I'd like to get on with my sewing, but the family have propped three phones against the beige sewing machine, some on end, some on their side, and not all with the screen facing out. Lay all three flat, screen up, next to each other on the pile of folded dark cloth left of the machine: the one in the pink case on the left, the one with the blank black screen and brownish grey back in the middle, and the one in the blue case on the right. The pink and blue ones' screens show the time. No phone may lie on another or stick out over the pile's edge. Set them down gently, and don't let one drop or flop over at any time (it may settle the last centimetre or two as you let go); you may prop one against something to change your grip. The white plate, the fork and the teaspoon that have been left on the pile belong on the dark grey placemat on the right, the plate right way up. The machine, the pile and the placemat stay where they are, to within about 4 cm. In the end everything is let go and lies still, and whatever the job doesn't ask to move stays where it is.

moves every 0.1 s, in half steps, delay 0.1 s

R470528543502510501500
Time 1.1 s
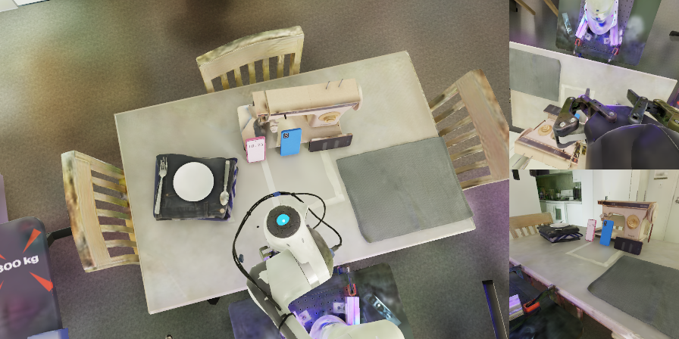C575 R533788270513599492411508456089e584706172

R438556585505520503500
R413584621505528505500
R398598642503532503500
R391602654501534504500
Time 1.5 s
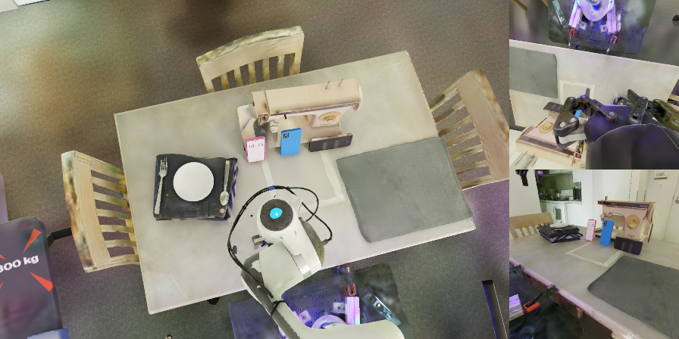C575 R524797282509600497406508466089e578703184

R388600659502534506500
R387598664502534506500
R390596665502534506500
R390596665501534504500
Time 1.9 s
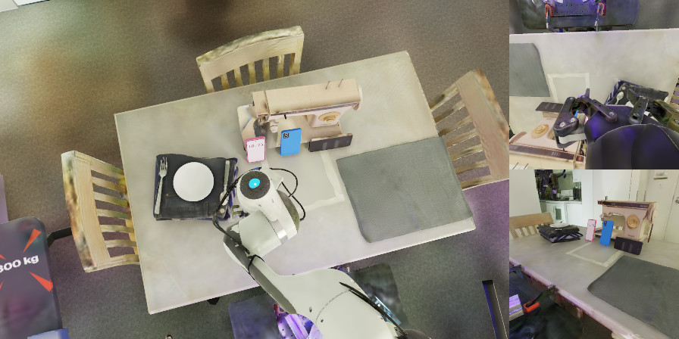C575 R509812303505600498402504482089e567701210

R388596666504534505500
R386598666504534505500
R386598666504534507500
R414570623501524504500
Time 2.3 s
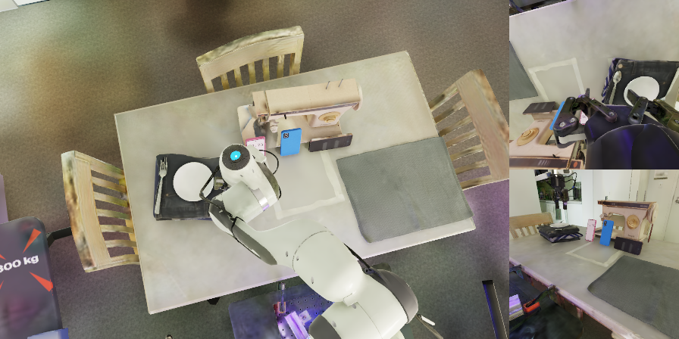C575 R497824321501600499400501497089e559707232

R443542580501514502500
R468516544502508499500
R486496525
R492488515
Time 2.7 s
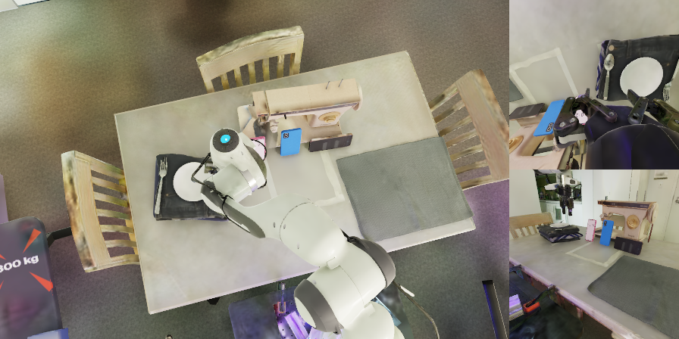C575 R488833333499600499400499505089e554715246

R497488511
R500494506
R502498501
R506502498
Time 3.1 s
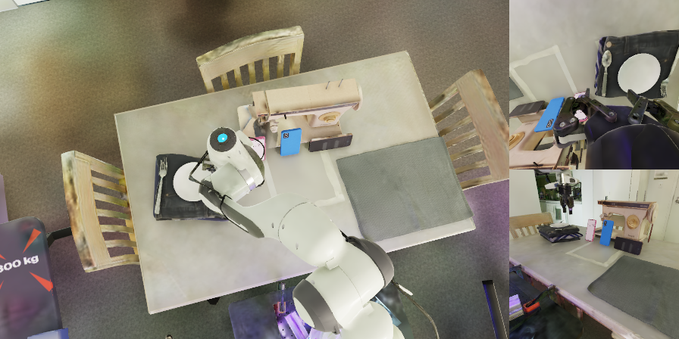C575 R487831334499600501400499506089e554716246

R505502496
R503502497
hold
hold
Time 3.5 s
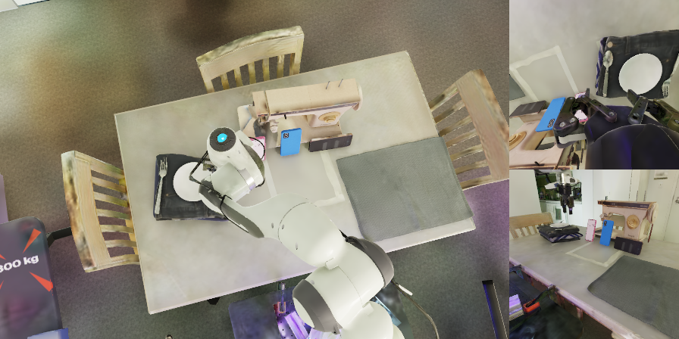C575 R488831334500600500400500506089e553716246

hold
hold
R495526497498500501481
R492550494498500501481
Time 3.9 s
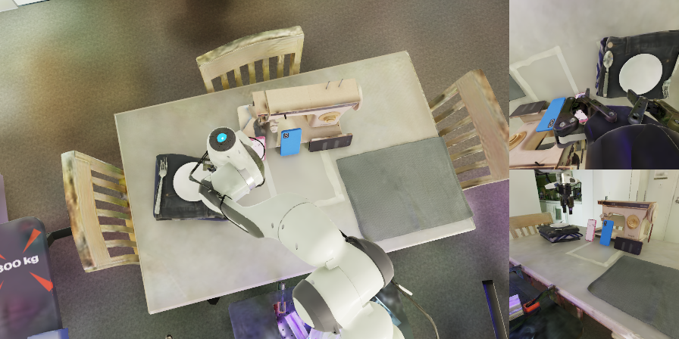C575 R488831334500600500400500506085e553716247

R489570491500502500466
R485584492501502502476
R484586494503502503470
R486586495505502503479
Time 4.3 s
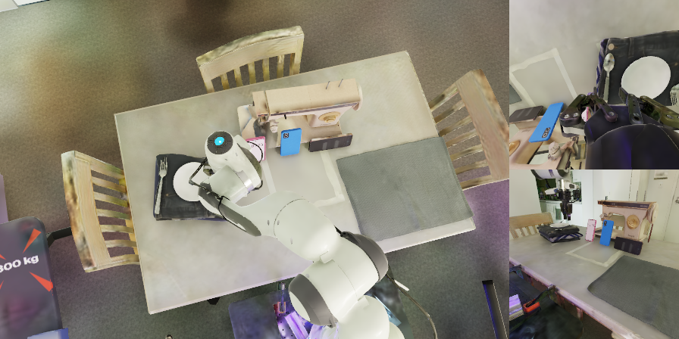C575 R486842332502600498400502506048e551719250

R491576498505502503488
R496566499505502503500
R496546501505502505500
R499532502505500505500
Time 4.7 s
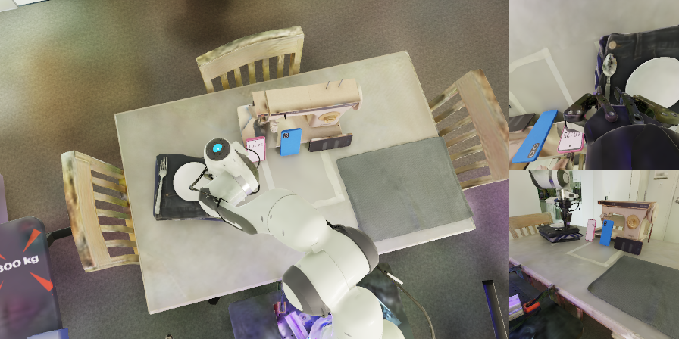C575 R486853331502600498400502507036e549723253

R499516502505500505500
R499508502505500505500
R498506501505500505464
R498506501505500505464
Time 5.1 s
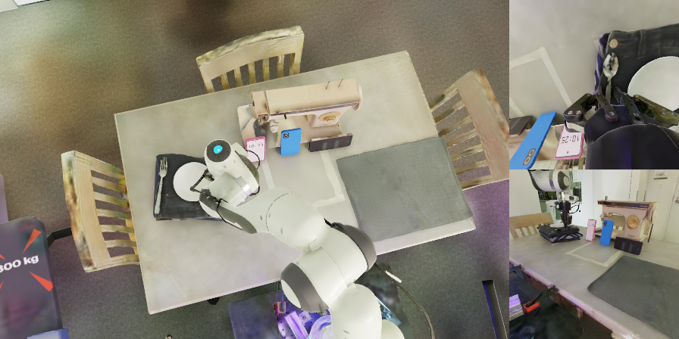C575 R485854331502600498400502507033e548725254

R500506500505500503467
R504508501503500503477
R508508500502502501486
R508506500502502501489
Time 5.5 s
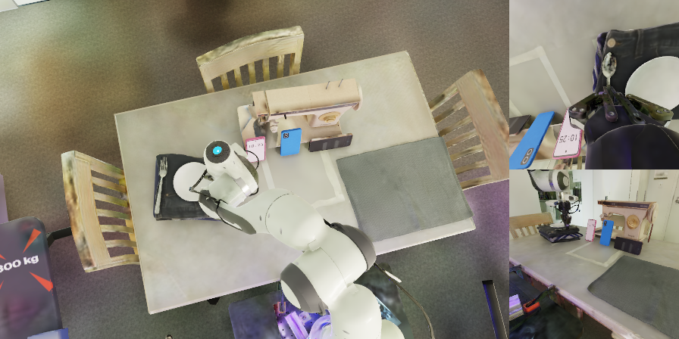C575 R484854331501600499400501507012e548724254

R508506500502502501489
R508506500502502501489
R508506500
R508506500
R508506500
R508506500
R508506500
R508506500
R508506500
R508506500
R508506500
R508506500
R508506500
R508506500
R508478500
R508448498
R534436497502500501490
R558426492501498502490
R611446482498492501490
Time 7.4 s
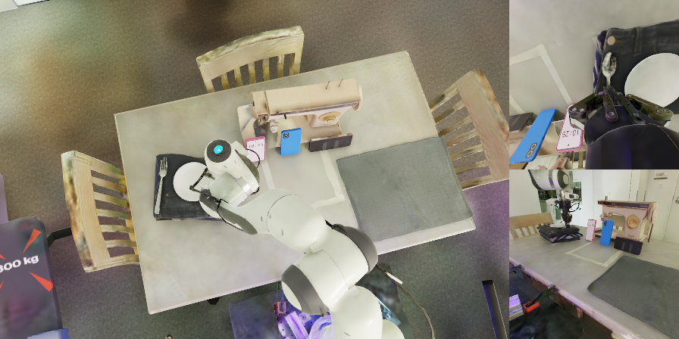C575 R486849333501600501400501507012e550722252

R657468476496488501490
R689488469494486502490
R697498469497486505490
R694502467500486506490
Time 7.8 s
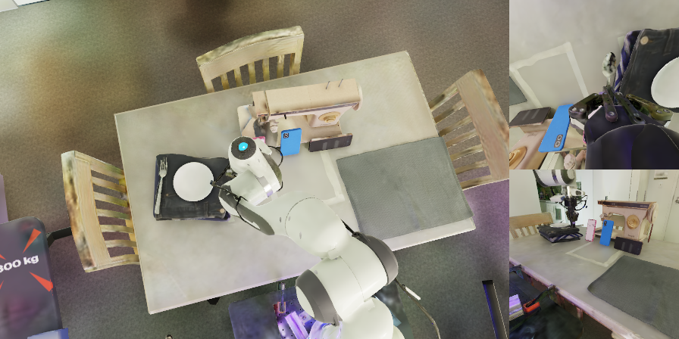C575 R507848333503600500400503503012e557717249

R687500465500486506490
R683498464502486506490
R680498467502484506490
R678498470502484506490
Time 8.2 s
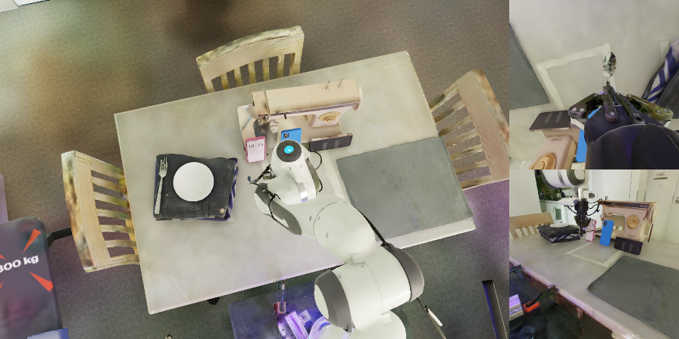C575 R541851331503600499400503497012e567712244

R677498472502484506490
R676500477504486505490
R677500479504486505490
R675502481504484505490
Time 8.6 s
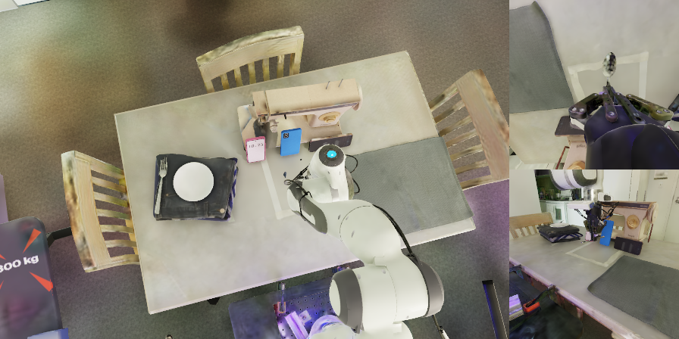C575 R570853329503600498401502490012e575710242

R673502482504484505490
R674502485504484505490
R673506488505486505490
R666512492505486505490
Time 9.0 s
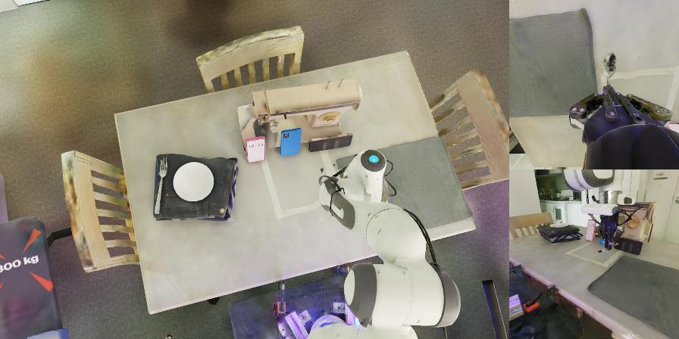C575 R598855326502600498401502484012e582710242

R659522496504486505490
R621540504504488505490
R589556513504490505490
R545572519504492505490
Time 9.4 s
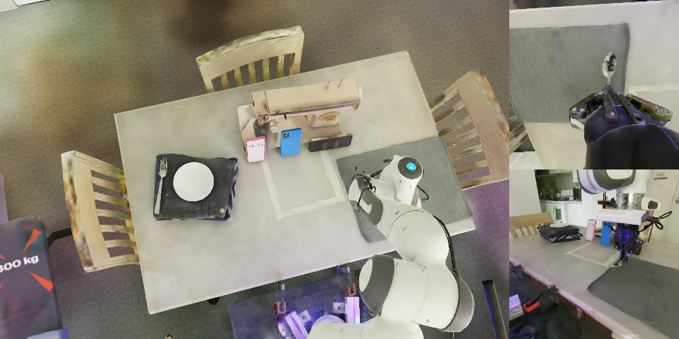C575 R621859322502600498402502479012e589713244

R514582521505494505490
R500572521505496505490
R497556519505498505490
R497532519505498505490
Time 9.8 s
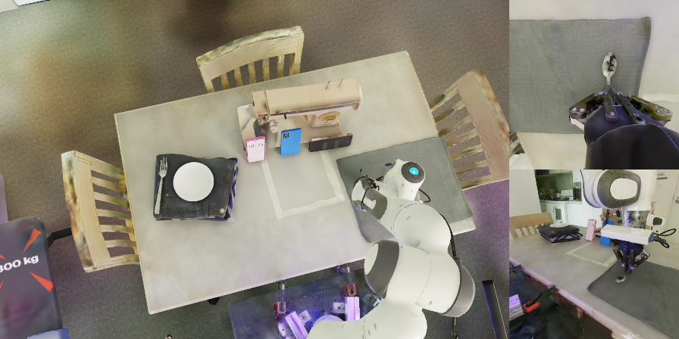C575 R623870322502600498403501477012e593718251

R498512521505498503490
R498500521505498503517
R497494519505500503517
R496496516505500503517
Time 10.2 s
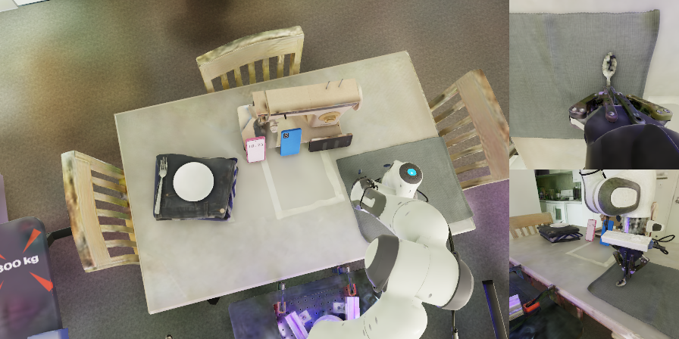C575 R623872323502600498403501477020e594720253

R495496514505500503508
R495498512
R496498507
R499500504
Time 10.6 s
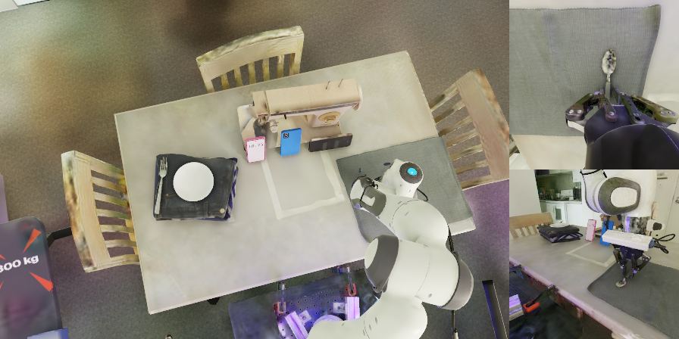C575 R622872325501600500403501477028e594720253

hold
hold
hold
hold
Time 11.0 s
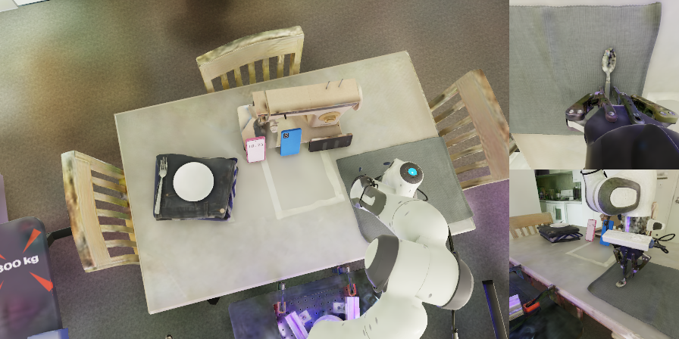C575 R622872325501600500403501477028e594720253

hold
hold
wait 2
R498462501
R496426499
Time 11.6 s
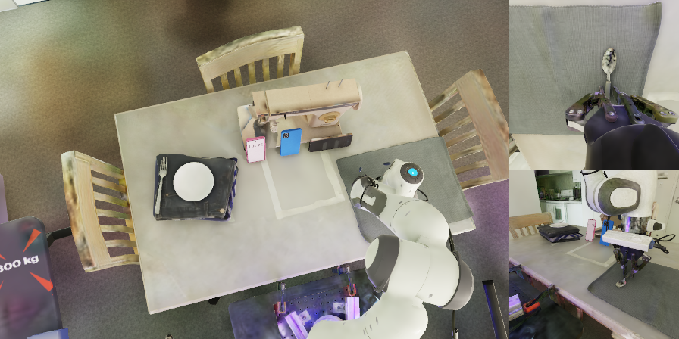C575 R622872325501600500403501477028e593719252

R458408497
R418402489496502501500
R364416481494506502508
R325434473494508502508
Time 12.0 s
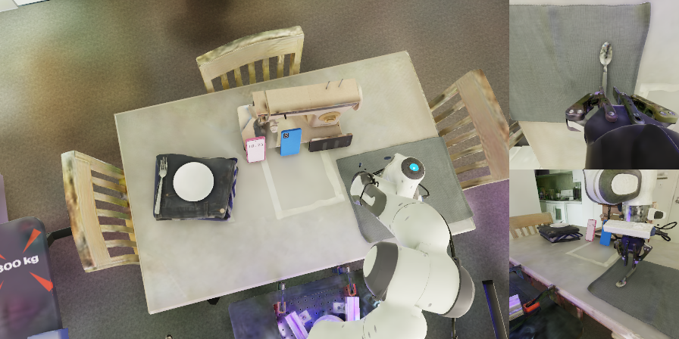C575 R616861329500600502403501477030e589715248

R305450469494510500510
R301456463494510500500
R309458463493512498508
R318458463495512497500
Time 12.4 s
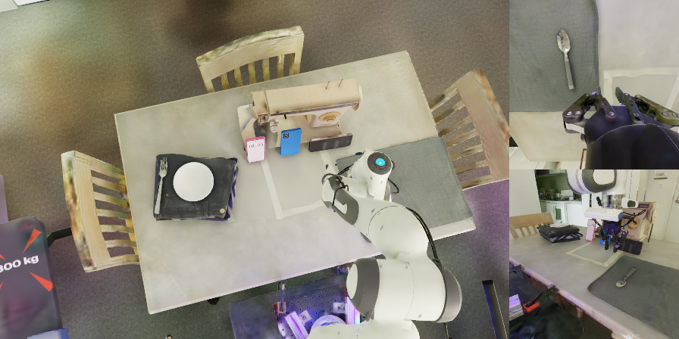C575 R585856329498600502402499480041e580711243

R325458465495512495508
R329458466495510495500
R332460469494510493508
R333460473494510493500
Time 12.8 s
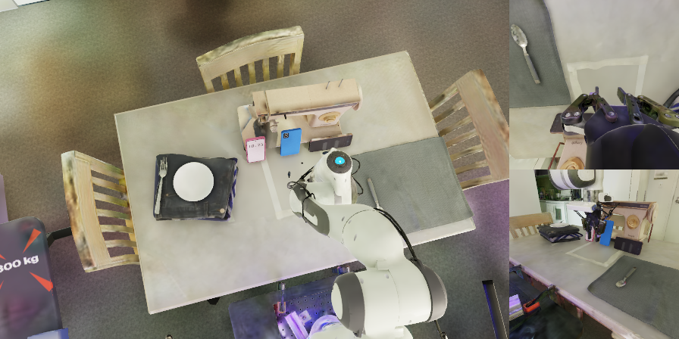C575 R556852328497600502401497484050e572709240

R333460480494512493508
R332460484496512493500
R333462488496512493507
R331468490495512491500
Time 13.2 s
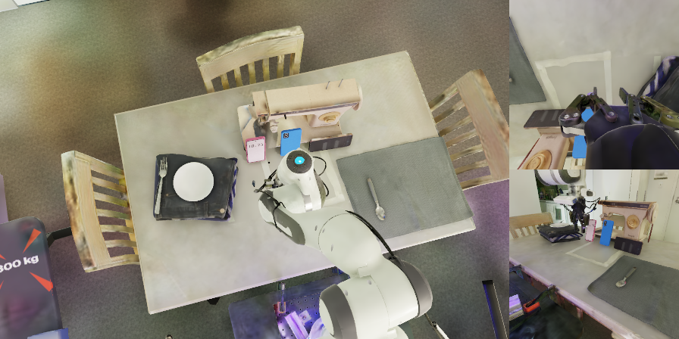C575 R527846326496600502401497488058e565709238

R331472495495510491509
R330478499495510491505
R328480501495512491508
R329482503495512491500
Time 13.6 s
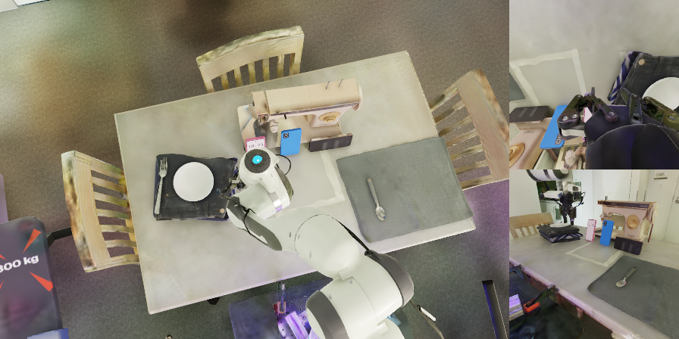C575 R500841324496600502400496491068e558711240

R327482506495512491507
R328482508495512491500
R326482508497512490509
R325482511497512490505
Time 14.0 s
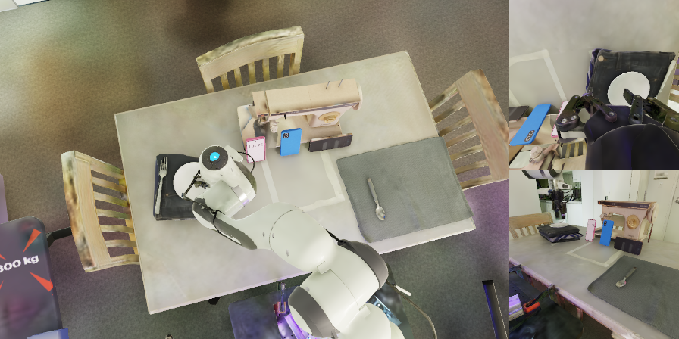C575 R472837324495600500400495496076e548718245

R323482511499512488508
R319484512499512488500
R317484515501512487507
R316486517501512489500
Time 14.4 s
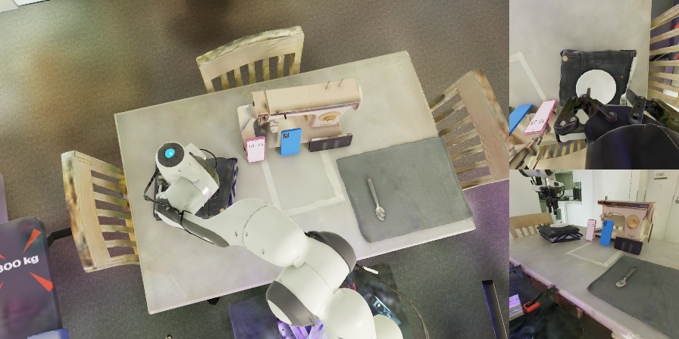C575 R444832323496600499400496499084e536729250

R373494520503510489500
R424500527504508491500
R471498529506506490500
R498496523506506490500
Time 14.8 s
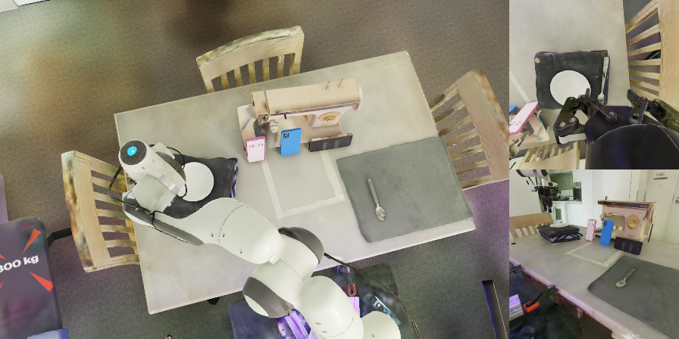C575 R428832323496600498400496501088e525741253

R506496515505506488500
R507494504505504488500
R506496498504502491500
R501500496502502493500
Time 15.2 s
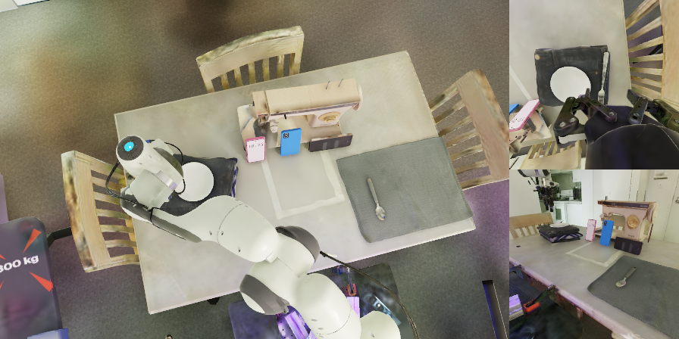C575 R428831325499600499400499503088e524744253

R501502498
R502504499
R503502503
R505502503
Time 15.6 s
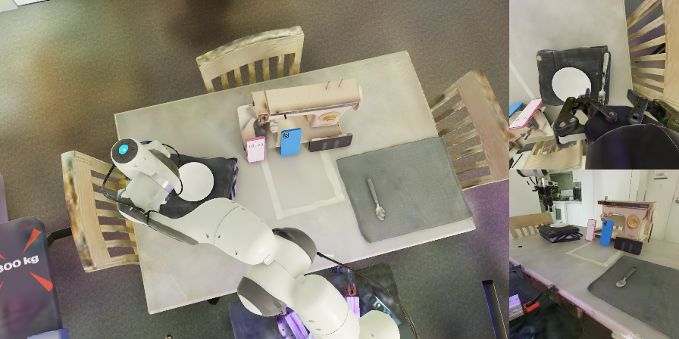C575 R428832325501600500400501504088e522745253

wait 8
R499498496
R499498496
R499498496
hold
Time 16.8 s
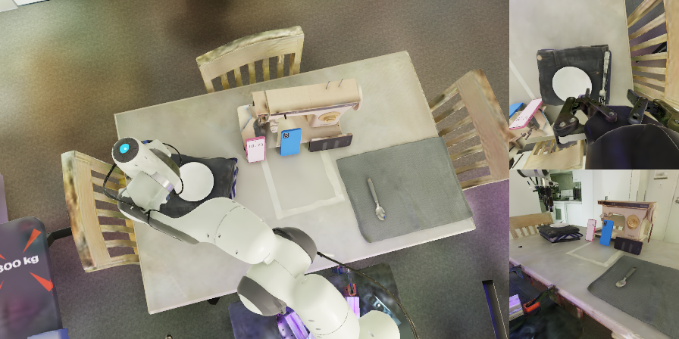C575 R428832325501600500400501504088e523745253

hold
hold
R502522499500500500482
R501546502500502500482
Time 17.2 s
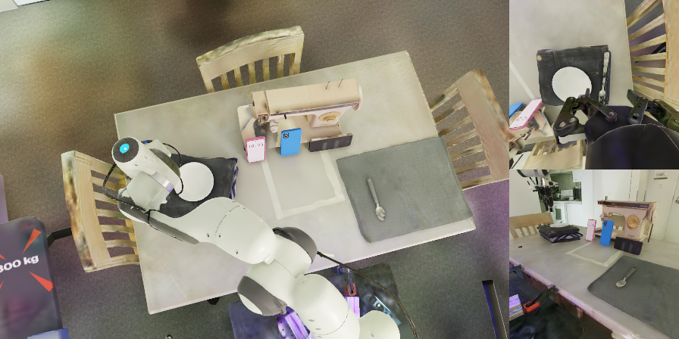C575 R428832325501600499400501504085e523746253

R501568504500504500467
R496582509502506501476
R493588512503508503469
R492586515505508503479
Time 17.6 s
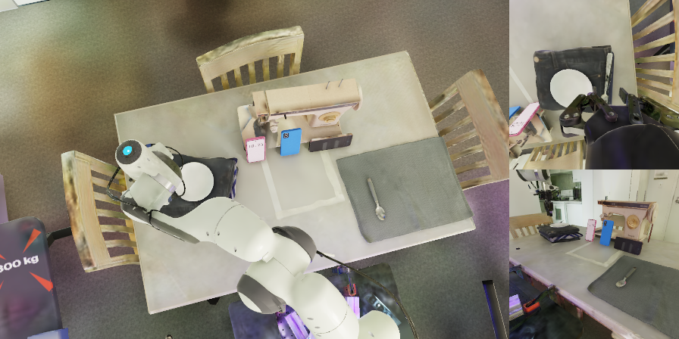C575 R430841325502600498400502504048e522748254

R492578515505508503488
R491568513505506503500
R491552513505506503500
R491538513504506501500
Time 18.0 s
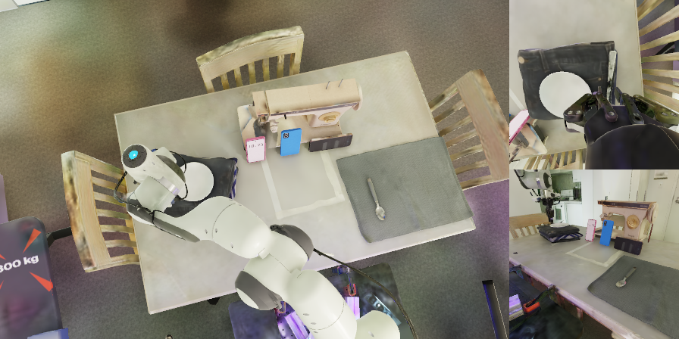C575 R430851325501600497400501505036e521752256

R493524512504506501500
R491516513507506502500
R489510513507504502464
R489508513507504502464
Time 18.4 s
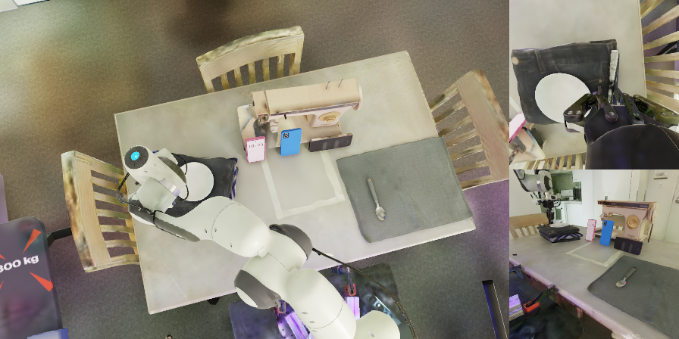C575 R430853325501600497400501506033e521753256

R491510513506504500467
R491510511506504500477
R494510510504504501486
R494508508504504501491
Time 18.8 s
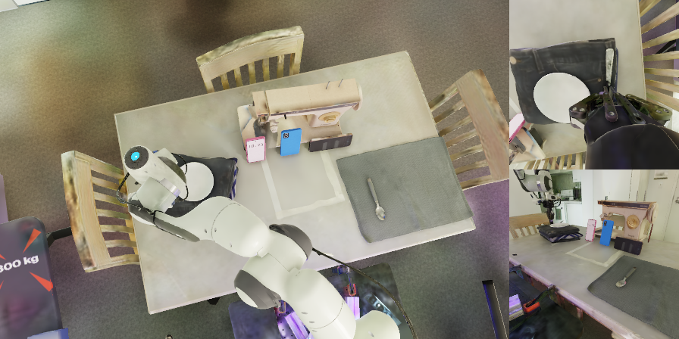C575 R429853325501600498400501507009e521753256

R494508508504502501491
R494508508504502501491
R494508508
R494508508
R494508508
R494508508
R494508508
R494508508
R494508508
R494508508
R494508508
R494508508
R494508508
R494508508
R494478508
R494450508
R521436507
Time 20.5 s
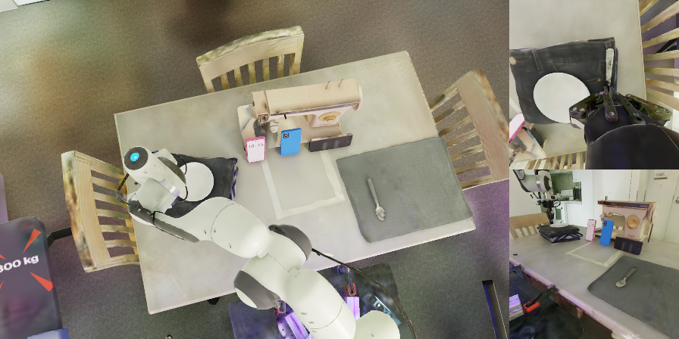C575 R429853326500600499400500507009e521752256

R551428503502498499491
R611448495499496498491
R663472489498492499491
R702490482498488499491
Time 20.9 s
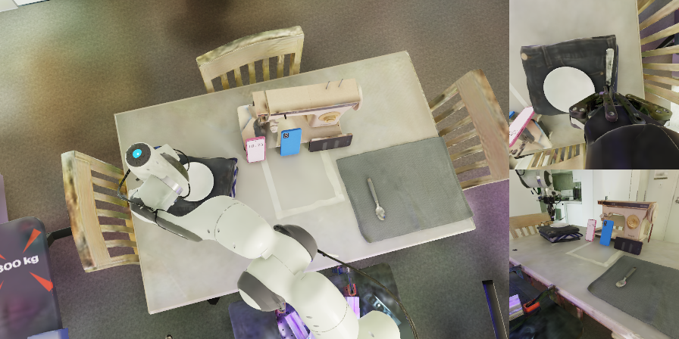C575 R436846329500600501400500507009e526744255

R723498472496488499491
R726498461496486499491
R721496452496486501491
R714494450496486501491
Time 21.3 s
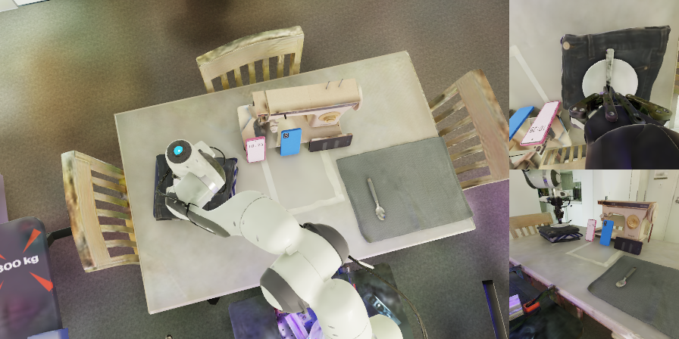C575 R466849331501600501400501503009e540729253

R710494451496486501491
R709492453498488501491
R706494456499488502491
R702494459499488502491
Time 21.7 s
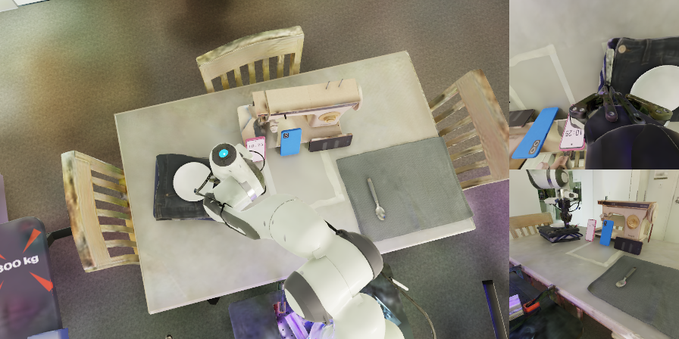C575 R497851329502600500400502498009e552718249

R699494462499486504491
R696494465499486504491
R694496466501486504491
R692496468501486502491
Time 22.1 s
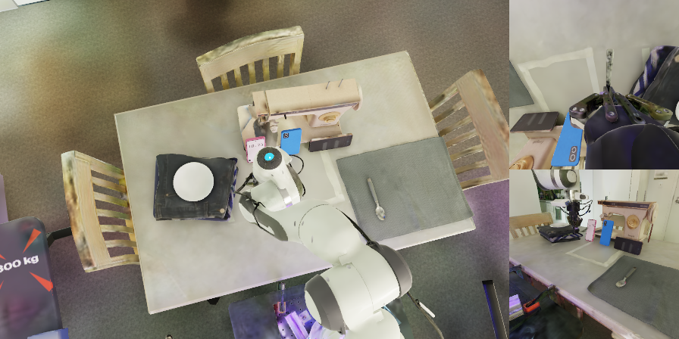C575 R527853327501600499400501493009e562712244

R689496469501486502491
R685498472501486502491
R684498474501488504491
R682498475501488504491
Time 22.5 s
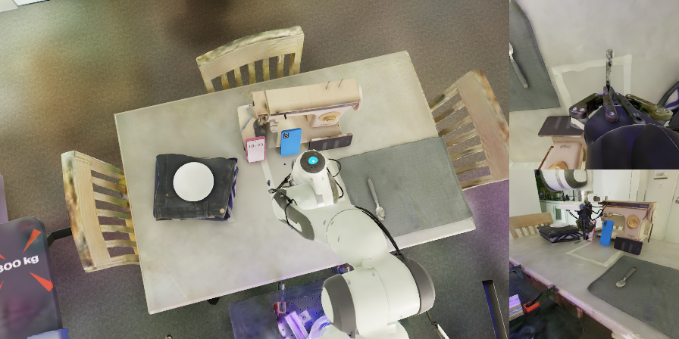C575 R556854326502600499401502488009e571709241

R682500477501486504491
R681500479501486504491
R680502482501486504491
R672506484501486504491
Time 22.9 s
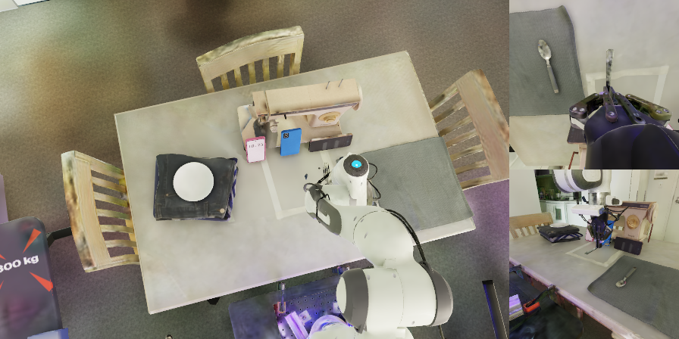C575 R582856324501600499401501484009e577709240

R663512489503488503491
R625532493503490503491
R591552500501490504491
R545572506501492502491
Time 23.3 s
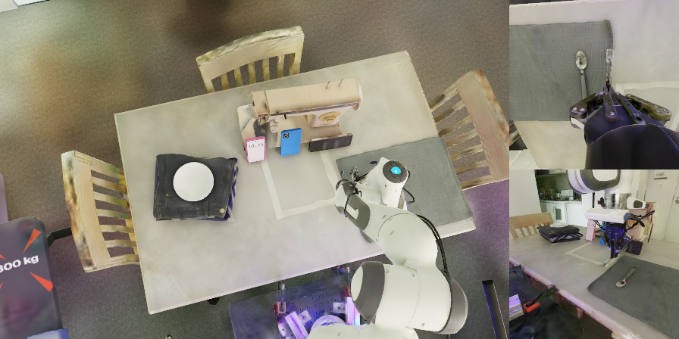C575 R609858321501600500402501480009e585711242

R516584512501494502491
R501576512
R497562511
R495536514
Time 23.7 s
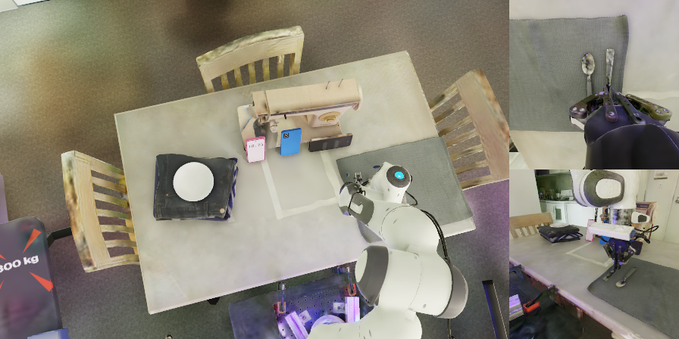C575 R612870320502600499402502478009e588715249

R495518514
R494504514501496504519
R493498512501498504519
R494498510501498504519
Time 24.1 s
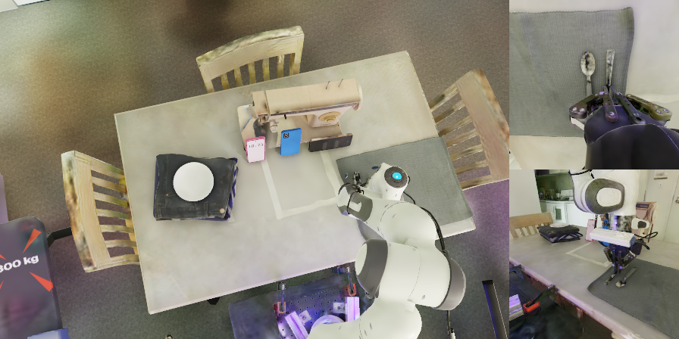C575 R612872321502600499402502478019e588717252

R493500506501498504510
R495500504
hold
hold
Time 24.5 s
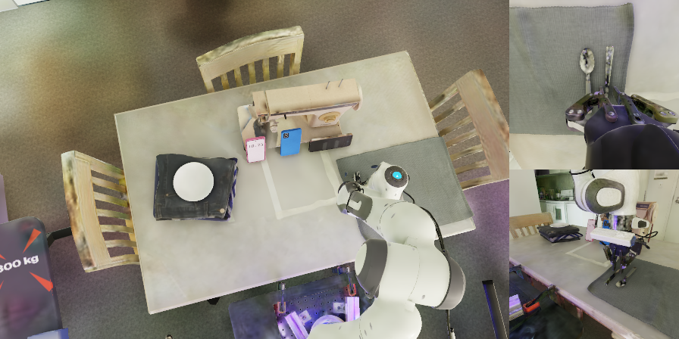C575 R611872322501600500403501477029e588717252

hold
hold
hold
hold
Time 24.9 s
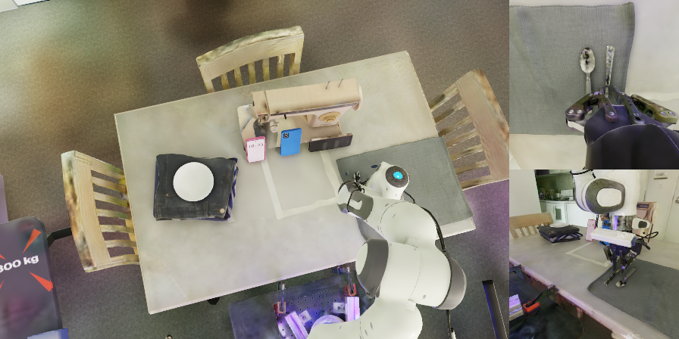C575 R611872322500600500403500477029e589717252

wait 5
R496462499
R494424500
R454406500501504510500
R417398498502508516500
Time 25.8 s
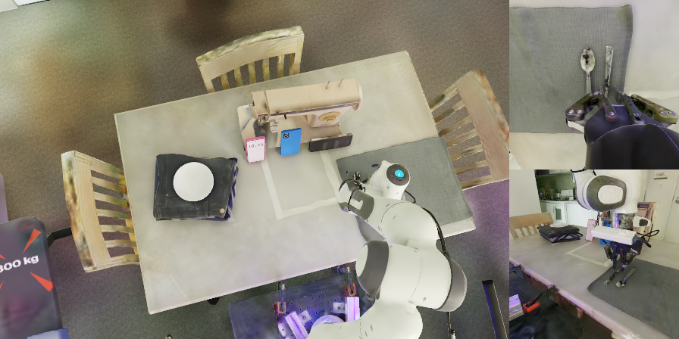C575 R610867323499600499403499478029e587715249

R364414496505512526500
R331432488505514532500
R314448480504516536500
R316456478502516537500
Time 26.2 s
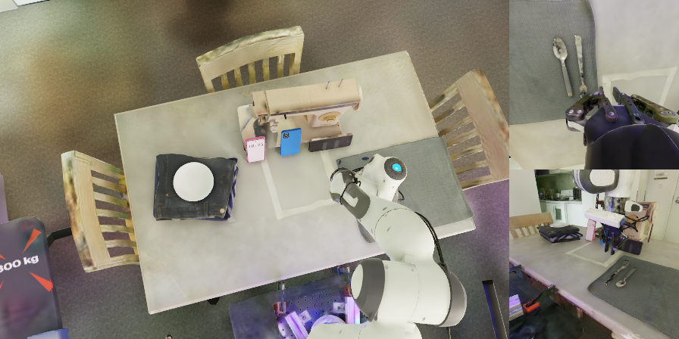C575 R586856326482598502403483485029e583710242

R320458479502516537500
R325458482502516537500
R325458484499516535500
R325460484499516535500
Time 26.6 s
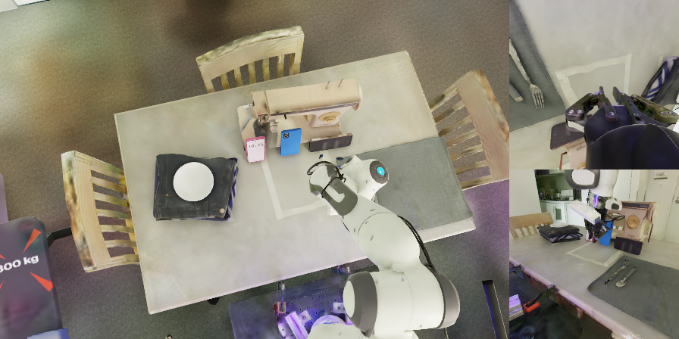C575 R557851326461592505408462492029e578708239

R324460486497516536500
R325462490497516536500
R326462494495516536500
R325464498495516536500
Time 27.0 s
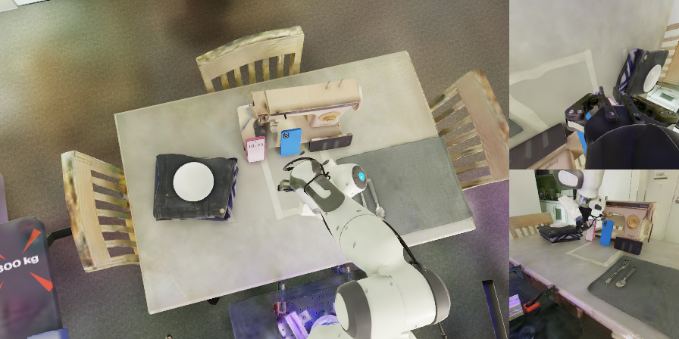C575 R527844324443582508418443500029e574708238

R326468502494516537500
R327476504494516537500
R346498507492512531500
R365522508492510525500
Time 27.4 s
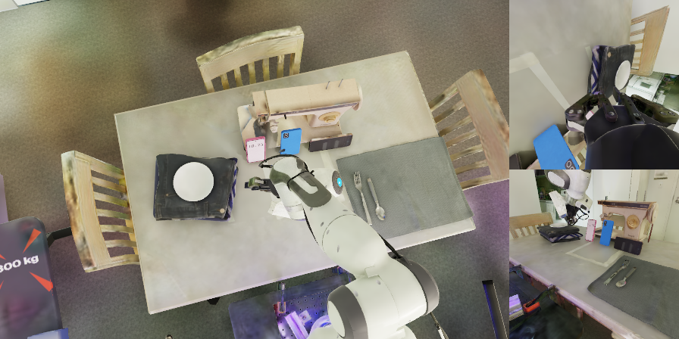C575 R499837324428568511432427507029e570709240

R404554512493506512500
R433582514495506504500
R463588516497506497500
R479584514498506494500
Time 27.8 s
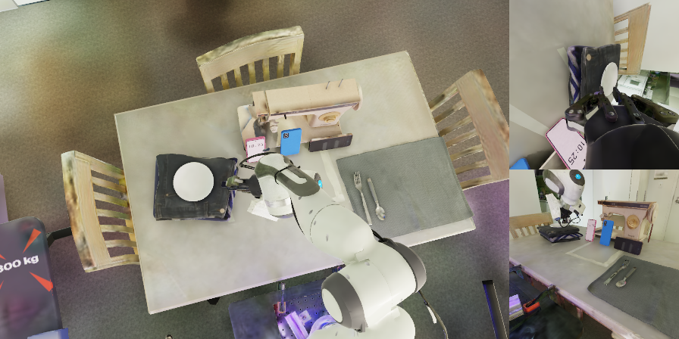C575 R484841325422562510439421509029e568714248

R494564510500504492500
R504546507499504490500
R512532505501504489500
R513524503501504487500
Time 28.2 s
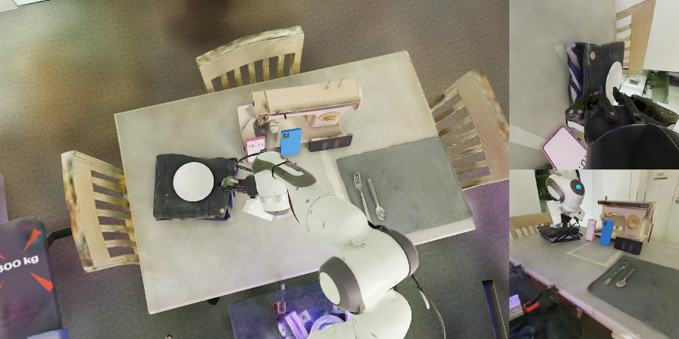C575 R481846326421560510440420510029e568719254

R514524498501504487500
R515524496499504488500
R513522494499504490500
R511518495498502492500
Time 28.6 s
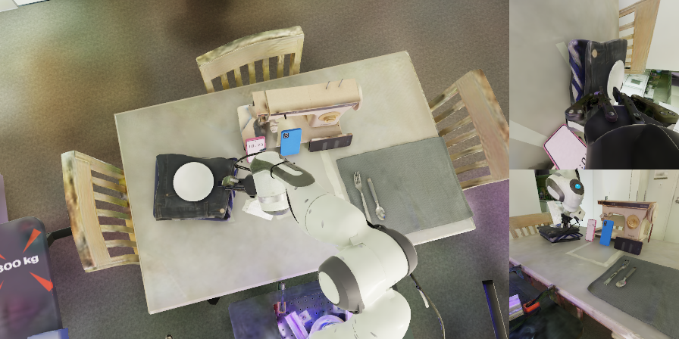C575 R482848327423563512438422510029e567719255

R509512495
R507506496
R506502498
R503498497
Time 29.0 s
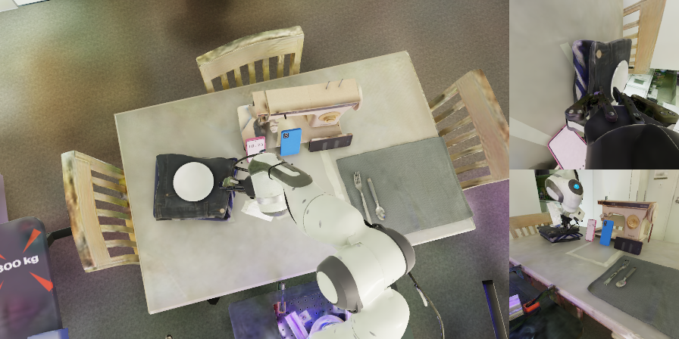C575 R483850326425565512436424510029e567719255

R501498498
R501498496
R499498496
R501498496
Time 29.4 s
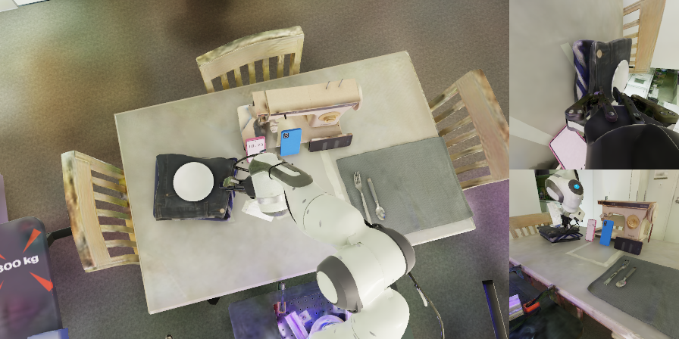C575 R483850326425565512436424511029e567719255

R501496498
R501496498
R501496498
R500496500
R500496500
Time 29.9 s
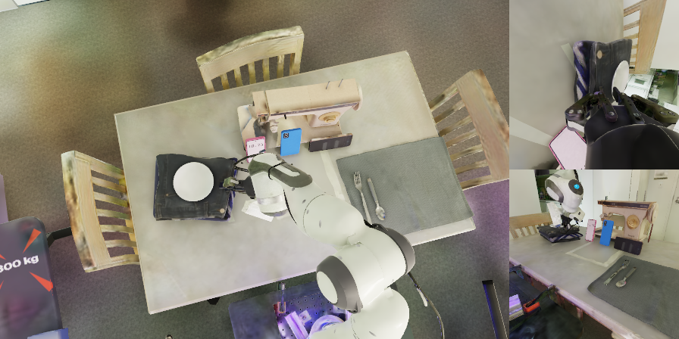C575 R483850326425565511436424511029e567719255

R500496500
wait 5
R485504500
R474508503
R462510504
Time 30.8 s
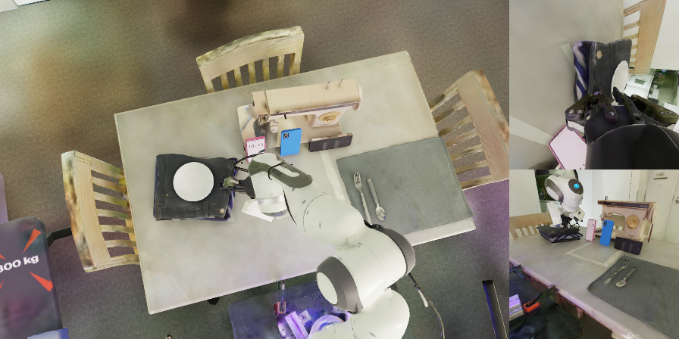C575 R483849326425565511436424510029e566719254

R453512511
R451512518
R451516524
R455518527
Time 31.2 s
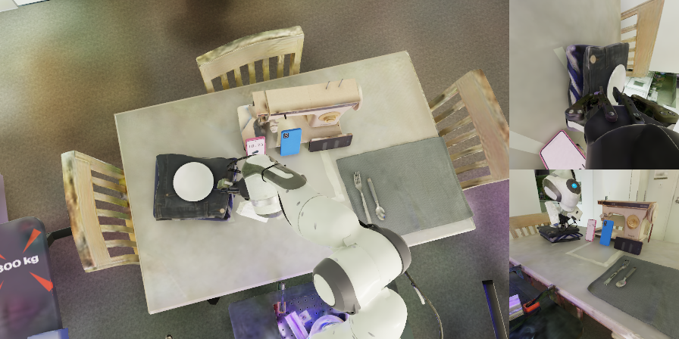C575 R477849324424565509436424509029e564720255

R460518528
R464518527
R474516526500506500500
R475518523500506500500
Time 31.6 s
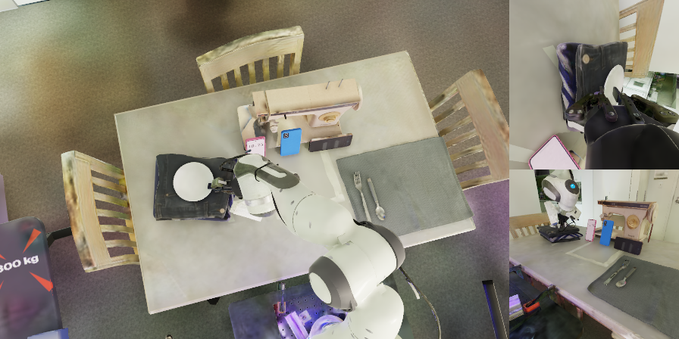C575 R472849325424565509436424509029e562721256

R477518523
R483520521500506500486
R489522520502506499486
R493524519502506499475
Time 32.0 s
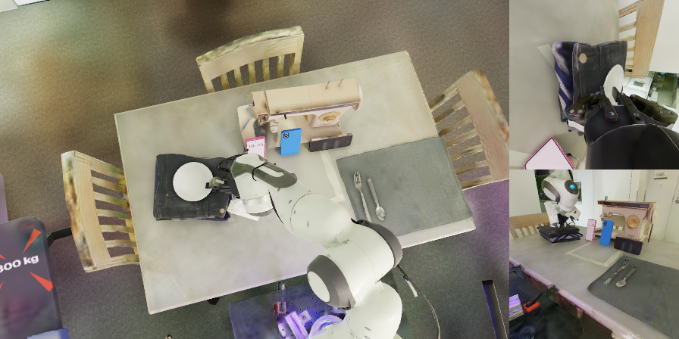C575 R471850325425565509436424510016e562722257

R495522518502504501484
R493518521502504501486
R491514521502504501494
R491512521
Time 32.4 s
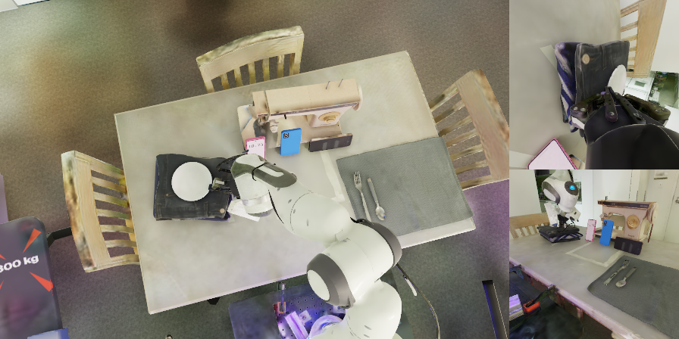C575 R472851325425565509436424510004e562723258

R491512521
R491512521
R493512519
R494512516
R496510509
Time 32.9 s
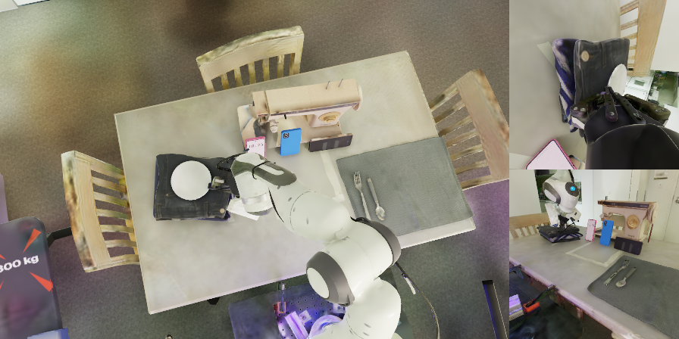C575 R471851327424564510436424511004e562723258

R498508507
R499508504
R499508502
R499508502
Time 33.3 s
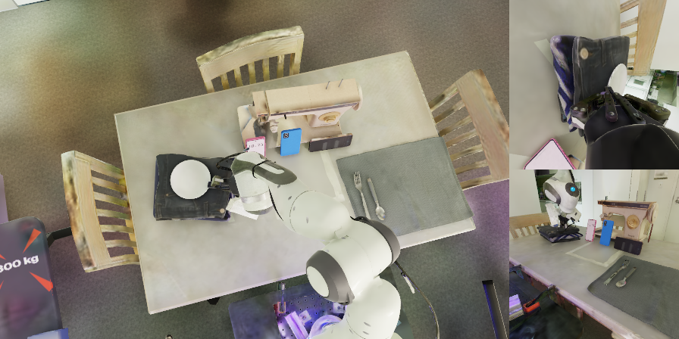C575 R471851328424564511437423511004e561724259

R501508502
R501484502
R501462502
R502440501
R505420496
R543420490499502498496
R578426483498504499497
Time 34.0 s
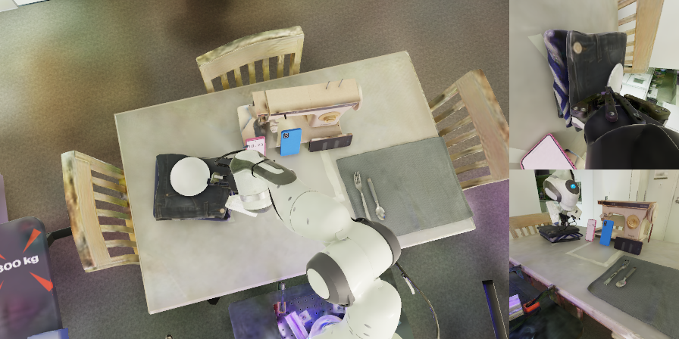C575 R470846331424564513437423511003e562722256

R636450475497508497497
R680470469495510497497
R705480462494510500497
R711482461494510502497
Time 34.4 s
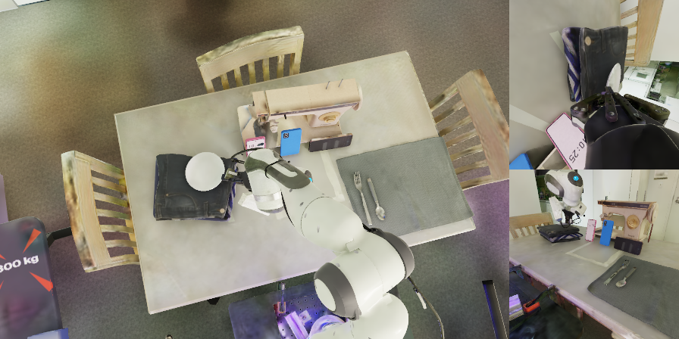C575 R491844333428567519435426515003e567716250

R708482457497508503497
R699480454497508503497
R693480453497508503498
R690482452497508503498
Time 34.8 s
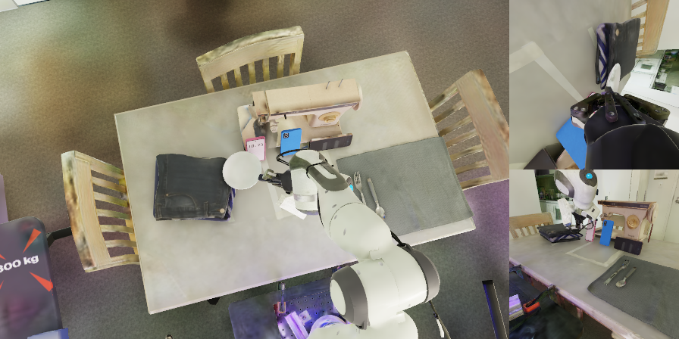C575 R522845334430567525436426521002e575711245

R690484452497508503498
R686484453497508505500
R684486454497508505500
R680488455495508505500
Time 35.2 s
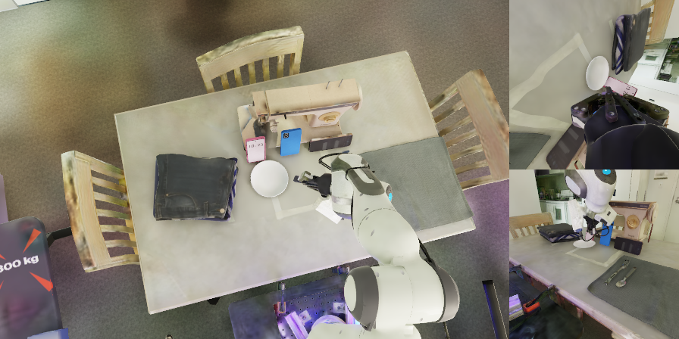C575 R549846333433568530437427525000e581710241

R500500500500500500500
R500500500500500500500
R460500498
R483500490
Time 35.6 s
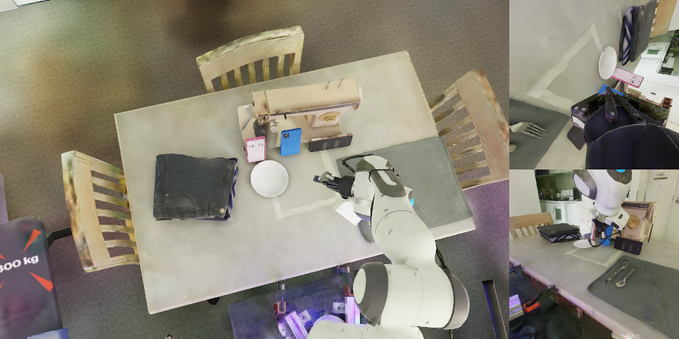C575 R561847334435568533437427526000e585710241

R501498487
R503496487
R502494485
R502494483
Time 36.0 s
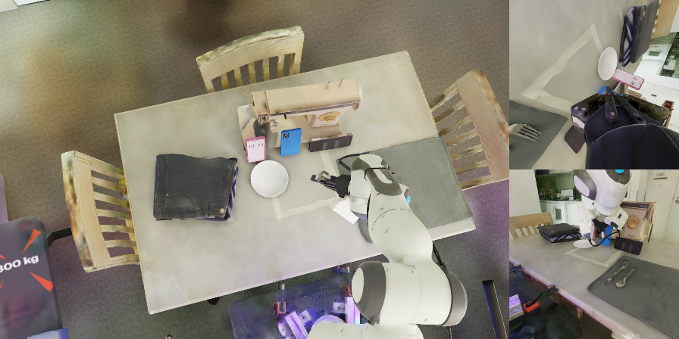C575 R561847335435569533436427526000e584710242

R500494484
R500494484
R498494484
R496492486
R495490491
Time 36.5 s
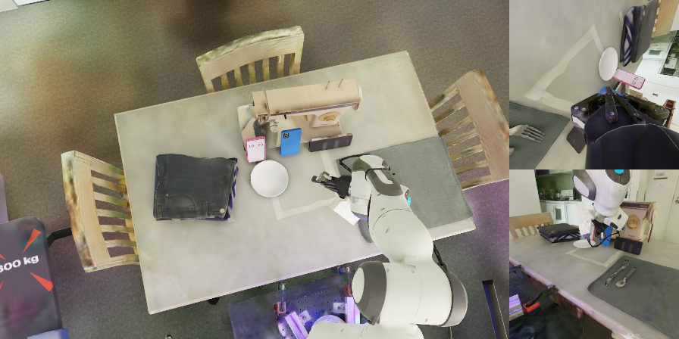C575 R562848334435569533437427528000e584710242

R496490493
R496492495
R499494496
hold
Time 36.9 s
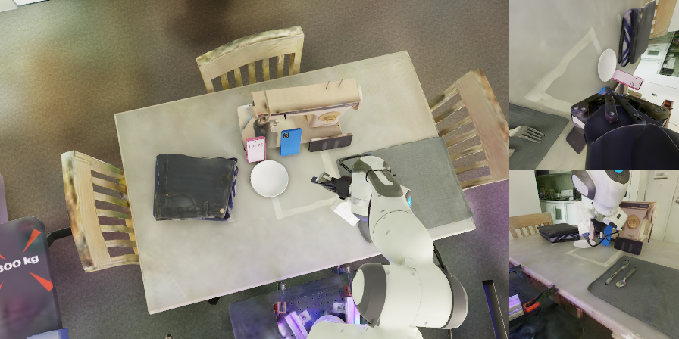C575 R561847333434568532438427527000e584710241

hold
hold
hold
hold
R488534508497476503516
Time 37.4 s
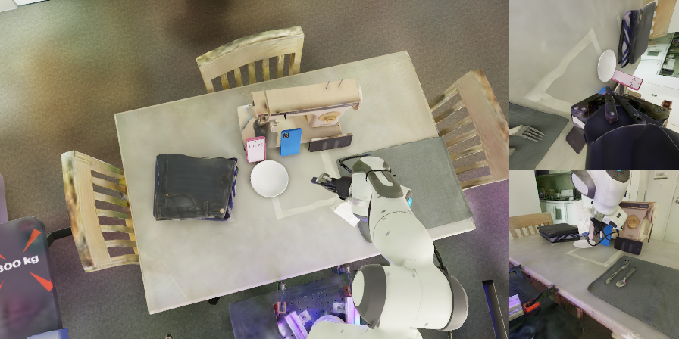C575 R561846332434568532437427527000e585710241

R475564513495452504516
R465590524494440508527
R463610539495440514518
R464614541495458514511
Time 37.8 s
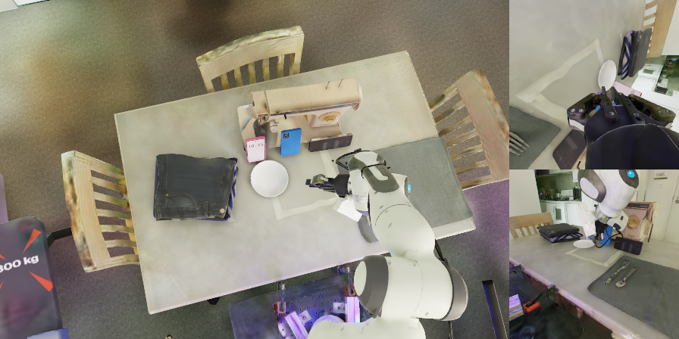C575 R556852331427568511434426512028e587715248

R463610539499474511500
R467592532502486506500
R468570527505490503500
R476544525504494501500
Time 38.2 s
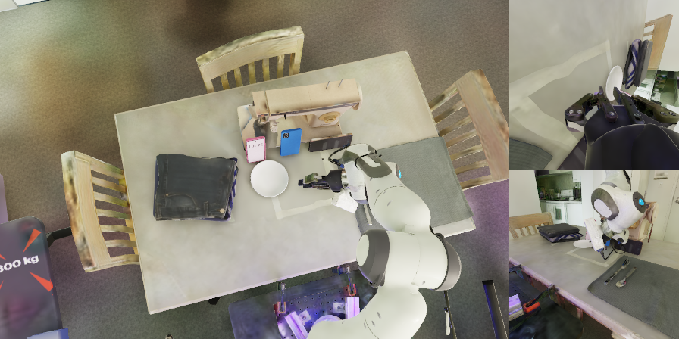C575 R552865333423564502436423508030e591725260

R484526525506496498500
R492518523506498498500
R493514521506498498500
R495516518506498498500
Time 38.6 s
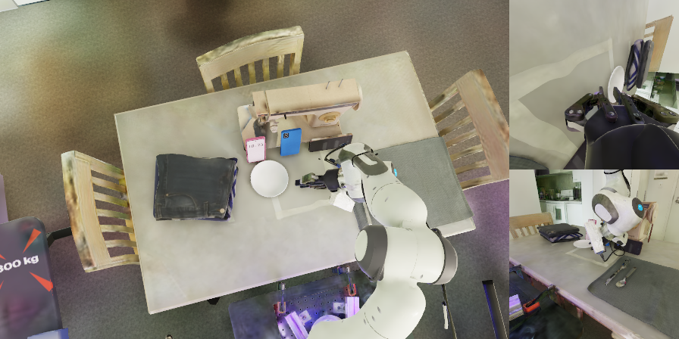C575 R551866333423564501437423508030e591728262

R495516518506498498500
R494516516
R497516513
R500512508
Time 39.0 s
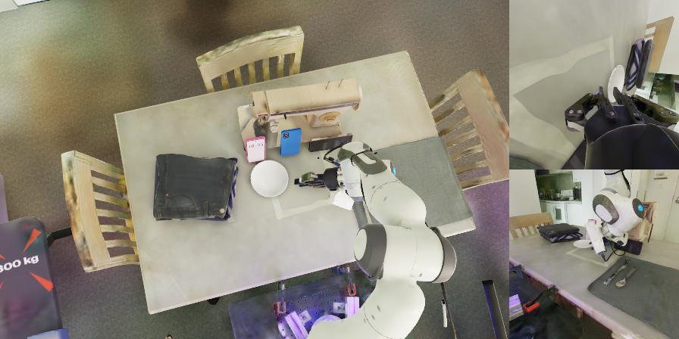C575 R550867335423564501436423505030e591729263

R502508506
R503502503
R503498503
R502496501
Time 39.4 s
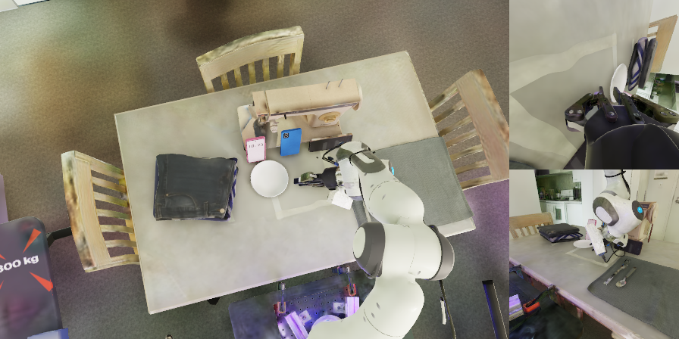C575 R550869336423564502436423505030e591730264

R500496500
R499496498
R499496498
R499496498
R499496498
R501496498
R501496498
R501496498
R499496498
R499498496
R499498496
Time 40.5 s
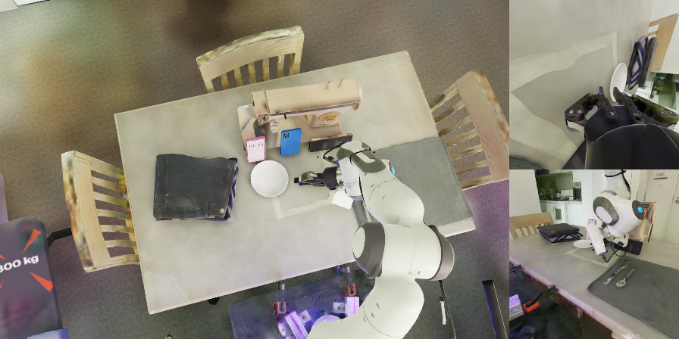C575 R550868336423564503436423505030e590730264

R499500496
R499500496
R489506499
R478512504
R466512505
R460514507
R458514507
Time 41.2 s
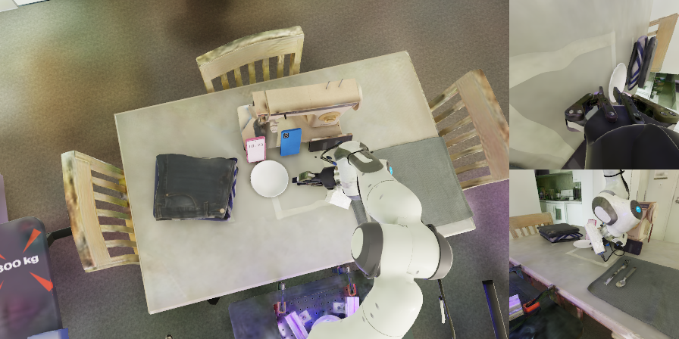C575 R547869336423564502436423505030e589730264

R458512507
R471512506
R472512505
R477512506
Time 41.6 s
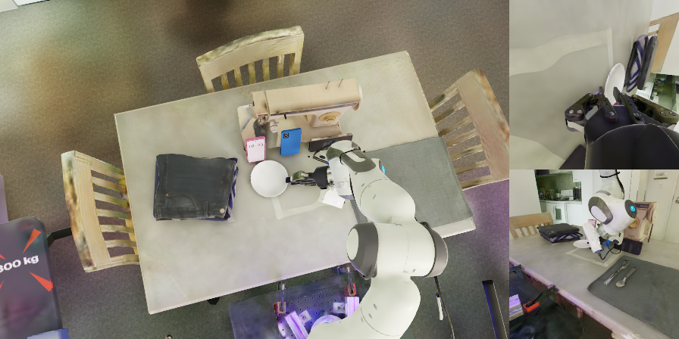C575 R542869336424565502436424504030e587730265

R477512506
R481512505
R481514505500502500494
R483516507500502500494
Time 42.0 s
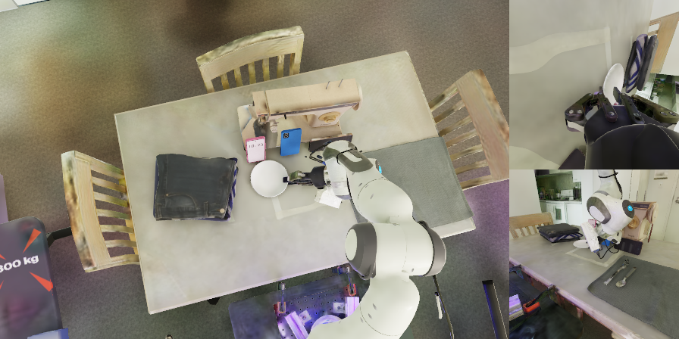C575 R539869337424565503436424504028e586730265

R489518505498502501486
R493518506498502501490
R497518505499502502479
R500516506499502502486
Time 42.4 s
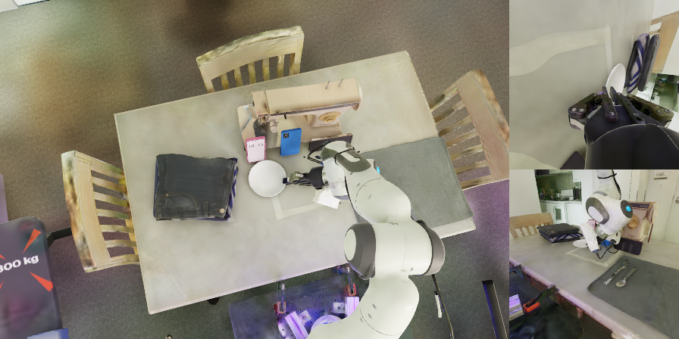C575 R539870336424565503435424504012e586730265

R498514507501500502488
R498512509
R498512509
R498512509
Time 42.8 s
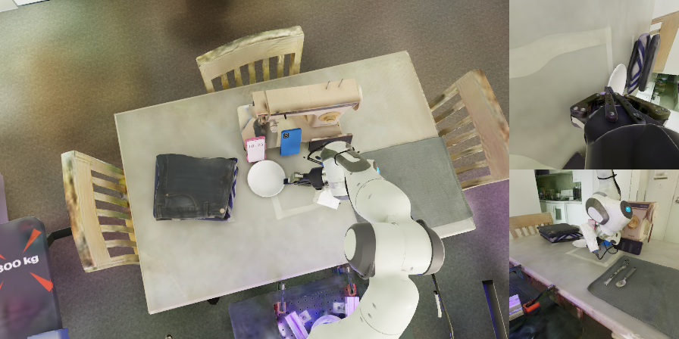C575 R539870336424565503435424505004e586730265

R498512509
R498512509
R498510509
R500508508
R502508506
R503506503
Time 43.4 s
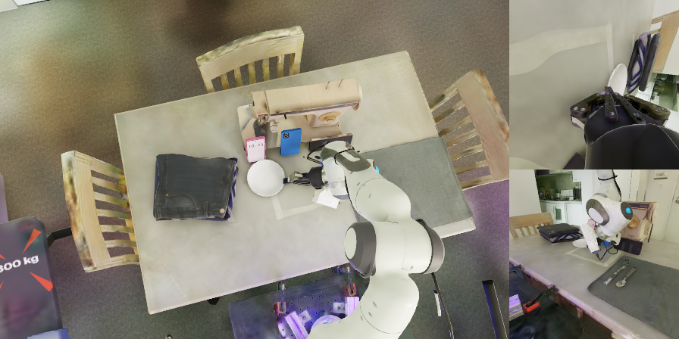C575 R538871337424565503436424504004e586731266

R502506501
R502506499
R502506499
R502506499
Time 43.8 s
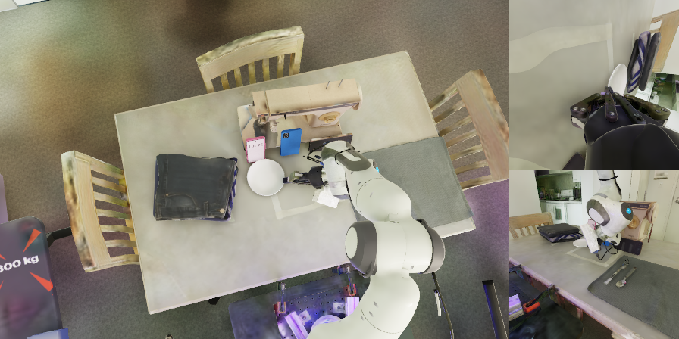C575 R538871338423564503436423504004e587731266

R502506499
R513506494
R524504489
R533504485
R542502480
R545500475
R543500469
R535500468
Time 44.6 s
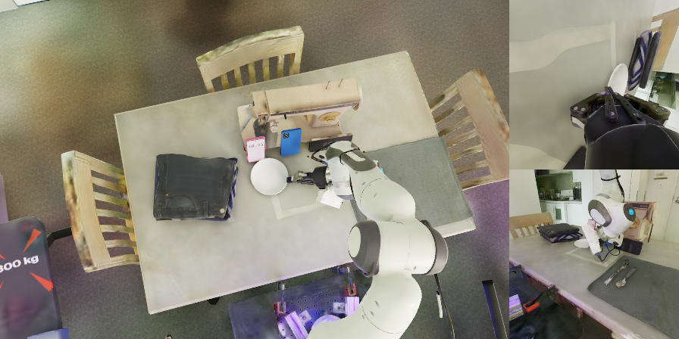C575 R543871338423564505436423504004e589732266

R525498468496496499497
R516498469495496497497
R512498470495496497514
R511498472495494497500
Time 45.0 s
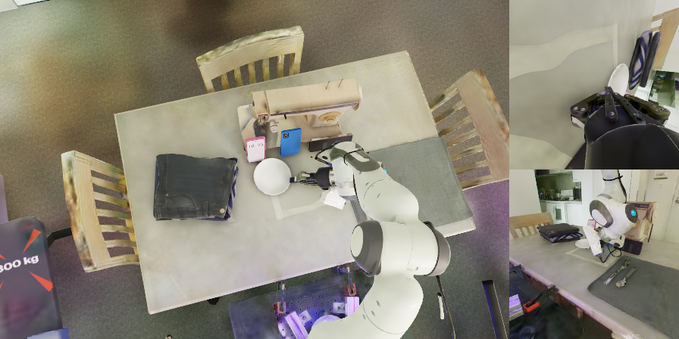C575 R544871338423564506437423505005e590732266

R509498473495494497506
R503494481
R500496485
R496494493498500499507
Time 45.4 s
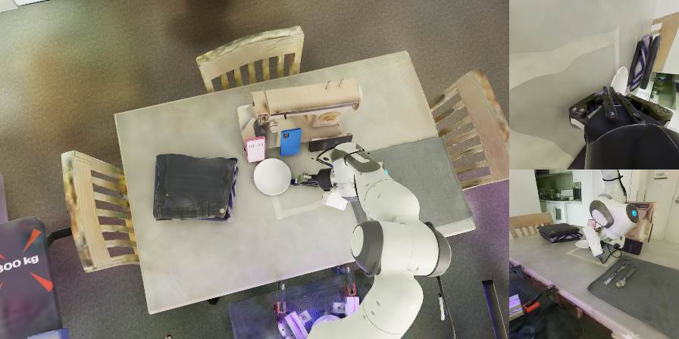C575 R546872336423564504436423504011e590731265

R493492498498500499509
R493494498498500499507
R495498497
R491498496
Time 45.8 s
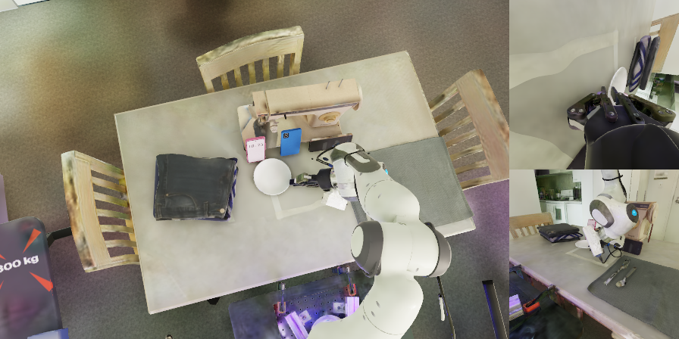C575 R545871336423564503436423504020e590731265

R487500497
R482500497
R479500498
R474500497
R477500498
R481500499
R484500500
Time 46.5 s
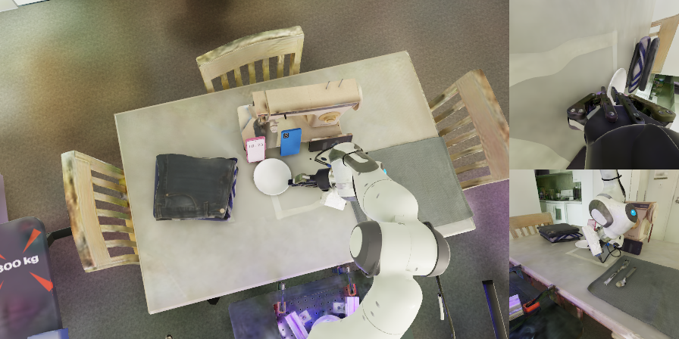C575 R544871335423564502436423503020e589731265

R486500502
R488500501
R492500500
R496500501
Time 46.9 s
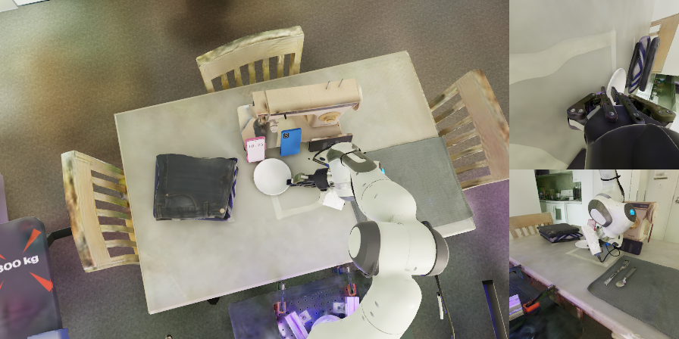C575 R542871335423564502436423504020e588731265

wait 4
R506500507500498500500
R510500514500496500500
R514498521500492500500
R519498530500490500500
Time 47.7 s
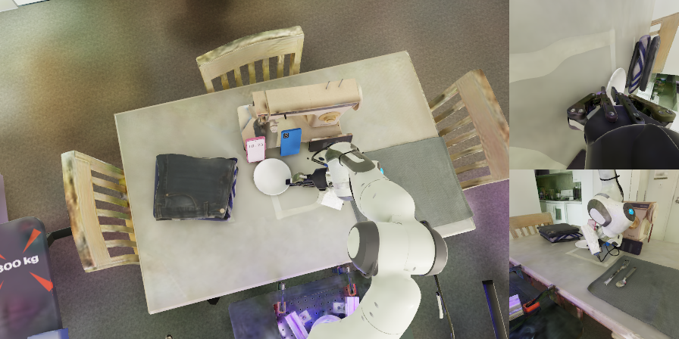C575 R542871336424565502435424504020e588731266

R520498536500488500500
R521498538501488502500
R516498529499490504500
R512498520499492504500
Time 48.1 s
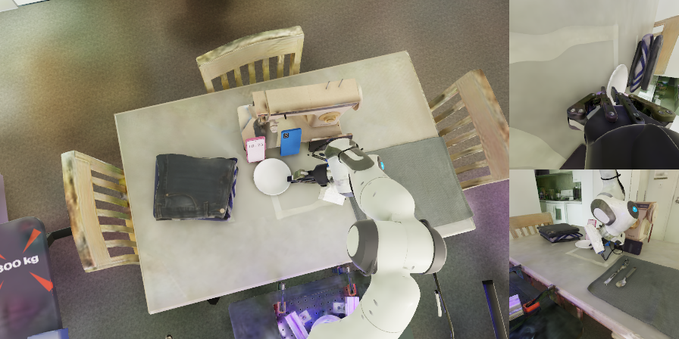C575 R544871339425566500434425502020e588732266

R508500512497494505500
R504500507497494505500
R500500506497494505500
R497500505497494505500
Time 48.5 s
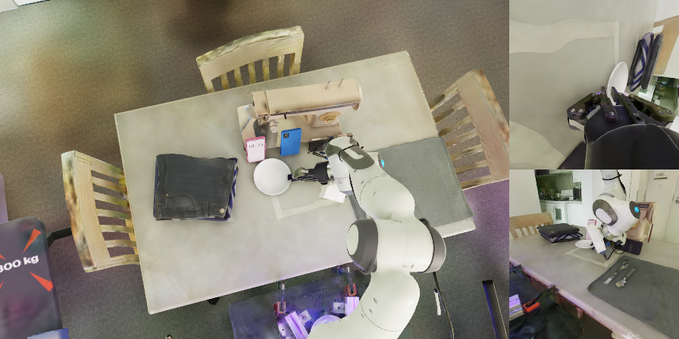C575 R544871340425566500434425501020e588733267

R493500504497494505500
R491500505499494504500
R489500505499496504500
R489500505
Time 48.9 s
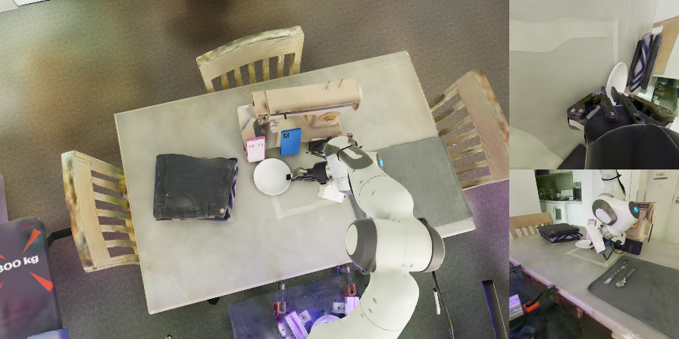C575 R542871340425566499434425501020e587733267

R493500506
R496500507
R500500508
R500500508
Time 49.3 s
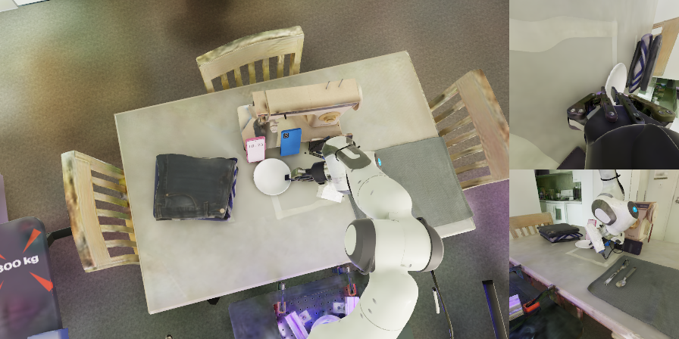C575 R541871340425566498434425500020e587733268

R500500508
R500500508
R502500506
R502500506
hold
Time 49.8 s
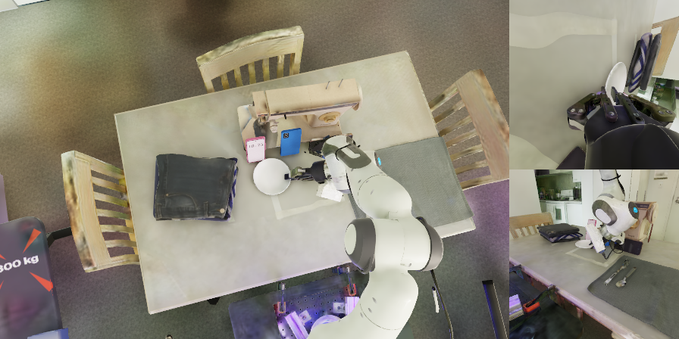C575 R541871341424565498435424500020e587734268

R504500501
R506500498
R506500498
R506500498
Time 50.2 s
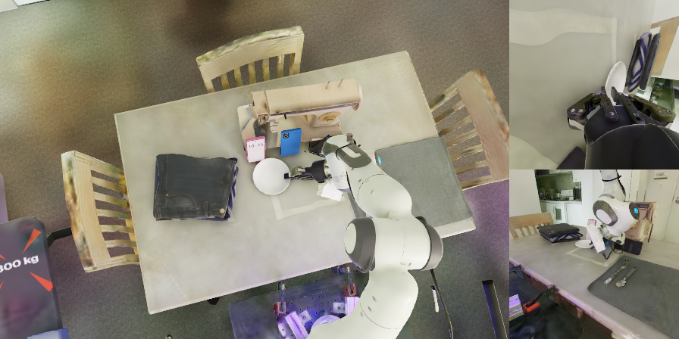C575 R540871341423564498436423500020e587734268

R506500498
R506500498
R508502498
R508502498
R510502497
R508504498499498498493
R508504498499498498493
R504504499499498498491
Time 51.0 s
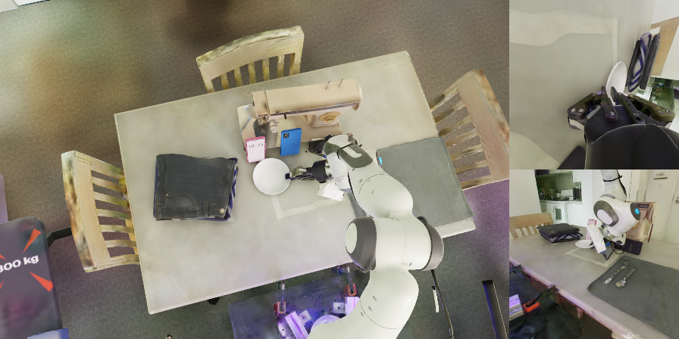C575 R542872341424564498436423500012e588735268

R500500500
R500498500500500500494
R499496502
R499496502
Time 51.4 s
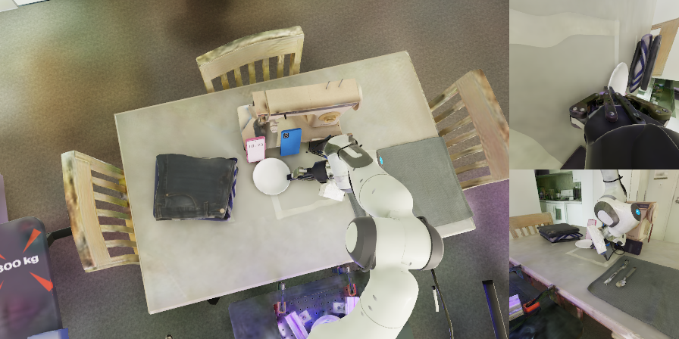C575 R542872341423564497436423500006e588735269

hold
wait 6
R500498500500500500490
hold
hold
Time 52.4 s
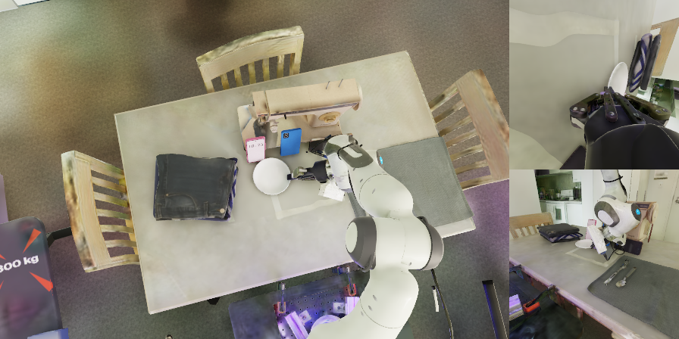C575 R542872341423564497436423500006e588735268

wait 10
R501480498
R504460493
R515442486
R525428477
R546422463
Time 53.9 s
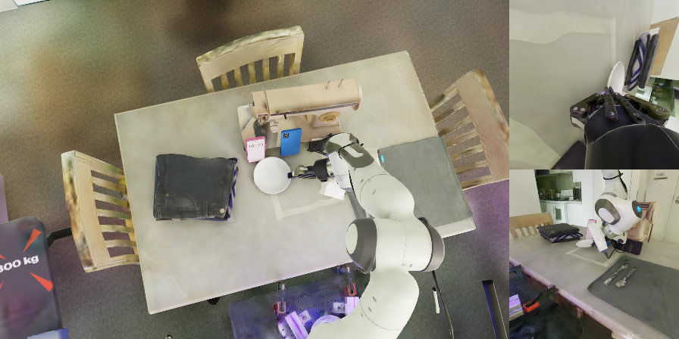C575 R543868342424565498435424500005e588732266

R563420451
R586430450498506501496
R601438452498512499496
R618452455498518499496
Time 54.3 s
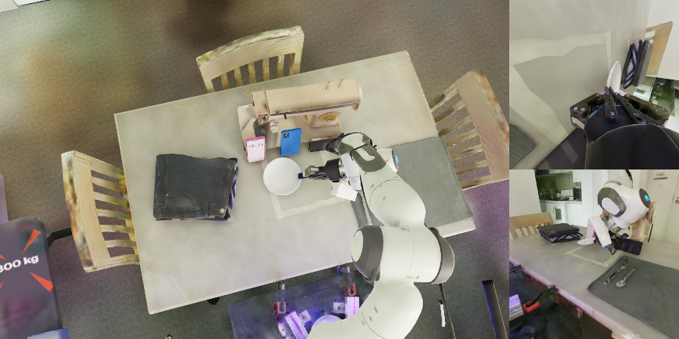C575 R556860338425566500434425502004e590726261

R630464460498522499496
R636472465498524499496
R639476468499526498496
R637478471500526500496
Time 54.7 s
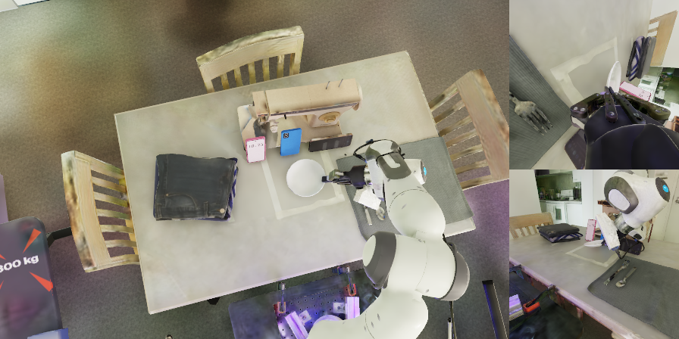C575 R578857335428569509432427512004e595722255

R636478473500526500496
R634478476502526501496
R635478478503526503496
R636478481504526505496
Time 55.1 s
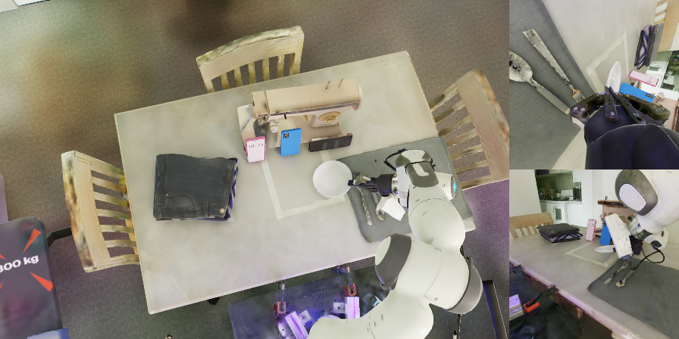C575 R601857332432570519433429523004e601721251

R638478489505526505496
R640478495505526505496
R641482499506526507496
R641488501507526509496
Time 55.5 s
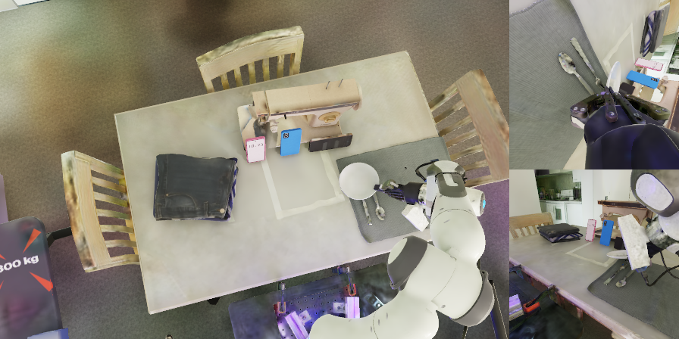C575 R624854328436571529437429531004e607722248

R642492505507528511496
R645496506508528512496
R646496510508530512496
R630508512508526512496
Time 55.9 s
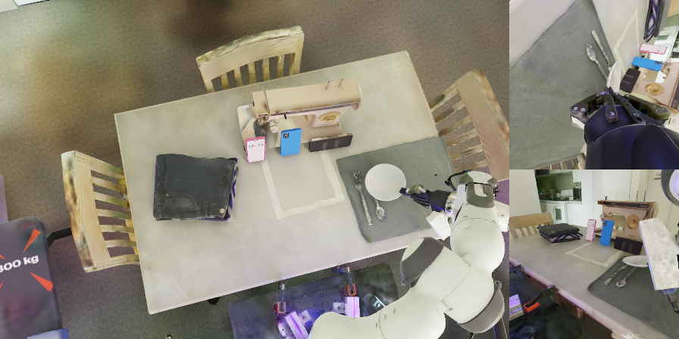C575 R646853325439569539443428539004e615725247

R612518517508524512496
R572542520507516511496
R539562522507510509496
R515566523506504507496
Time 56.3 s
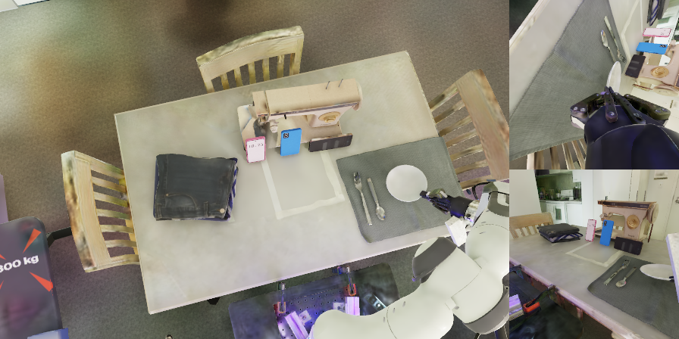C575 R660857324442568545448426543004e621731247

R503560526506502507496
R502548524507500504496
R505536526509500502496
R504530524509500502496
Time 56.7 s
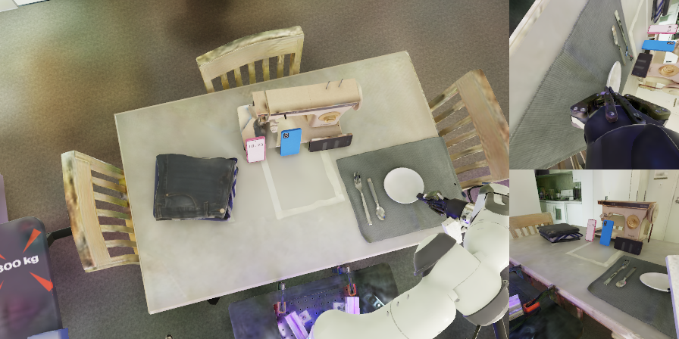C575 R661866324440566545451425545004e625737250

R505534519509502502496
R505532517508502500496
R504530515506502500496
R504526514506502500496
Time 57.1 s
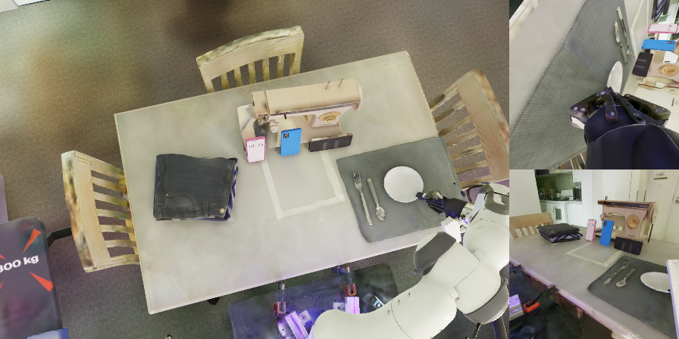C575 R661867325440566546451425544005e626739251

R504524514
R504524514
R504522514
R503522512
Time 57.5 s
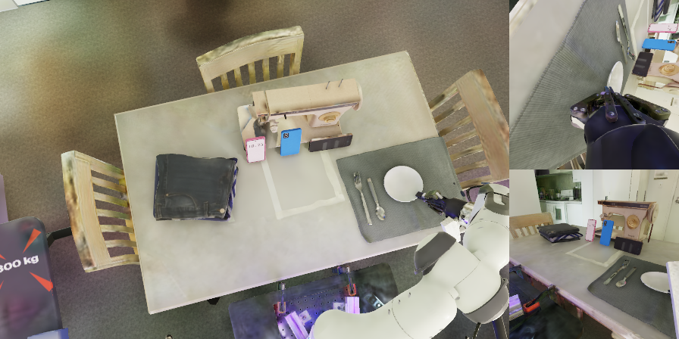C575 R661868326440565547451424543005e626740251

R502516508
R504510505
R502504501
hold
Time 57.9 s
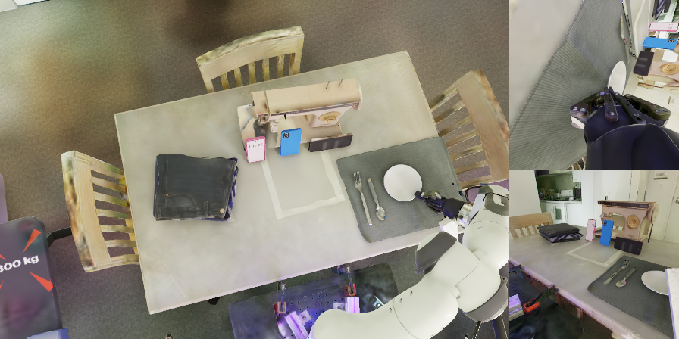C575 R661871327440564548452423542005e628742251

hold
hold
R502496499499500498514
R500496500499500498505
R500494500499500498513
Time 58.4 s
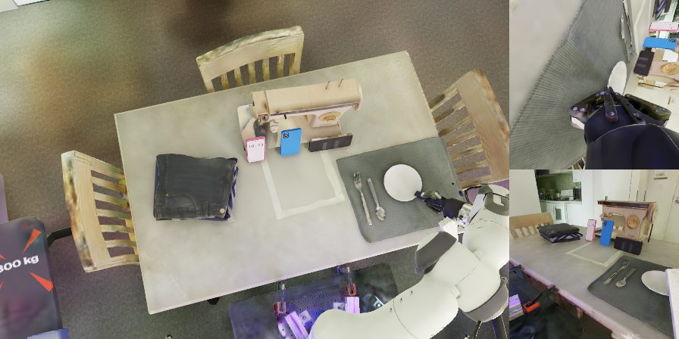C575 R661871327440564548451423542014e628742252

R494488500500498500505
R496486495500498500513
R503490487498498501506
R513488478
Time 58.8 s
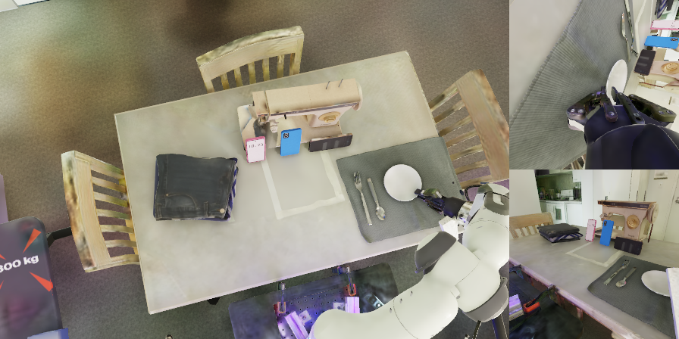C575 R662870328441564548451424542025e628742251

R522490467
R529482461
R532474456
R530438457
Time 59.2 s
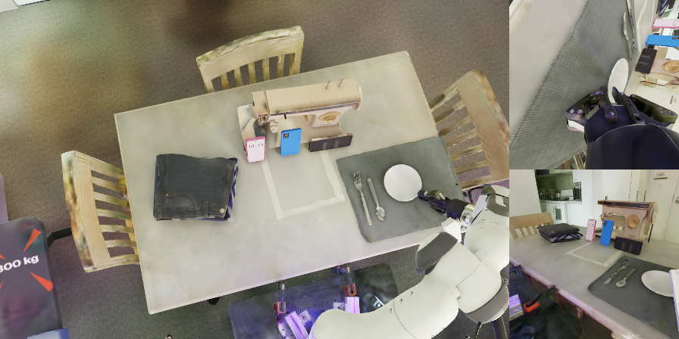C575 R666870325443566549450425543025e628741250

R524400460499496504500
R497378468500494500500
R472368474497492497500
R408392488492488486514
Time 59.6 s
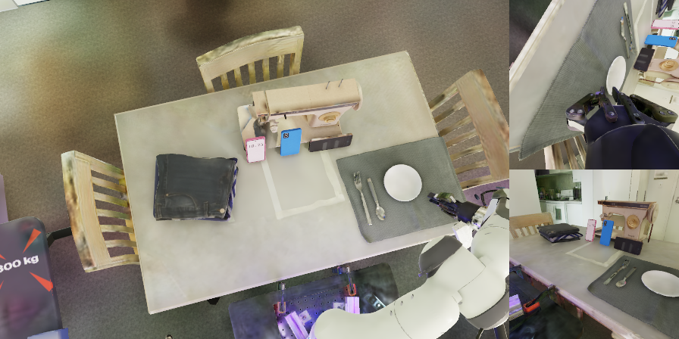C575 R672860323445567549447426541025e625736248

R350418498487484475514
R307446505483480461522
R282460508481478453513
R274464502481476453523
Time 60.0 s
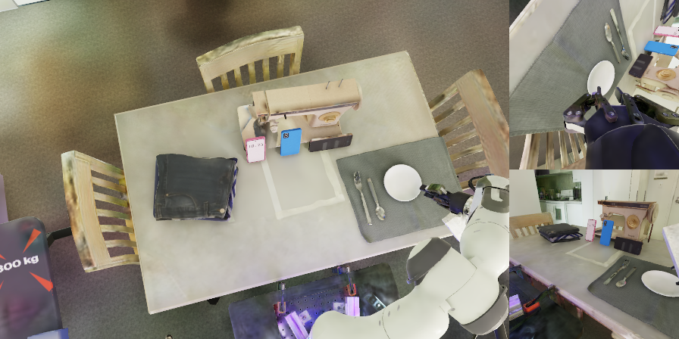C575 R653853329453578542432438539047e611723246

R281462494481478453515
R292462489484478457523
R302464488486478458517
R309466490492478463519
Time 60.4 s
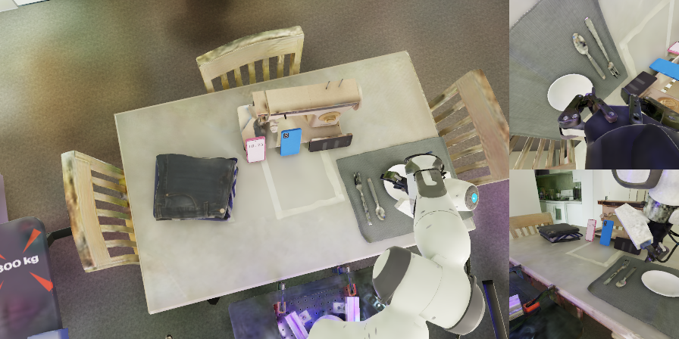C575 R621850335470590530415460533073e592713243

R314470493495478466511
R317472496500478471515
R320474500505478474506
R322476503510478476500
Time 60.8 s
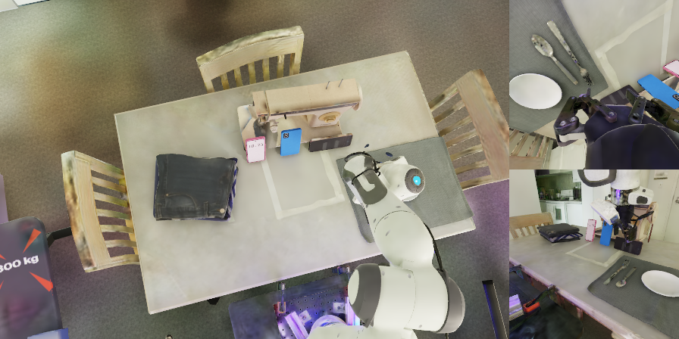C575 R591846340482594528405476522089e580709240

R325478504513478480500
R325478506520478482500
R327480510523478485500
R327482512529478486500
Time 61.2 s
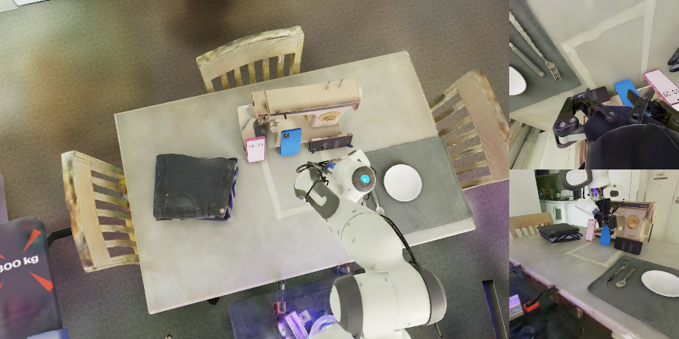C575 R563843345488592537401484507089e571709239

R329488518532478487500
R329494520534478487500
R328498524534478487500
R328498533534480487500
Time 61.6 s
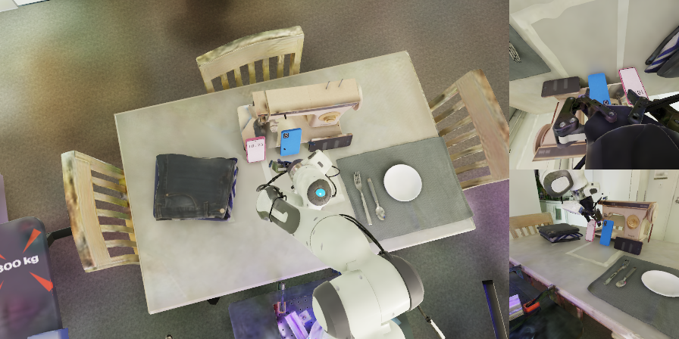C575 R535839348489584553401491492089e560711241

R327496543536480486500
R386500538524488489500
R441504529514494492500
R494506522505500495500
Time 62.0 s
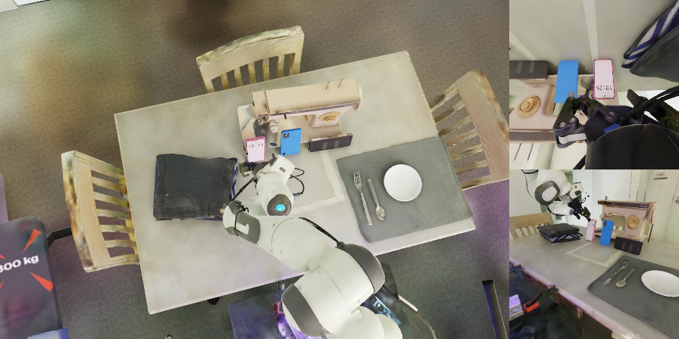C575 R510838351487576564402497483089e547717244

R520502519
R523498515
R515496508
R507498502
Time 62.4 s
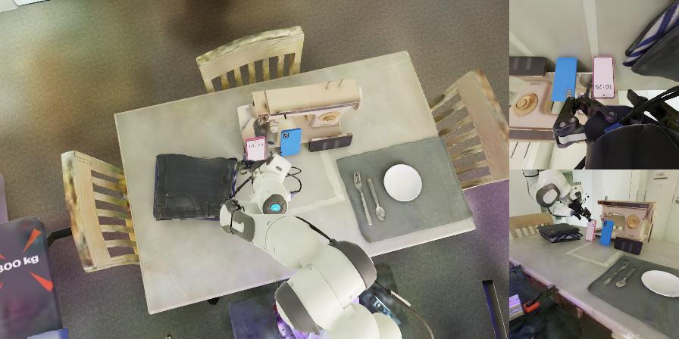C575 R513838354489575565401499484089e545719245

hold
R496504493
R496504493
R496502495
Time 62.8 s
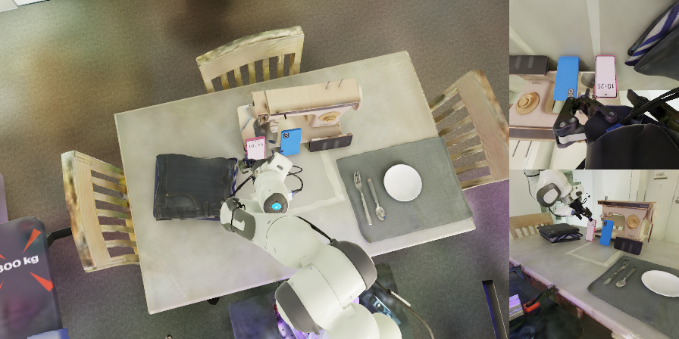C575 R513839354489575565401499484089e545719245

R499500496
hold
hold
R499496498
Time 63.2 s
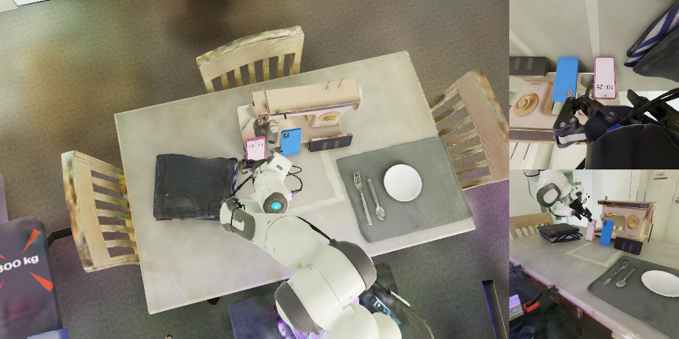C575 R513839354489576564401499484089e545718245

R499496498
R499496498
hold
hold
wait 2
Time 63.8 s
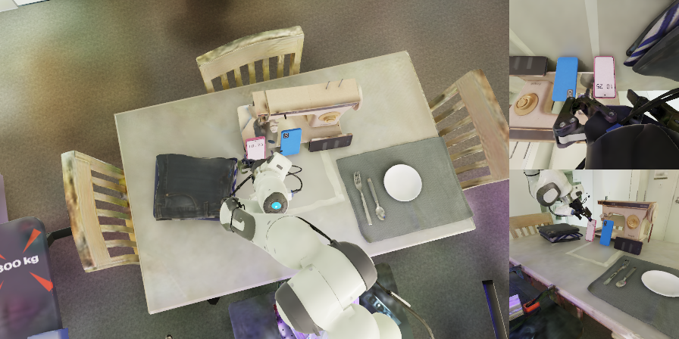C575 R513838354489576564401499484089e545719245

hold
R501520510
R498538521502498499500
R497552534
R495560543
R495552543505500503500
R491546544507502502500
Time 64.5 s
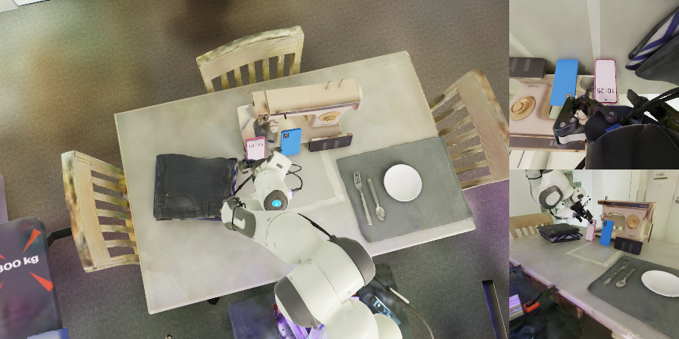C575 R513844356489577563402500482089e545721248

R489538542507502504500
R486532539507502504500
R485524535507502504500
R488522532507502504500
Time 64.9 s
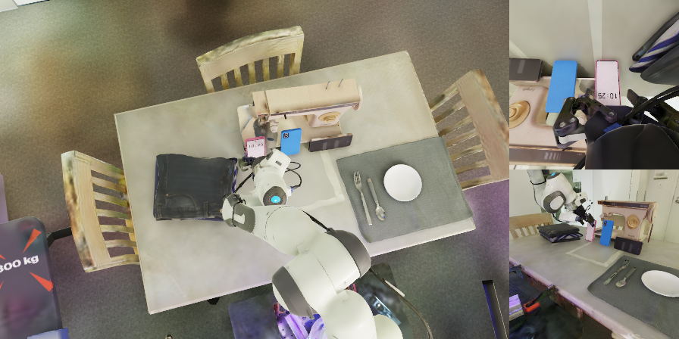C575 R513848359489577563402500482089e544725252

R490520530507502504500
R490522532507502504500
R492524531507500504500
R492524531507500504500
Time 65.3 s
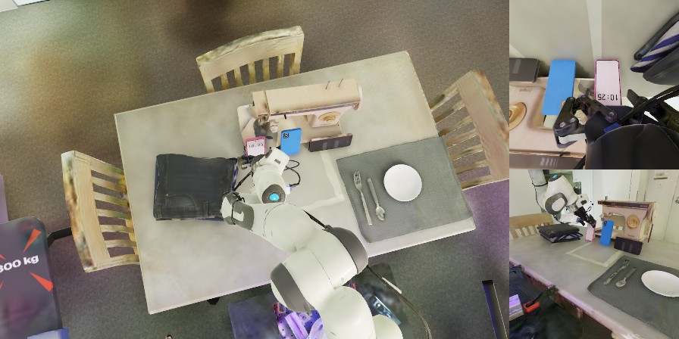C575 R512850361489577563402500482089e543727254

R493520527507502504500e490530524
R494516522507502504500e488526518
R493512519507502502500
R492510515507502502500
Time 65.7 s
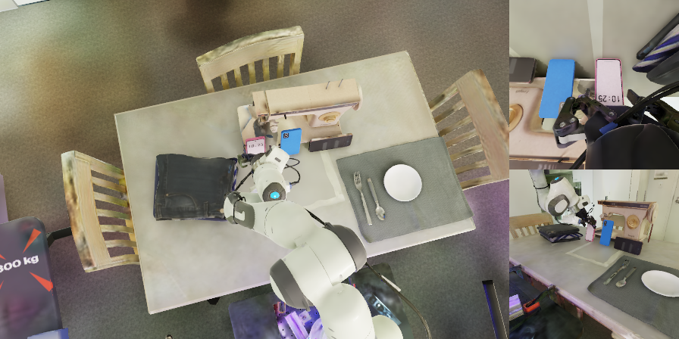C575 R513851363488577563402500482089e543728255

R489510511507502502500
R489510511505500503500
R492510510
R499508511
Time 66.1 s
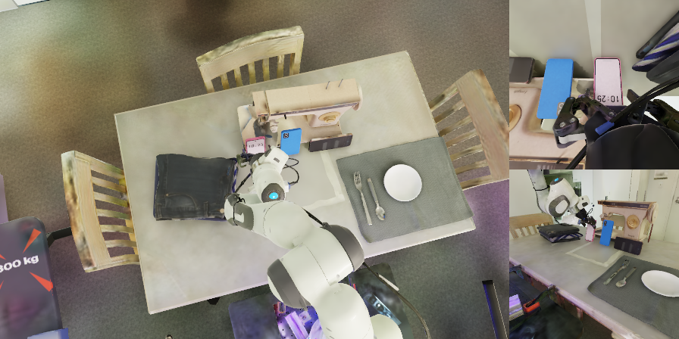C575 R511852363488576564402499482089e542730256

R502504508
R502500506
hold
R502496499
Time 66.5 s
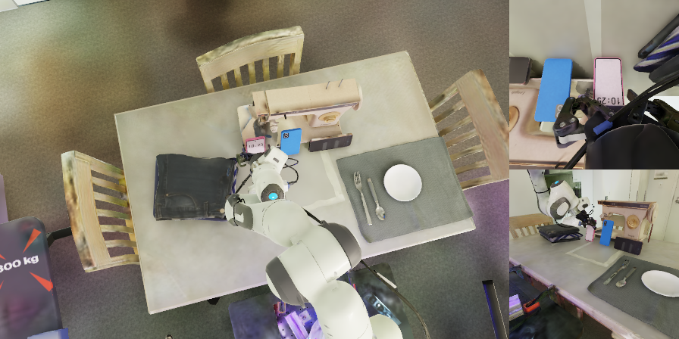C575 R511853364488575565402499483089e541731257

R502496499
R503498497
R501498498
R499498496
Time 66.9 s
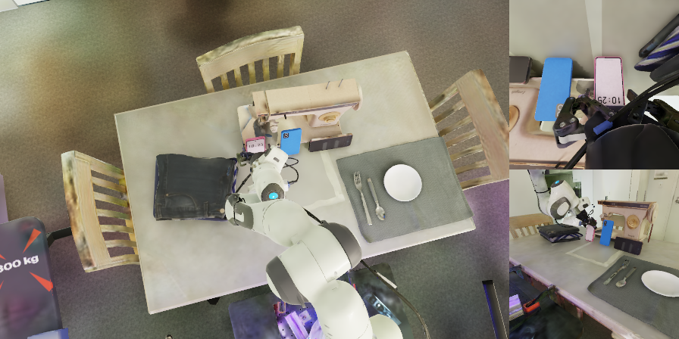C575 R511853365488575565401499483089e541731257

R498498494
R496498495
R498498494
R499498496
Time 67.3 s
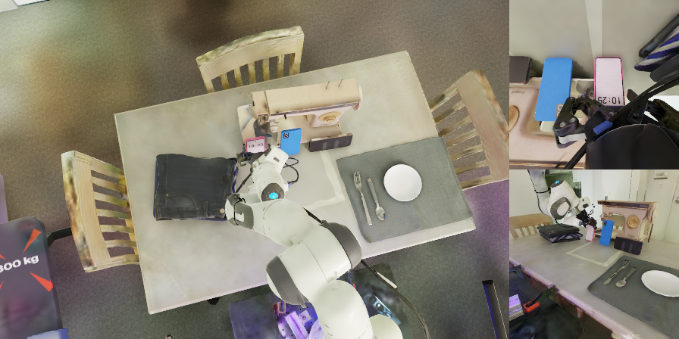C575 R511853365488575565402499483089e541731257

R501498498
R501498498
R501498498
R501498496
R501500496
R503500495
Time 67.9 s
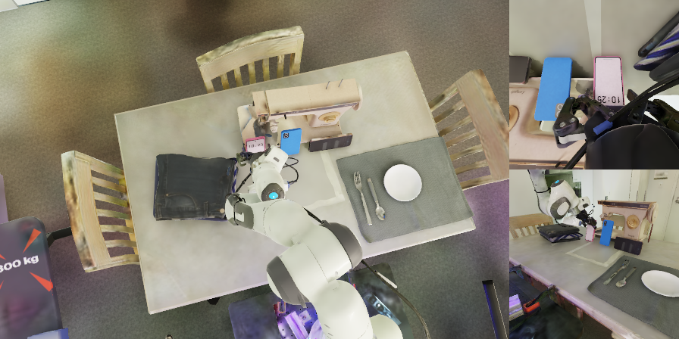C575 R511852365487575565402499483089e542731257

R503502495
R503502497
hold
hold
hold
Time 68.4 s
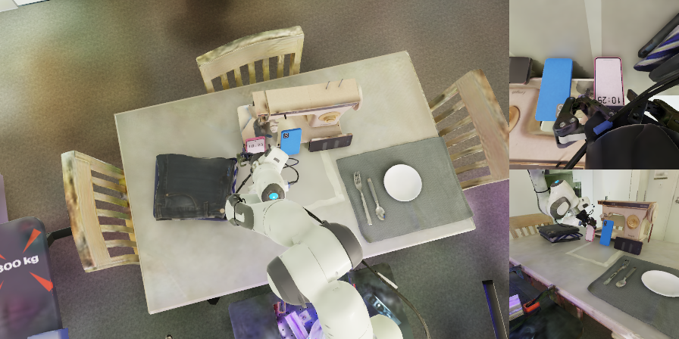C575 R511853364488575565402499483089e542731257

hold
R498500501500500500460
R498500501500500500460
R500500500500500500460
R500500500500500500460
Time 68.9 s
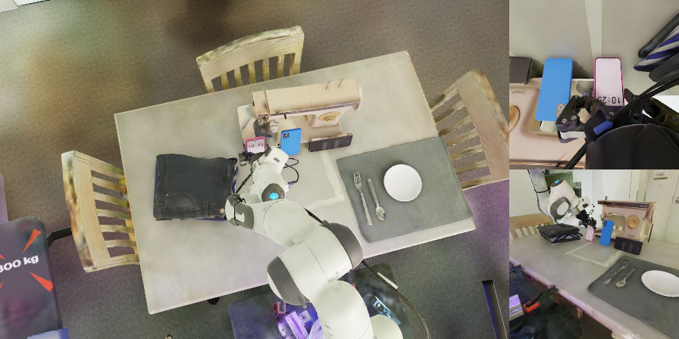C575 R511853364488575565402499483070e542731257

R500500500500500500460
R500500500500500500460
R500500500500500500460
hold
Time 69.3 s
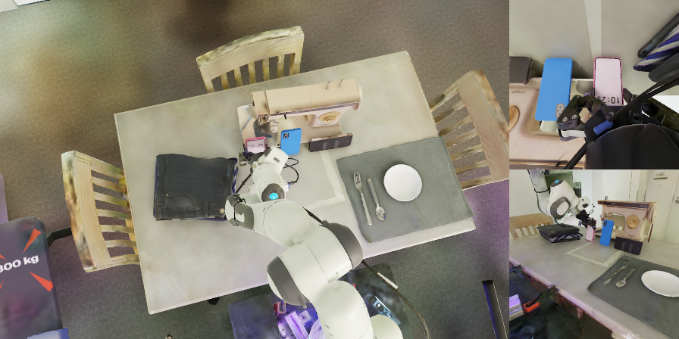C575 R511853364488575565402499482070e542730256

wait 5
R503484489
R504468478
R508452461
R509438450
R509432421499500498490
R511428397499498496490
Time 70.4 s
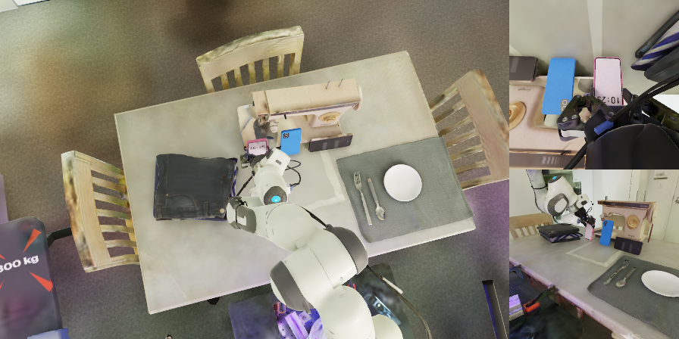C575 R513848360487575565402499482070e543726253

R488436397497482482490
R469442409495466468490
R442454433493448452490
R423462455492438446490
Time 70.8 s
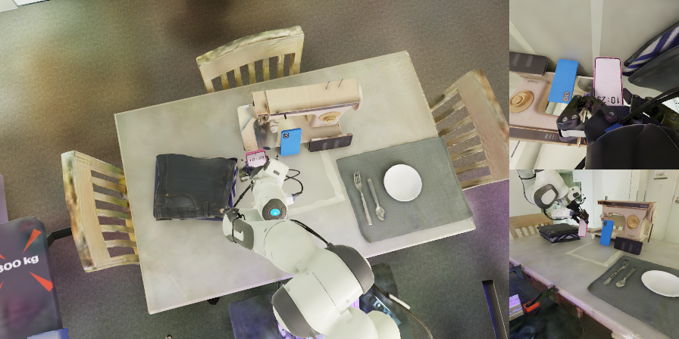C575 R510840346489579561406512468070e541717239

R431470475495448458490e422502403
R419468491496440454490e421512410
R411468502498430447490
R405470508499420442490
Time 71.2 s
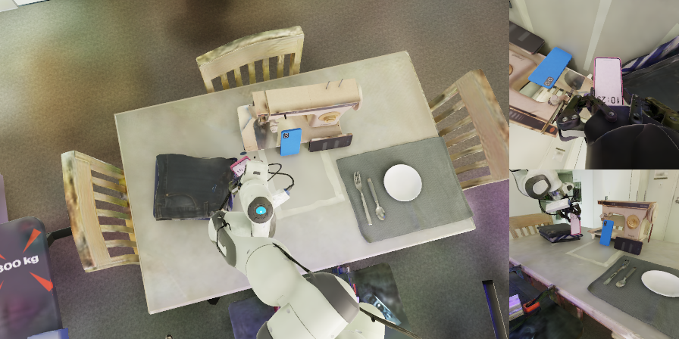C575 R500838339489585552422525443070e534715226

R401470510500416440490
R397472512501412442490
R395472512503412443490
R393474511504410445490
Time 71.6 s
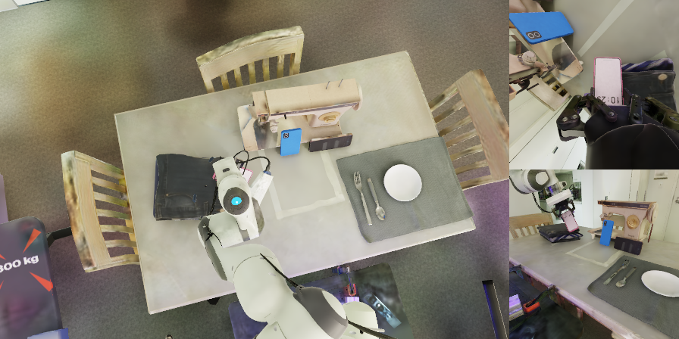C575 R485837335493590542470539413070e529717220

R391476509506408446490
R386482508509406448490
R383488505509406450490
R381496506512406451490e462536514
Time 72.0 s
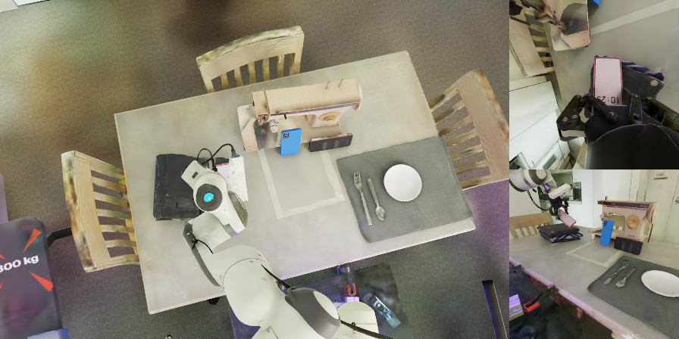C575 R470835331497592540525539411070e526719220

R382500508513406451490e462540519
R382504509515406450490
R382506509517406450490
R379510506517406450490
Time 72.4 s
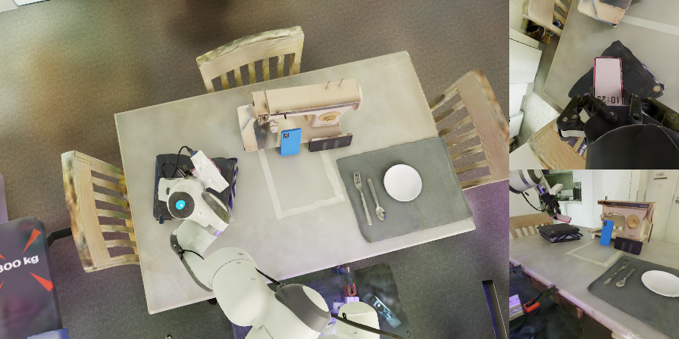C575 R456837328499590543572530438070e522723221

R377512505519406449490
R379516504517412450490
R381518504517416450490
R405530509515438463490
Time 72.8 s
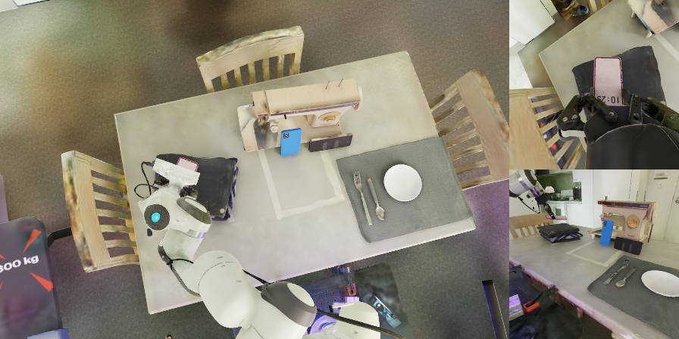C575 R442840324501588548597510480070e517728222

R428542516512460476490
R451534520509480489490
R464520520507490494490e480534518
R465504518506494500490
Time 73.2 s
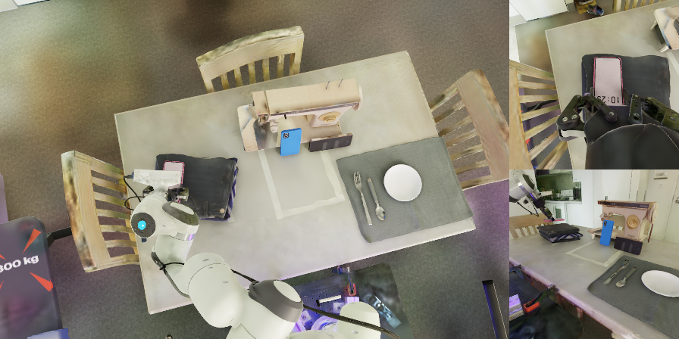C575 R438846324502586550600500495070e513733223

R467494515505496503490
R468492511505498503490
R469492507505498503490
R472496504
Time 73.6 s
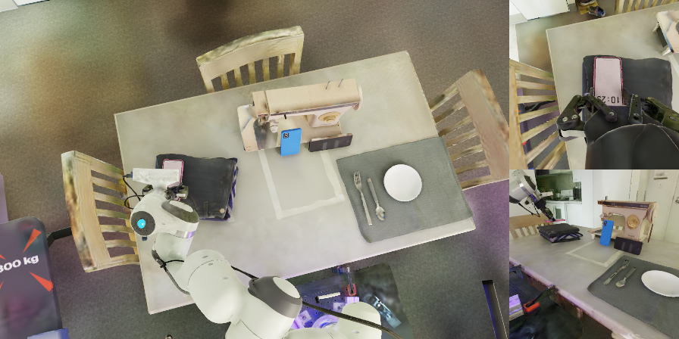C575 R436845326501586551600500497070e512734224

R480502503
R491504505
R499504504
R503502503
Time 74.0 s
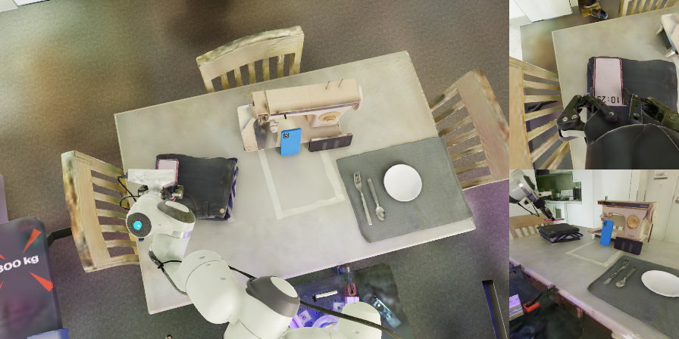C575 R433846326500585552600501498070e511736224

R504498501
R504496499
R502496499
R501496498
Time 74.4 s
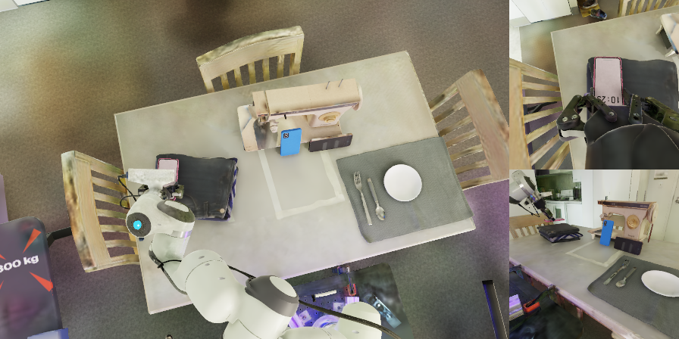C575 R433846326501585552600501497070e511736224

R503498497
R503498497
R503498497
R503498497
R503498497
R503498497
R503498497
R503498497
R503498497
R503498497
R504512499
R506524498
R504526499498500499490
R500530500
R494532502
R492534502
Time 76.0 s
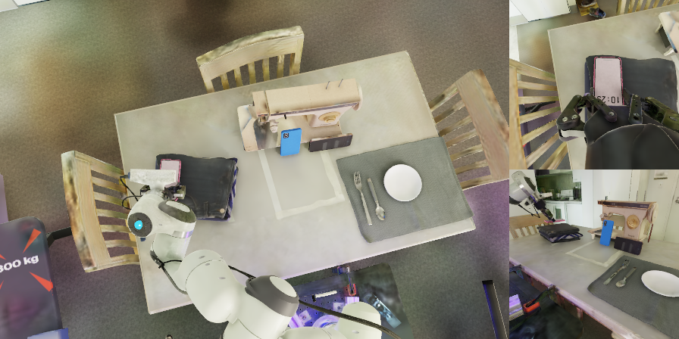C575 R435848326502585552600499497070e511736224

R490532503
R488532503
R486532504
R487534506
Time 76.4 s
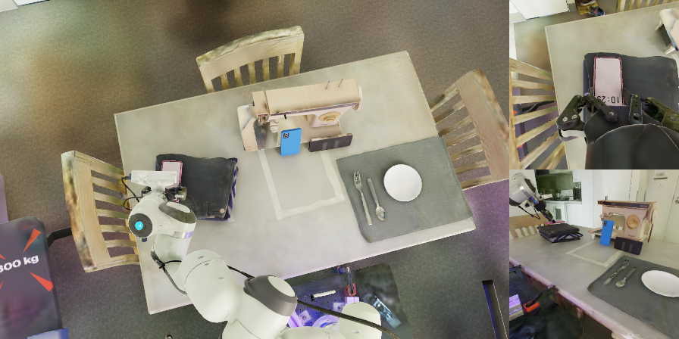C575 R436850325503586551600498497070e510737224

R485530506
R483526507
R481520507500498506490
R480518510500498506490
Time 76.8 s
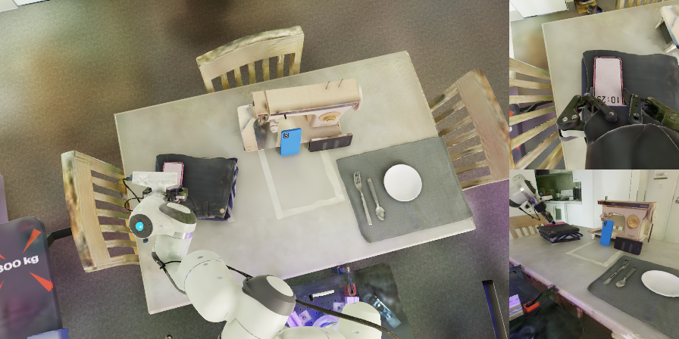C575 R436852325504586551600498497070e510738225

R482514509500498506490
R486510510
R489506507
R494502502
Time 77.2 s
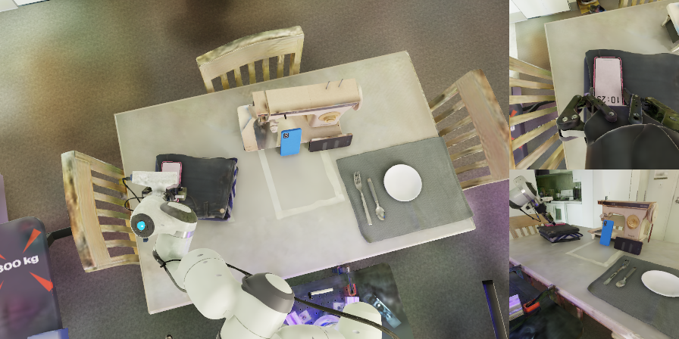C575 R434854326502586551600500497070e509740226

R496502499
hold
hold
hold
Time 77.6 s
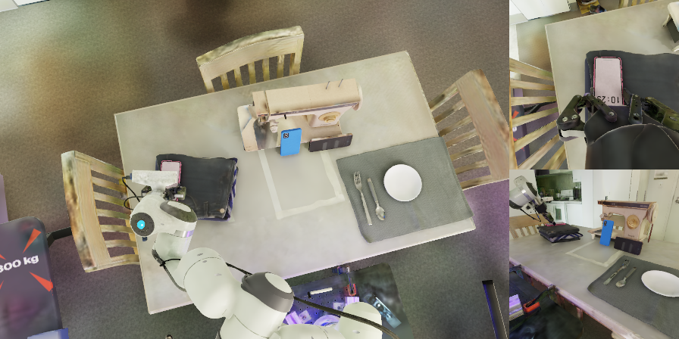C575 R434854327501586551600501497070e509740226

hold
hold
hold
hold
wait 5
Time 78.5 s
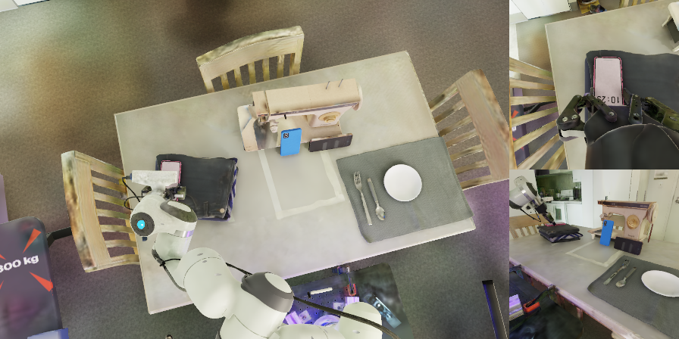C575 R434854327501586551600500497070e509740226

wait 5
R499500498500500500514
R499500498500500500507
R499500498500500500507
R504498501
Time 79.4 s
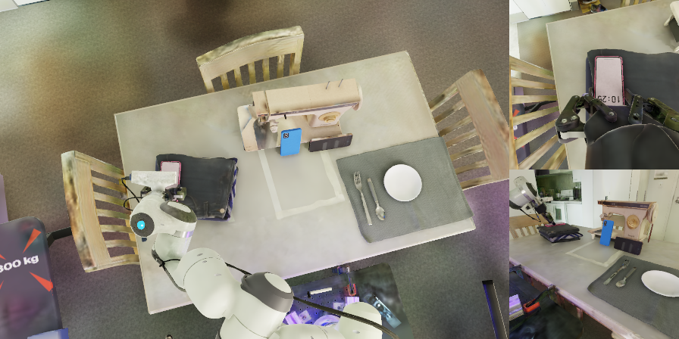C575 R433855326500586551600501498077e509740226

R510496508
R511494509
R511494509
R508494508
R507496504
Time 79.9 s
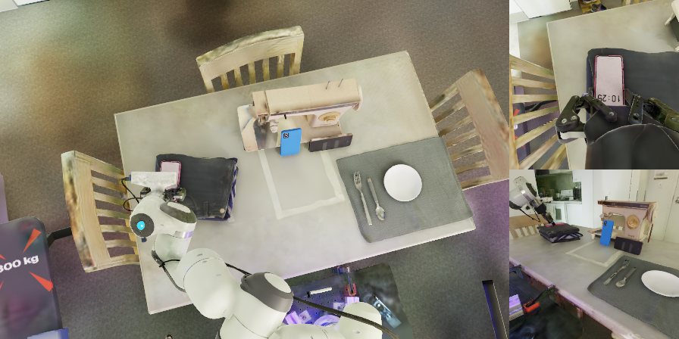C575 R433854326500586551600501498077e509740226

R504498501
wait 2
R503486497
R503472497
R503448497
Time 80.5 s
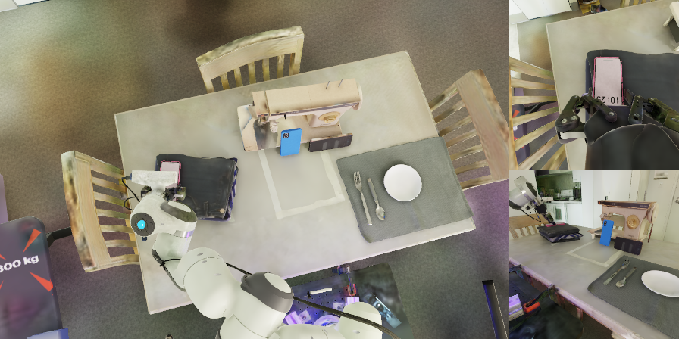C575 R434854327500586551600501498077e509740226

R503428495
R529416498500506500500
R554412502499510504500
R611440511499522511500
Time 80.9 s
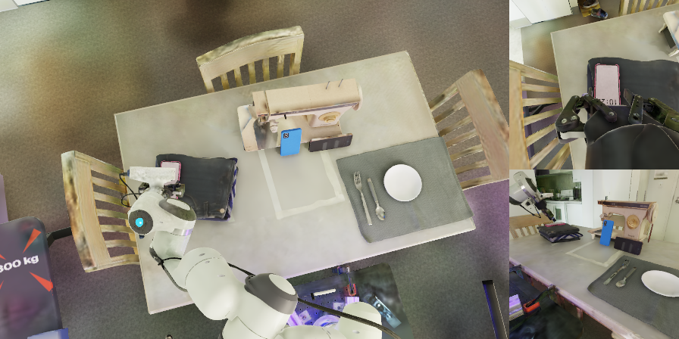C575 R434844329499585553600503496077e512735225

R659468519497532519500
R689492523497540526500
R699504522496542532500
R697508516497542534500e583430517
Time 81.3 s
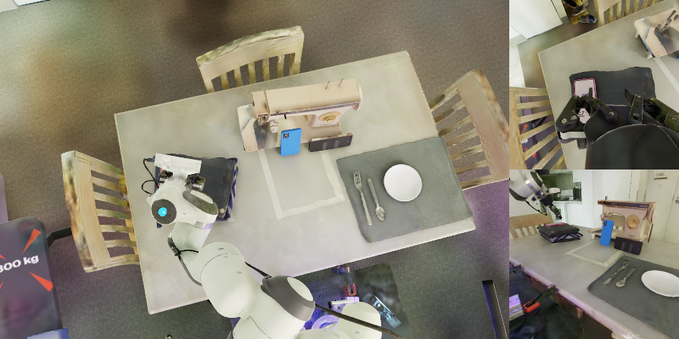C575 R454840336501585553598510482077e518728225

R691506514495542536500e585436524
R686504513495542536505
R685500516496542538505
R681498517498542538500
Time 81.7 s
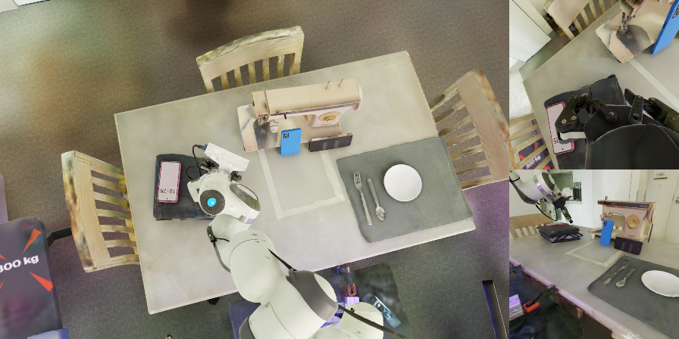C575 R488843344500585553587526459082e529721231

R679498519498544538500
R676498520496544538500
R670500522496544538500
R667496527497542540500
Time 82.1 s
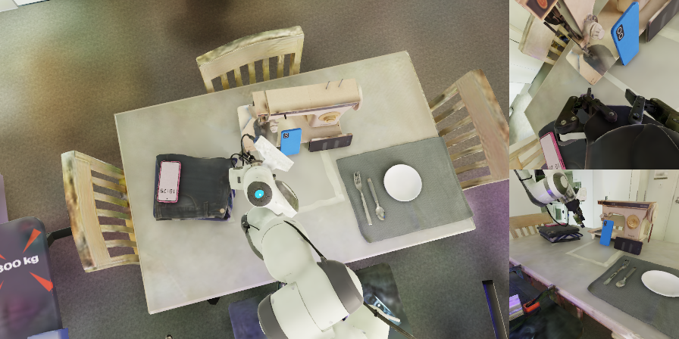C575 R517845350499585552571537440082e541717239

R668492531498542540500
R662490530500538537500
R618486522501528527500
R614486523501526525500
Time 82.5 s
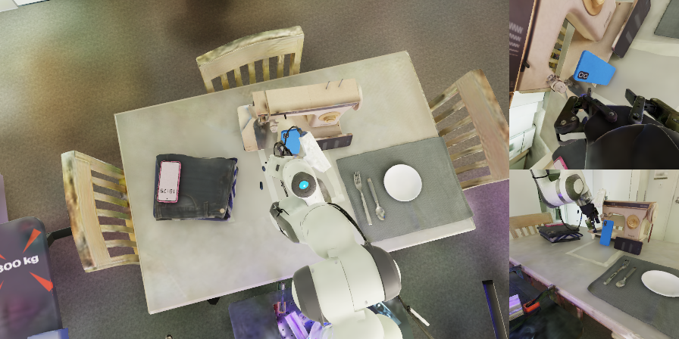C575 R544846356496586551549546426082e558716247

R570488512501516518500
R583490517502520522505
R564490516503516518505
R594492526501522520500
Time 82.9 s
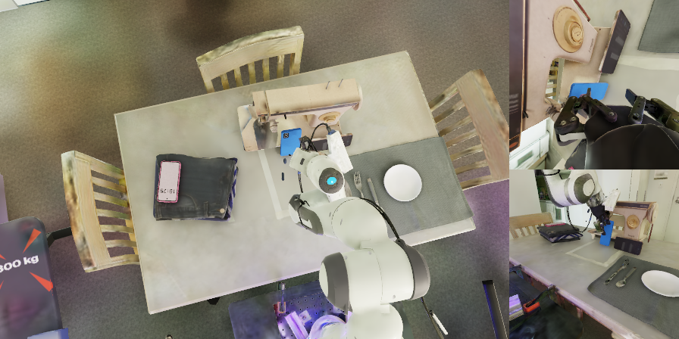C575 R558846359494586551537550421087e572715250

R568494523500518516500
R596498534500524521500
R622506543499530525500
R593508537498524521500
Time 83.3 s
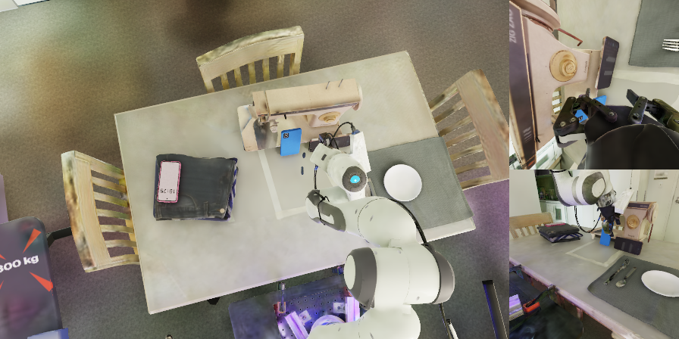C575 R574845361493585552522553418087e585716251

R558508530498516515500
R512506520498506509500
R481504514498500507500
R474500509
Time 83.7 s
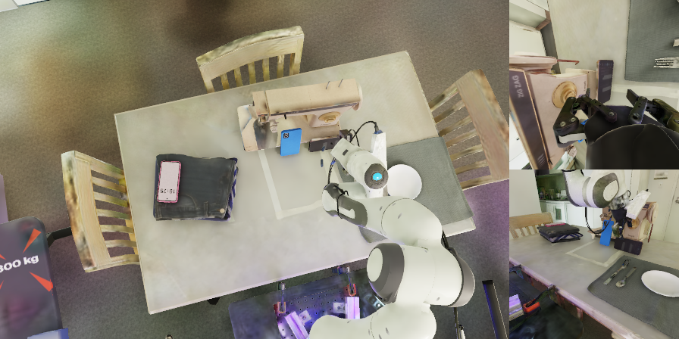C575 R584846364492584553514554417087e594719251

R483500507
R495500505
R503502503
R505502503
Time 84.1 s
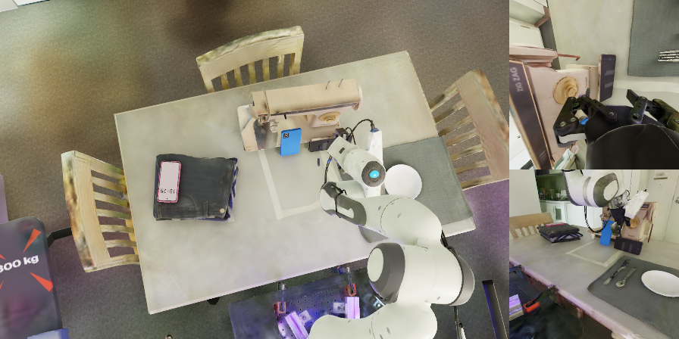C575 R581846365491585552513553416087e595719252

hold
hold
hold
hold
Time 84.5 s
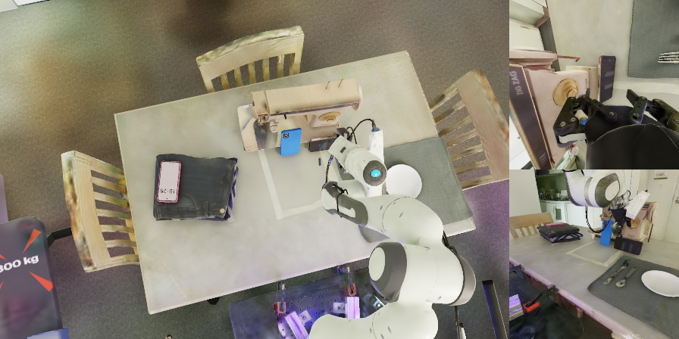C575 R581846365491585552513553416087e595719252

hold
hold
hold
R499510511499500498484
R498522523499500498484
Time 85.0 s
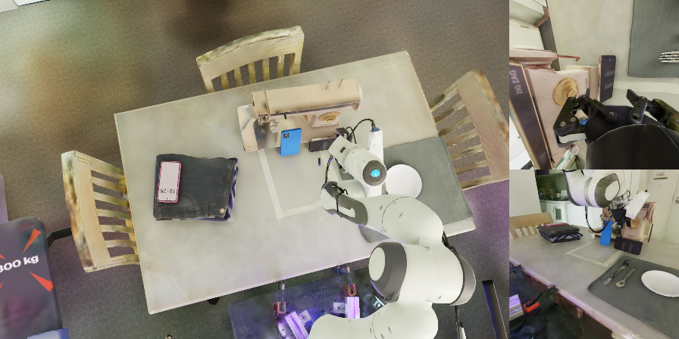C575 R581846366490585552513553416084e595720253

R497532536499500498469
R498540544500500500479
R496544547500500500467
R500544544502500499474
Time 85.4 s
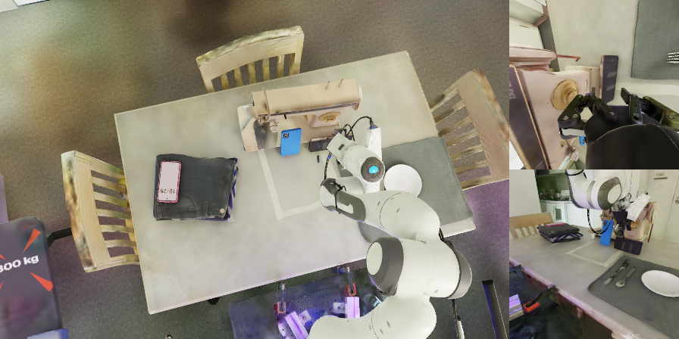C575 R581850370490585552513553416055e595723256

R501536535501500498483
R499532527501500498492
R500526521
R499522519
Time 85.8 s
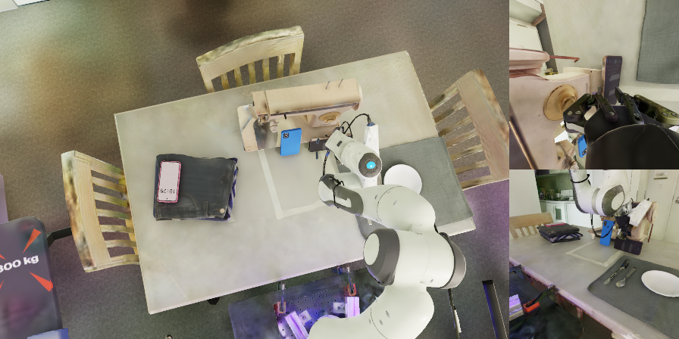C575 R580855373490585551514552416038e595727260

R500516515
R500516515
R499516513
R499518513
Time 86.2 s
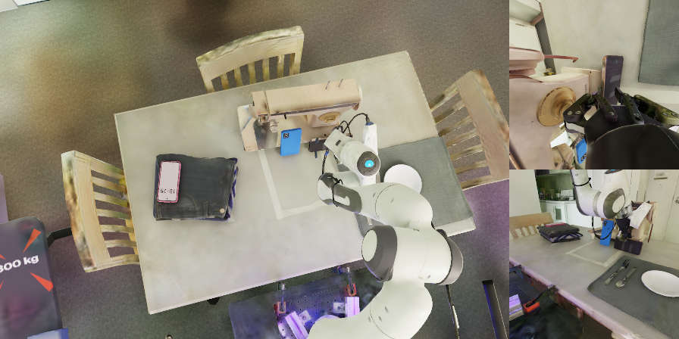C575 R580857374490586551514552416038e595729262

R499518513
R501512510
R501506510
R501502510
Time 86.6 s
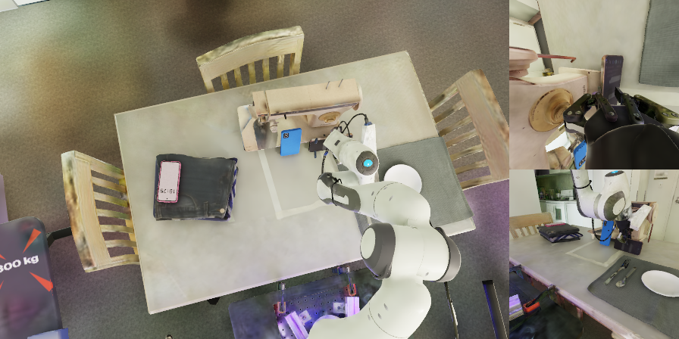C575 R580860375490586550514551415038e595731263

R500500508
R500500508
R500500506
R499502504
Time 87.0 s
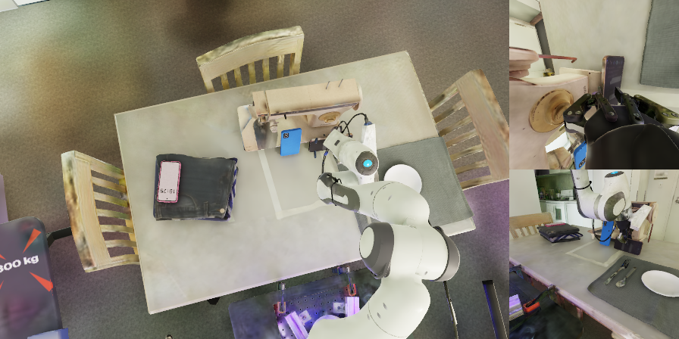C575 R580860375491585552515552416038e594731264

hold
hold
hold
hold
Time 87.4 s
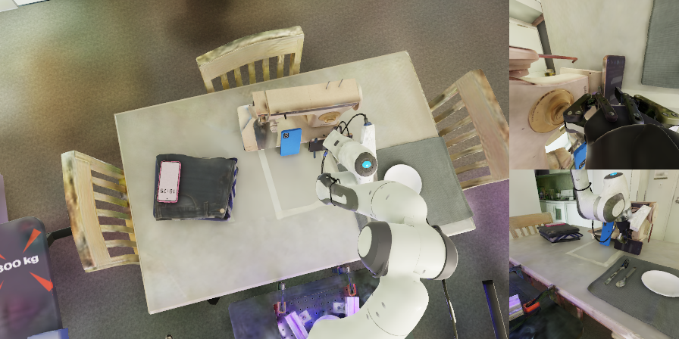C575 R580860376491585552514553416038e594731264

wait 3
R503496487496498499500
R507492473491498498500
R507490471487498497500
R506490469485498498500
R505486472482498497500
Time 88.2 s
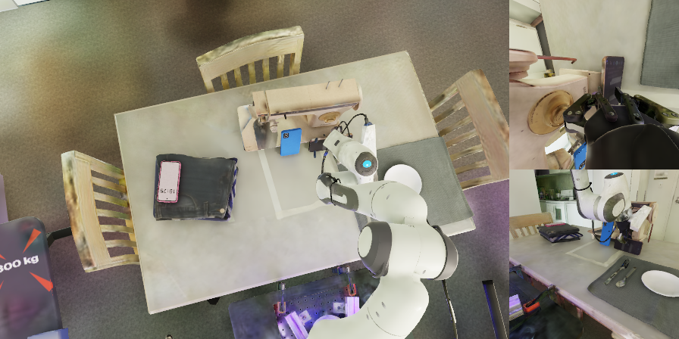C575 R581860375491586551513552416038e594731264

R505486474481498497500
R505488472480498495492
R507490471481498497492
R506494467481498497486
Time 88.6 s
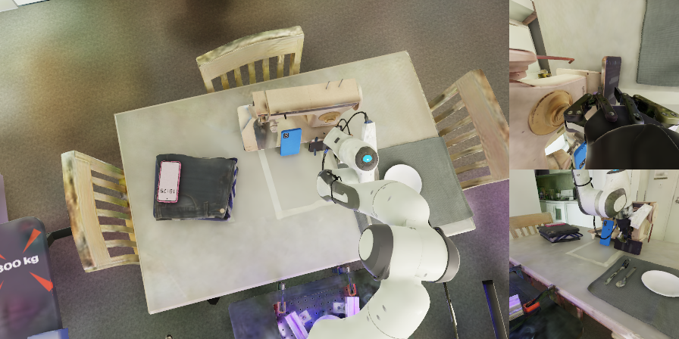C575 R581859374493589546514546413030e593729263

R506500463479498498492
R507502459482498497492
R508508454485498498500
R509506456487498499500
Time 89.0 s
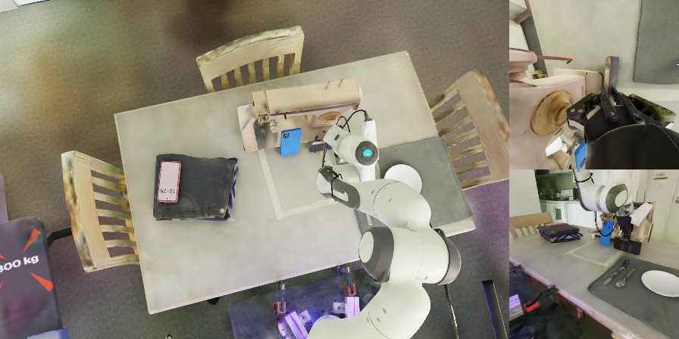C575 R581859372493591541514542410020e593728262

R509504456489498499500
R508502454491498498500
R505498459493498498500
R504494462493496498500
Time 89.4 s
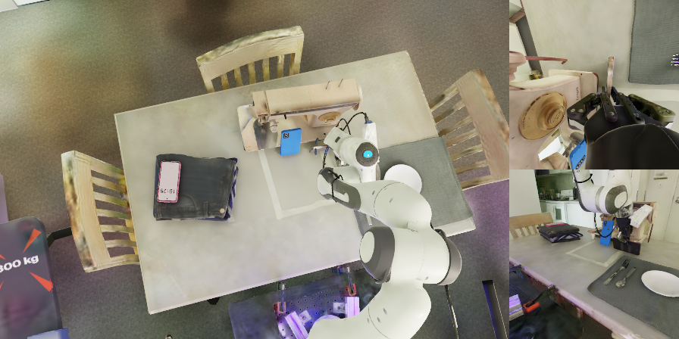C575 R582861370493592539514540409020e594728261

R506490467495498497500
R507488471496498499480
R508488475496498499480
R506488478496498499484
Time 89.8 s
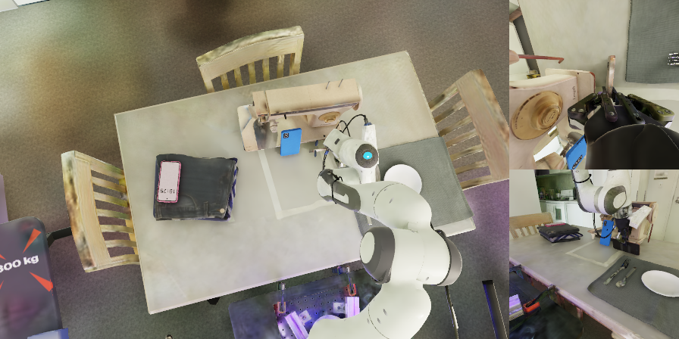C575 R582861368493592539514539409012e594727261

R506486478496498499489
R504486478496498499489
R505486480496498499489
R502488485
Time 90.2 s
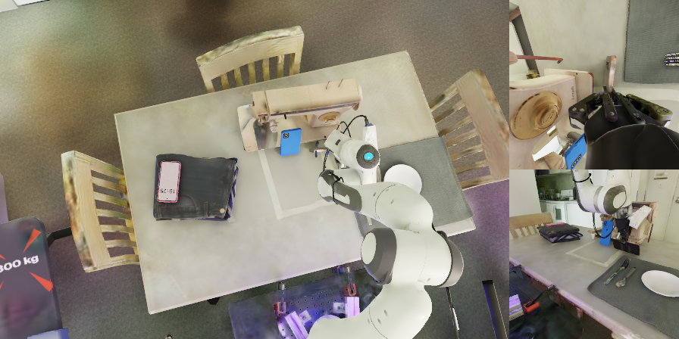C575 R582861367493592538515538409012e594727260

R500490492
R499494496
hold
hold
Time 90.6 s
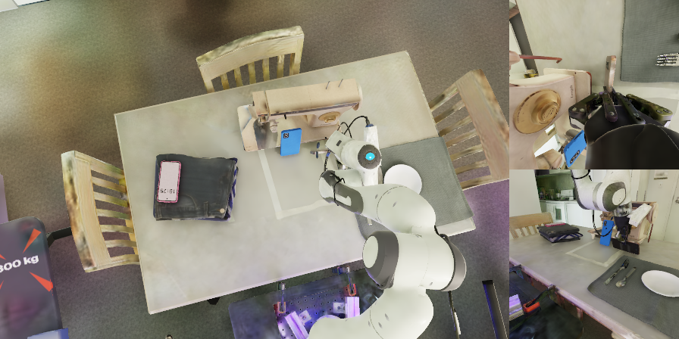C575 R582859365493593537516537408012e594725259

R501504504
R501504504
R501504504
R501504504
R501504504
R501504504
R499504504
R499504504
R499504504
R499504504
R499502504
R500500506
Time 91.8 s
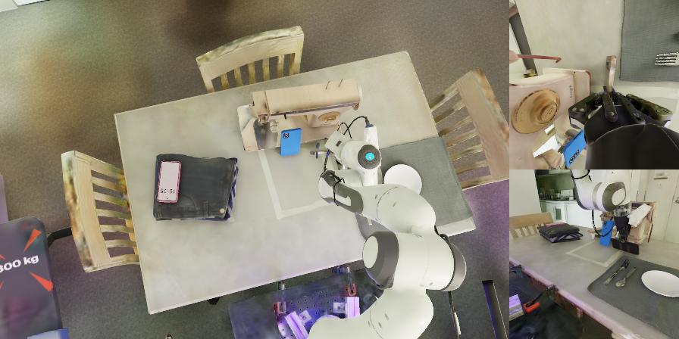C575 R582859365493593536515537408012e594725259

R500498506
R502498506
hold
hold
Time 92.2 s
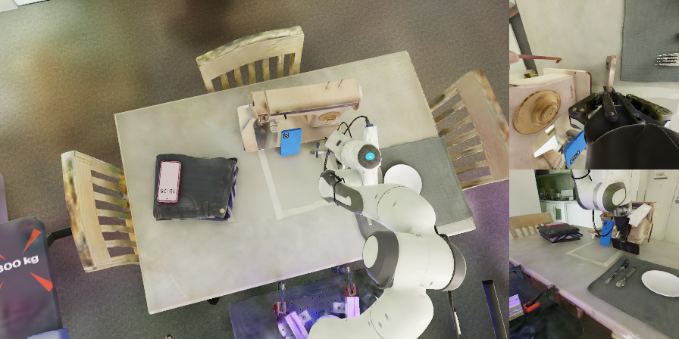C575 R583859366493593537515537408012e594725258

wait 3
R502480491
R502458483
R506428467
R508402452
R497386430496504501490
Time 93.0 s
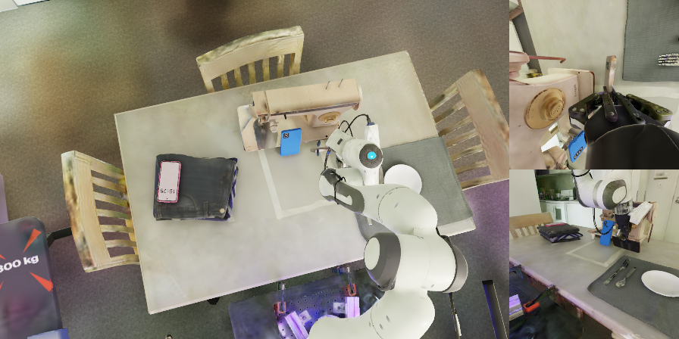C575 R583854366492592538515539409012e595722255

R487380414493508504490
R438400409486524518490
R394422409481536530490
R354446414474548540490
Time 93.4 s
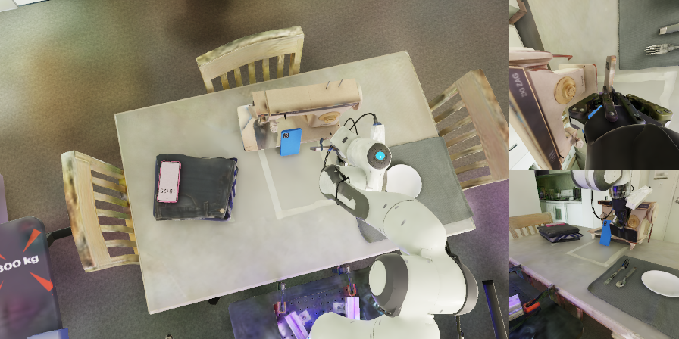C575 R576838360486592537502537407012e592714245

R333460421469556546490
R329468427463562547490
R330470433461564548490e461480471
R332474438457564547490e466486482
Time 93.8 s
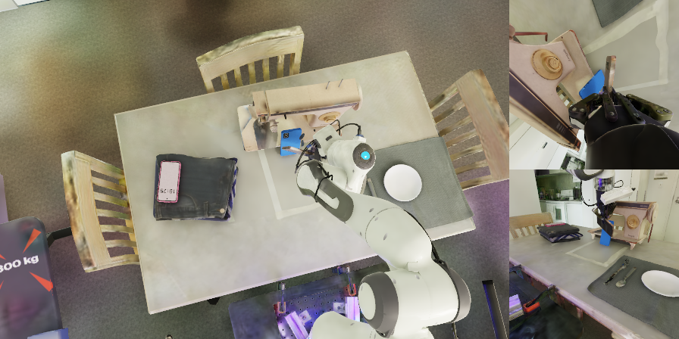C575 R548833352470591528469519407012e585709240

R332476440454564546490
R335482444450564545490
R330484449448564545490
R324488455446562544490
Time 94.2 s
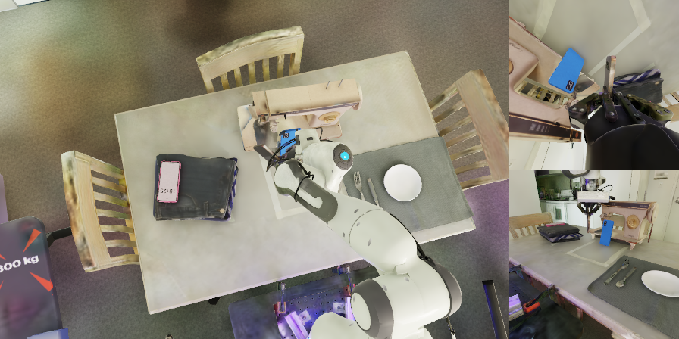C575 R522830344456587520440488421012e581709240

R319494459442560545490
R317502461437558544490
R316508463436556545490
R314512466433556543490
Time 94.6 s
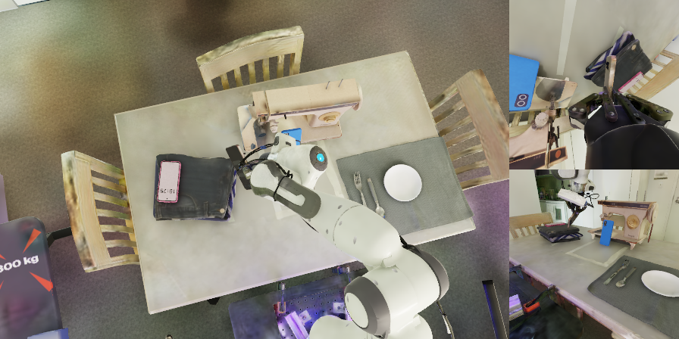C575 R495830337442581511427455448012e578712246

R313514470433554543490
R321518474434552539490
R328522479435548534490
R377536490451536526490
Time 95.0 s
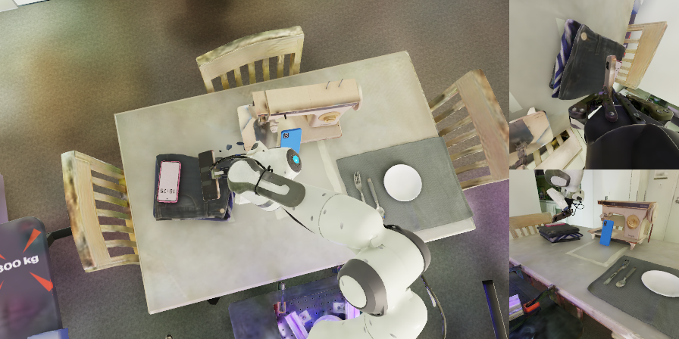C575 R468832330428570502431429485012e575720256

R421548501467526517490
R463540510482516509490
R487526514489512505490e494526524
R495508512494508502490
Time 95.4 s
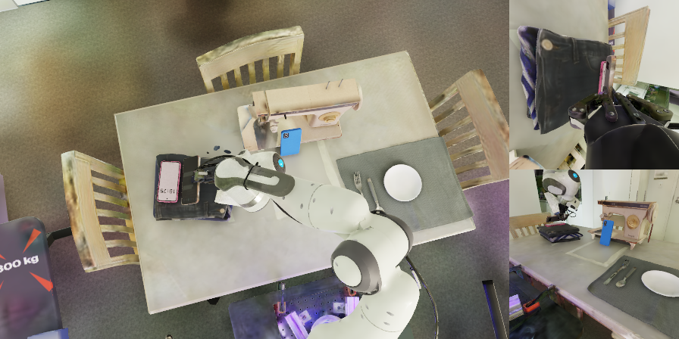C575 R459838329423564499436423500012e574728264

R496498509498506499490
R495496504
R496498499
hold
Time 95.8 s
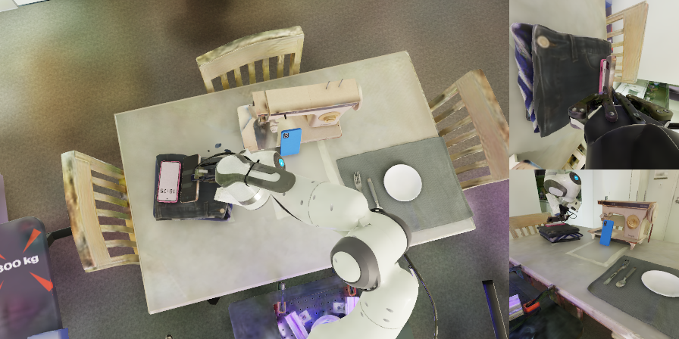C575 R458838330423564500436423502012e573729265

hold
R506498500
R506496500
R506498500
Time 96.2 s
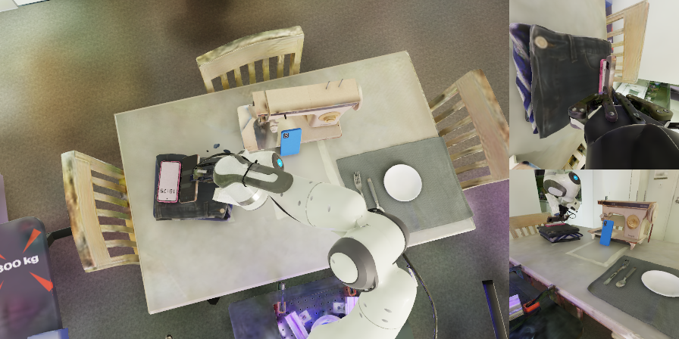C575 R458838330423564501436423503012e572729265

R503500497
R503502495
R502504493
R502504493
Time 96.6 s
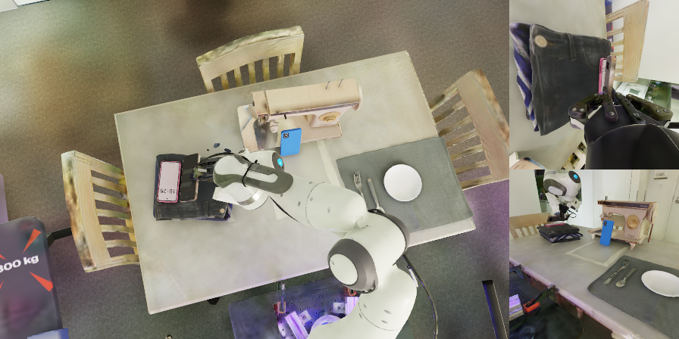C575 R458838330424565501436424503012e572728265

R503504495
hold
hold
hold
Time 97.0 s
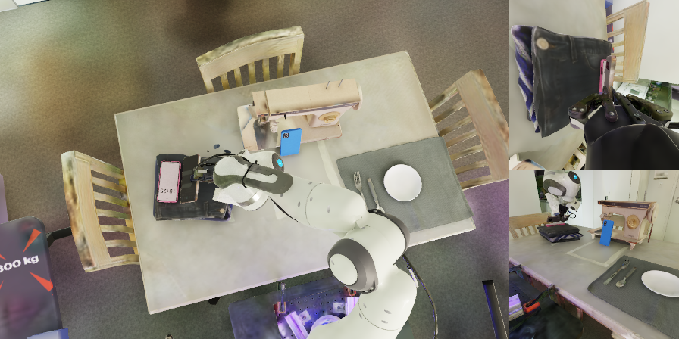C575 R458838330424565501435424503012e572728265

hold
R498510501
R496520501
R496520501
R492526502
R488528503
R485530504
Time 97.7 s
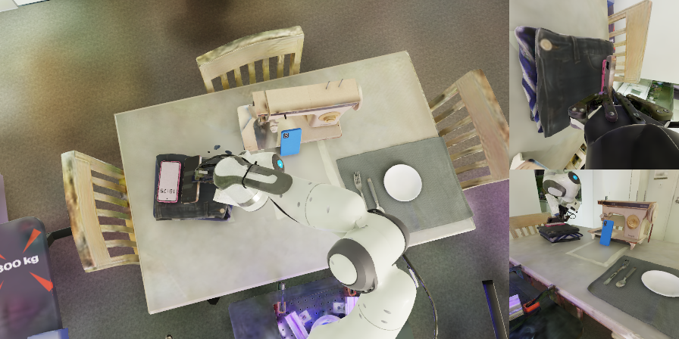C575 R459840329425566501434425504012e572729265

R485526506
R484526509
R484526511
R482526511
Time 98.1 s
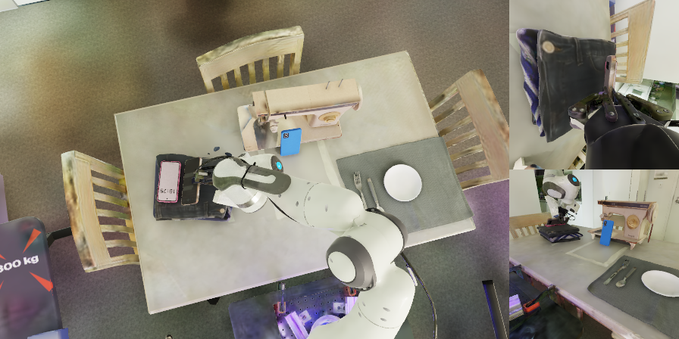C575 R459843329425566501434425504012e572730266

R483522513
R483516513504498505490
R483512515504500505490
R483508515504500505490
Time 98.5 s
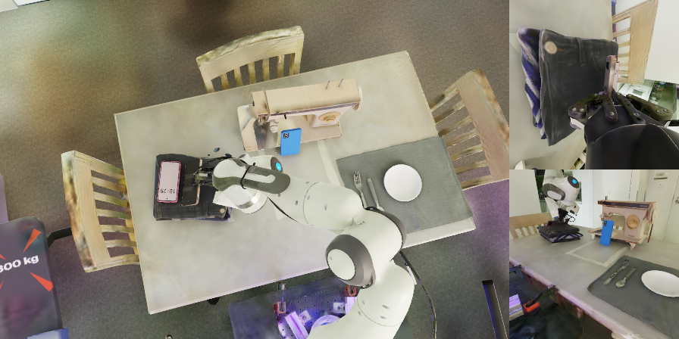C575 R459845328425566501434425504012e571731267

R483506513502498506490
R480504512502498506490
R482504511502498506490
R488504508
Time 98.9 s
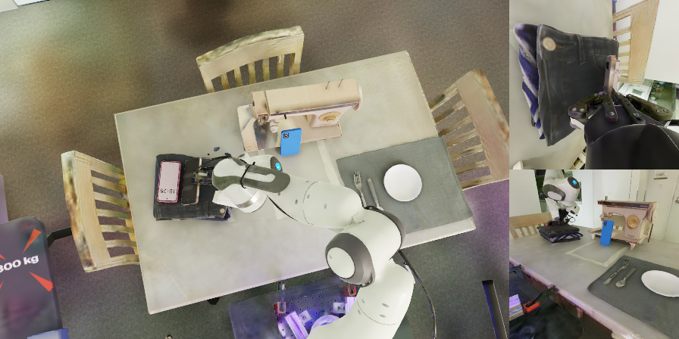C575 R458845330425566501434425503012e571733268

R493502504
hold
hold
R501496498
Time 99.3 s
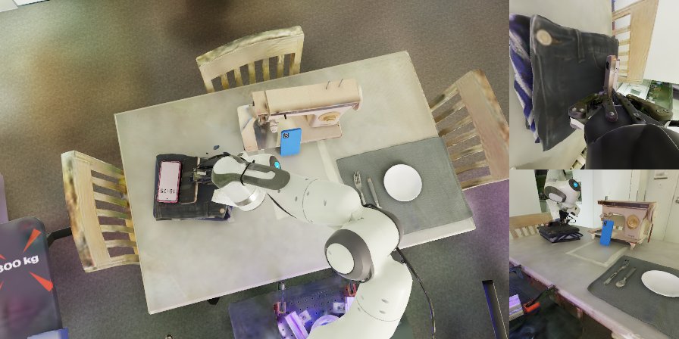C575 R456846330423564501436423503012e571735269

R501496498
R503498497
R506498498
R506498498
R506500498
R505500496
R505500496
R505500496
R505500496
R503500495
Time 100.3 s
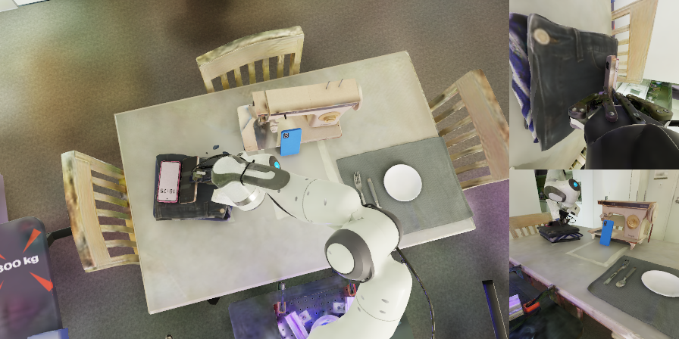C575 R456846331423564501436423503012e571735269

R503498495
R501498496
R501498498
hold
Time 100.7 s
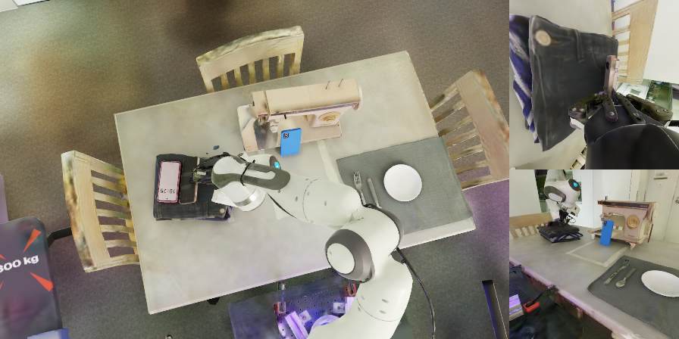C575 R456846330423564501436423503012e572735269

hold
hold
hold
hold
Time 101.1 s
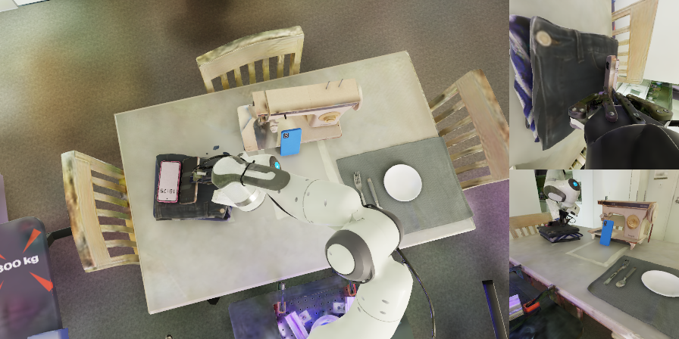C575 R457846330424565501435424503012e572734269

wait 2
R500504500
R500504500
R500506500
R500506500500500500514
R500506500
R498506501500500500514
R498506501500500500505
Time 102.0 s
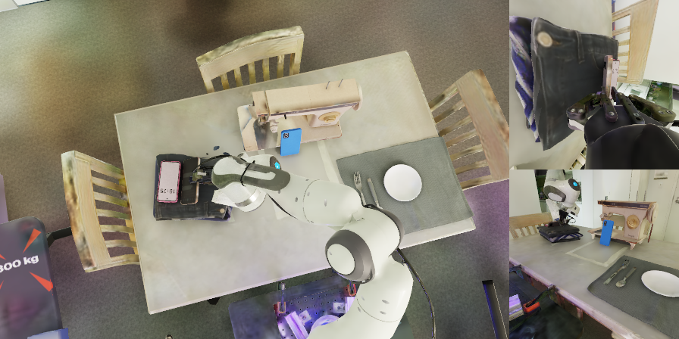C575 R457846330424565501435424503023e572734269

R498506501
R498506501
R498504501
R498504501
R498504501
R498504501
R498504501
R498504501500500500513
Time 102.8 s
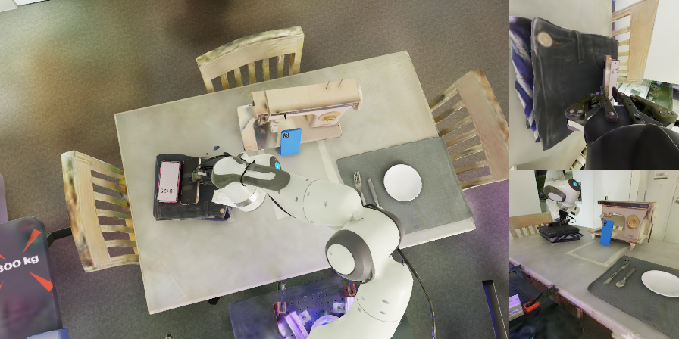C575 R457846330424565501435424503025e572734269

R498504501500500500513
R498504501500500500510
R499504502
hold
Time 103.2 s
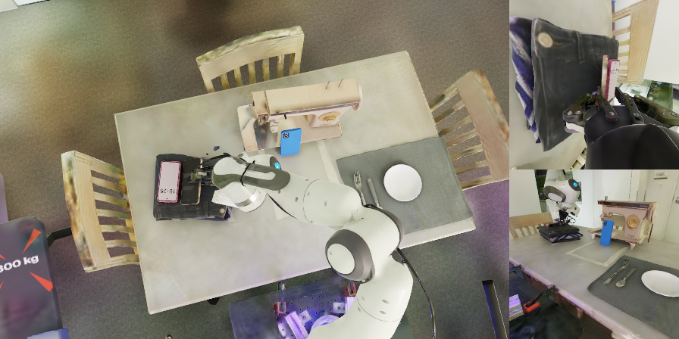C575 R457846330424565501435424503038e572734269

hold
hold
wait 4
R499500502500500500512
R499500502500500500512
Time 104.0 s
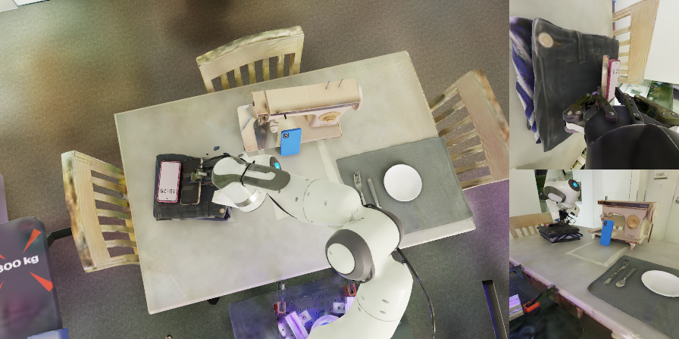C575 R457846330424565501435424503041e572735269

R499500502500500500510
hold
hold
hold
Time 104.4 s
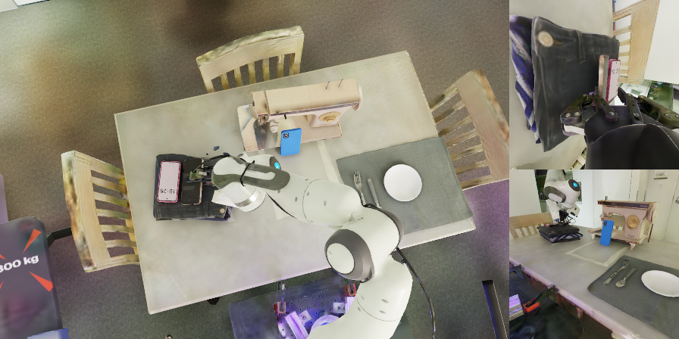C575 R457846330424565501435424503051e571735269

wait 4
R500500500500500500513
R500500500500500500513
R500500500500500500510
hold
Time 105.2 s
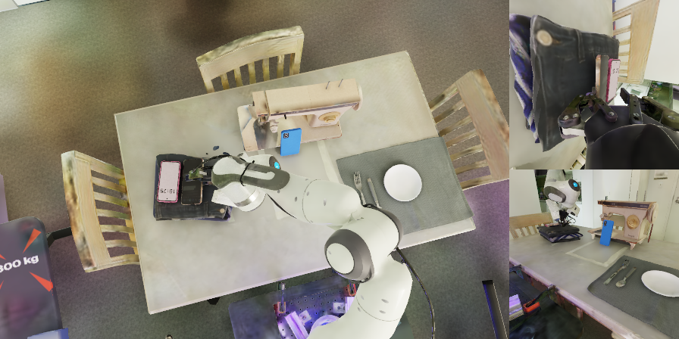C575 R456846330424565501435424503064e571735269

hold
hold
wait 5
R500500500500500500512
R499500498500500500512
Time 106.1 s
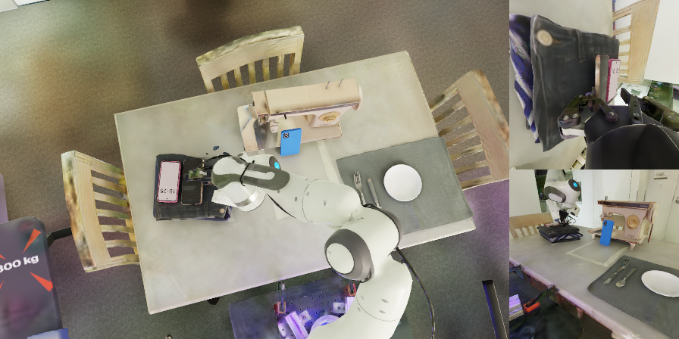C575 R457846330424565501435424503066e571735269

R499500498500500500509
R499498498
R499498498
R499498498
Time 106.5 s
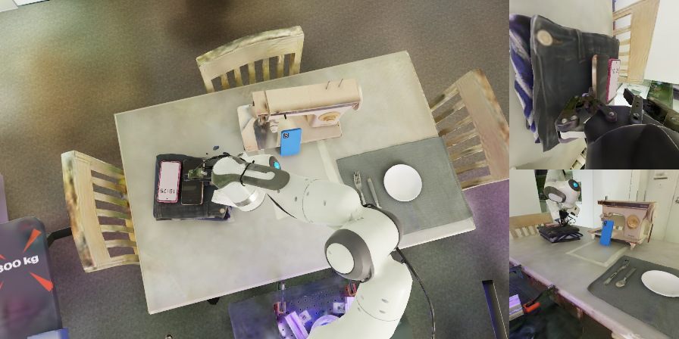C575 R457846330424565501435424503076e571735269

R500498500
R499498498
R499498498
R500498500
R500498500500500500513
R500498500500500500513
R500498500500500500510
R500500500
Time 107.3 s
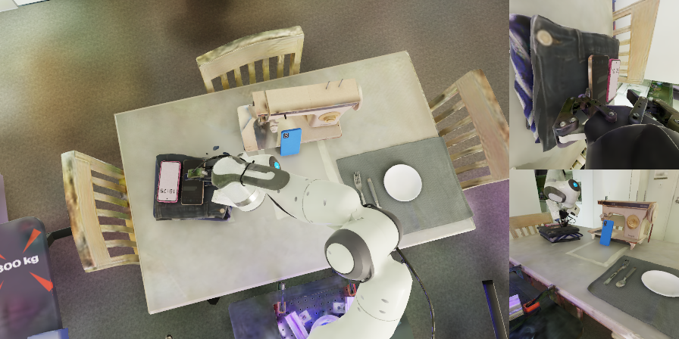C575 R456846330424565501435424503089e571735269

R502500499
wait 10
R514496498
R527492499
R537470498
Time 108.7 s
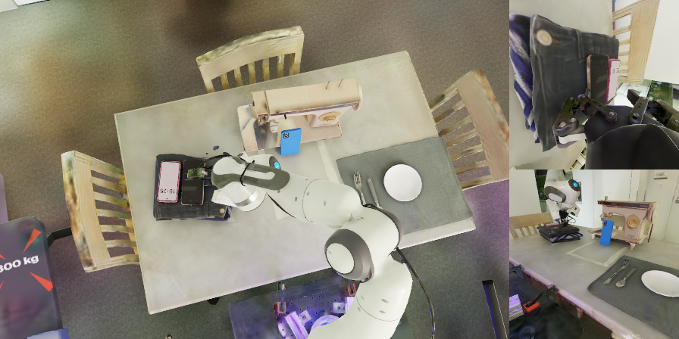C575 R457846331424565501435424503089e572734269

R544448494
R554422492501498498500
R562406491500498494500
R595418505507498481500
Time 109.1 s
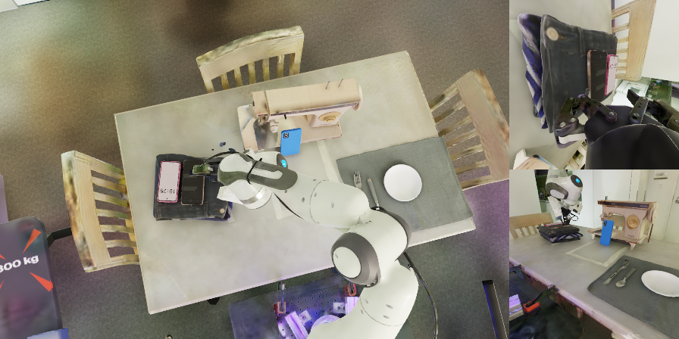C575 R463839334424564504436424502089e575729265

R626438519512496468500
R657464534519496455500
R676480543521496449500
R682488550523498446500
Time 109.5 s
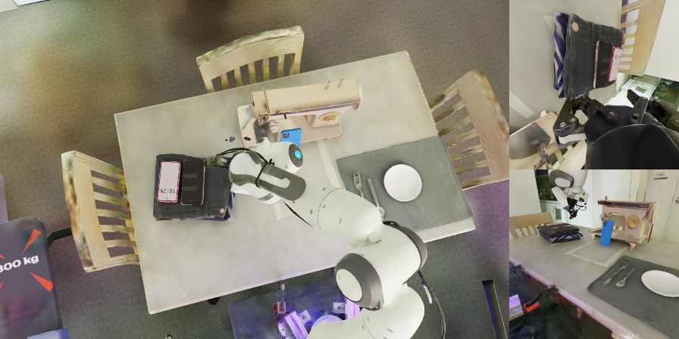C575 R483831342436576511424436494089e575718254

R678490551520498445500
R673490550520496445500
R670490551520496445500
R668490552520496445500
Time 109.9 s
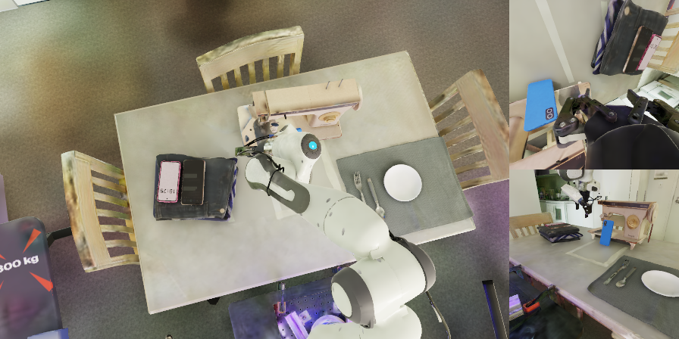C575 R510829354459589522409461486089e573713247

R666492554518496445500
R665492556519496447500
R664494561519498447500
R610496545513498463500
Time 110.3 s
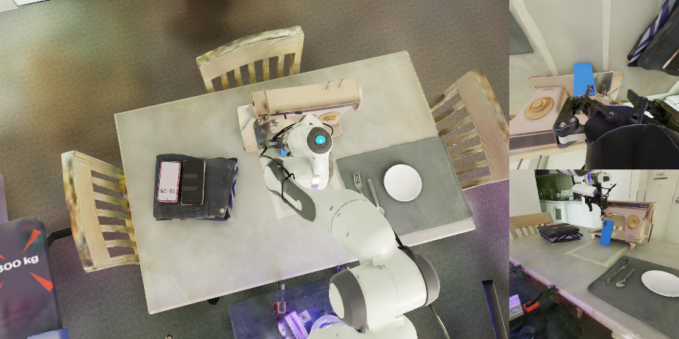C575 R537827363485594531402491482089e572711244

R555498526507498479500
R509500510502498493500
R493502504
R493502504
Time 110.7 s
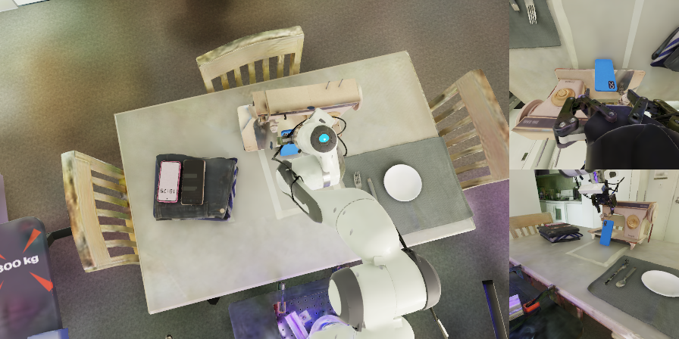C575 R544827366493594534402499481089e572711244

R497502503
R499502504
R499504502
R499504502
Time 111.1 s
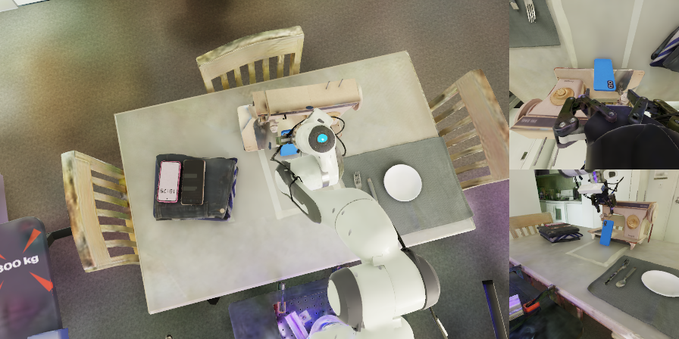C575 R544827366493594535402500481089e572711244

R499504502
R499504502
R501504502
R501504502
R501504502
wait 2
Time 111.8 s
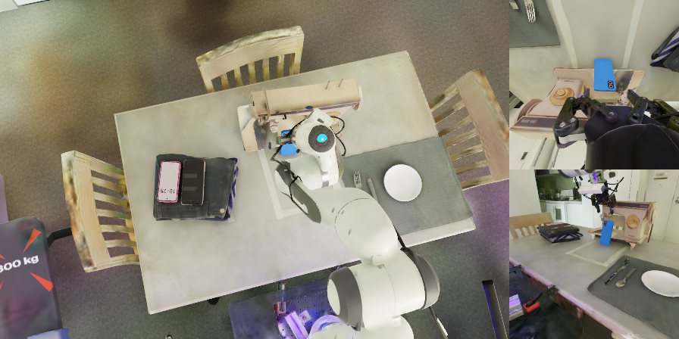C575 R544827366493594534402500481089e572711245

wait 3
R496520509
R495542520498502499500
R493558529
R491564534
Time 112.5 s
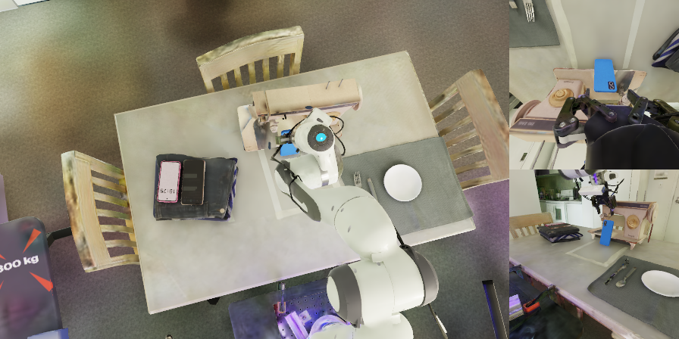C575 R544831367494594533402500482089e572713247

R490552530500504500500
R491544527
R492534523
R493528521
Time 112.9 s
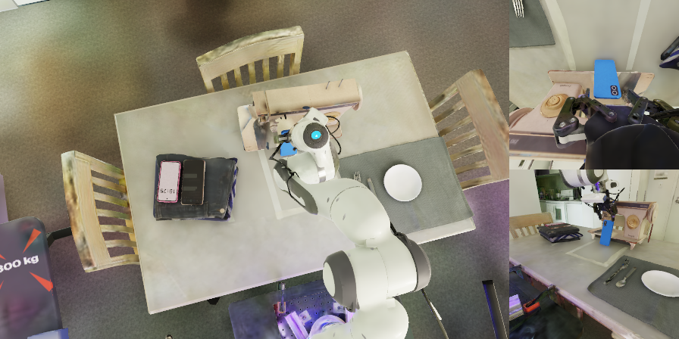C575 R543839371495594532401501483089e571717253

R496518516
R495516514
R497514513
R497516511
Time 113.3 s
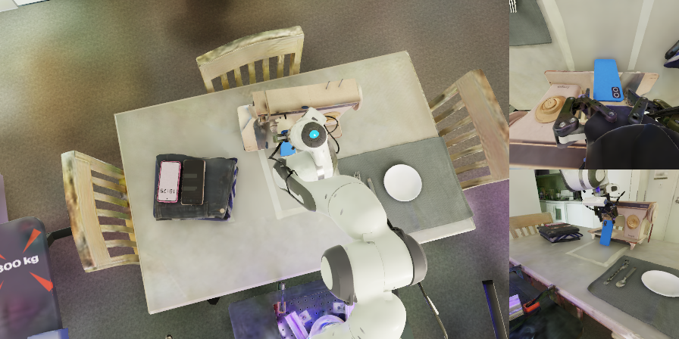C575 R543842372495594532401501483089e570720256

R495518512
R495518512
R494514510
R496508509
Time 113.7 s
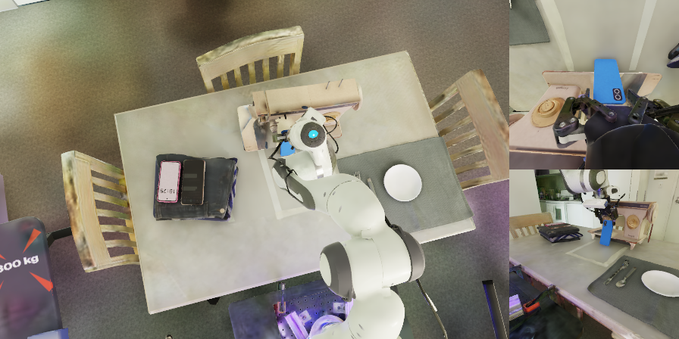C575 R543845373495594532401501483089e570721257

R498502507
R497500505
R499498504
R499498502
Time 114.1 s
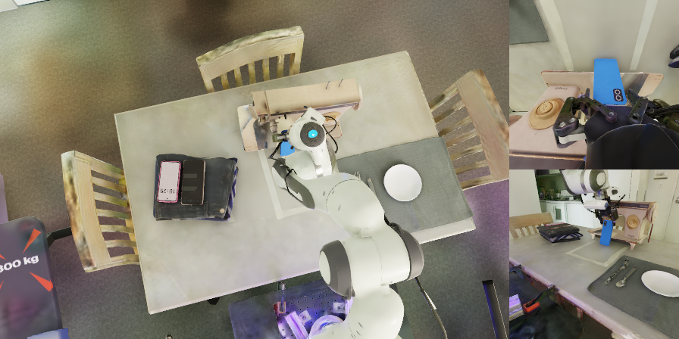C575 R543845374495594533401500483089e570722258

hold
hold
hold
hold
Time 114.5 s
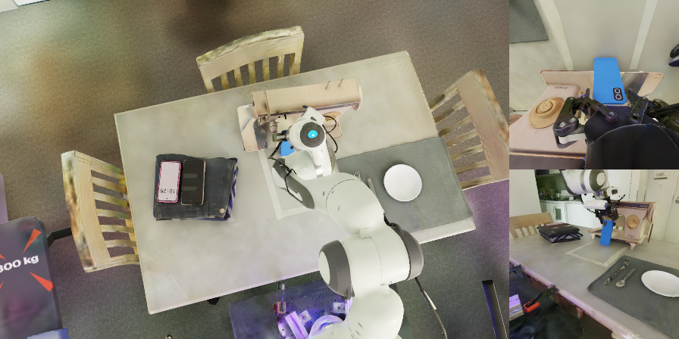C575 R542845374495594533401500483089e570722258

hold
R500500500500500500460
R499500498500500500460
R499500498500500500460
R499500498500500500460
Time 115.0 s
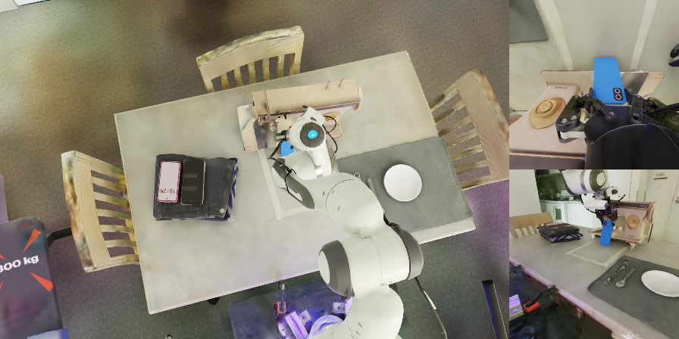C575 R542845374495594533401500483075e570722258

R499500498498500501460
R499500498498500501460
R499500498498500501460
hold
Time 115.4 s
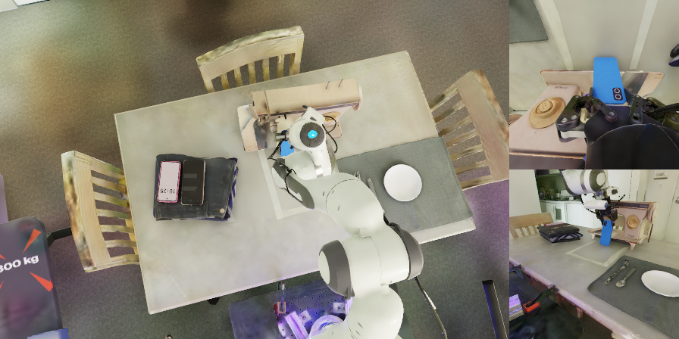C575 R542845374495594533401500483074e570721257

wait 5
R504488484
R506476469
R510462452
R512450437
R515432413
R519422395498502501490
R502430385493522496490
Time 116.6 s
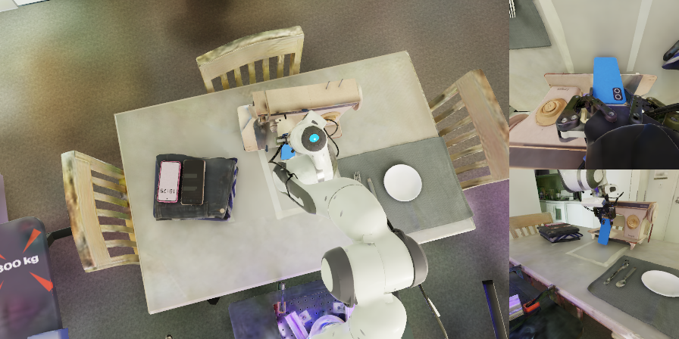C575 R543840367494594533401499484074e570717252

R484442382485542492490
R459460389482566486490
R441472400482580480490
R434480412487590475490
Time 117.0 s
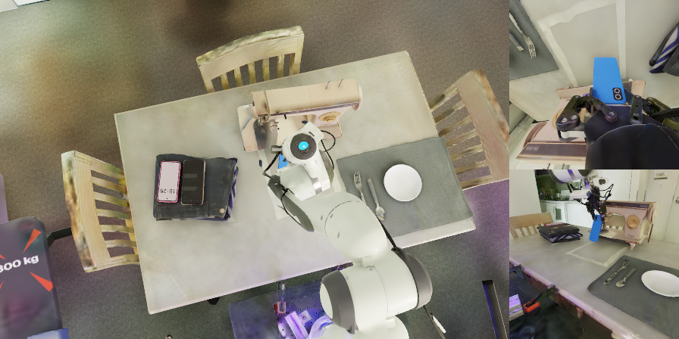C575 R539835353504597525400503505074e567711243

R434484425490594472490
R436484439497594468490
R438486449503594464490
R436494455508592461490
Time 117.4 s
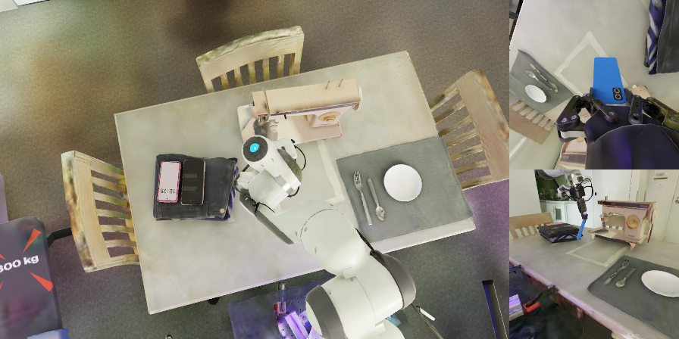C575 R527833337528596508418520554074e558711241

R434498456511592458490
R431502459516588452490
R429502459519586449490
R425502460524582446490
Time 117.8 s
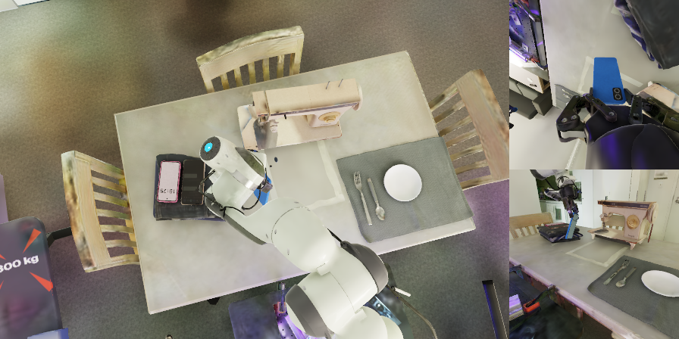C575 R516832326549587495456530585074e546718245

R420502460528580443490
R418502458534578441490
R413504455536574440490
R413508455538568442490
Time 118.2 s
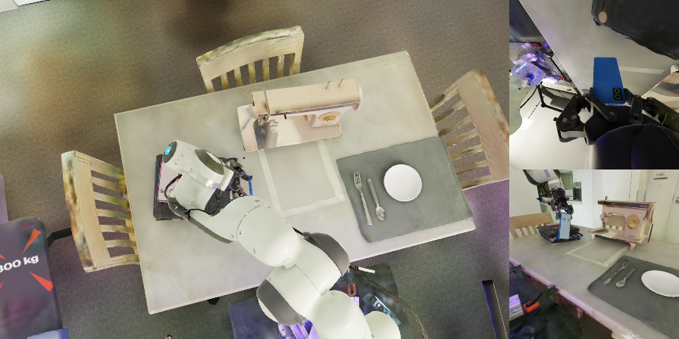C575 R506832316569571483501522598074e531733249

R414510457538562442490
R433528475530544457490
R450544491519528472490
R469536507511516489490
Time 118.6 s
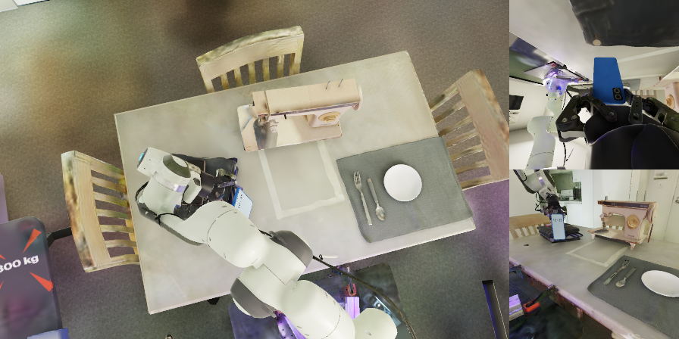C575 R496835309580555475528502596074e518751252

R482518509505510496490e476562502
R488500509502508499490e485534498
R488488508
R486486504
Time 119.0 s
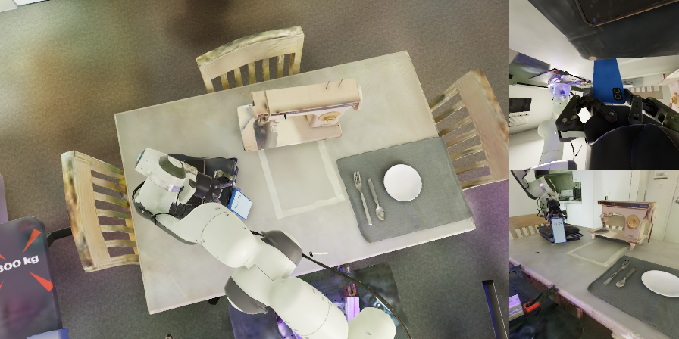C575 R495839310580553473533499595074e515759252

R488490501
R492494500
hold
hold
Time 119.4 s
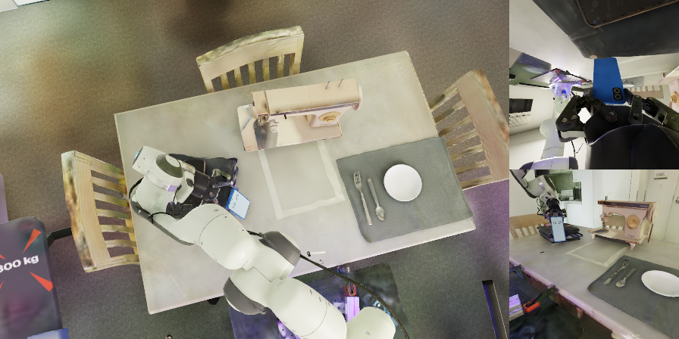C575 R493837310580554473533499595074e514761252

R504502501
R504502501
hold
hold
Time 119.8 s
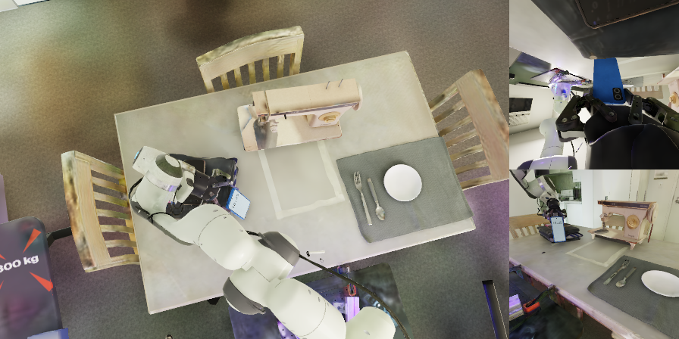C575 R494838310580553473532500595074e514762252

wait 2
R494508502
R488516503501500502490
R488518503
R487522506
R487522506
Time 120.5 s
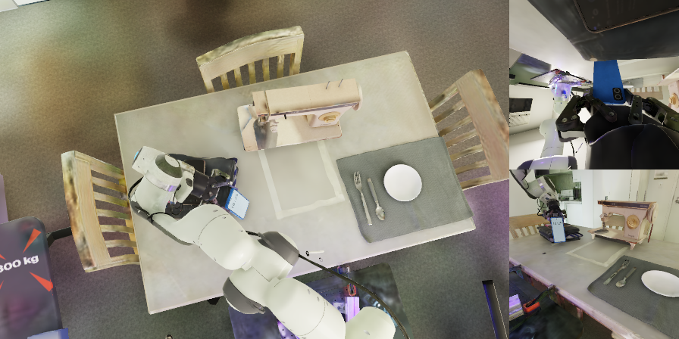C575 R493839310580554473532500595074e513764252

R485522506
R485520506e489538499
R485518506e489544499
R484516509e489548499
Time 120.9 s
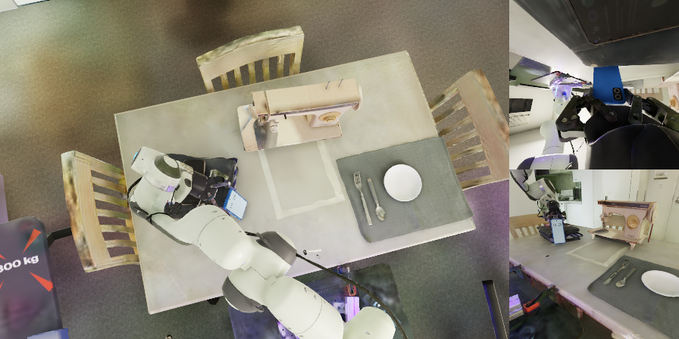C575 R491842310579554472533500594074e512768253

R486512508
R489510507e496528499
R494508508e498516501
R498504507e500506500
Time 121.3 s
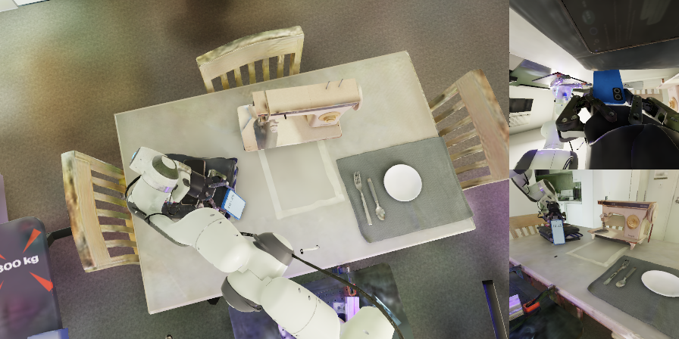C575 R490843311580554473533500595074e512773253

R500500506e500500500
R500500506e500496500
Re499492498
Re499490498
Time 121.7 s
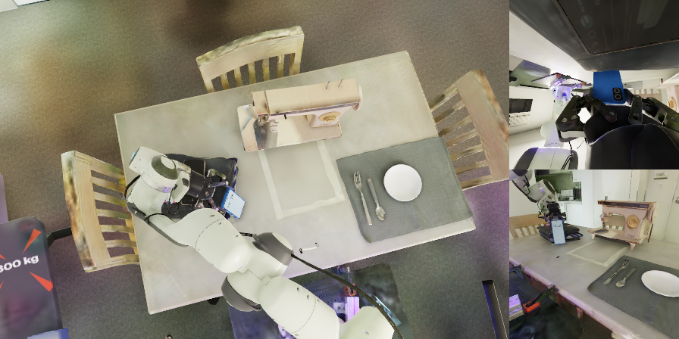C575 R489843311580554473532500595074e512775253

Re499486498
Re499484496
Re499480496
Re499480496
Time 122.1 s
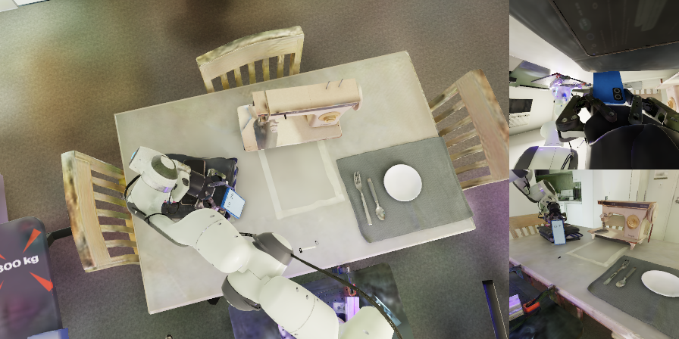C575 R489844312580554473532500595074e512776253

Re499478496
Re499478496
R501498498501500502515e498478494
R501498498501500502515e498478494
R501498498501500502515
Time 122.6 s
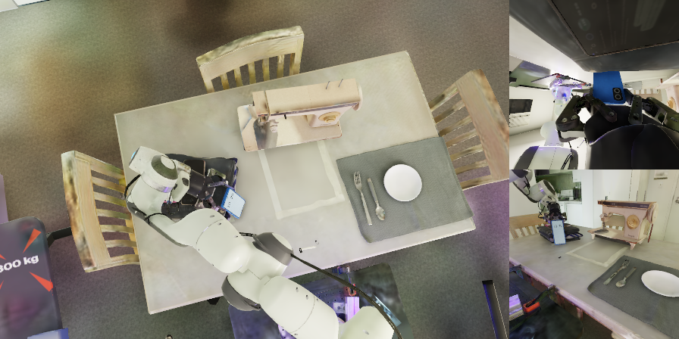C575 R489843312580554473532499595080e511776253

R501500498501500502509
hold
R500504500
R500504500
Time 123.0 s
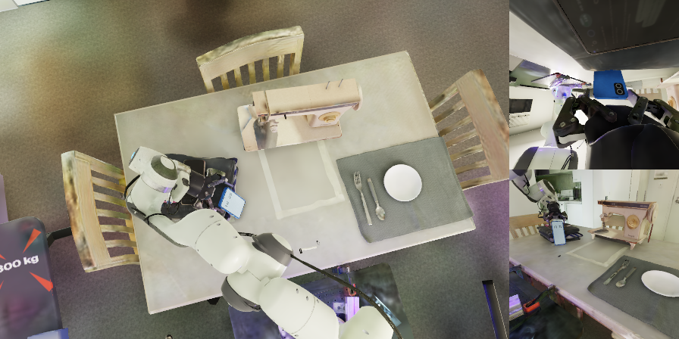C575 R489843311580554473532500595089e511774252

R500504500
R500504500
hold
hold
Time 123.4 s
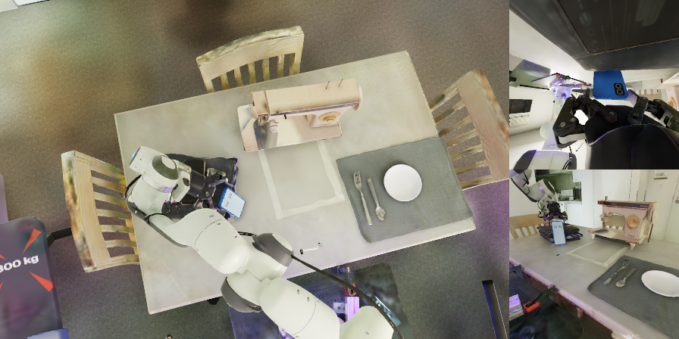C575 R490843311579555473532500595089e511773252

hold
hold
R485488504
R472476510
R465464510505496505500
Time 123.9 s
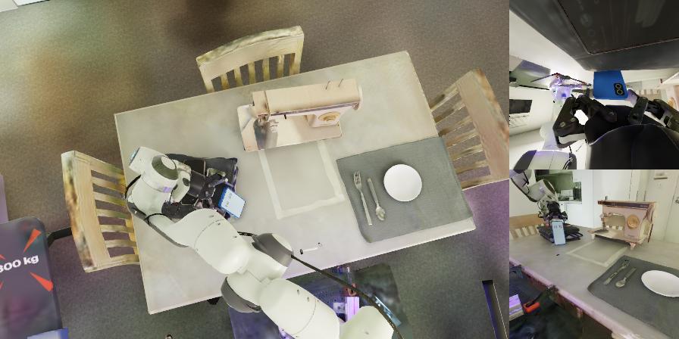C575 R488841311579555474532499595089e511774252

R475478509503496503500
R487492506
R501502504
R507506502
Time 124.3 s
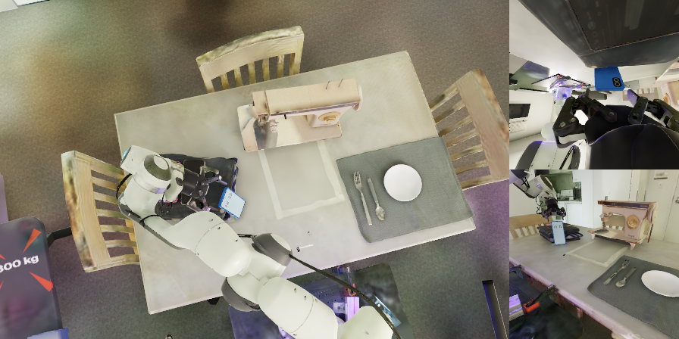C575 R484838312578558477531497595089e511778253

R509506502
R509504502
R504502505
R496498507
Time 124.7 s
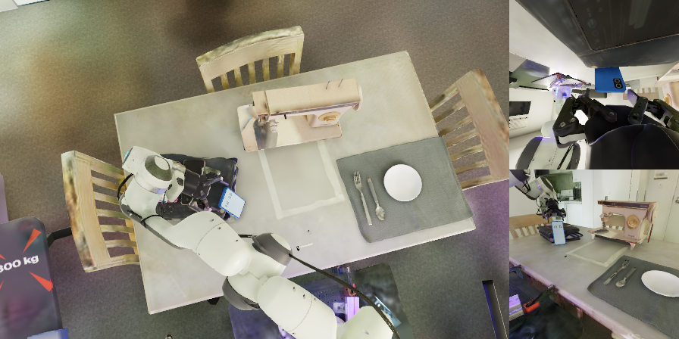C575 R487840312580555474531499595089e512781253

R488490508502498506500
R483484505504498505500
R484484502504498505500
R490488501
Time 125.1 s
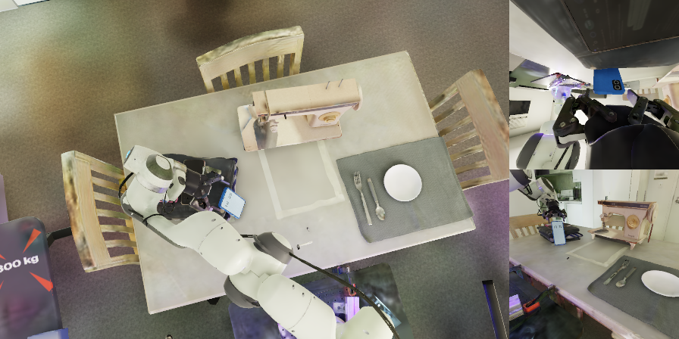C575 R486839313579557475531499595089e512784254

R498496501
hold
R504502499
R504502499
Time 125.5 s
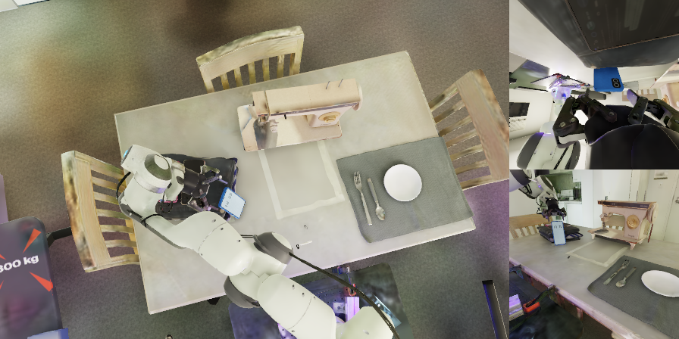C575 R485839313578557476530498595089e512784254

R504502499
R504502499
hold
hold
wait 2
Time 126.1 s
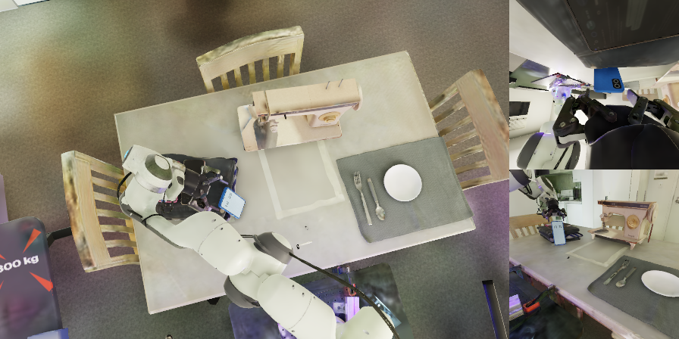C575 R485839312579557475531499595089e512783254

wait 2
R497496503e498488499
R493490506503500503500e496470495
R490482509504500507500e493442491
R485474512507500511500e494412485
R484468509506500515500e496380476
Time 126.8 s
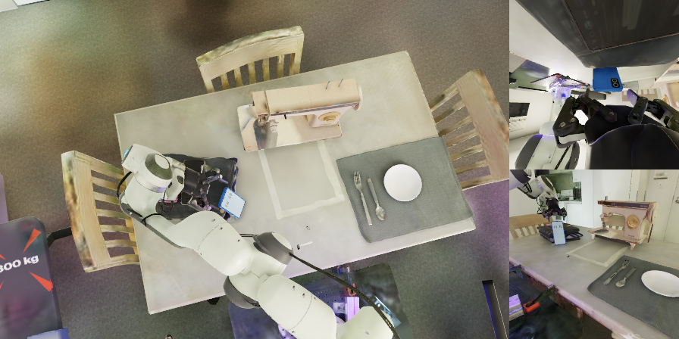C575 R485838314578559477530498595089e512779253

R488464501505500519500e500354469
R493460489506502521500e508334461
R501462473506502521500e518326452
R507466457504504522500e527326447
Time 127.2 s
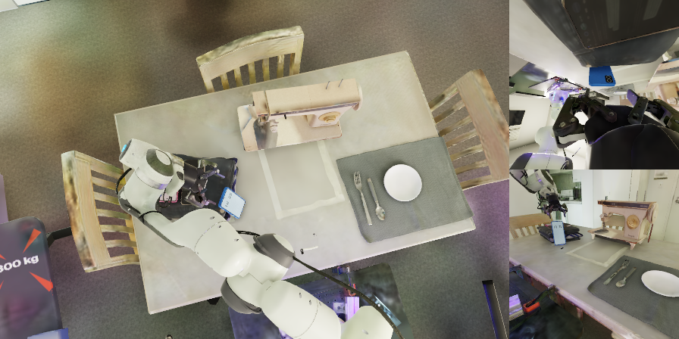C575 R482833317572567481529497596089e512763250

R514474444502504522500e537338444
R519482439501504520500e541356445
R519490441501504518500e541380453
R515496448500506515500e534410464
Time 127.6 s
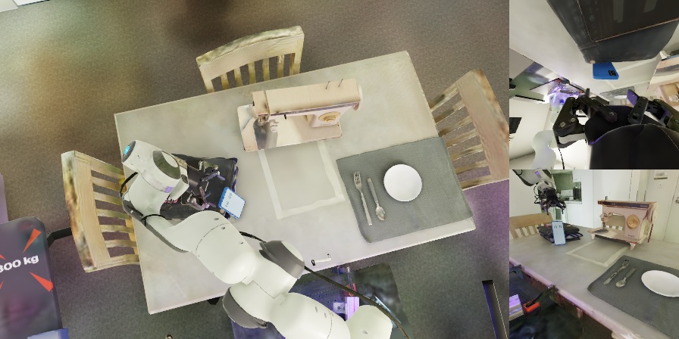C575 R483828312566573482528498596089e515746244

R510500462501506510500e525442477
R506504476500506506500
R500508485502504506500
R495510491501504504500
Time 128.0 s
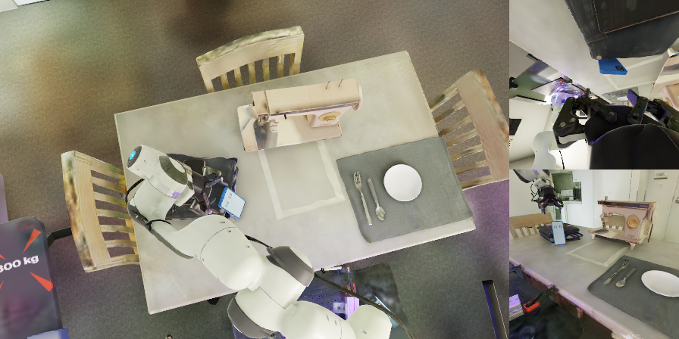C575 R486827308564575481529499596089e518738241

R492508494503504503500
R491506496503504503500
R491504498
R495500497
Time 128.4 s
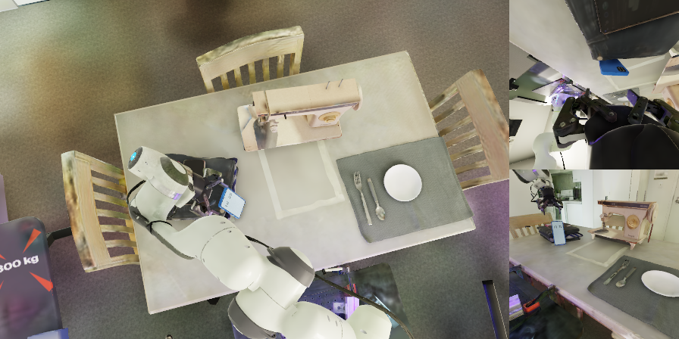C575 R485828308563575481530499595089e518737241

hold
hold
hold
hold
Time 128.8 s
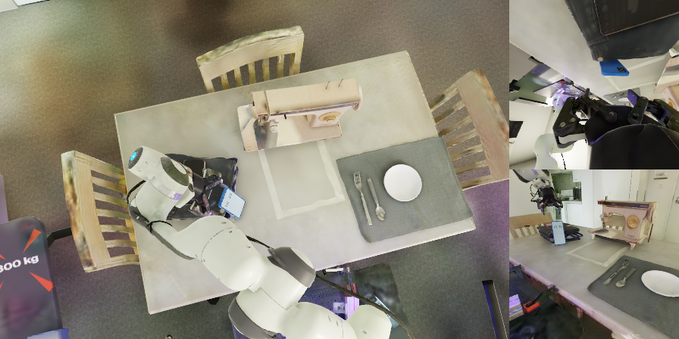C575 R485828307562576481531499595089e519736241

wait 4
R509508504507500527500
R519516503517500553500
R535516499523502575500e635342432
R554506485524502587500e667330421
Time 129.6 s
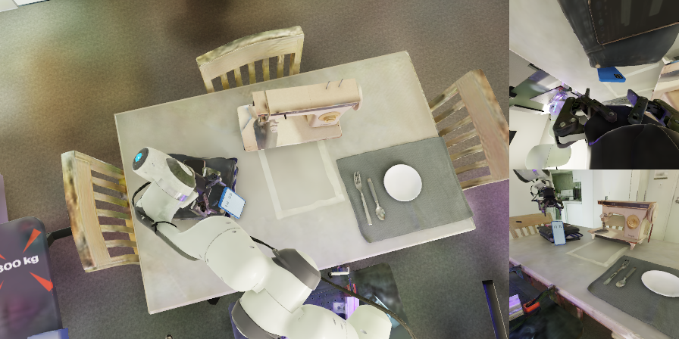C575 R483832310552584486530497595089e523731239

R567502473523502591500e686340416
R581510455520500590500
R597534436515498585500
R603554428516496581500
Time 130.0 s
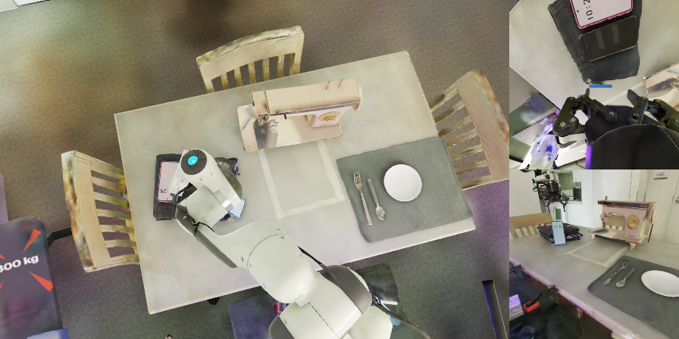C575 R485830316500600503533497594089e545711229

R581548440516494572500
R560524463519494555500
R536504482518494545500
R523496494519494540500
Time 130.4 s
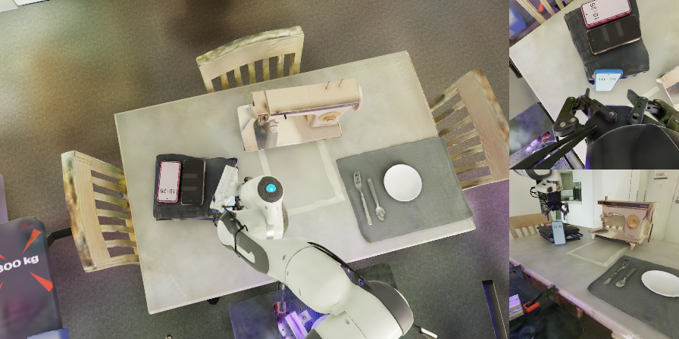C575 R496838308466594510535502594089e558704224

R518496499517494541500
R516498506519494540500
R519500509519492547500
R512496513520492542500
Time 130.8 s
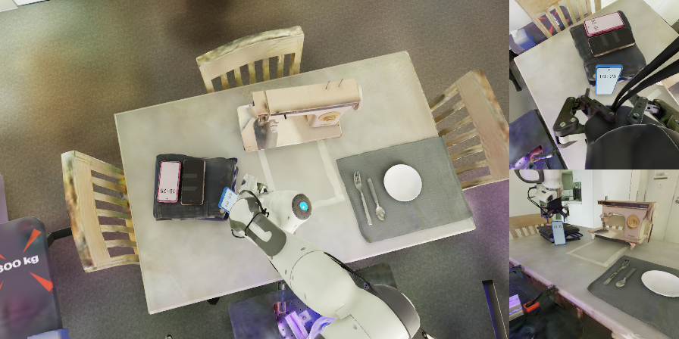C575 R499839307448584518535502594089e560704223

R504490514515492531500
R497486518512492520500
R487486514507492511500
R484486511504492507500
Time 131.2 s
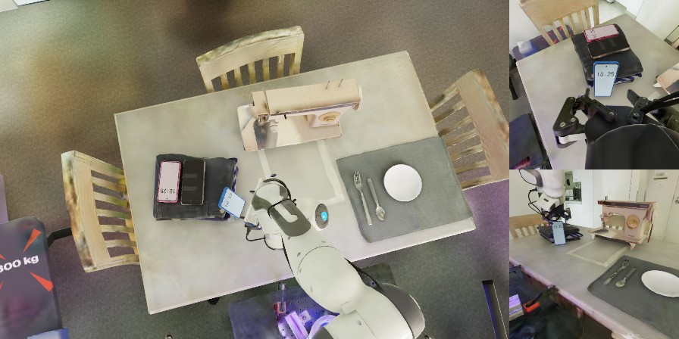C575 R501840307439577521534501594089e561704224

R484486511504494507500
R484486511504494507500
R489488511504496505500
R493492512
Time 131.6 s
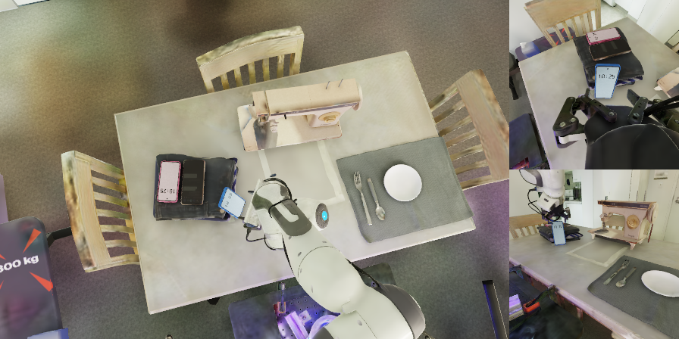C575 R500839307437575520532501595089e561704224

R499496511
R500500506
R501504504
R501504502
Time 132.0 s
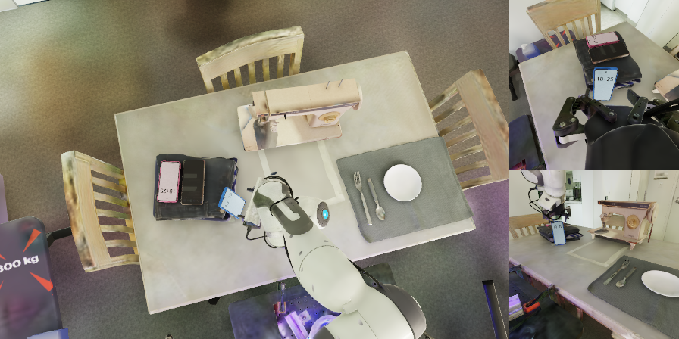C575 R499838308436574521532501595089e562704224

R500504500
R500504500
R500504500
R500504500
R500504500
R500504500
R500504500
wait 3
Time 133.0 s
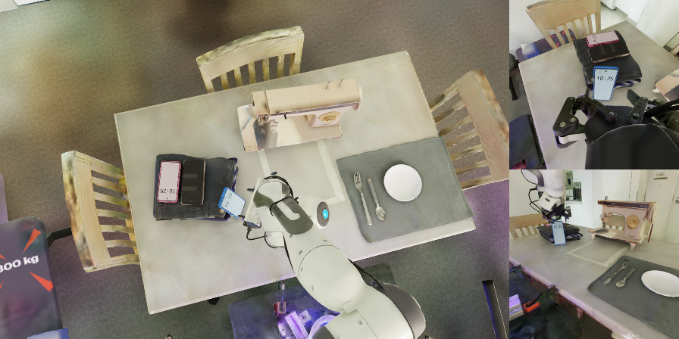C575 R499838309436574521532501595089e560704225

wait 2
R483516505499500496500
R467534509498502492500
R454548513497502488500
R452556513496502486500
R464548512496502486500
R470544512499504488500
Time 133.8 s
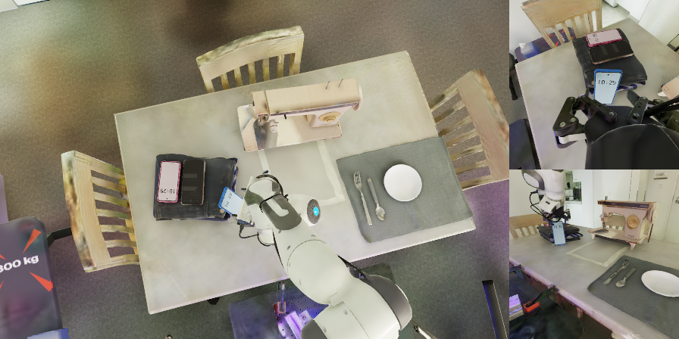C575 R493844309438576518531502595089e555707229

R477536513500504492500
R481530514500504494500
R488522509502504493500
R490520509502502493500
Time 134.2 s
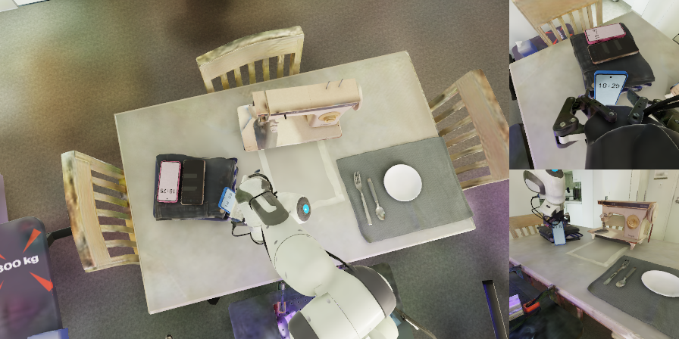C575 R490848311439577518532503595089e550710232

R489518507502502493500
R489516505504500493500
R489518505505500495500
R489518505505500495500
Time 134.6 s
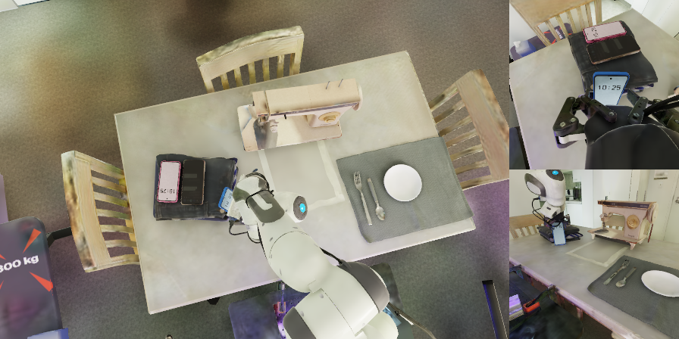C575 R488851312439577518532503595089e548711234

R493516504505500495500
R497510503502500493500
R499506502502500493500
R500502500503500495500
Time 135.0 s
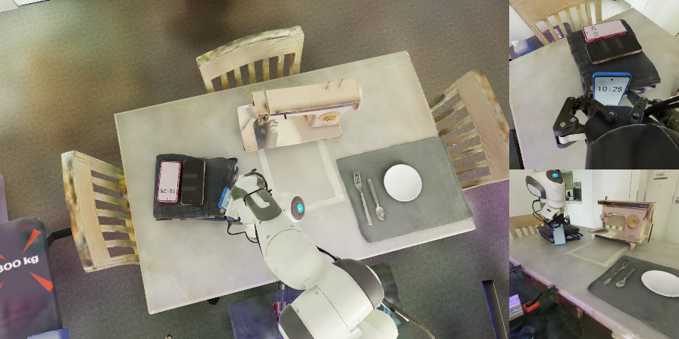C575 R487852312440578519532503595089e546712235

R502500499503500495500
R501500498503500495500
R501500498503500495500
hold
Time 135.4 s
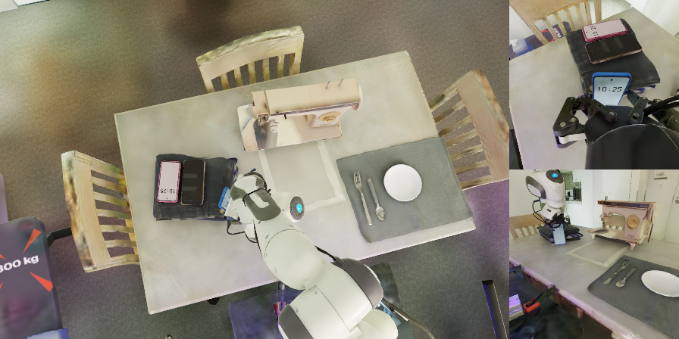C575 R487853312441578519532502595089e546712235

hold
hold
hold
hold
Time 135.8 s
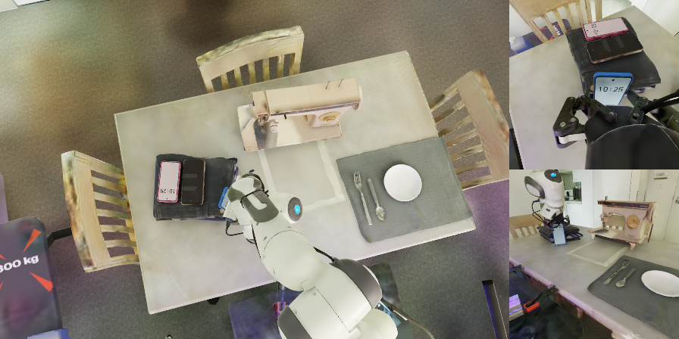C575 R487853312442579519532501595089e545712235

hold
R501498502500500500460
R501498502500500500460
R501498502500500500460
R502500499500500500460
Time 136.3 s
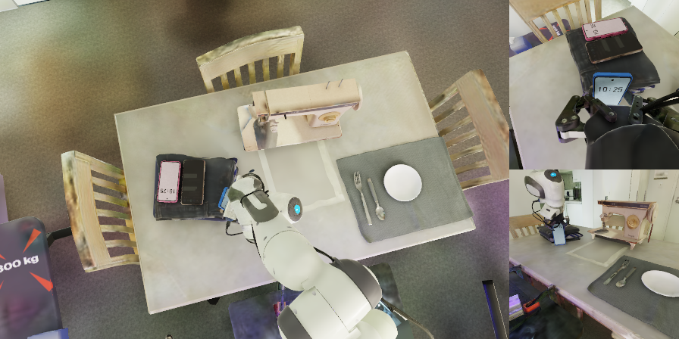C575 R487853312442579520533500595074e545712235

R502500499500500500460
R502500499500500500460
R502500499500500500460
hold
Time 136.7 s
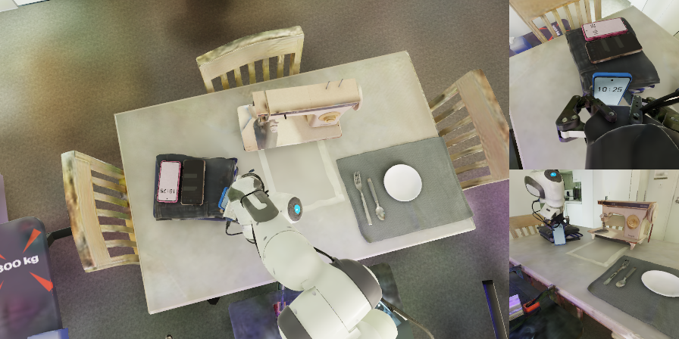C575 R487853312442579520533500594074e546712234

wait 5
R511484495
R523468492
R530446488503496497490
R535426484505492496490
R525396485520474482490
R515372486533458470490
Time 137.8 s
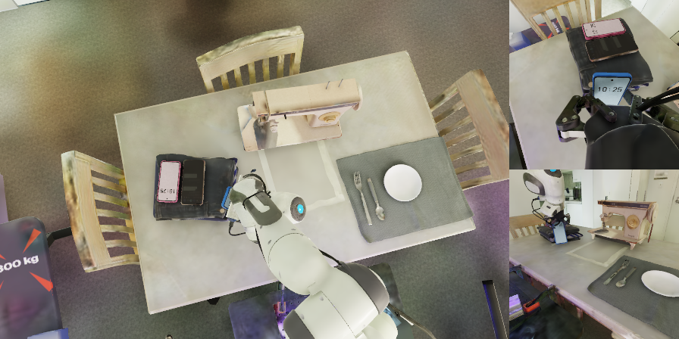C575 R491847313445581521528495596074e550709230

R501384489538448458490
R489414484528458467490
R485444483524458466490
R492472486517466472490
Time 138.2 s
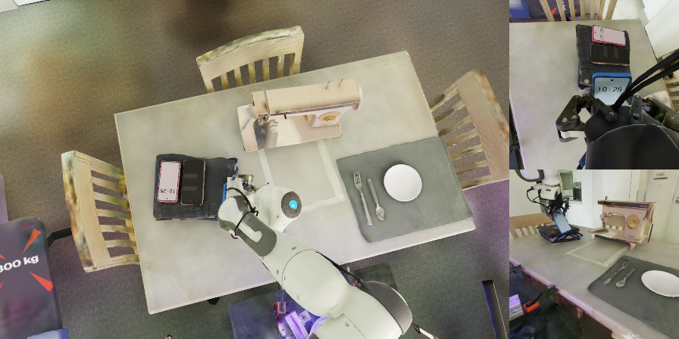C575 R491832314455586523501474597074e557704223

R491496498517458464490
R492504500512466470490
R486514510516454458490
R480526518517440448490
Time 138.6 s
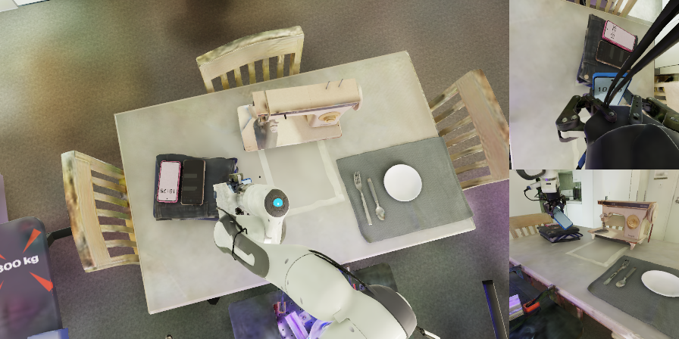C575 R490830315465591524476467591074e558704222

R472534526519428439490
R468538534519422435490
R466540542523420433490
R467540546526420435490
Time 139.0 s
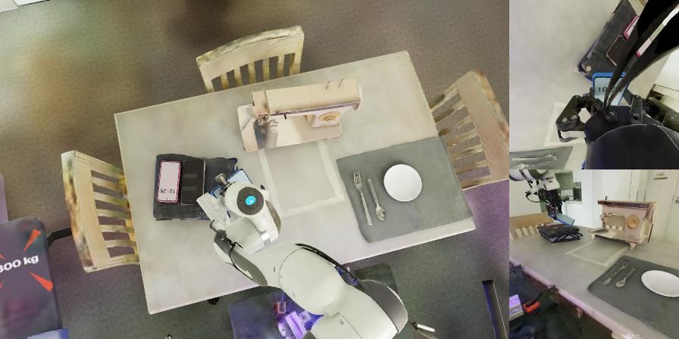C575 R487834318483595526434470569074e552706225

R468540550530418434490
R472540549530420434490
R474538551530422434490
R484546542521442447490
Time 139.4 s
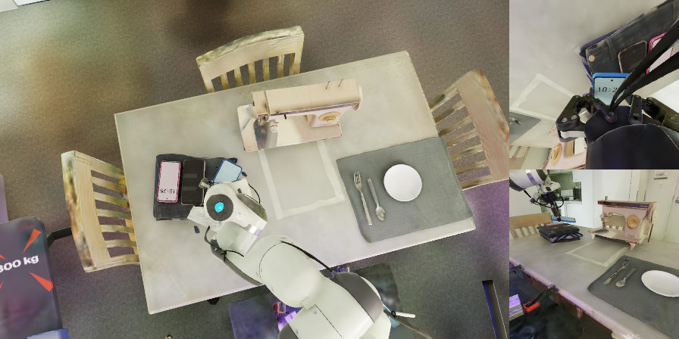C575 R481839323498593536406485532074e543711228

R491552536514462461490
R500540529510480475490
R505522526505490482490
R502506522505494488490
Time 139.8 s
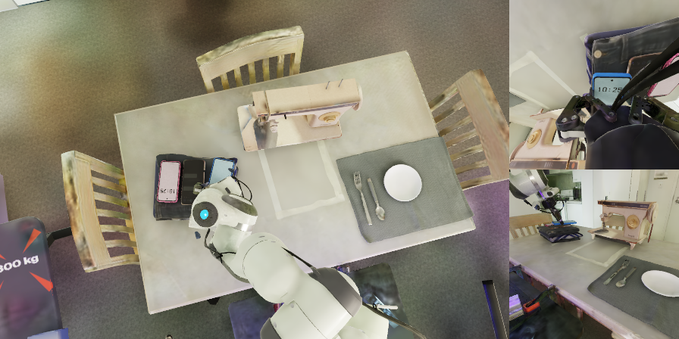C575 R480846325504591540402497518074e536715230

R501496518506496490490
R502494514504496493490
R504496514504496493490
R505498509502498493490
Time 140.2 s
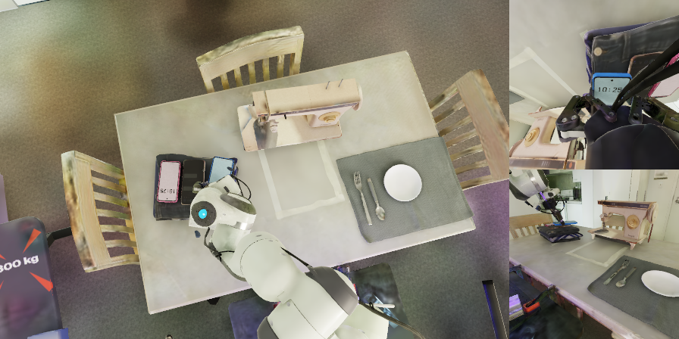C575 R480845327504591542401497516074e535716230

R504500505502498493490
hold
hold
hold
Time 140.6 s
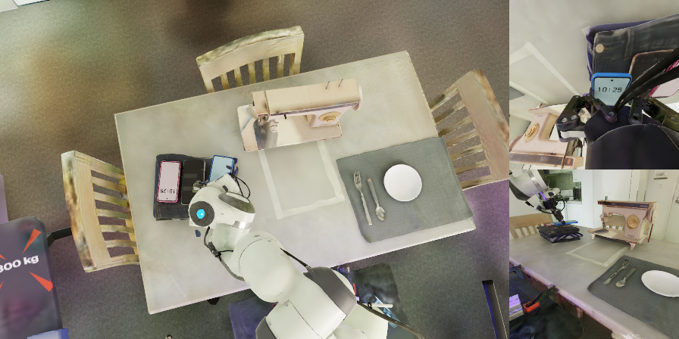C575 R480845327506590543401500515074e534716230

hold
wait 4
R499510498
R498520499502502501490
R496530499504502501490
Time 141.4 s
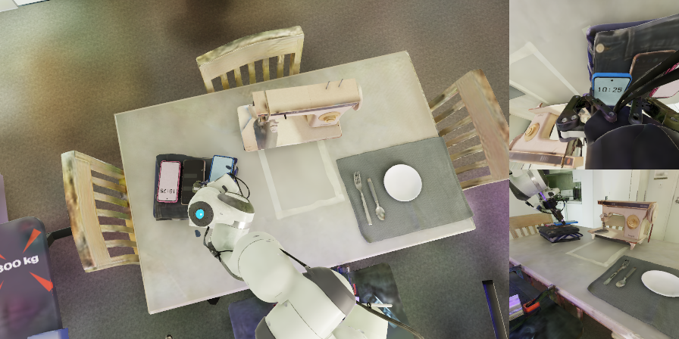C575 R480846327507590543401501515074e533717230

R492534500
R488528501
R486524504
R489520505504498505490
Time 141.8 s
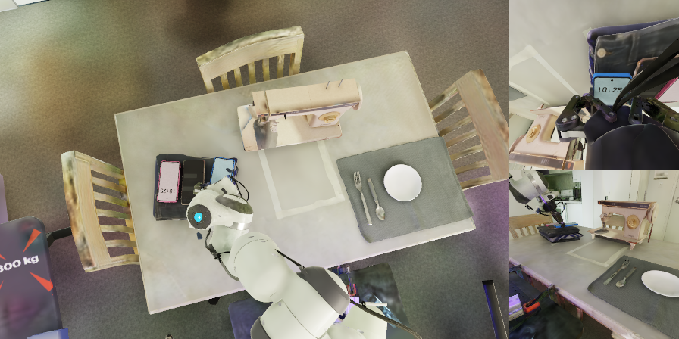C575 R481850327509590543401502516074e531719230

R489518505504498505490
R491520505504500505490
R488522503
R488520503502500506490
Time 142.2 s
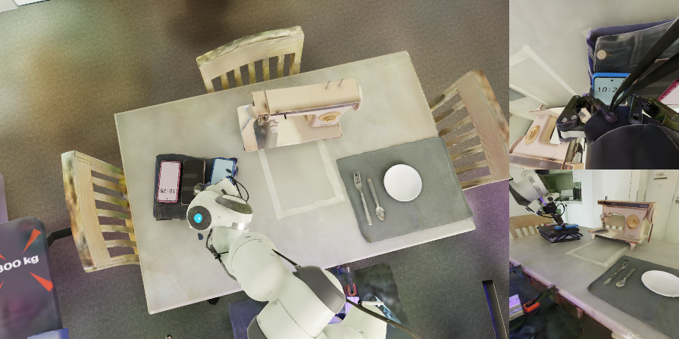C575 R481852327510589544401503516074e529720231

R488514503502498506490
R489510505502498506490
R491506505502498506490
R490504503502498506490
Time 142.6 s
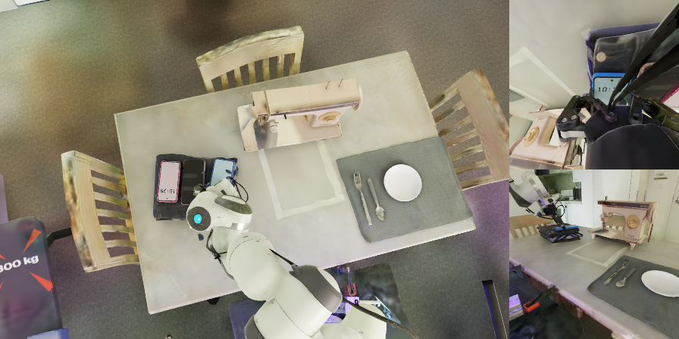C575 R480853327510589544401503516074e528721231

R490504503502498506490
R490504503502498506490
R494504502
R496504501
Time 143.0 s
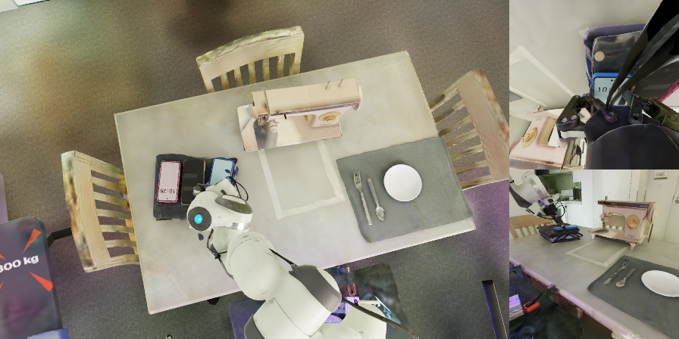C575 R479854327508589545401501515074e528721231

hold
hold
hold
hold
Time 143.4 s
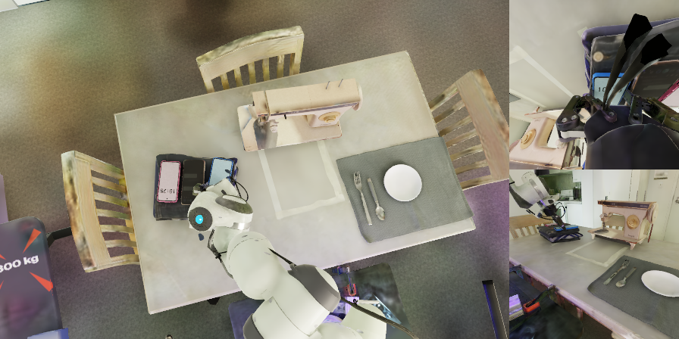C575 R479854328507589545401500515074e528722231

hold
R501498498500500500514
R501498498500500500506
R501498498500500500506
hold
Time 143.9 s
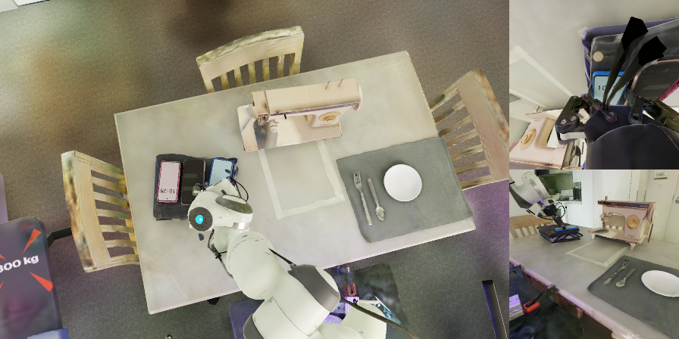C575 R479854328507589545401500515079e528721231

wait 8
R503486497
R503472497
R503452497
R505436496
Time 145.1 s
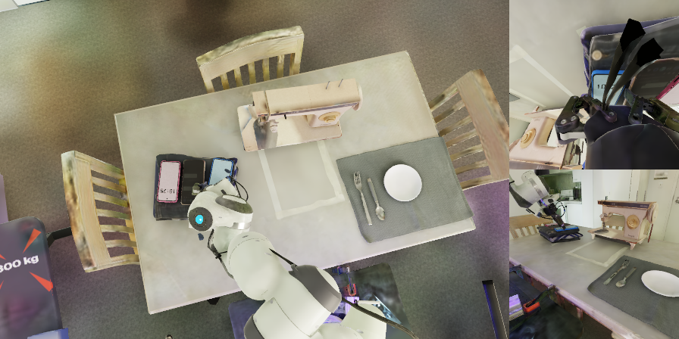C575 R478852328506589546401499515079e529720230

R509412493
R511392489
R513378478497498497509
R514372469495498497509
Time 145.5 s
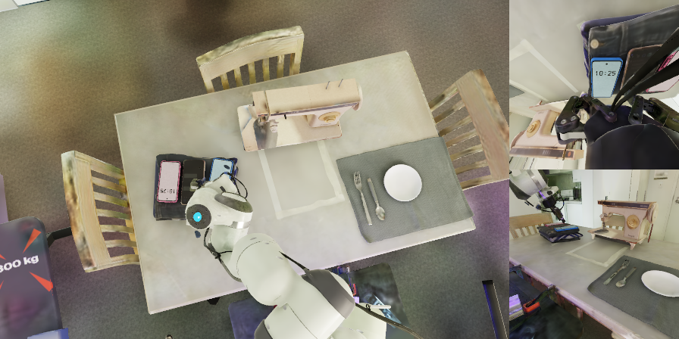C575 R478840329506588547401498516081e535715228

R514408469495498495506
R513446473495498495500
R511482480495498495500
R508504485496496495500
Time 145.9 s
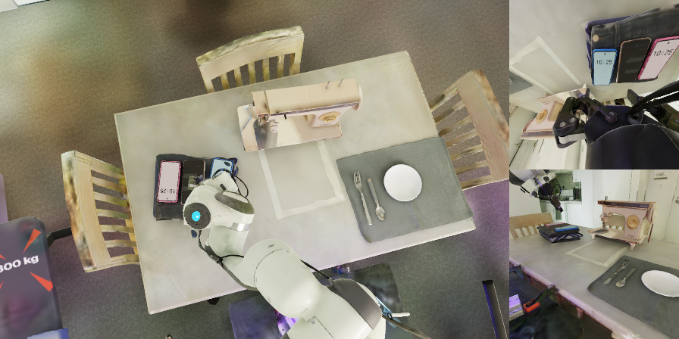C575 R479825326505588546401497517089e544709224

R506510490496496495500
R502508493496496495500
R501502498
hold
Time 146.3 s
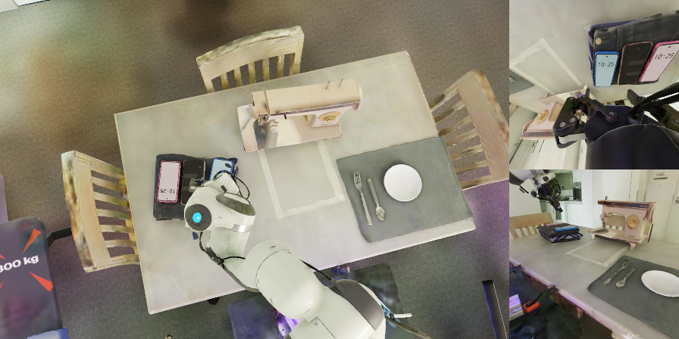C575 R480826325507589545401499515089e545708224

hold
R499498502
R497498503
R497498503
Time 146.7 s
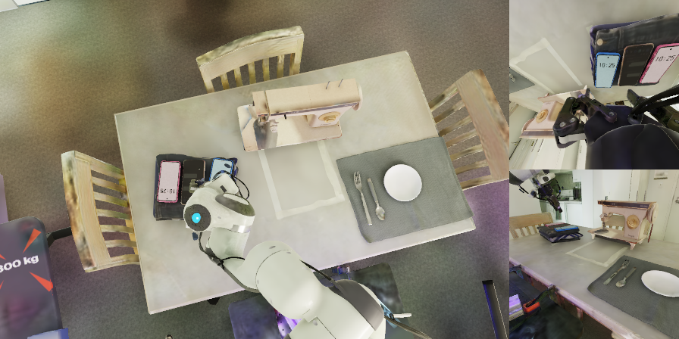C575 R480827324507589545401500515089e545708224

R497498505
R499498504
hold
hold
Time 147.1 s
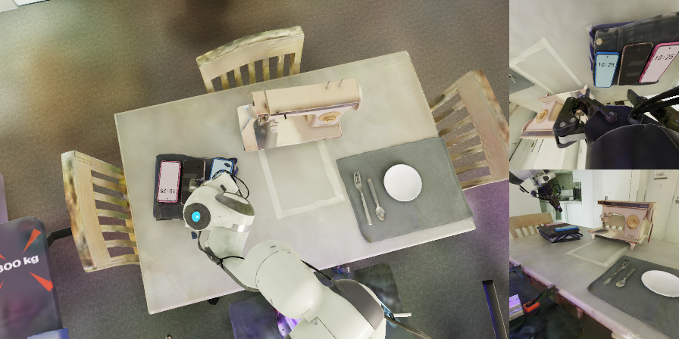C575 R480826325507589545401500515089e545708224

hold
hold
hold
hold
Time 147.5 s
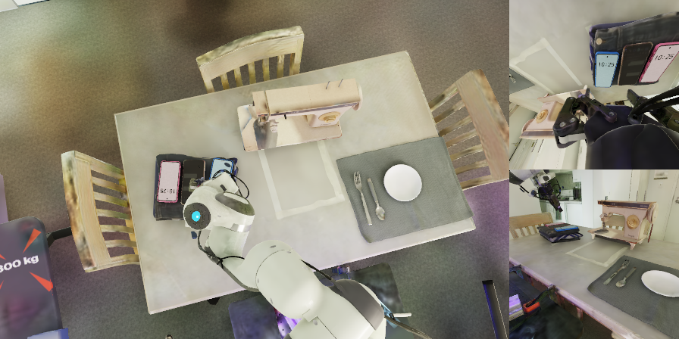C575 R480826325507589545401500515089e545708224

hold
hold
hold
hold
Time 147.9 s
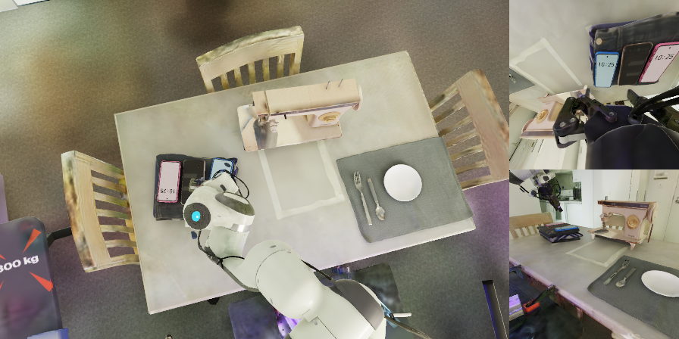C575 R480826325507589545401500515089e545708224

hold
hold
hold
hold
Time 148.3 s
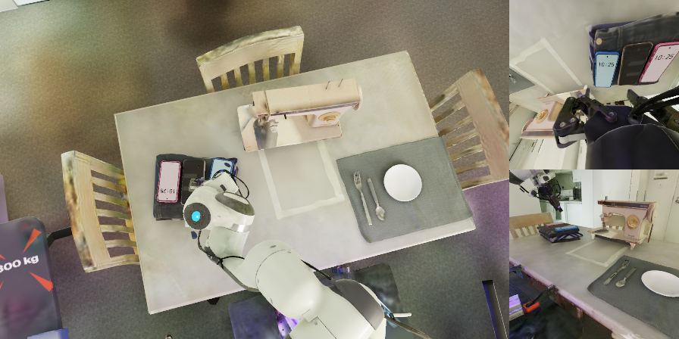C575 R480826325507589545401500515089e545708224

done
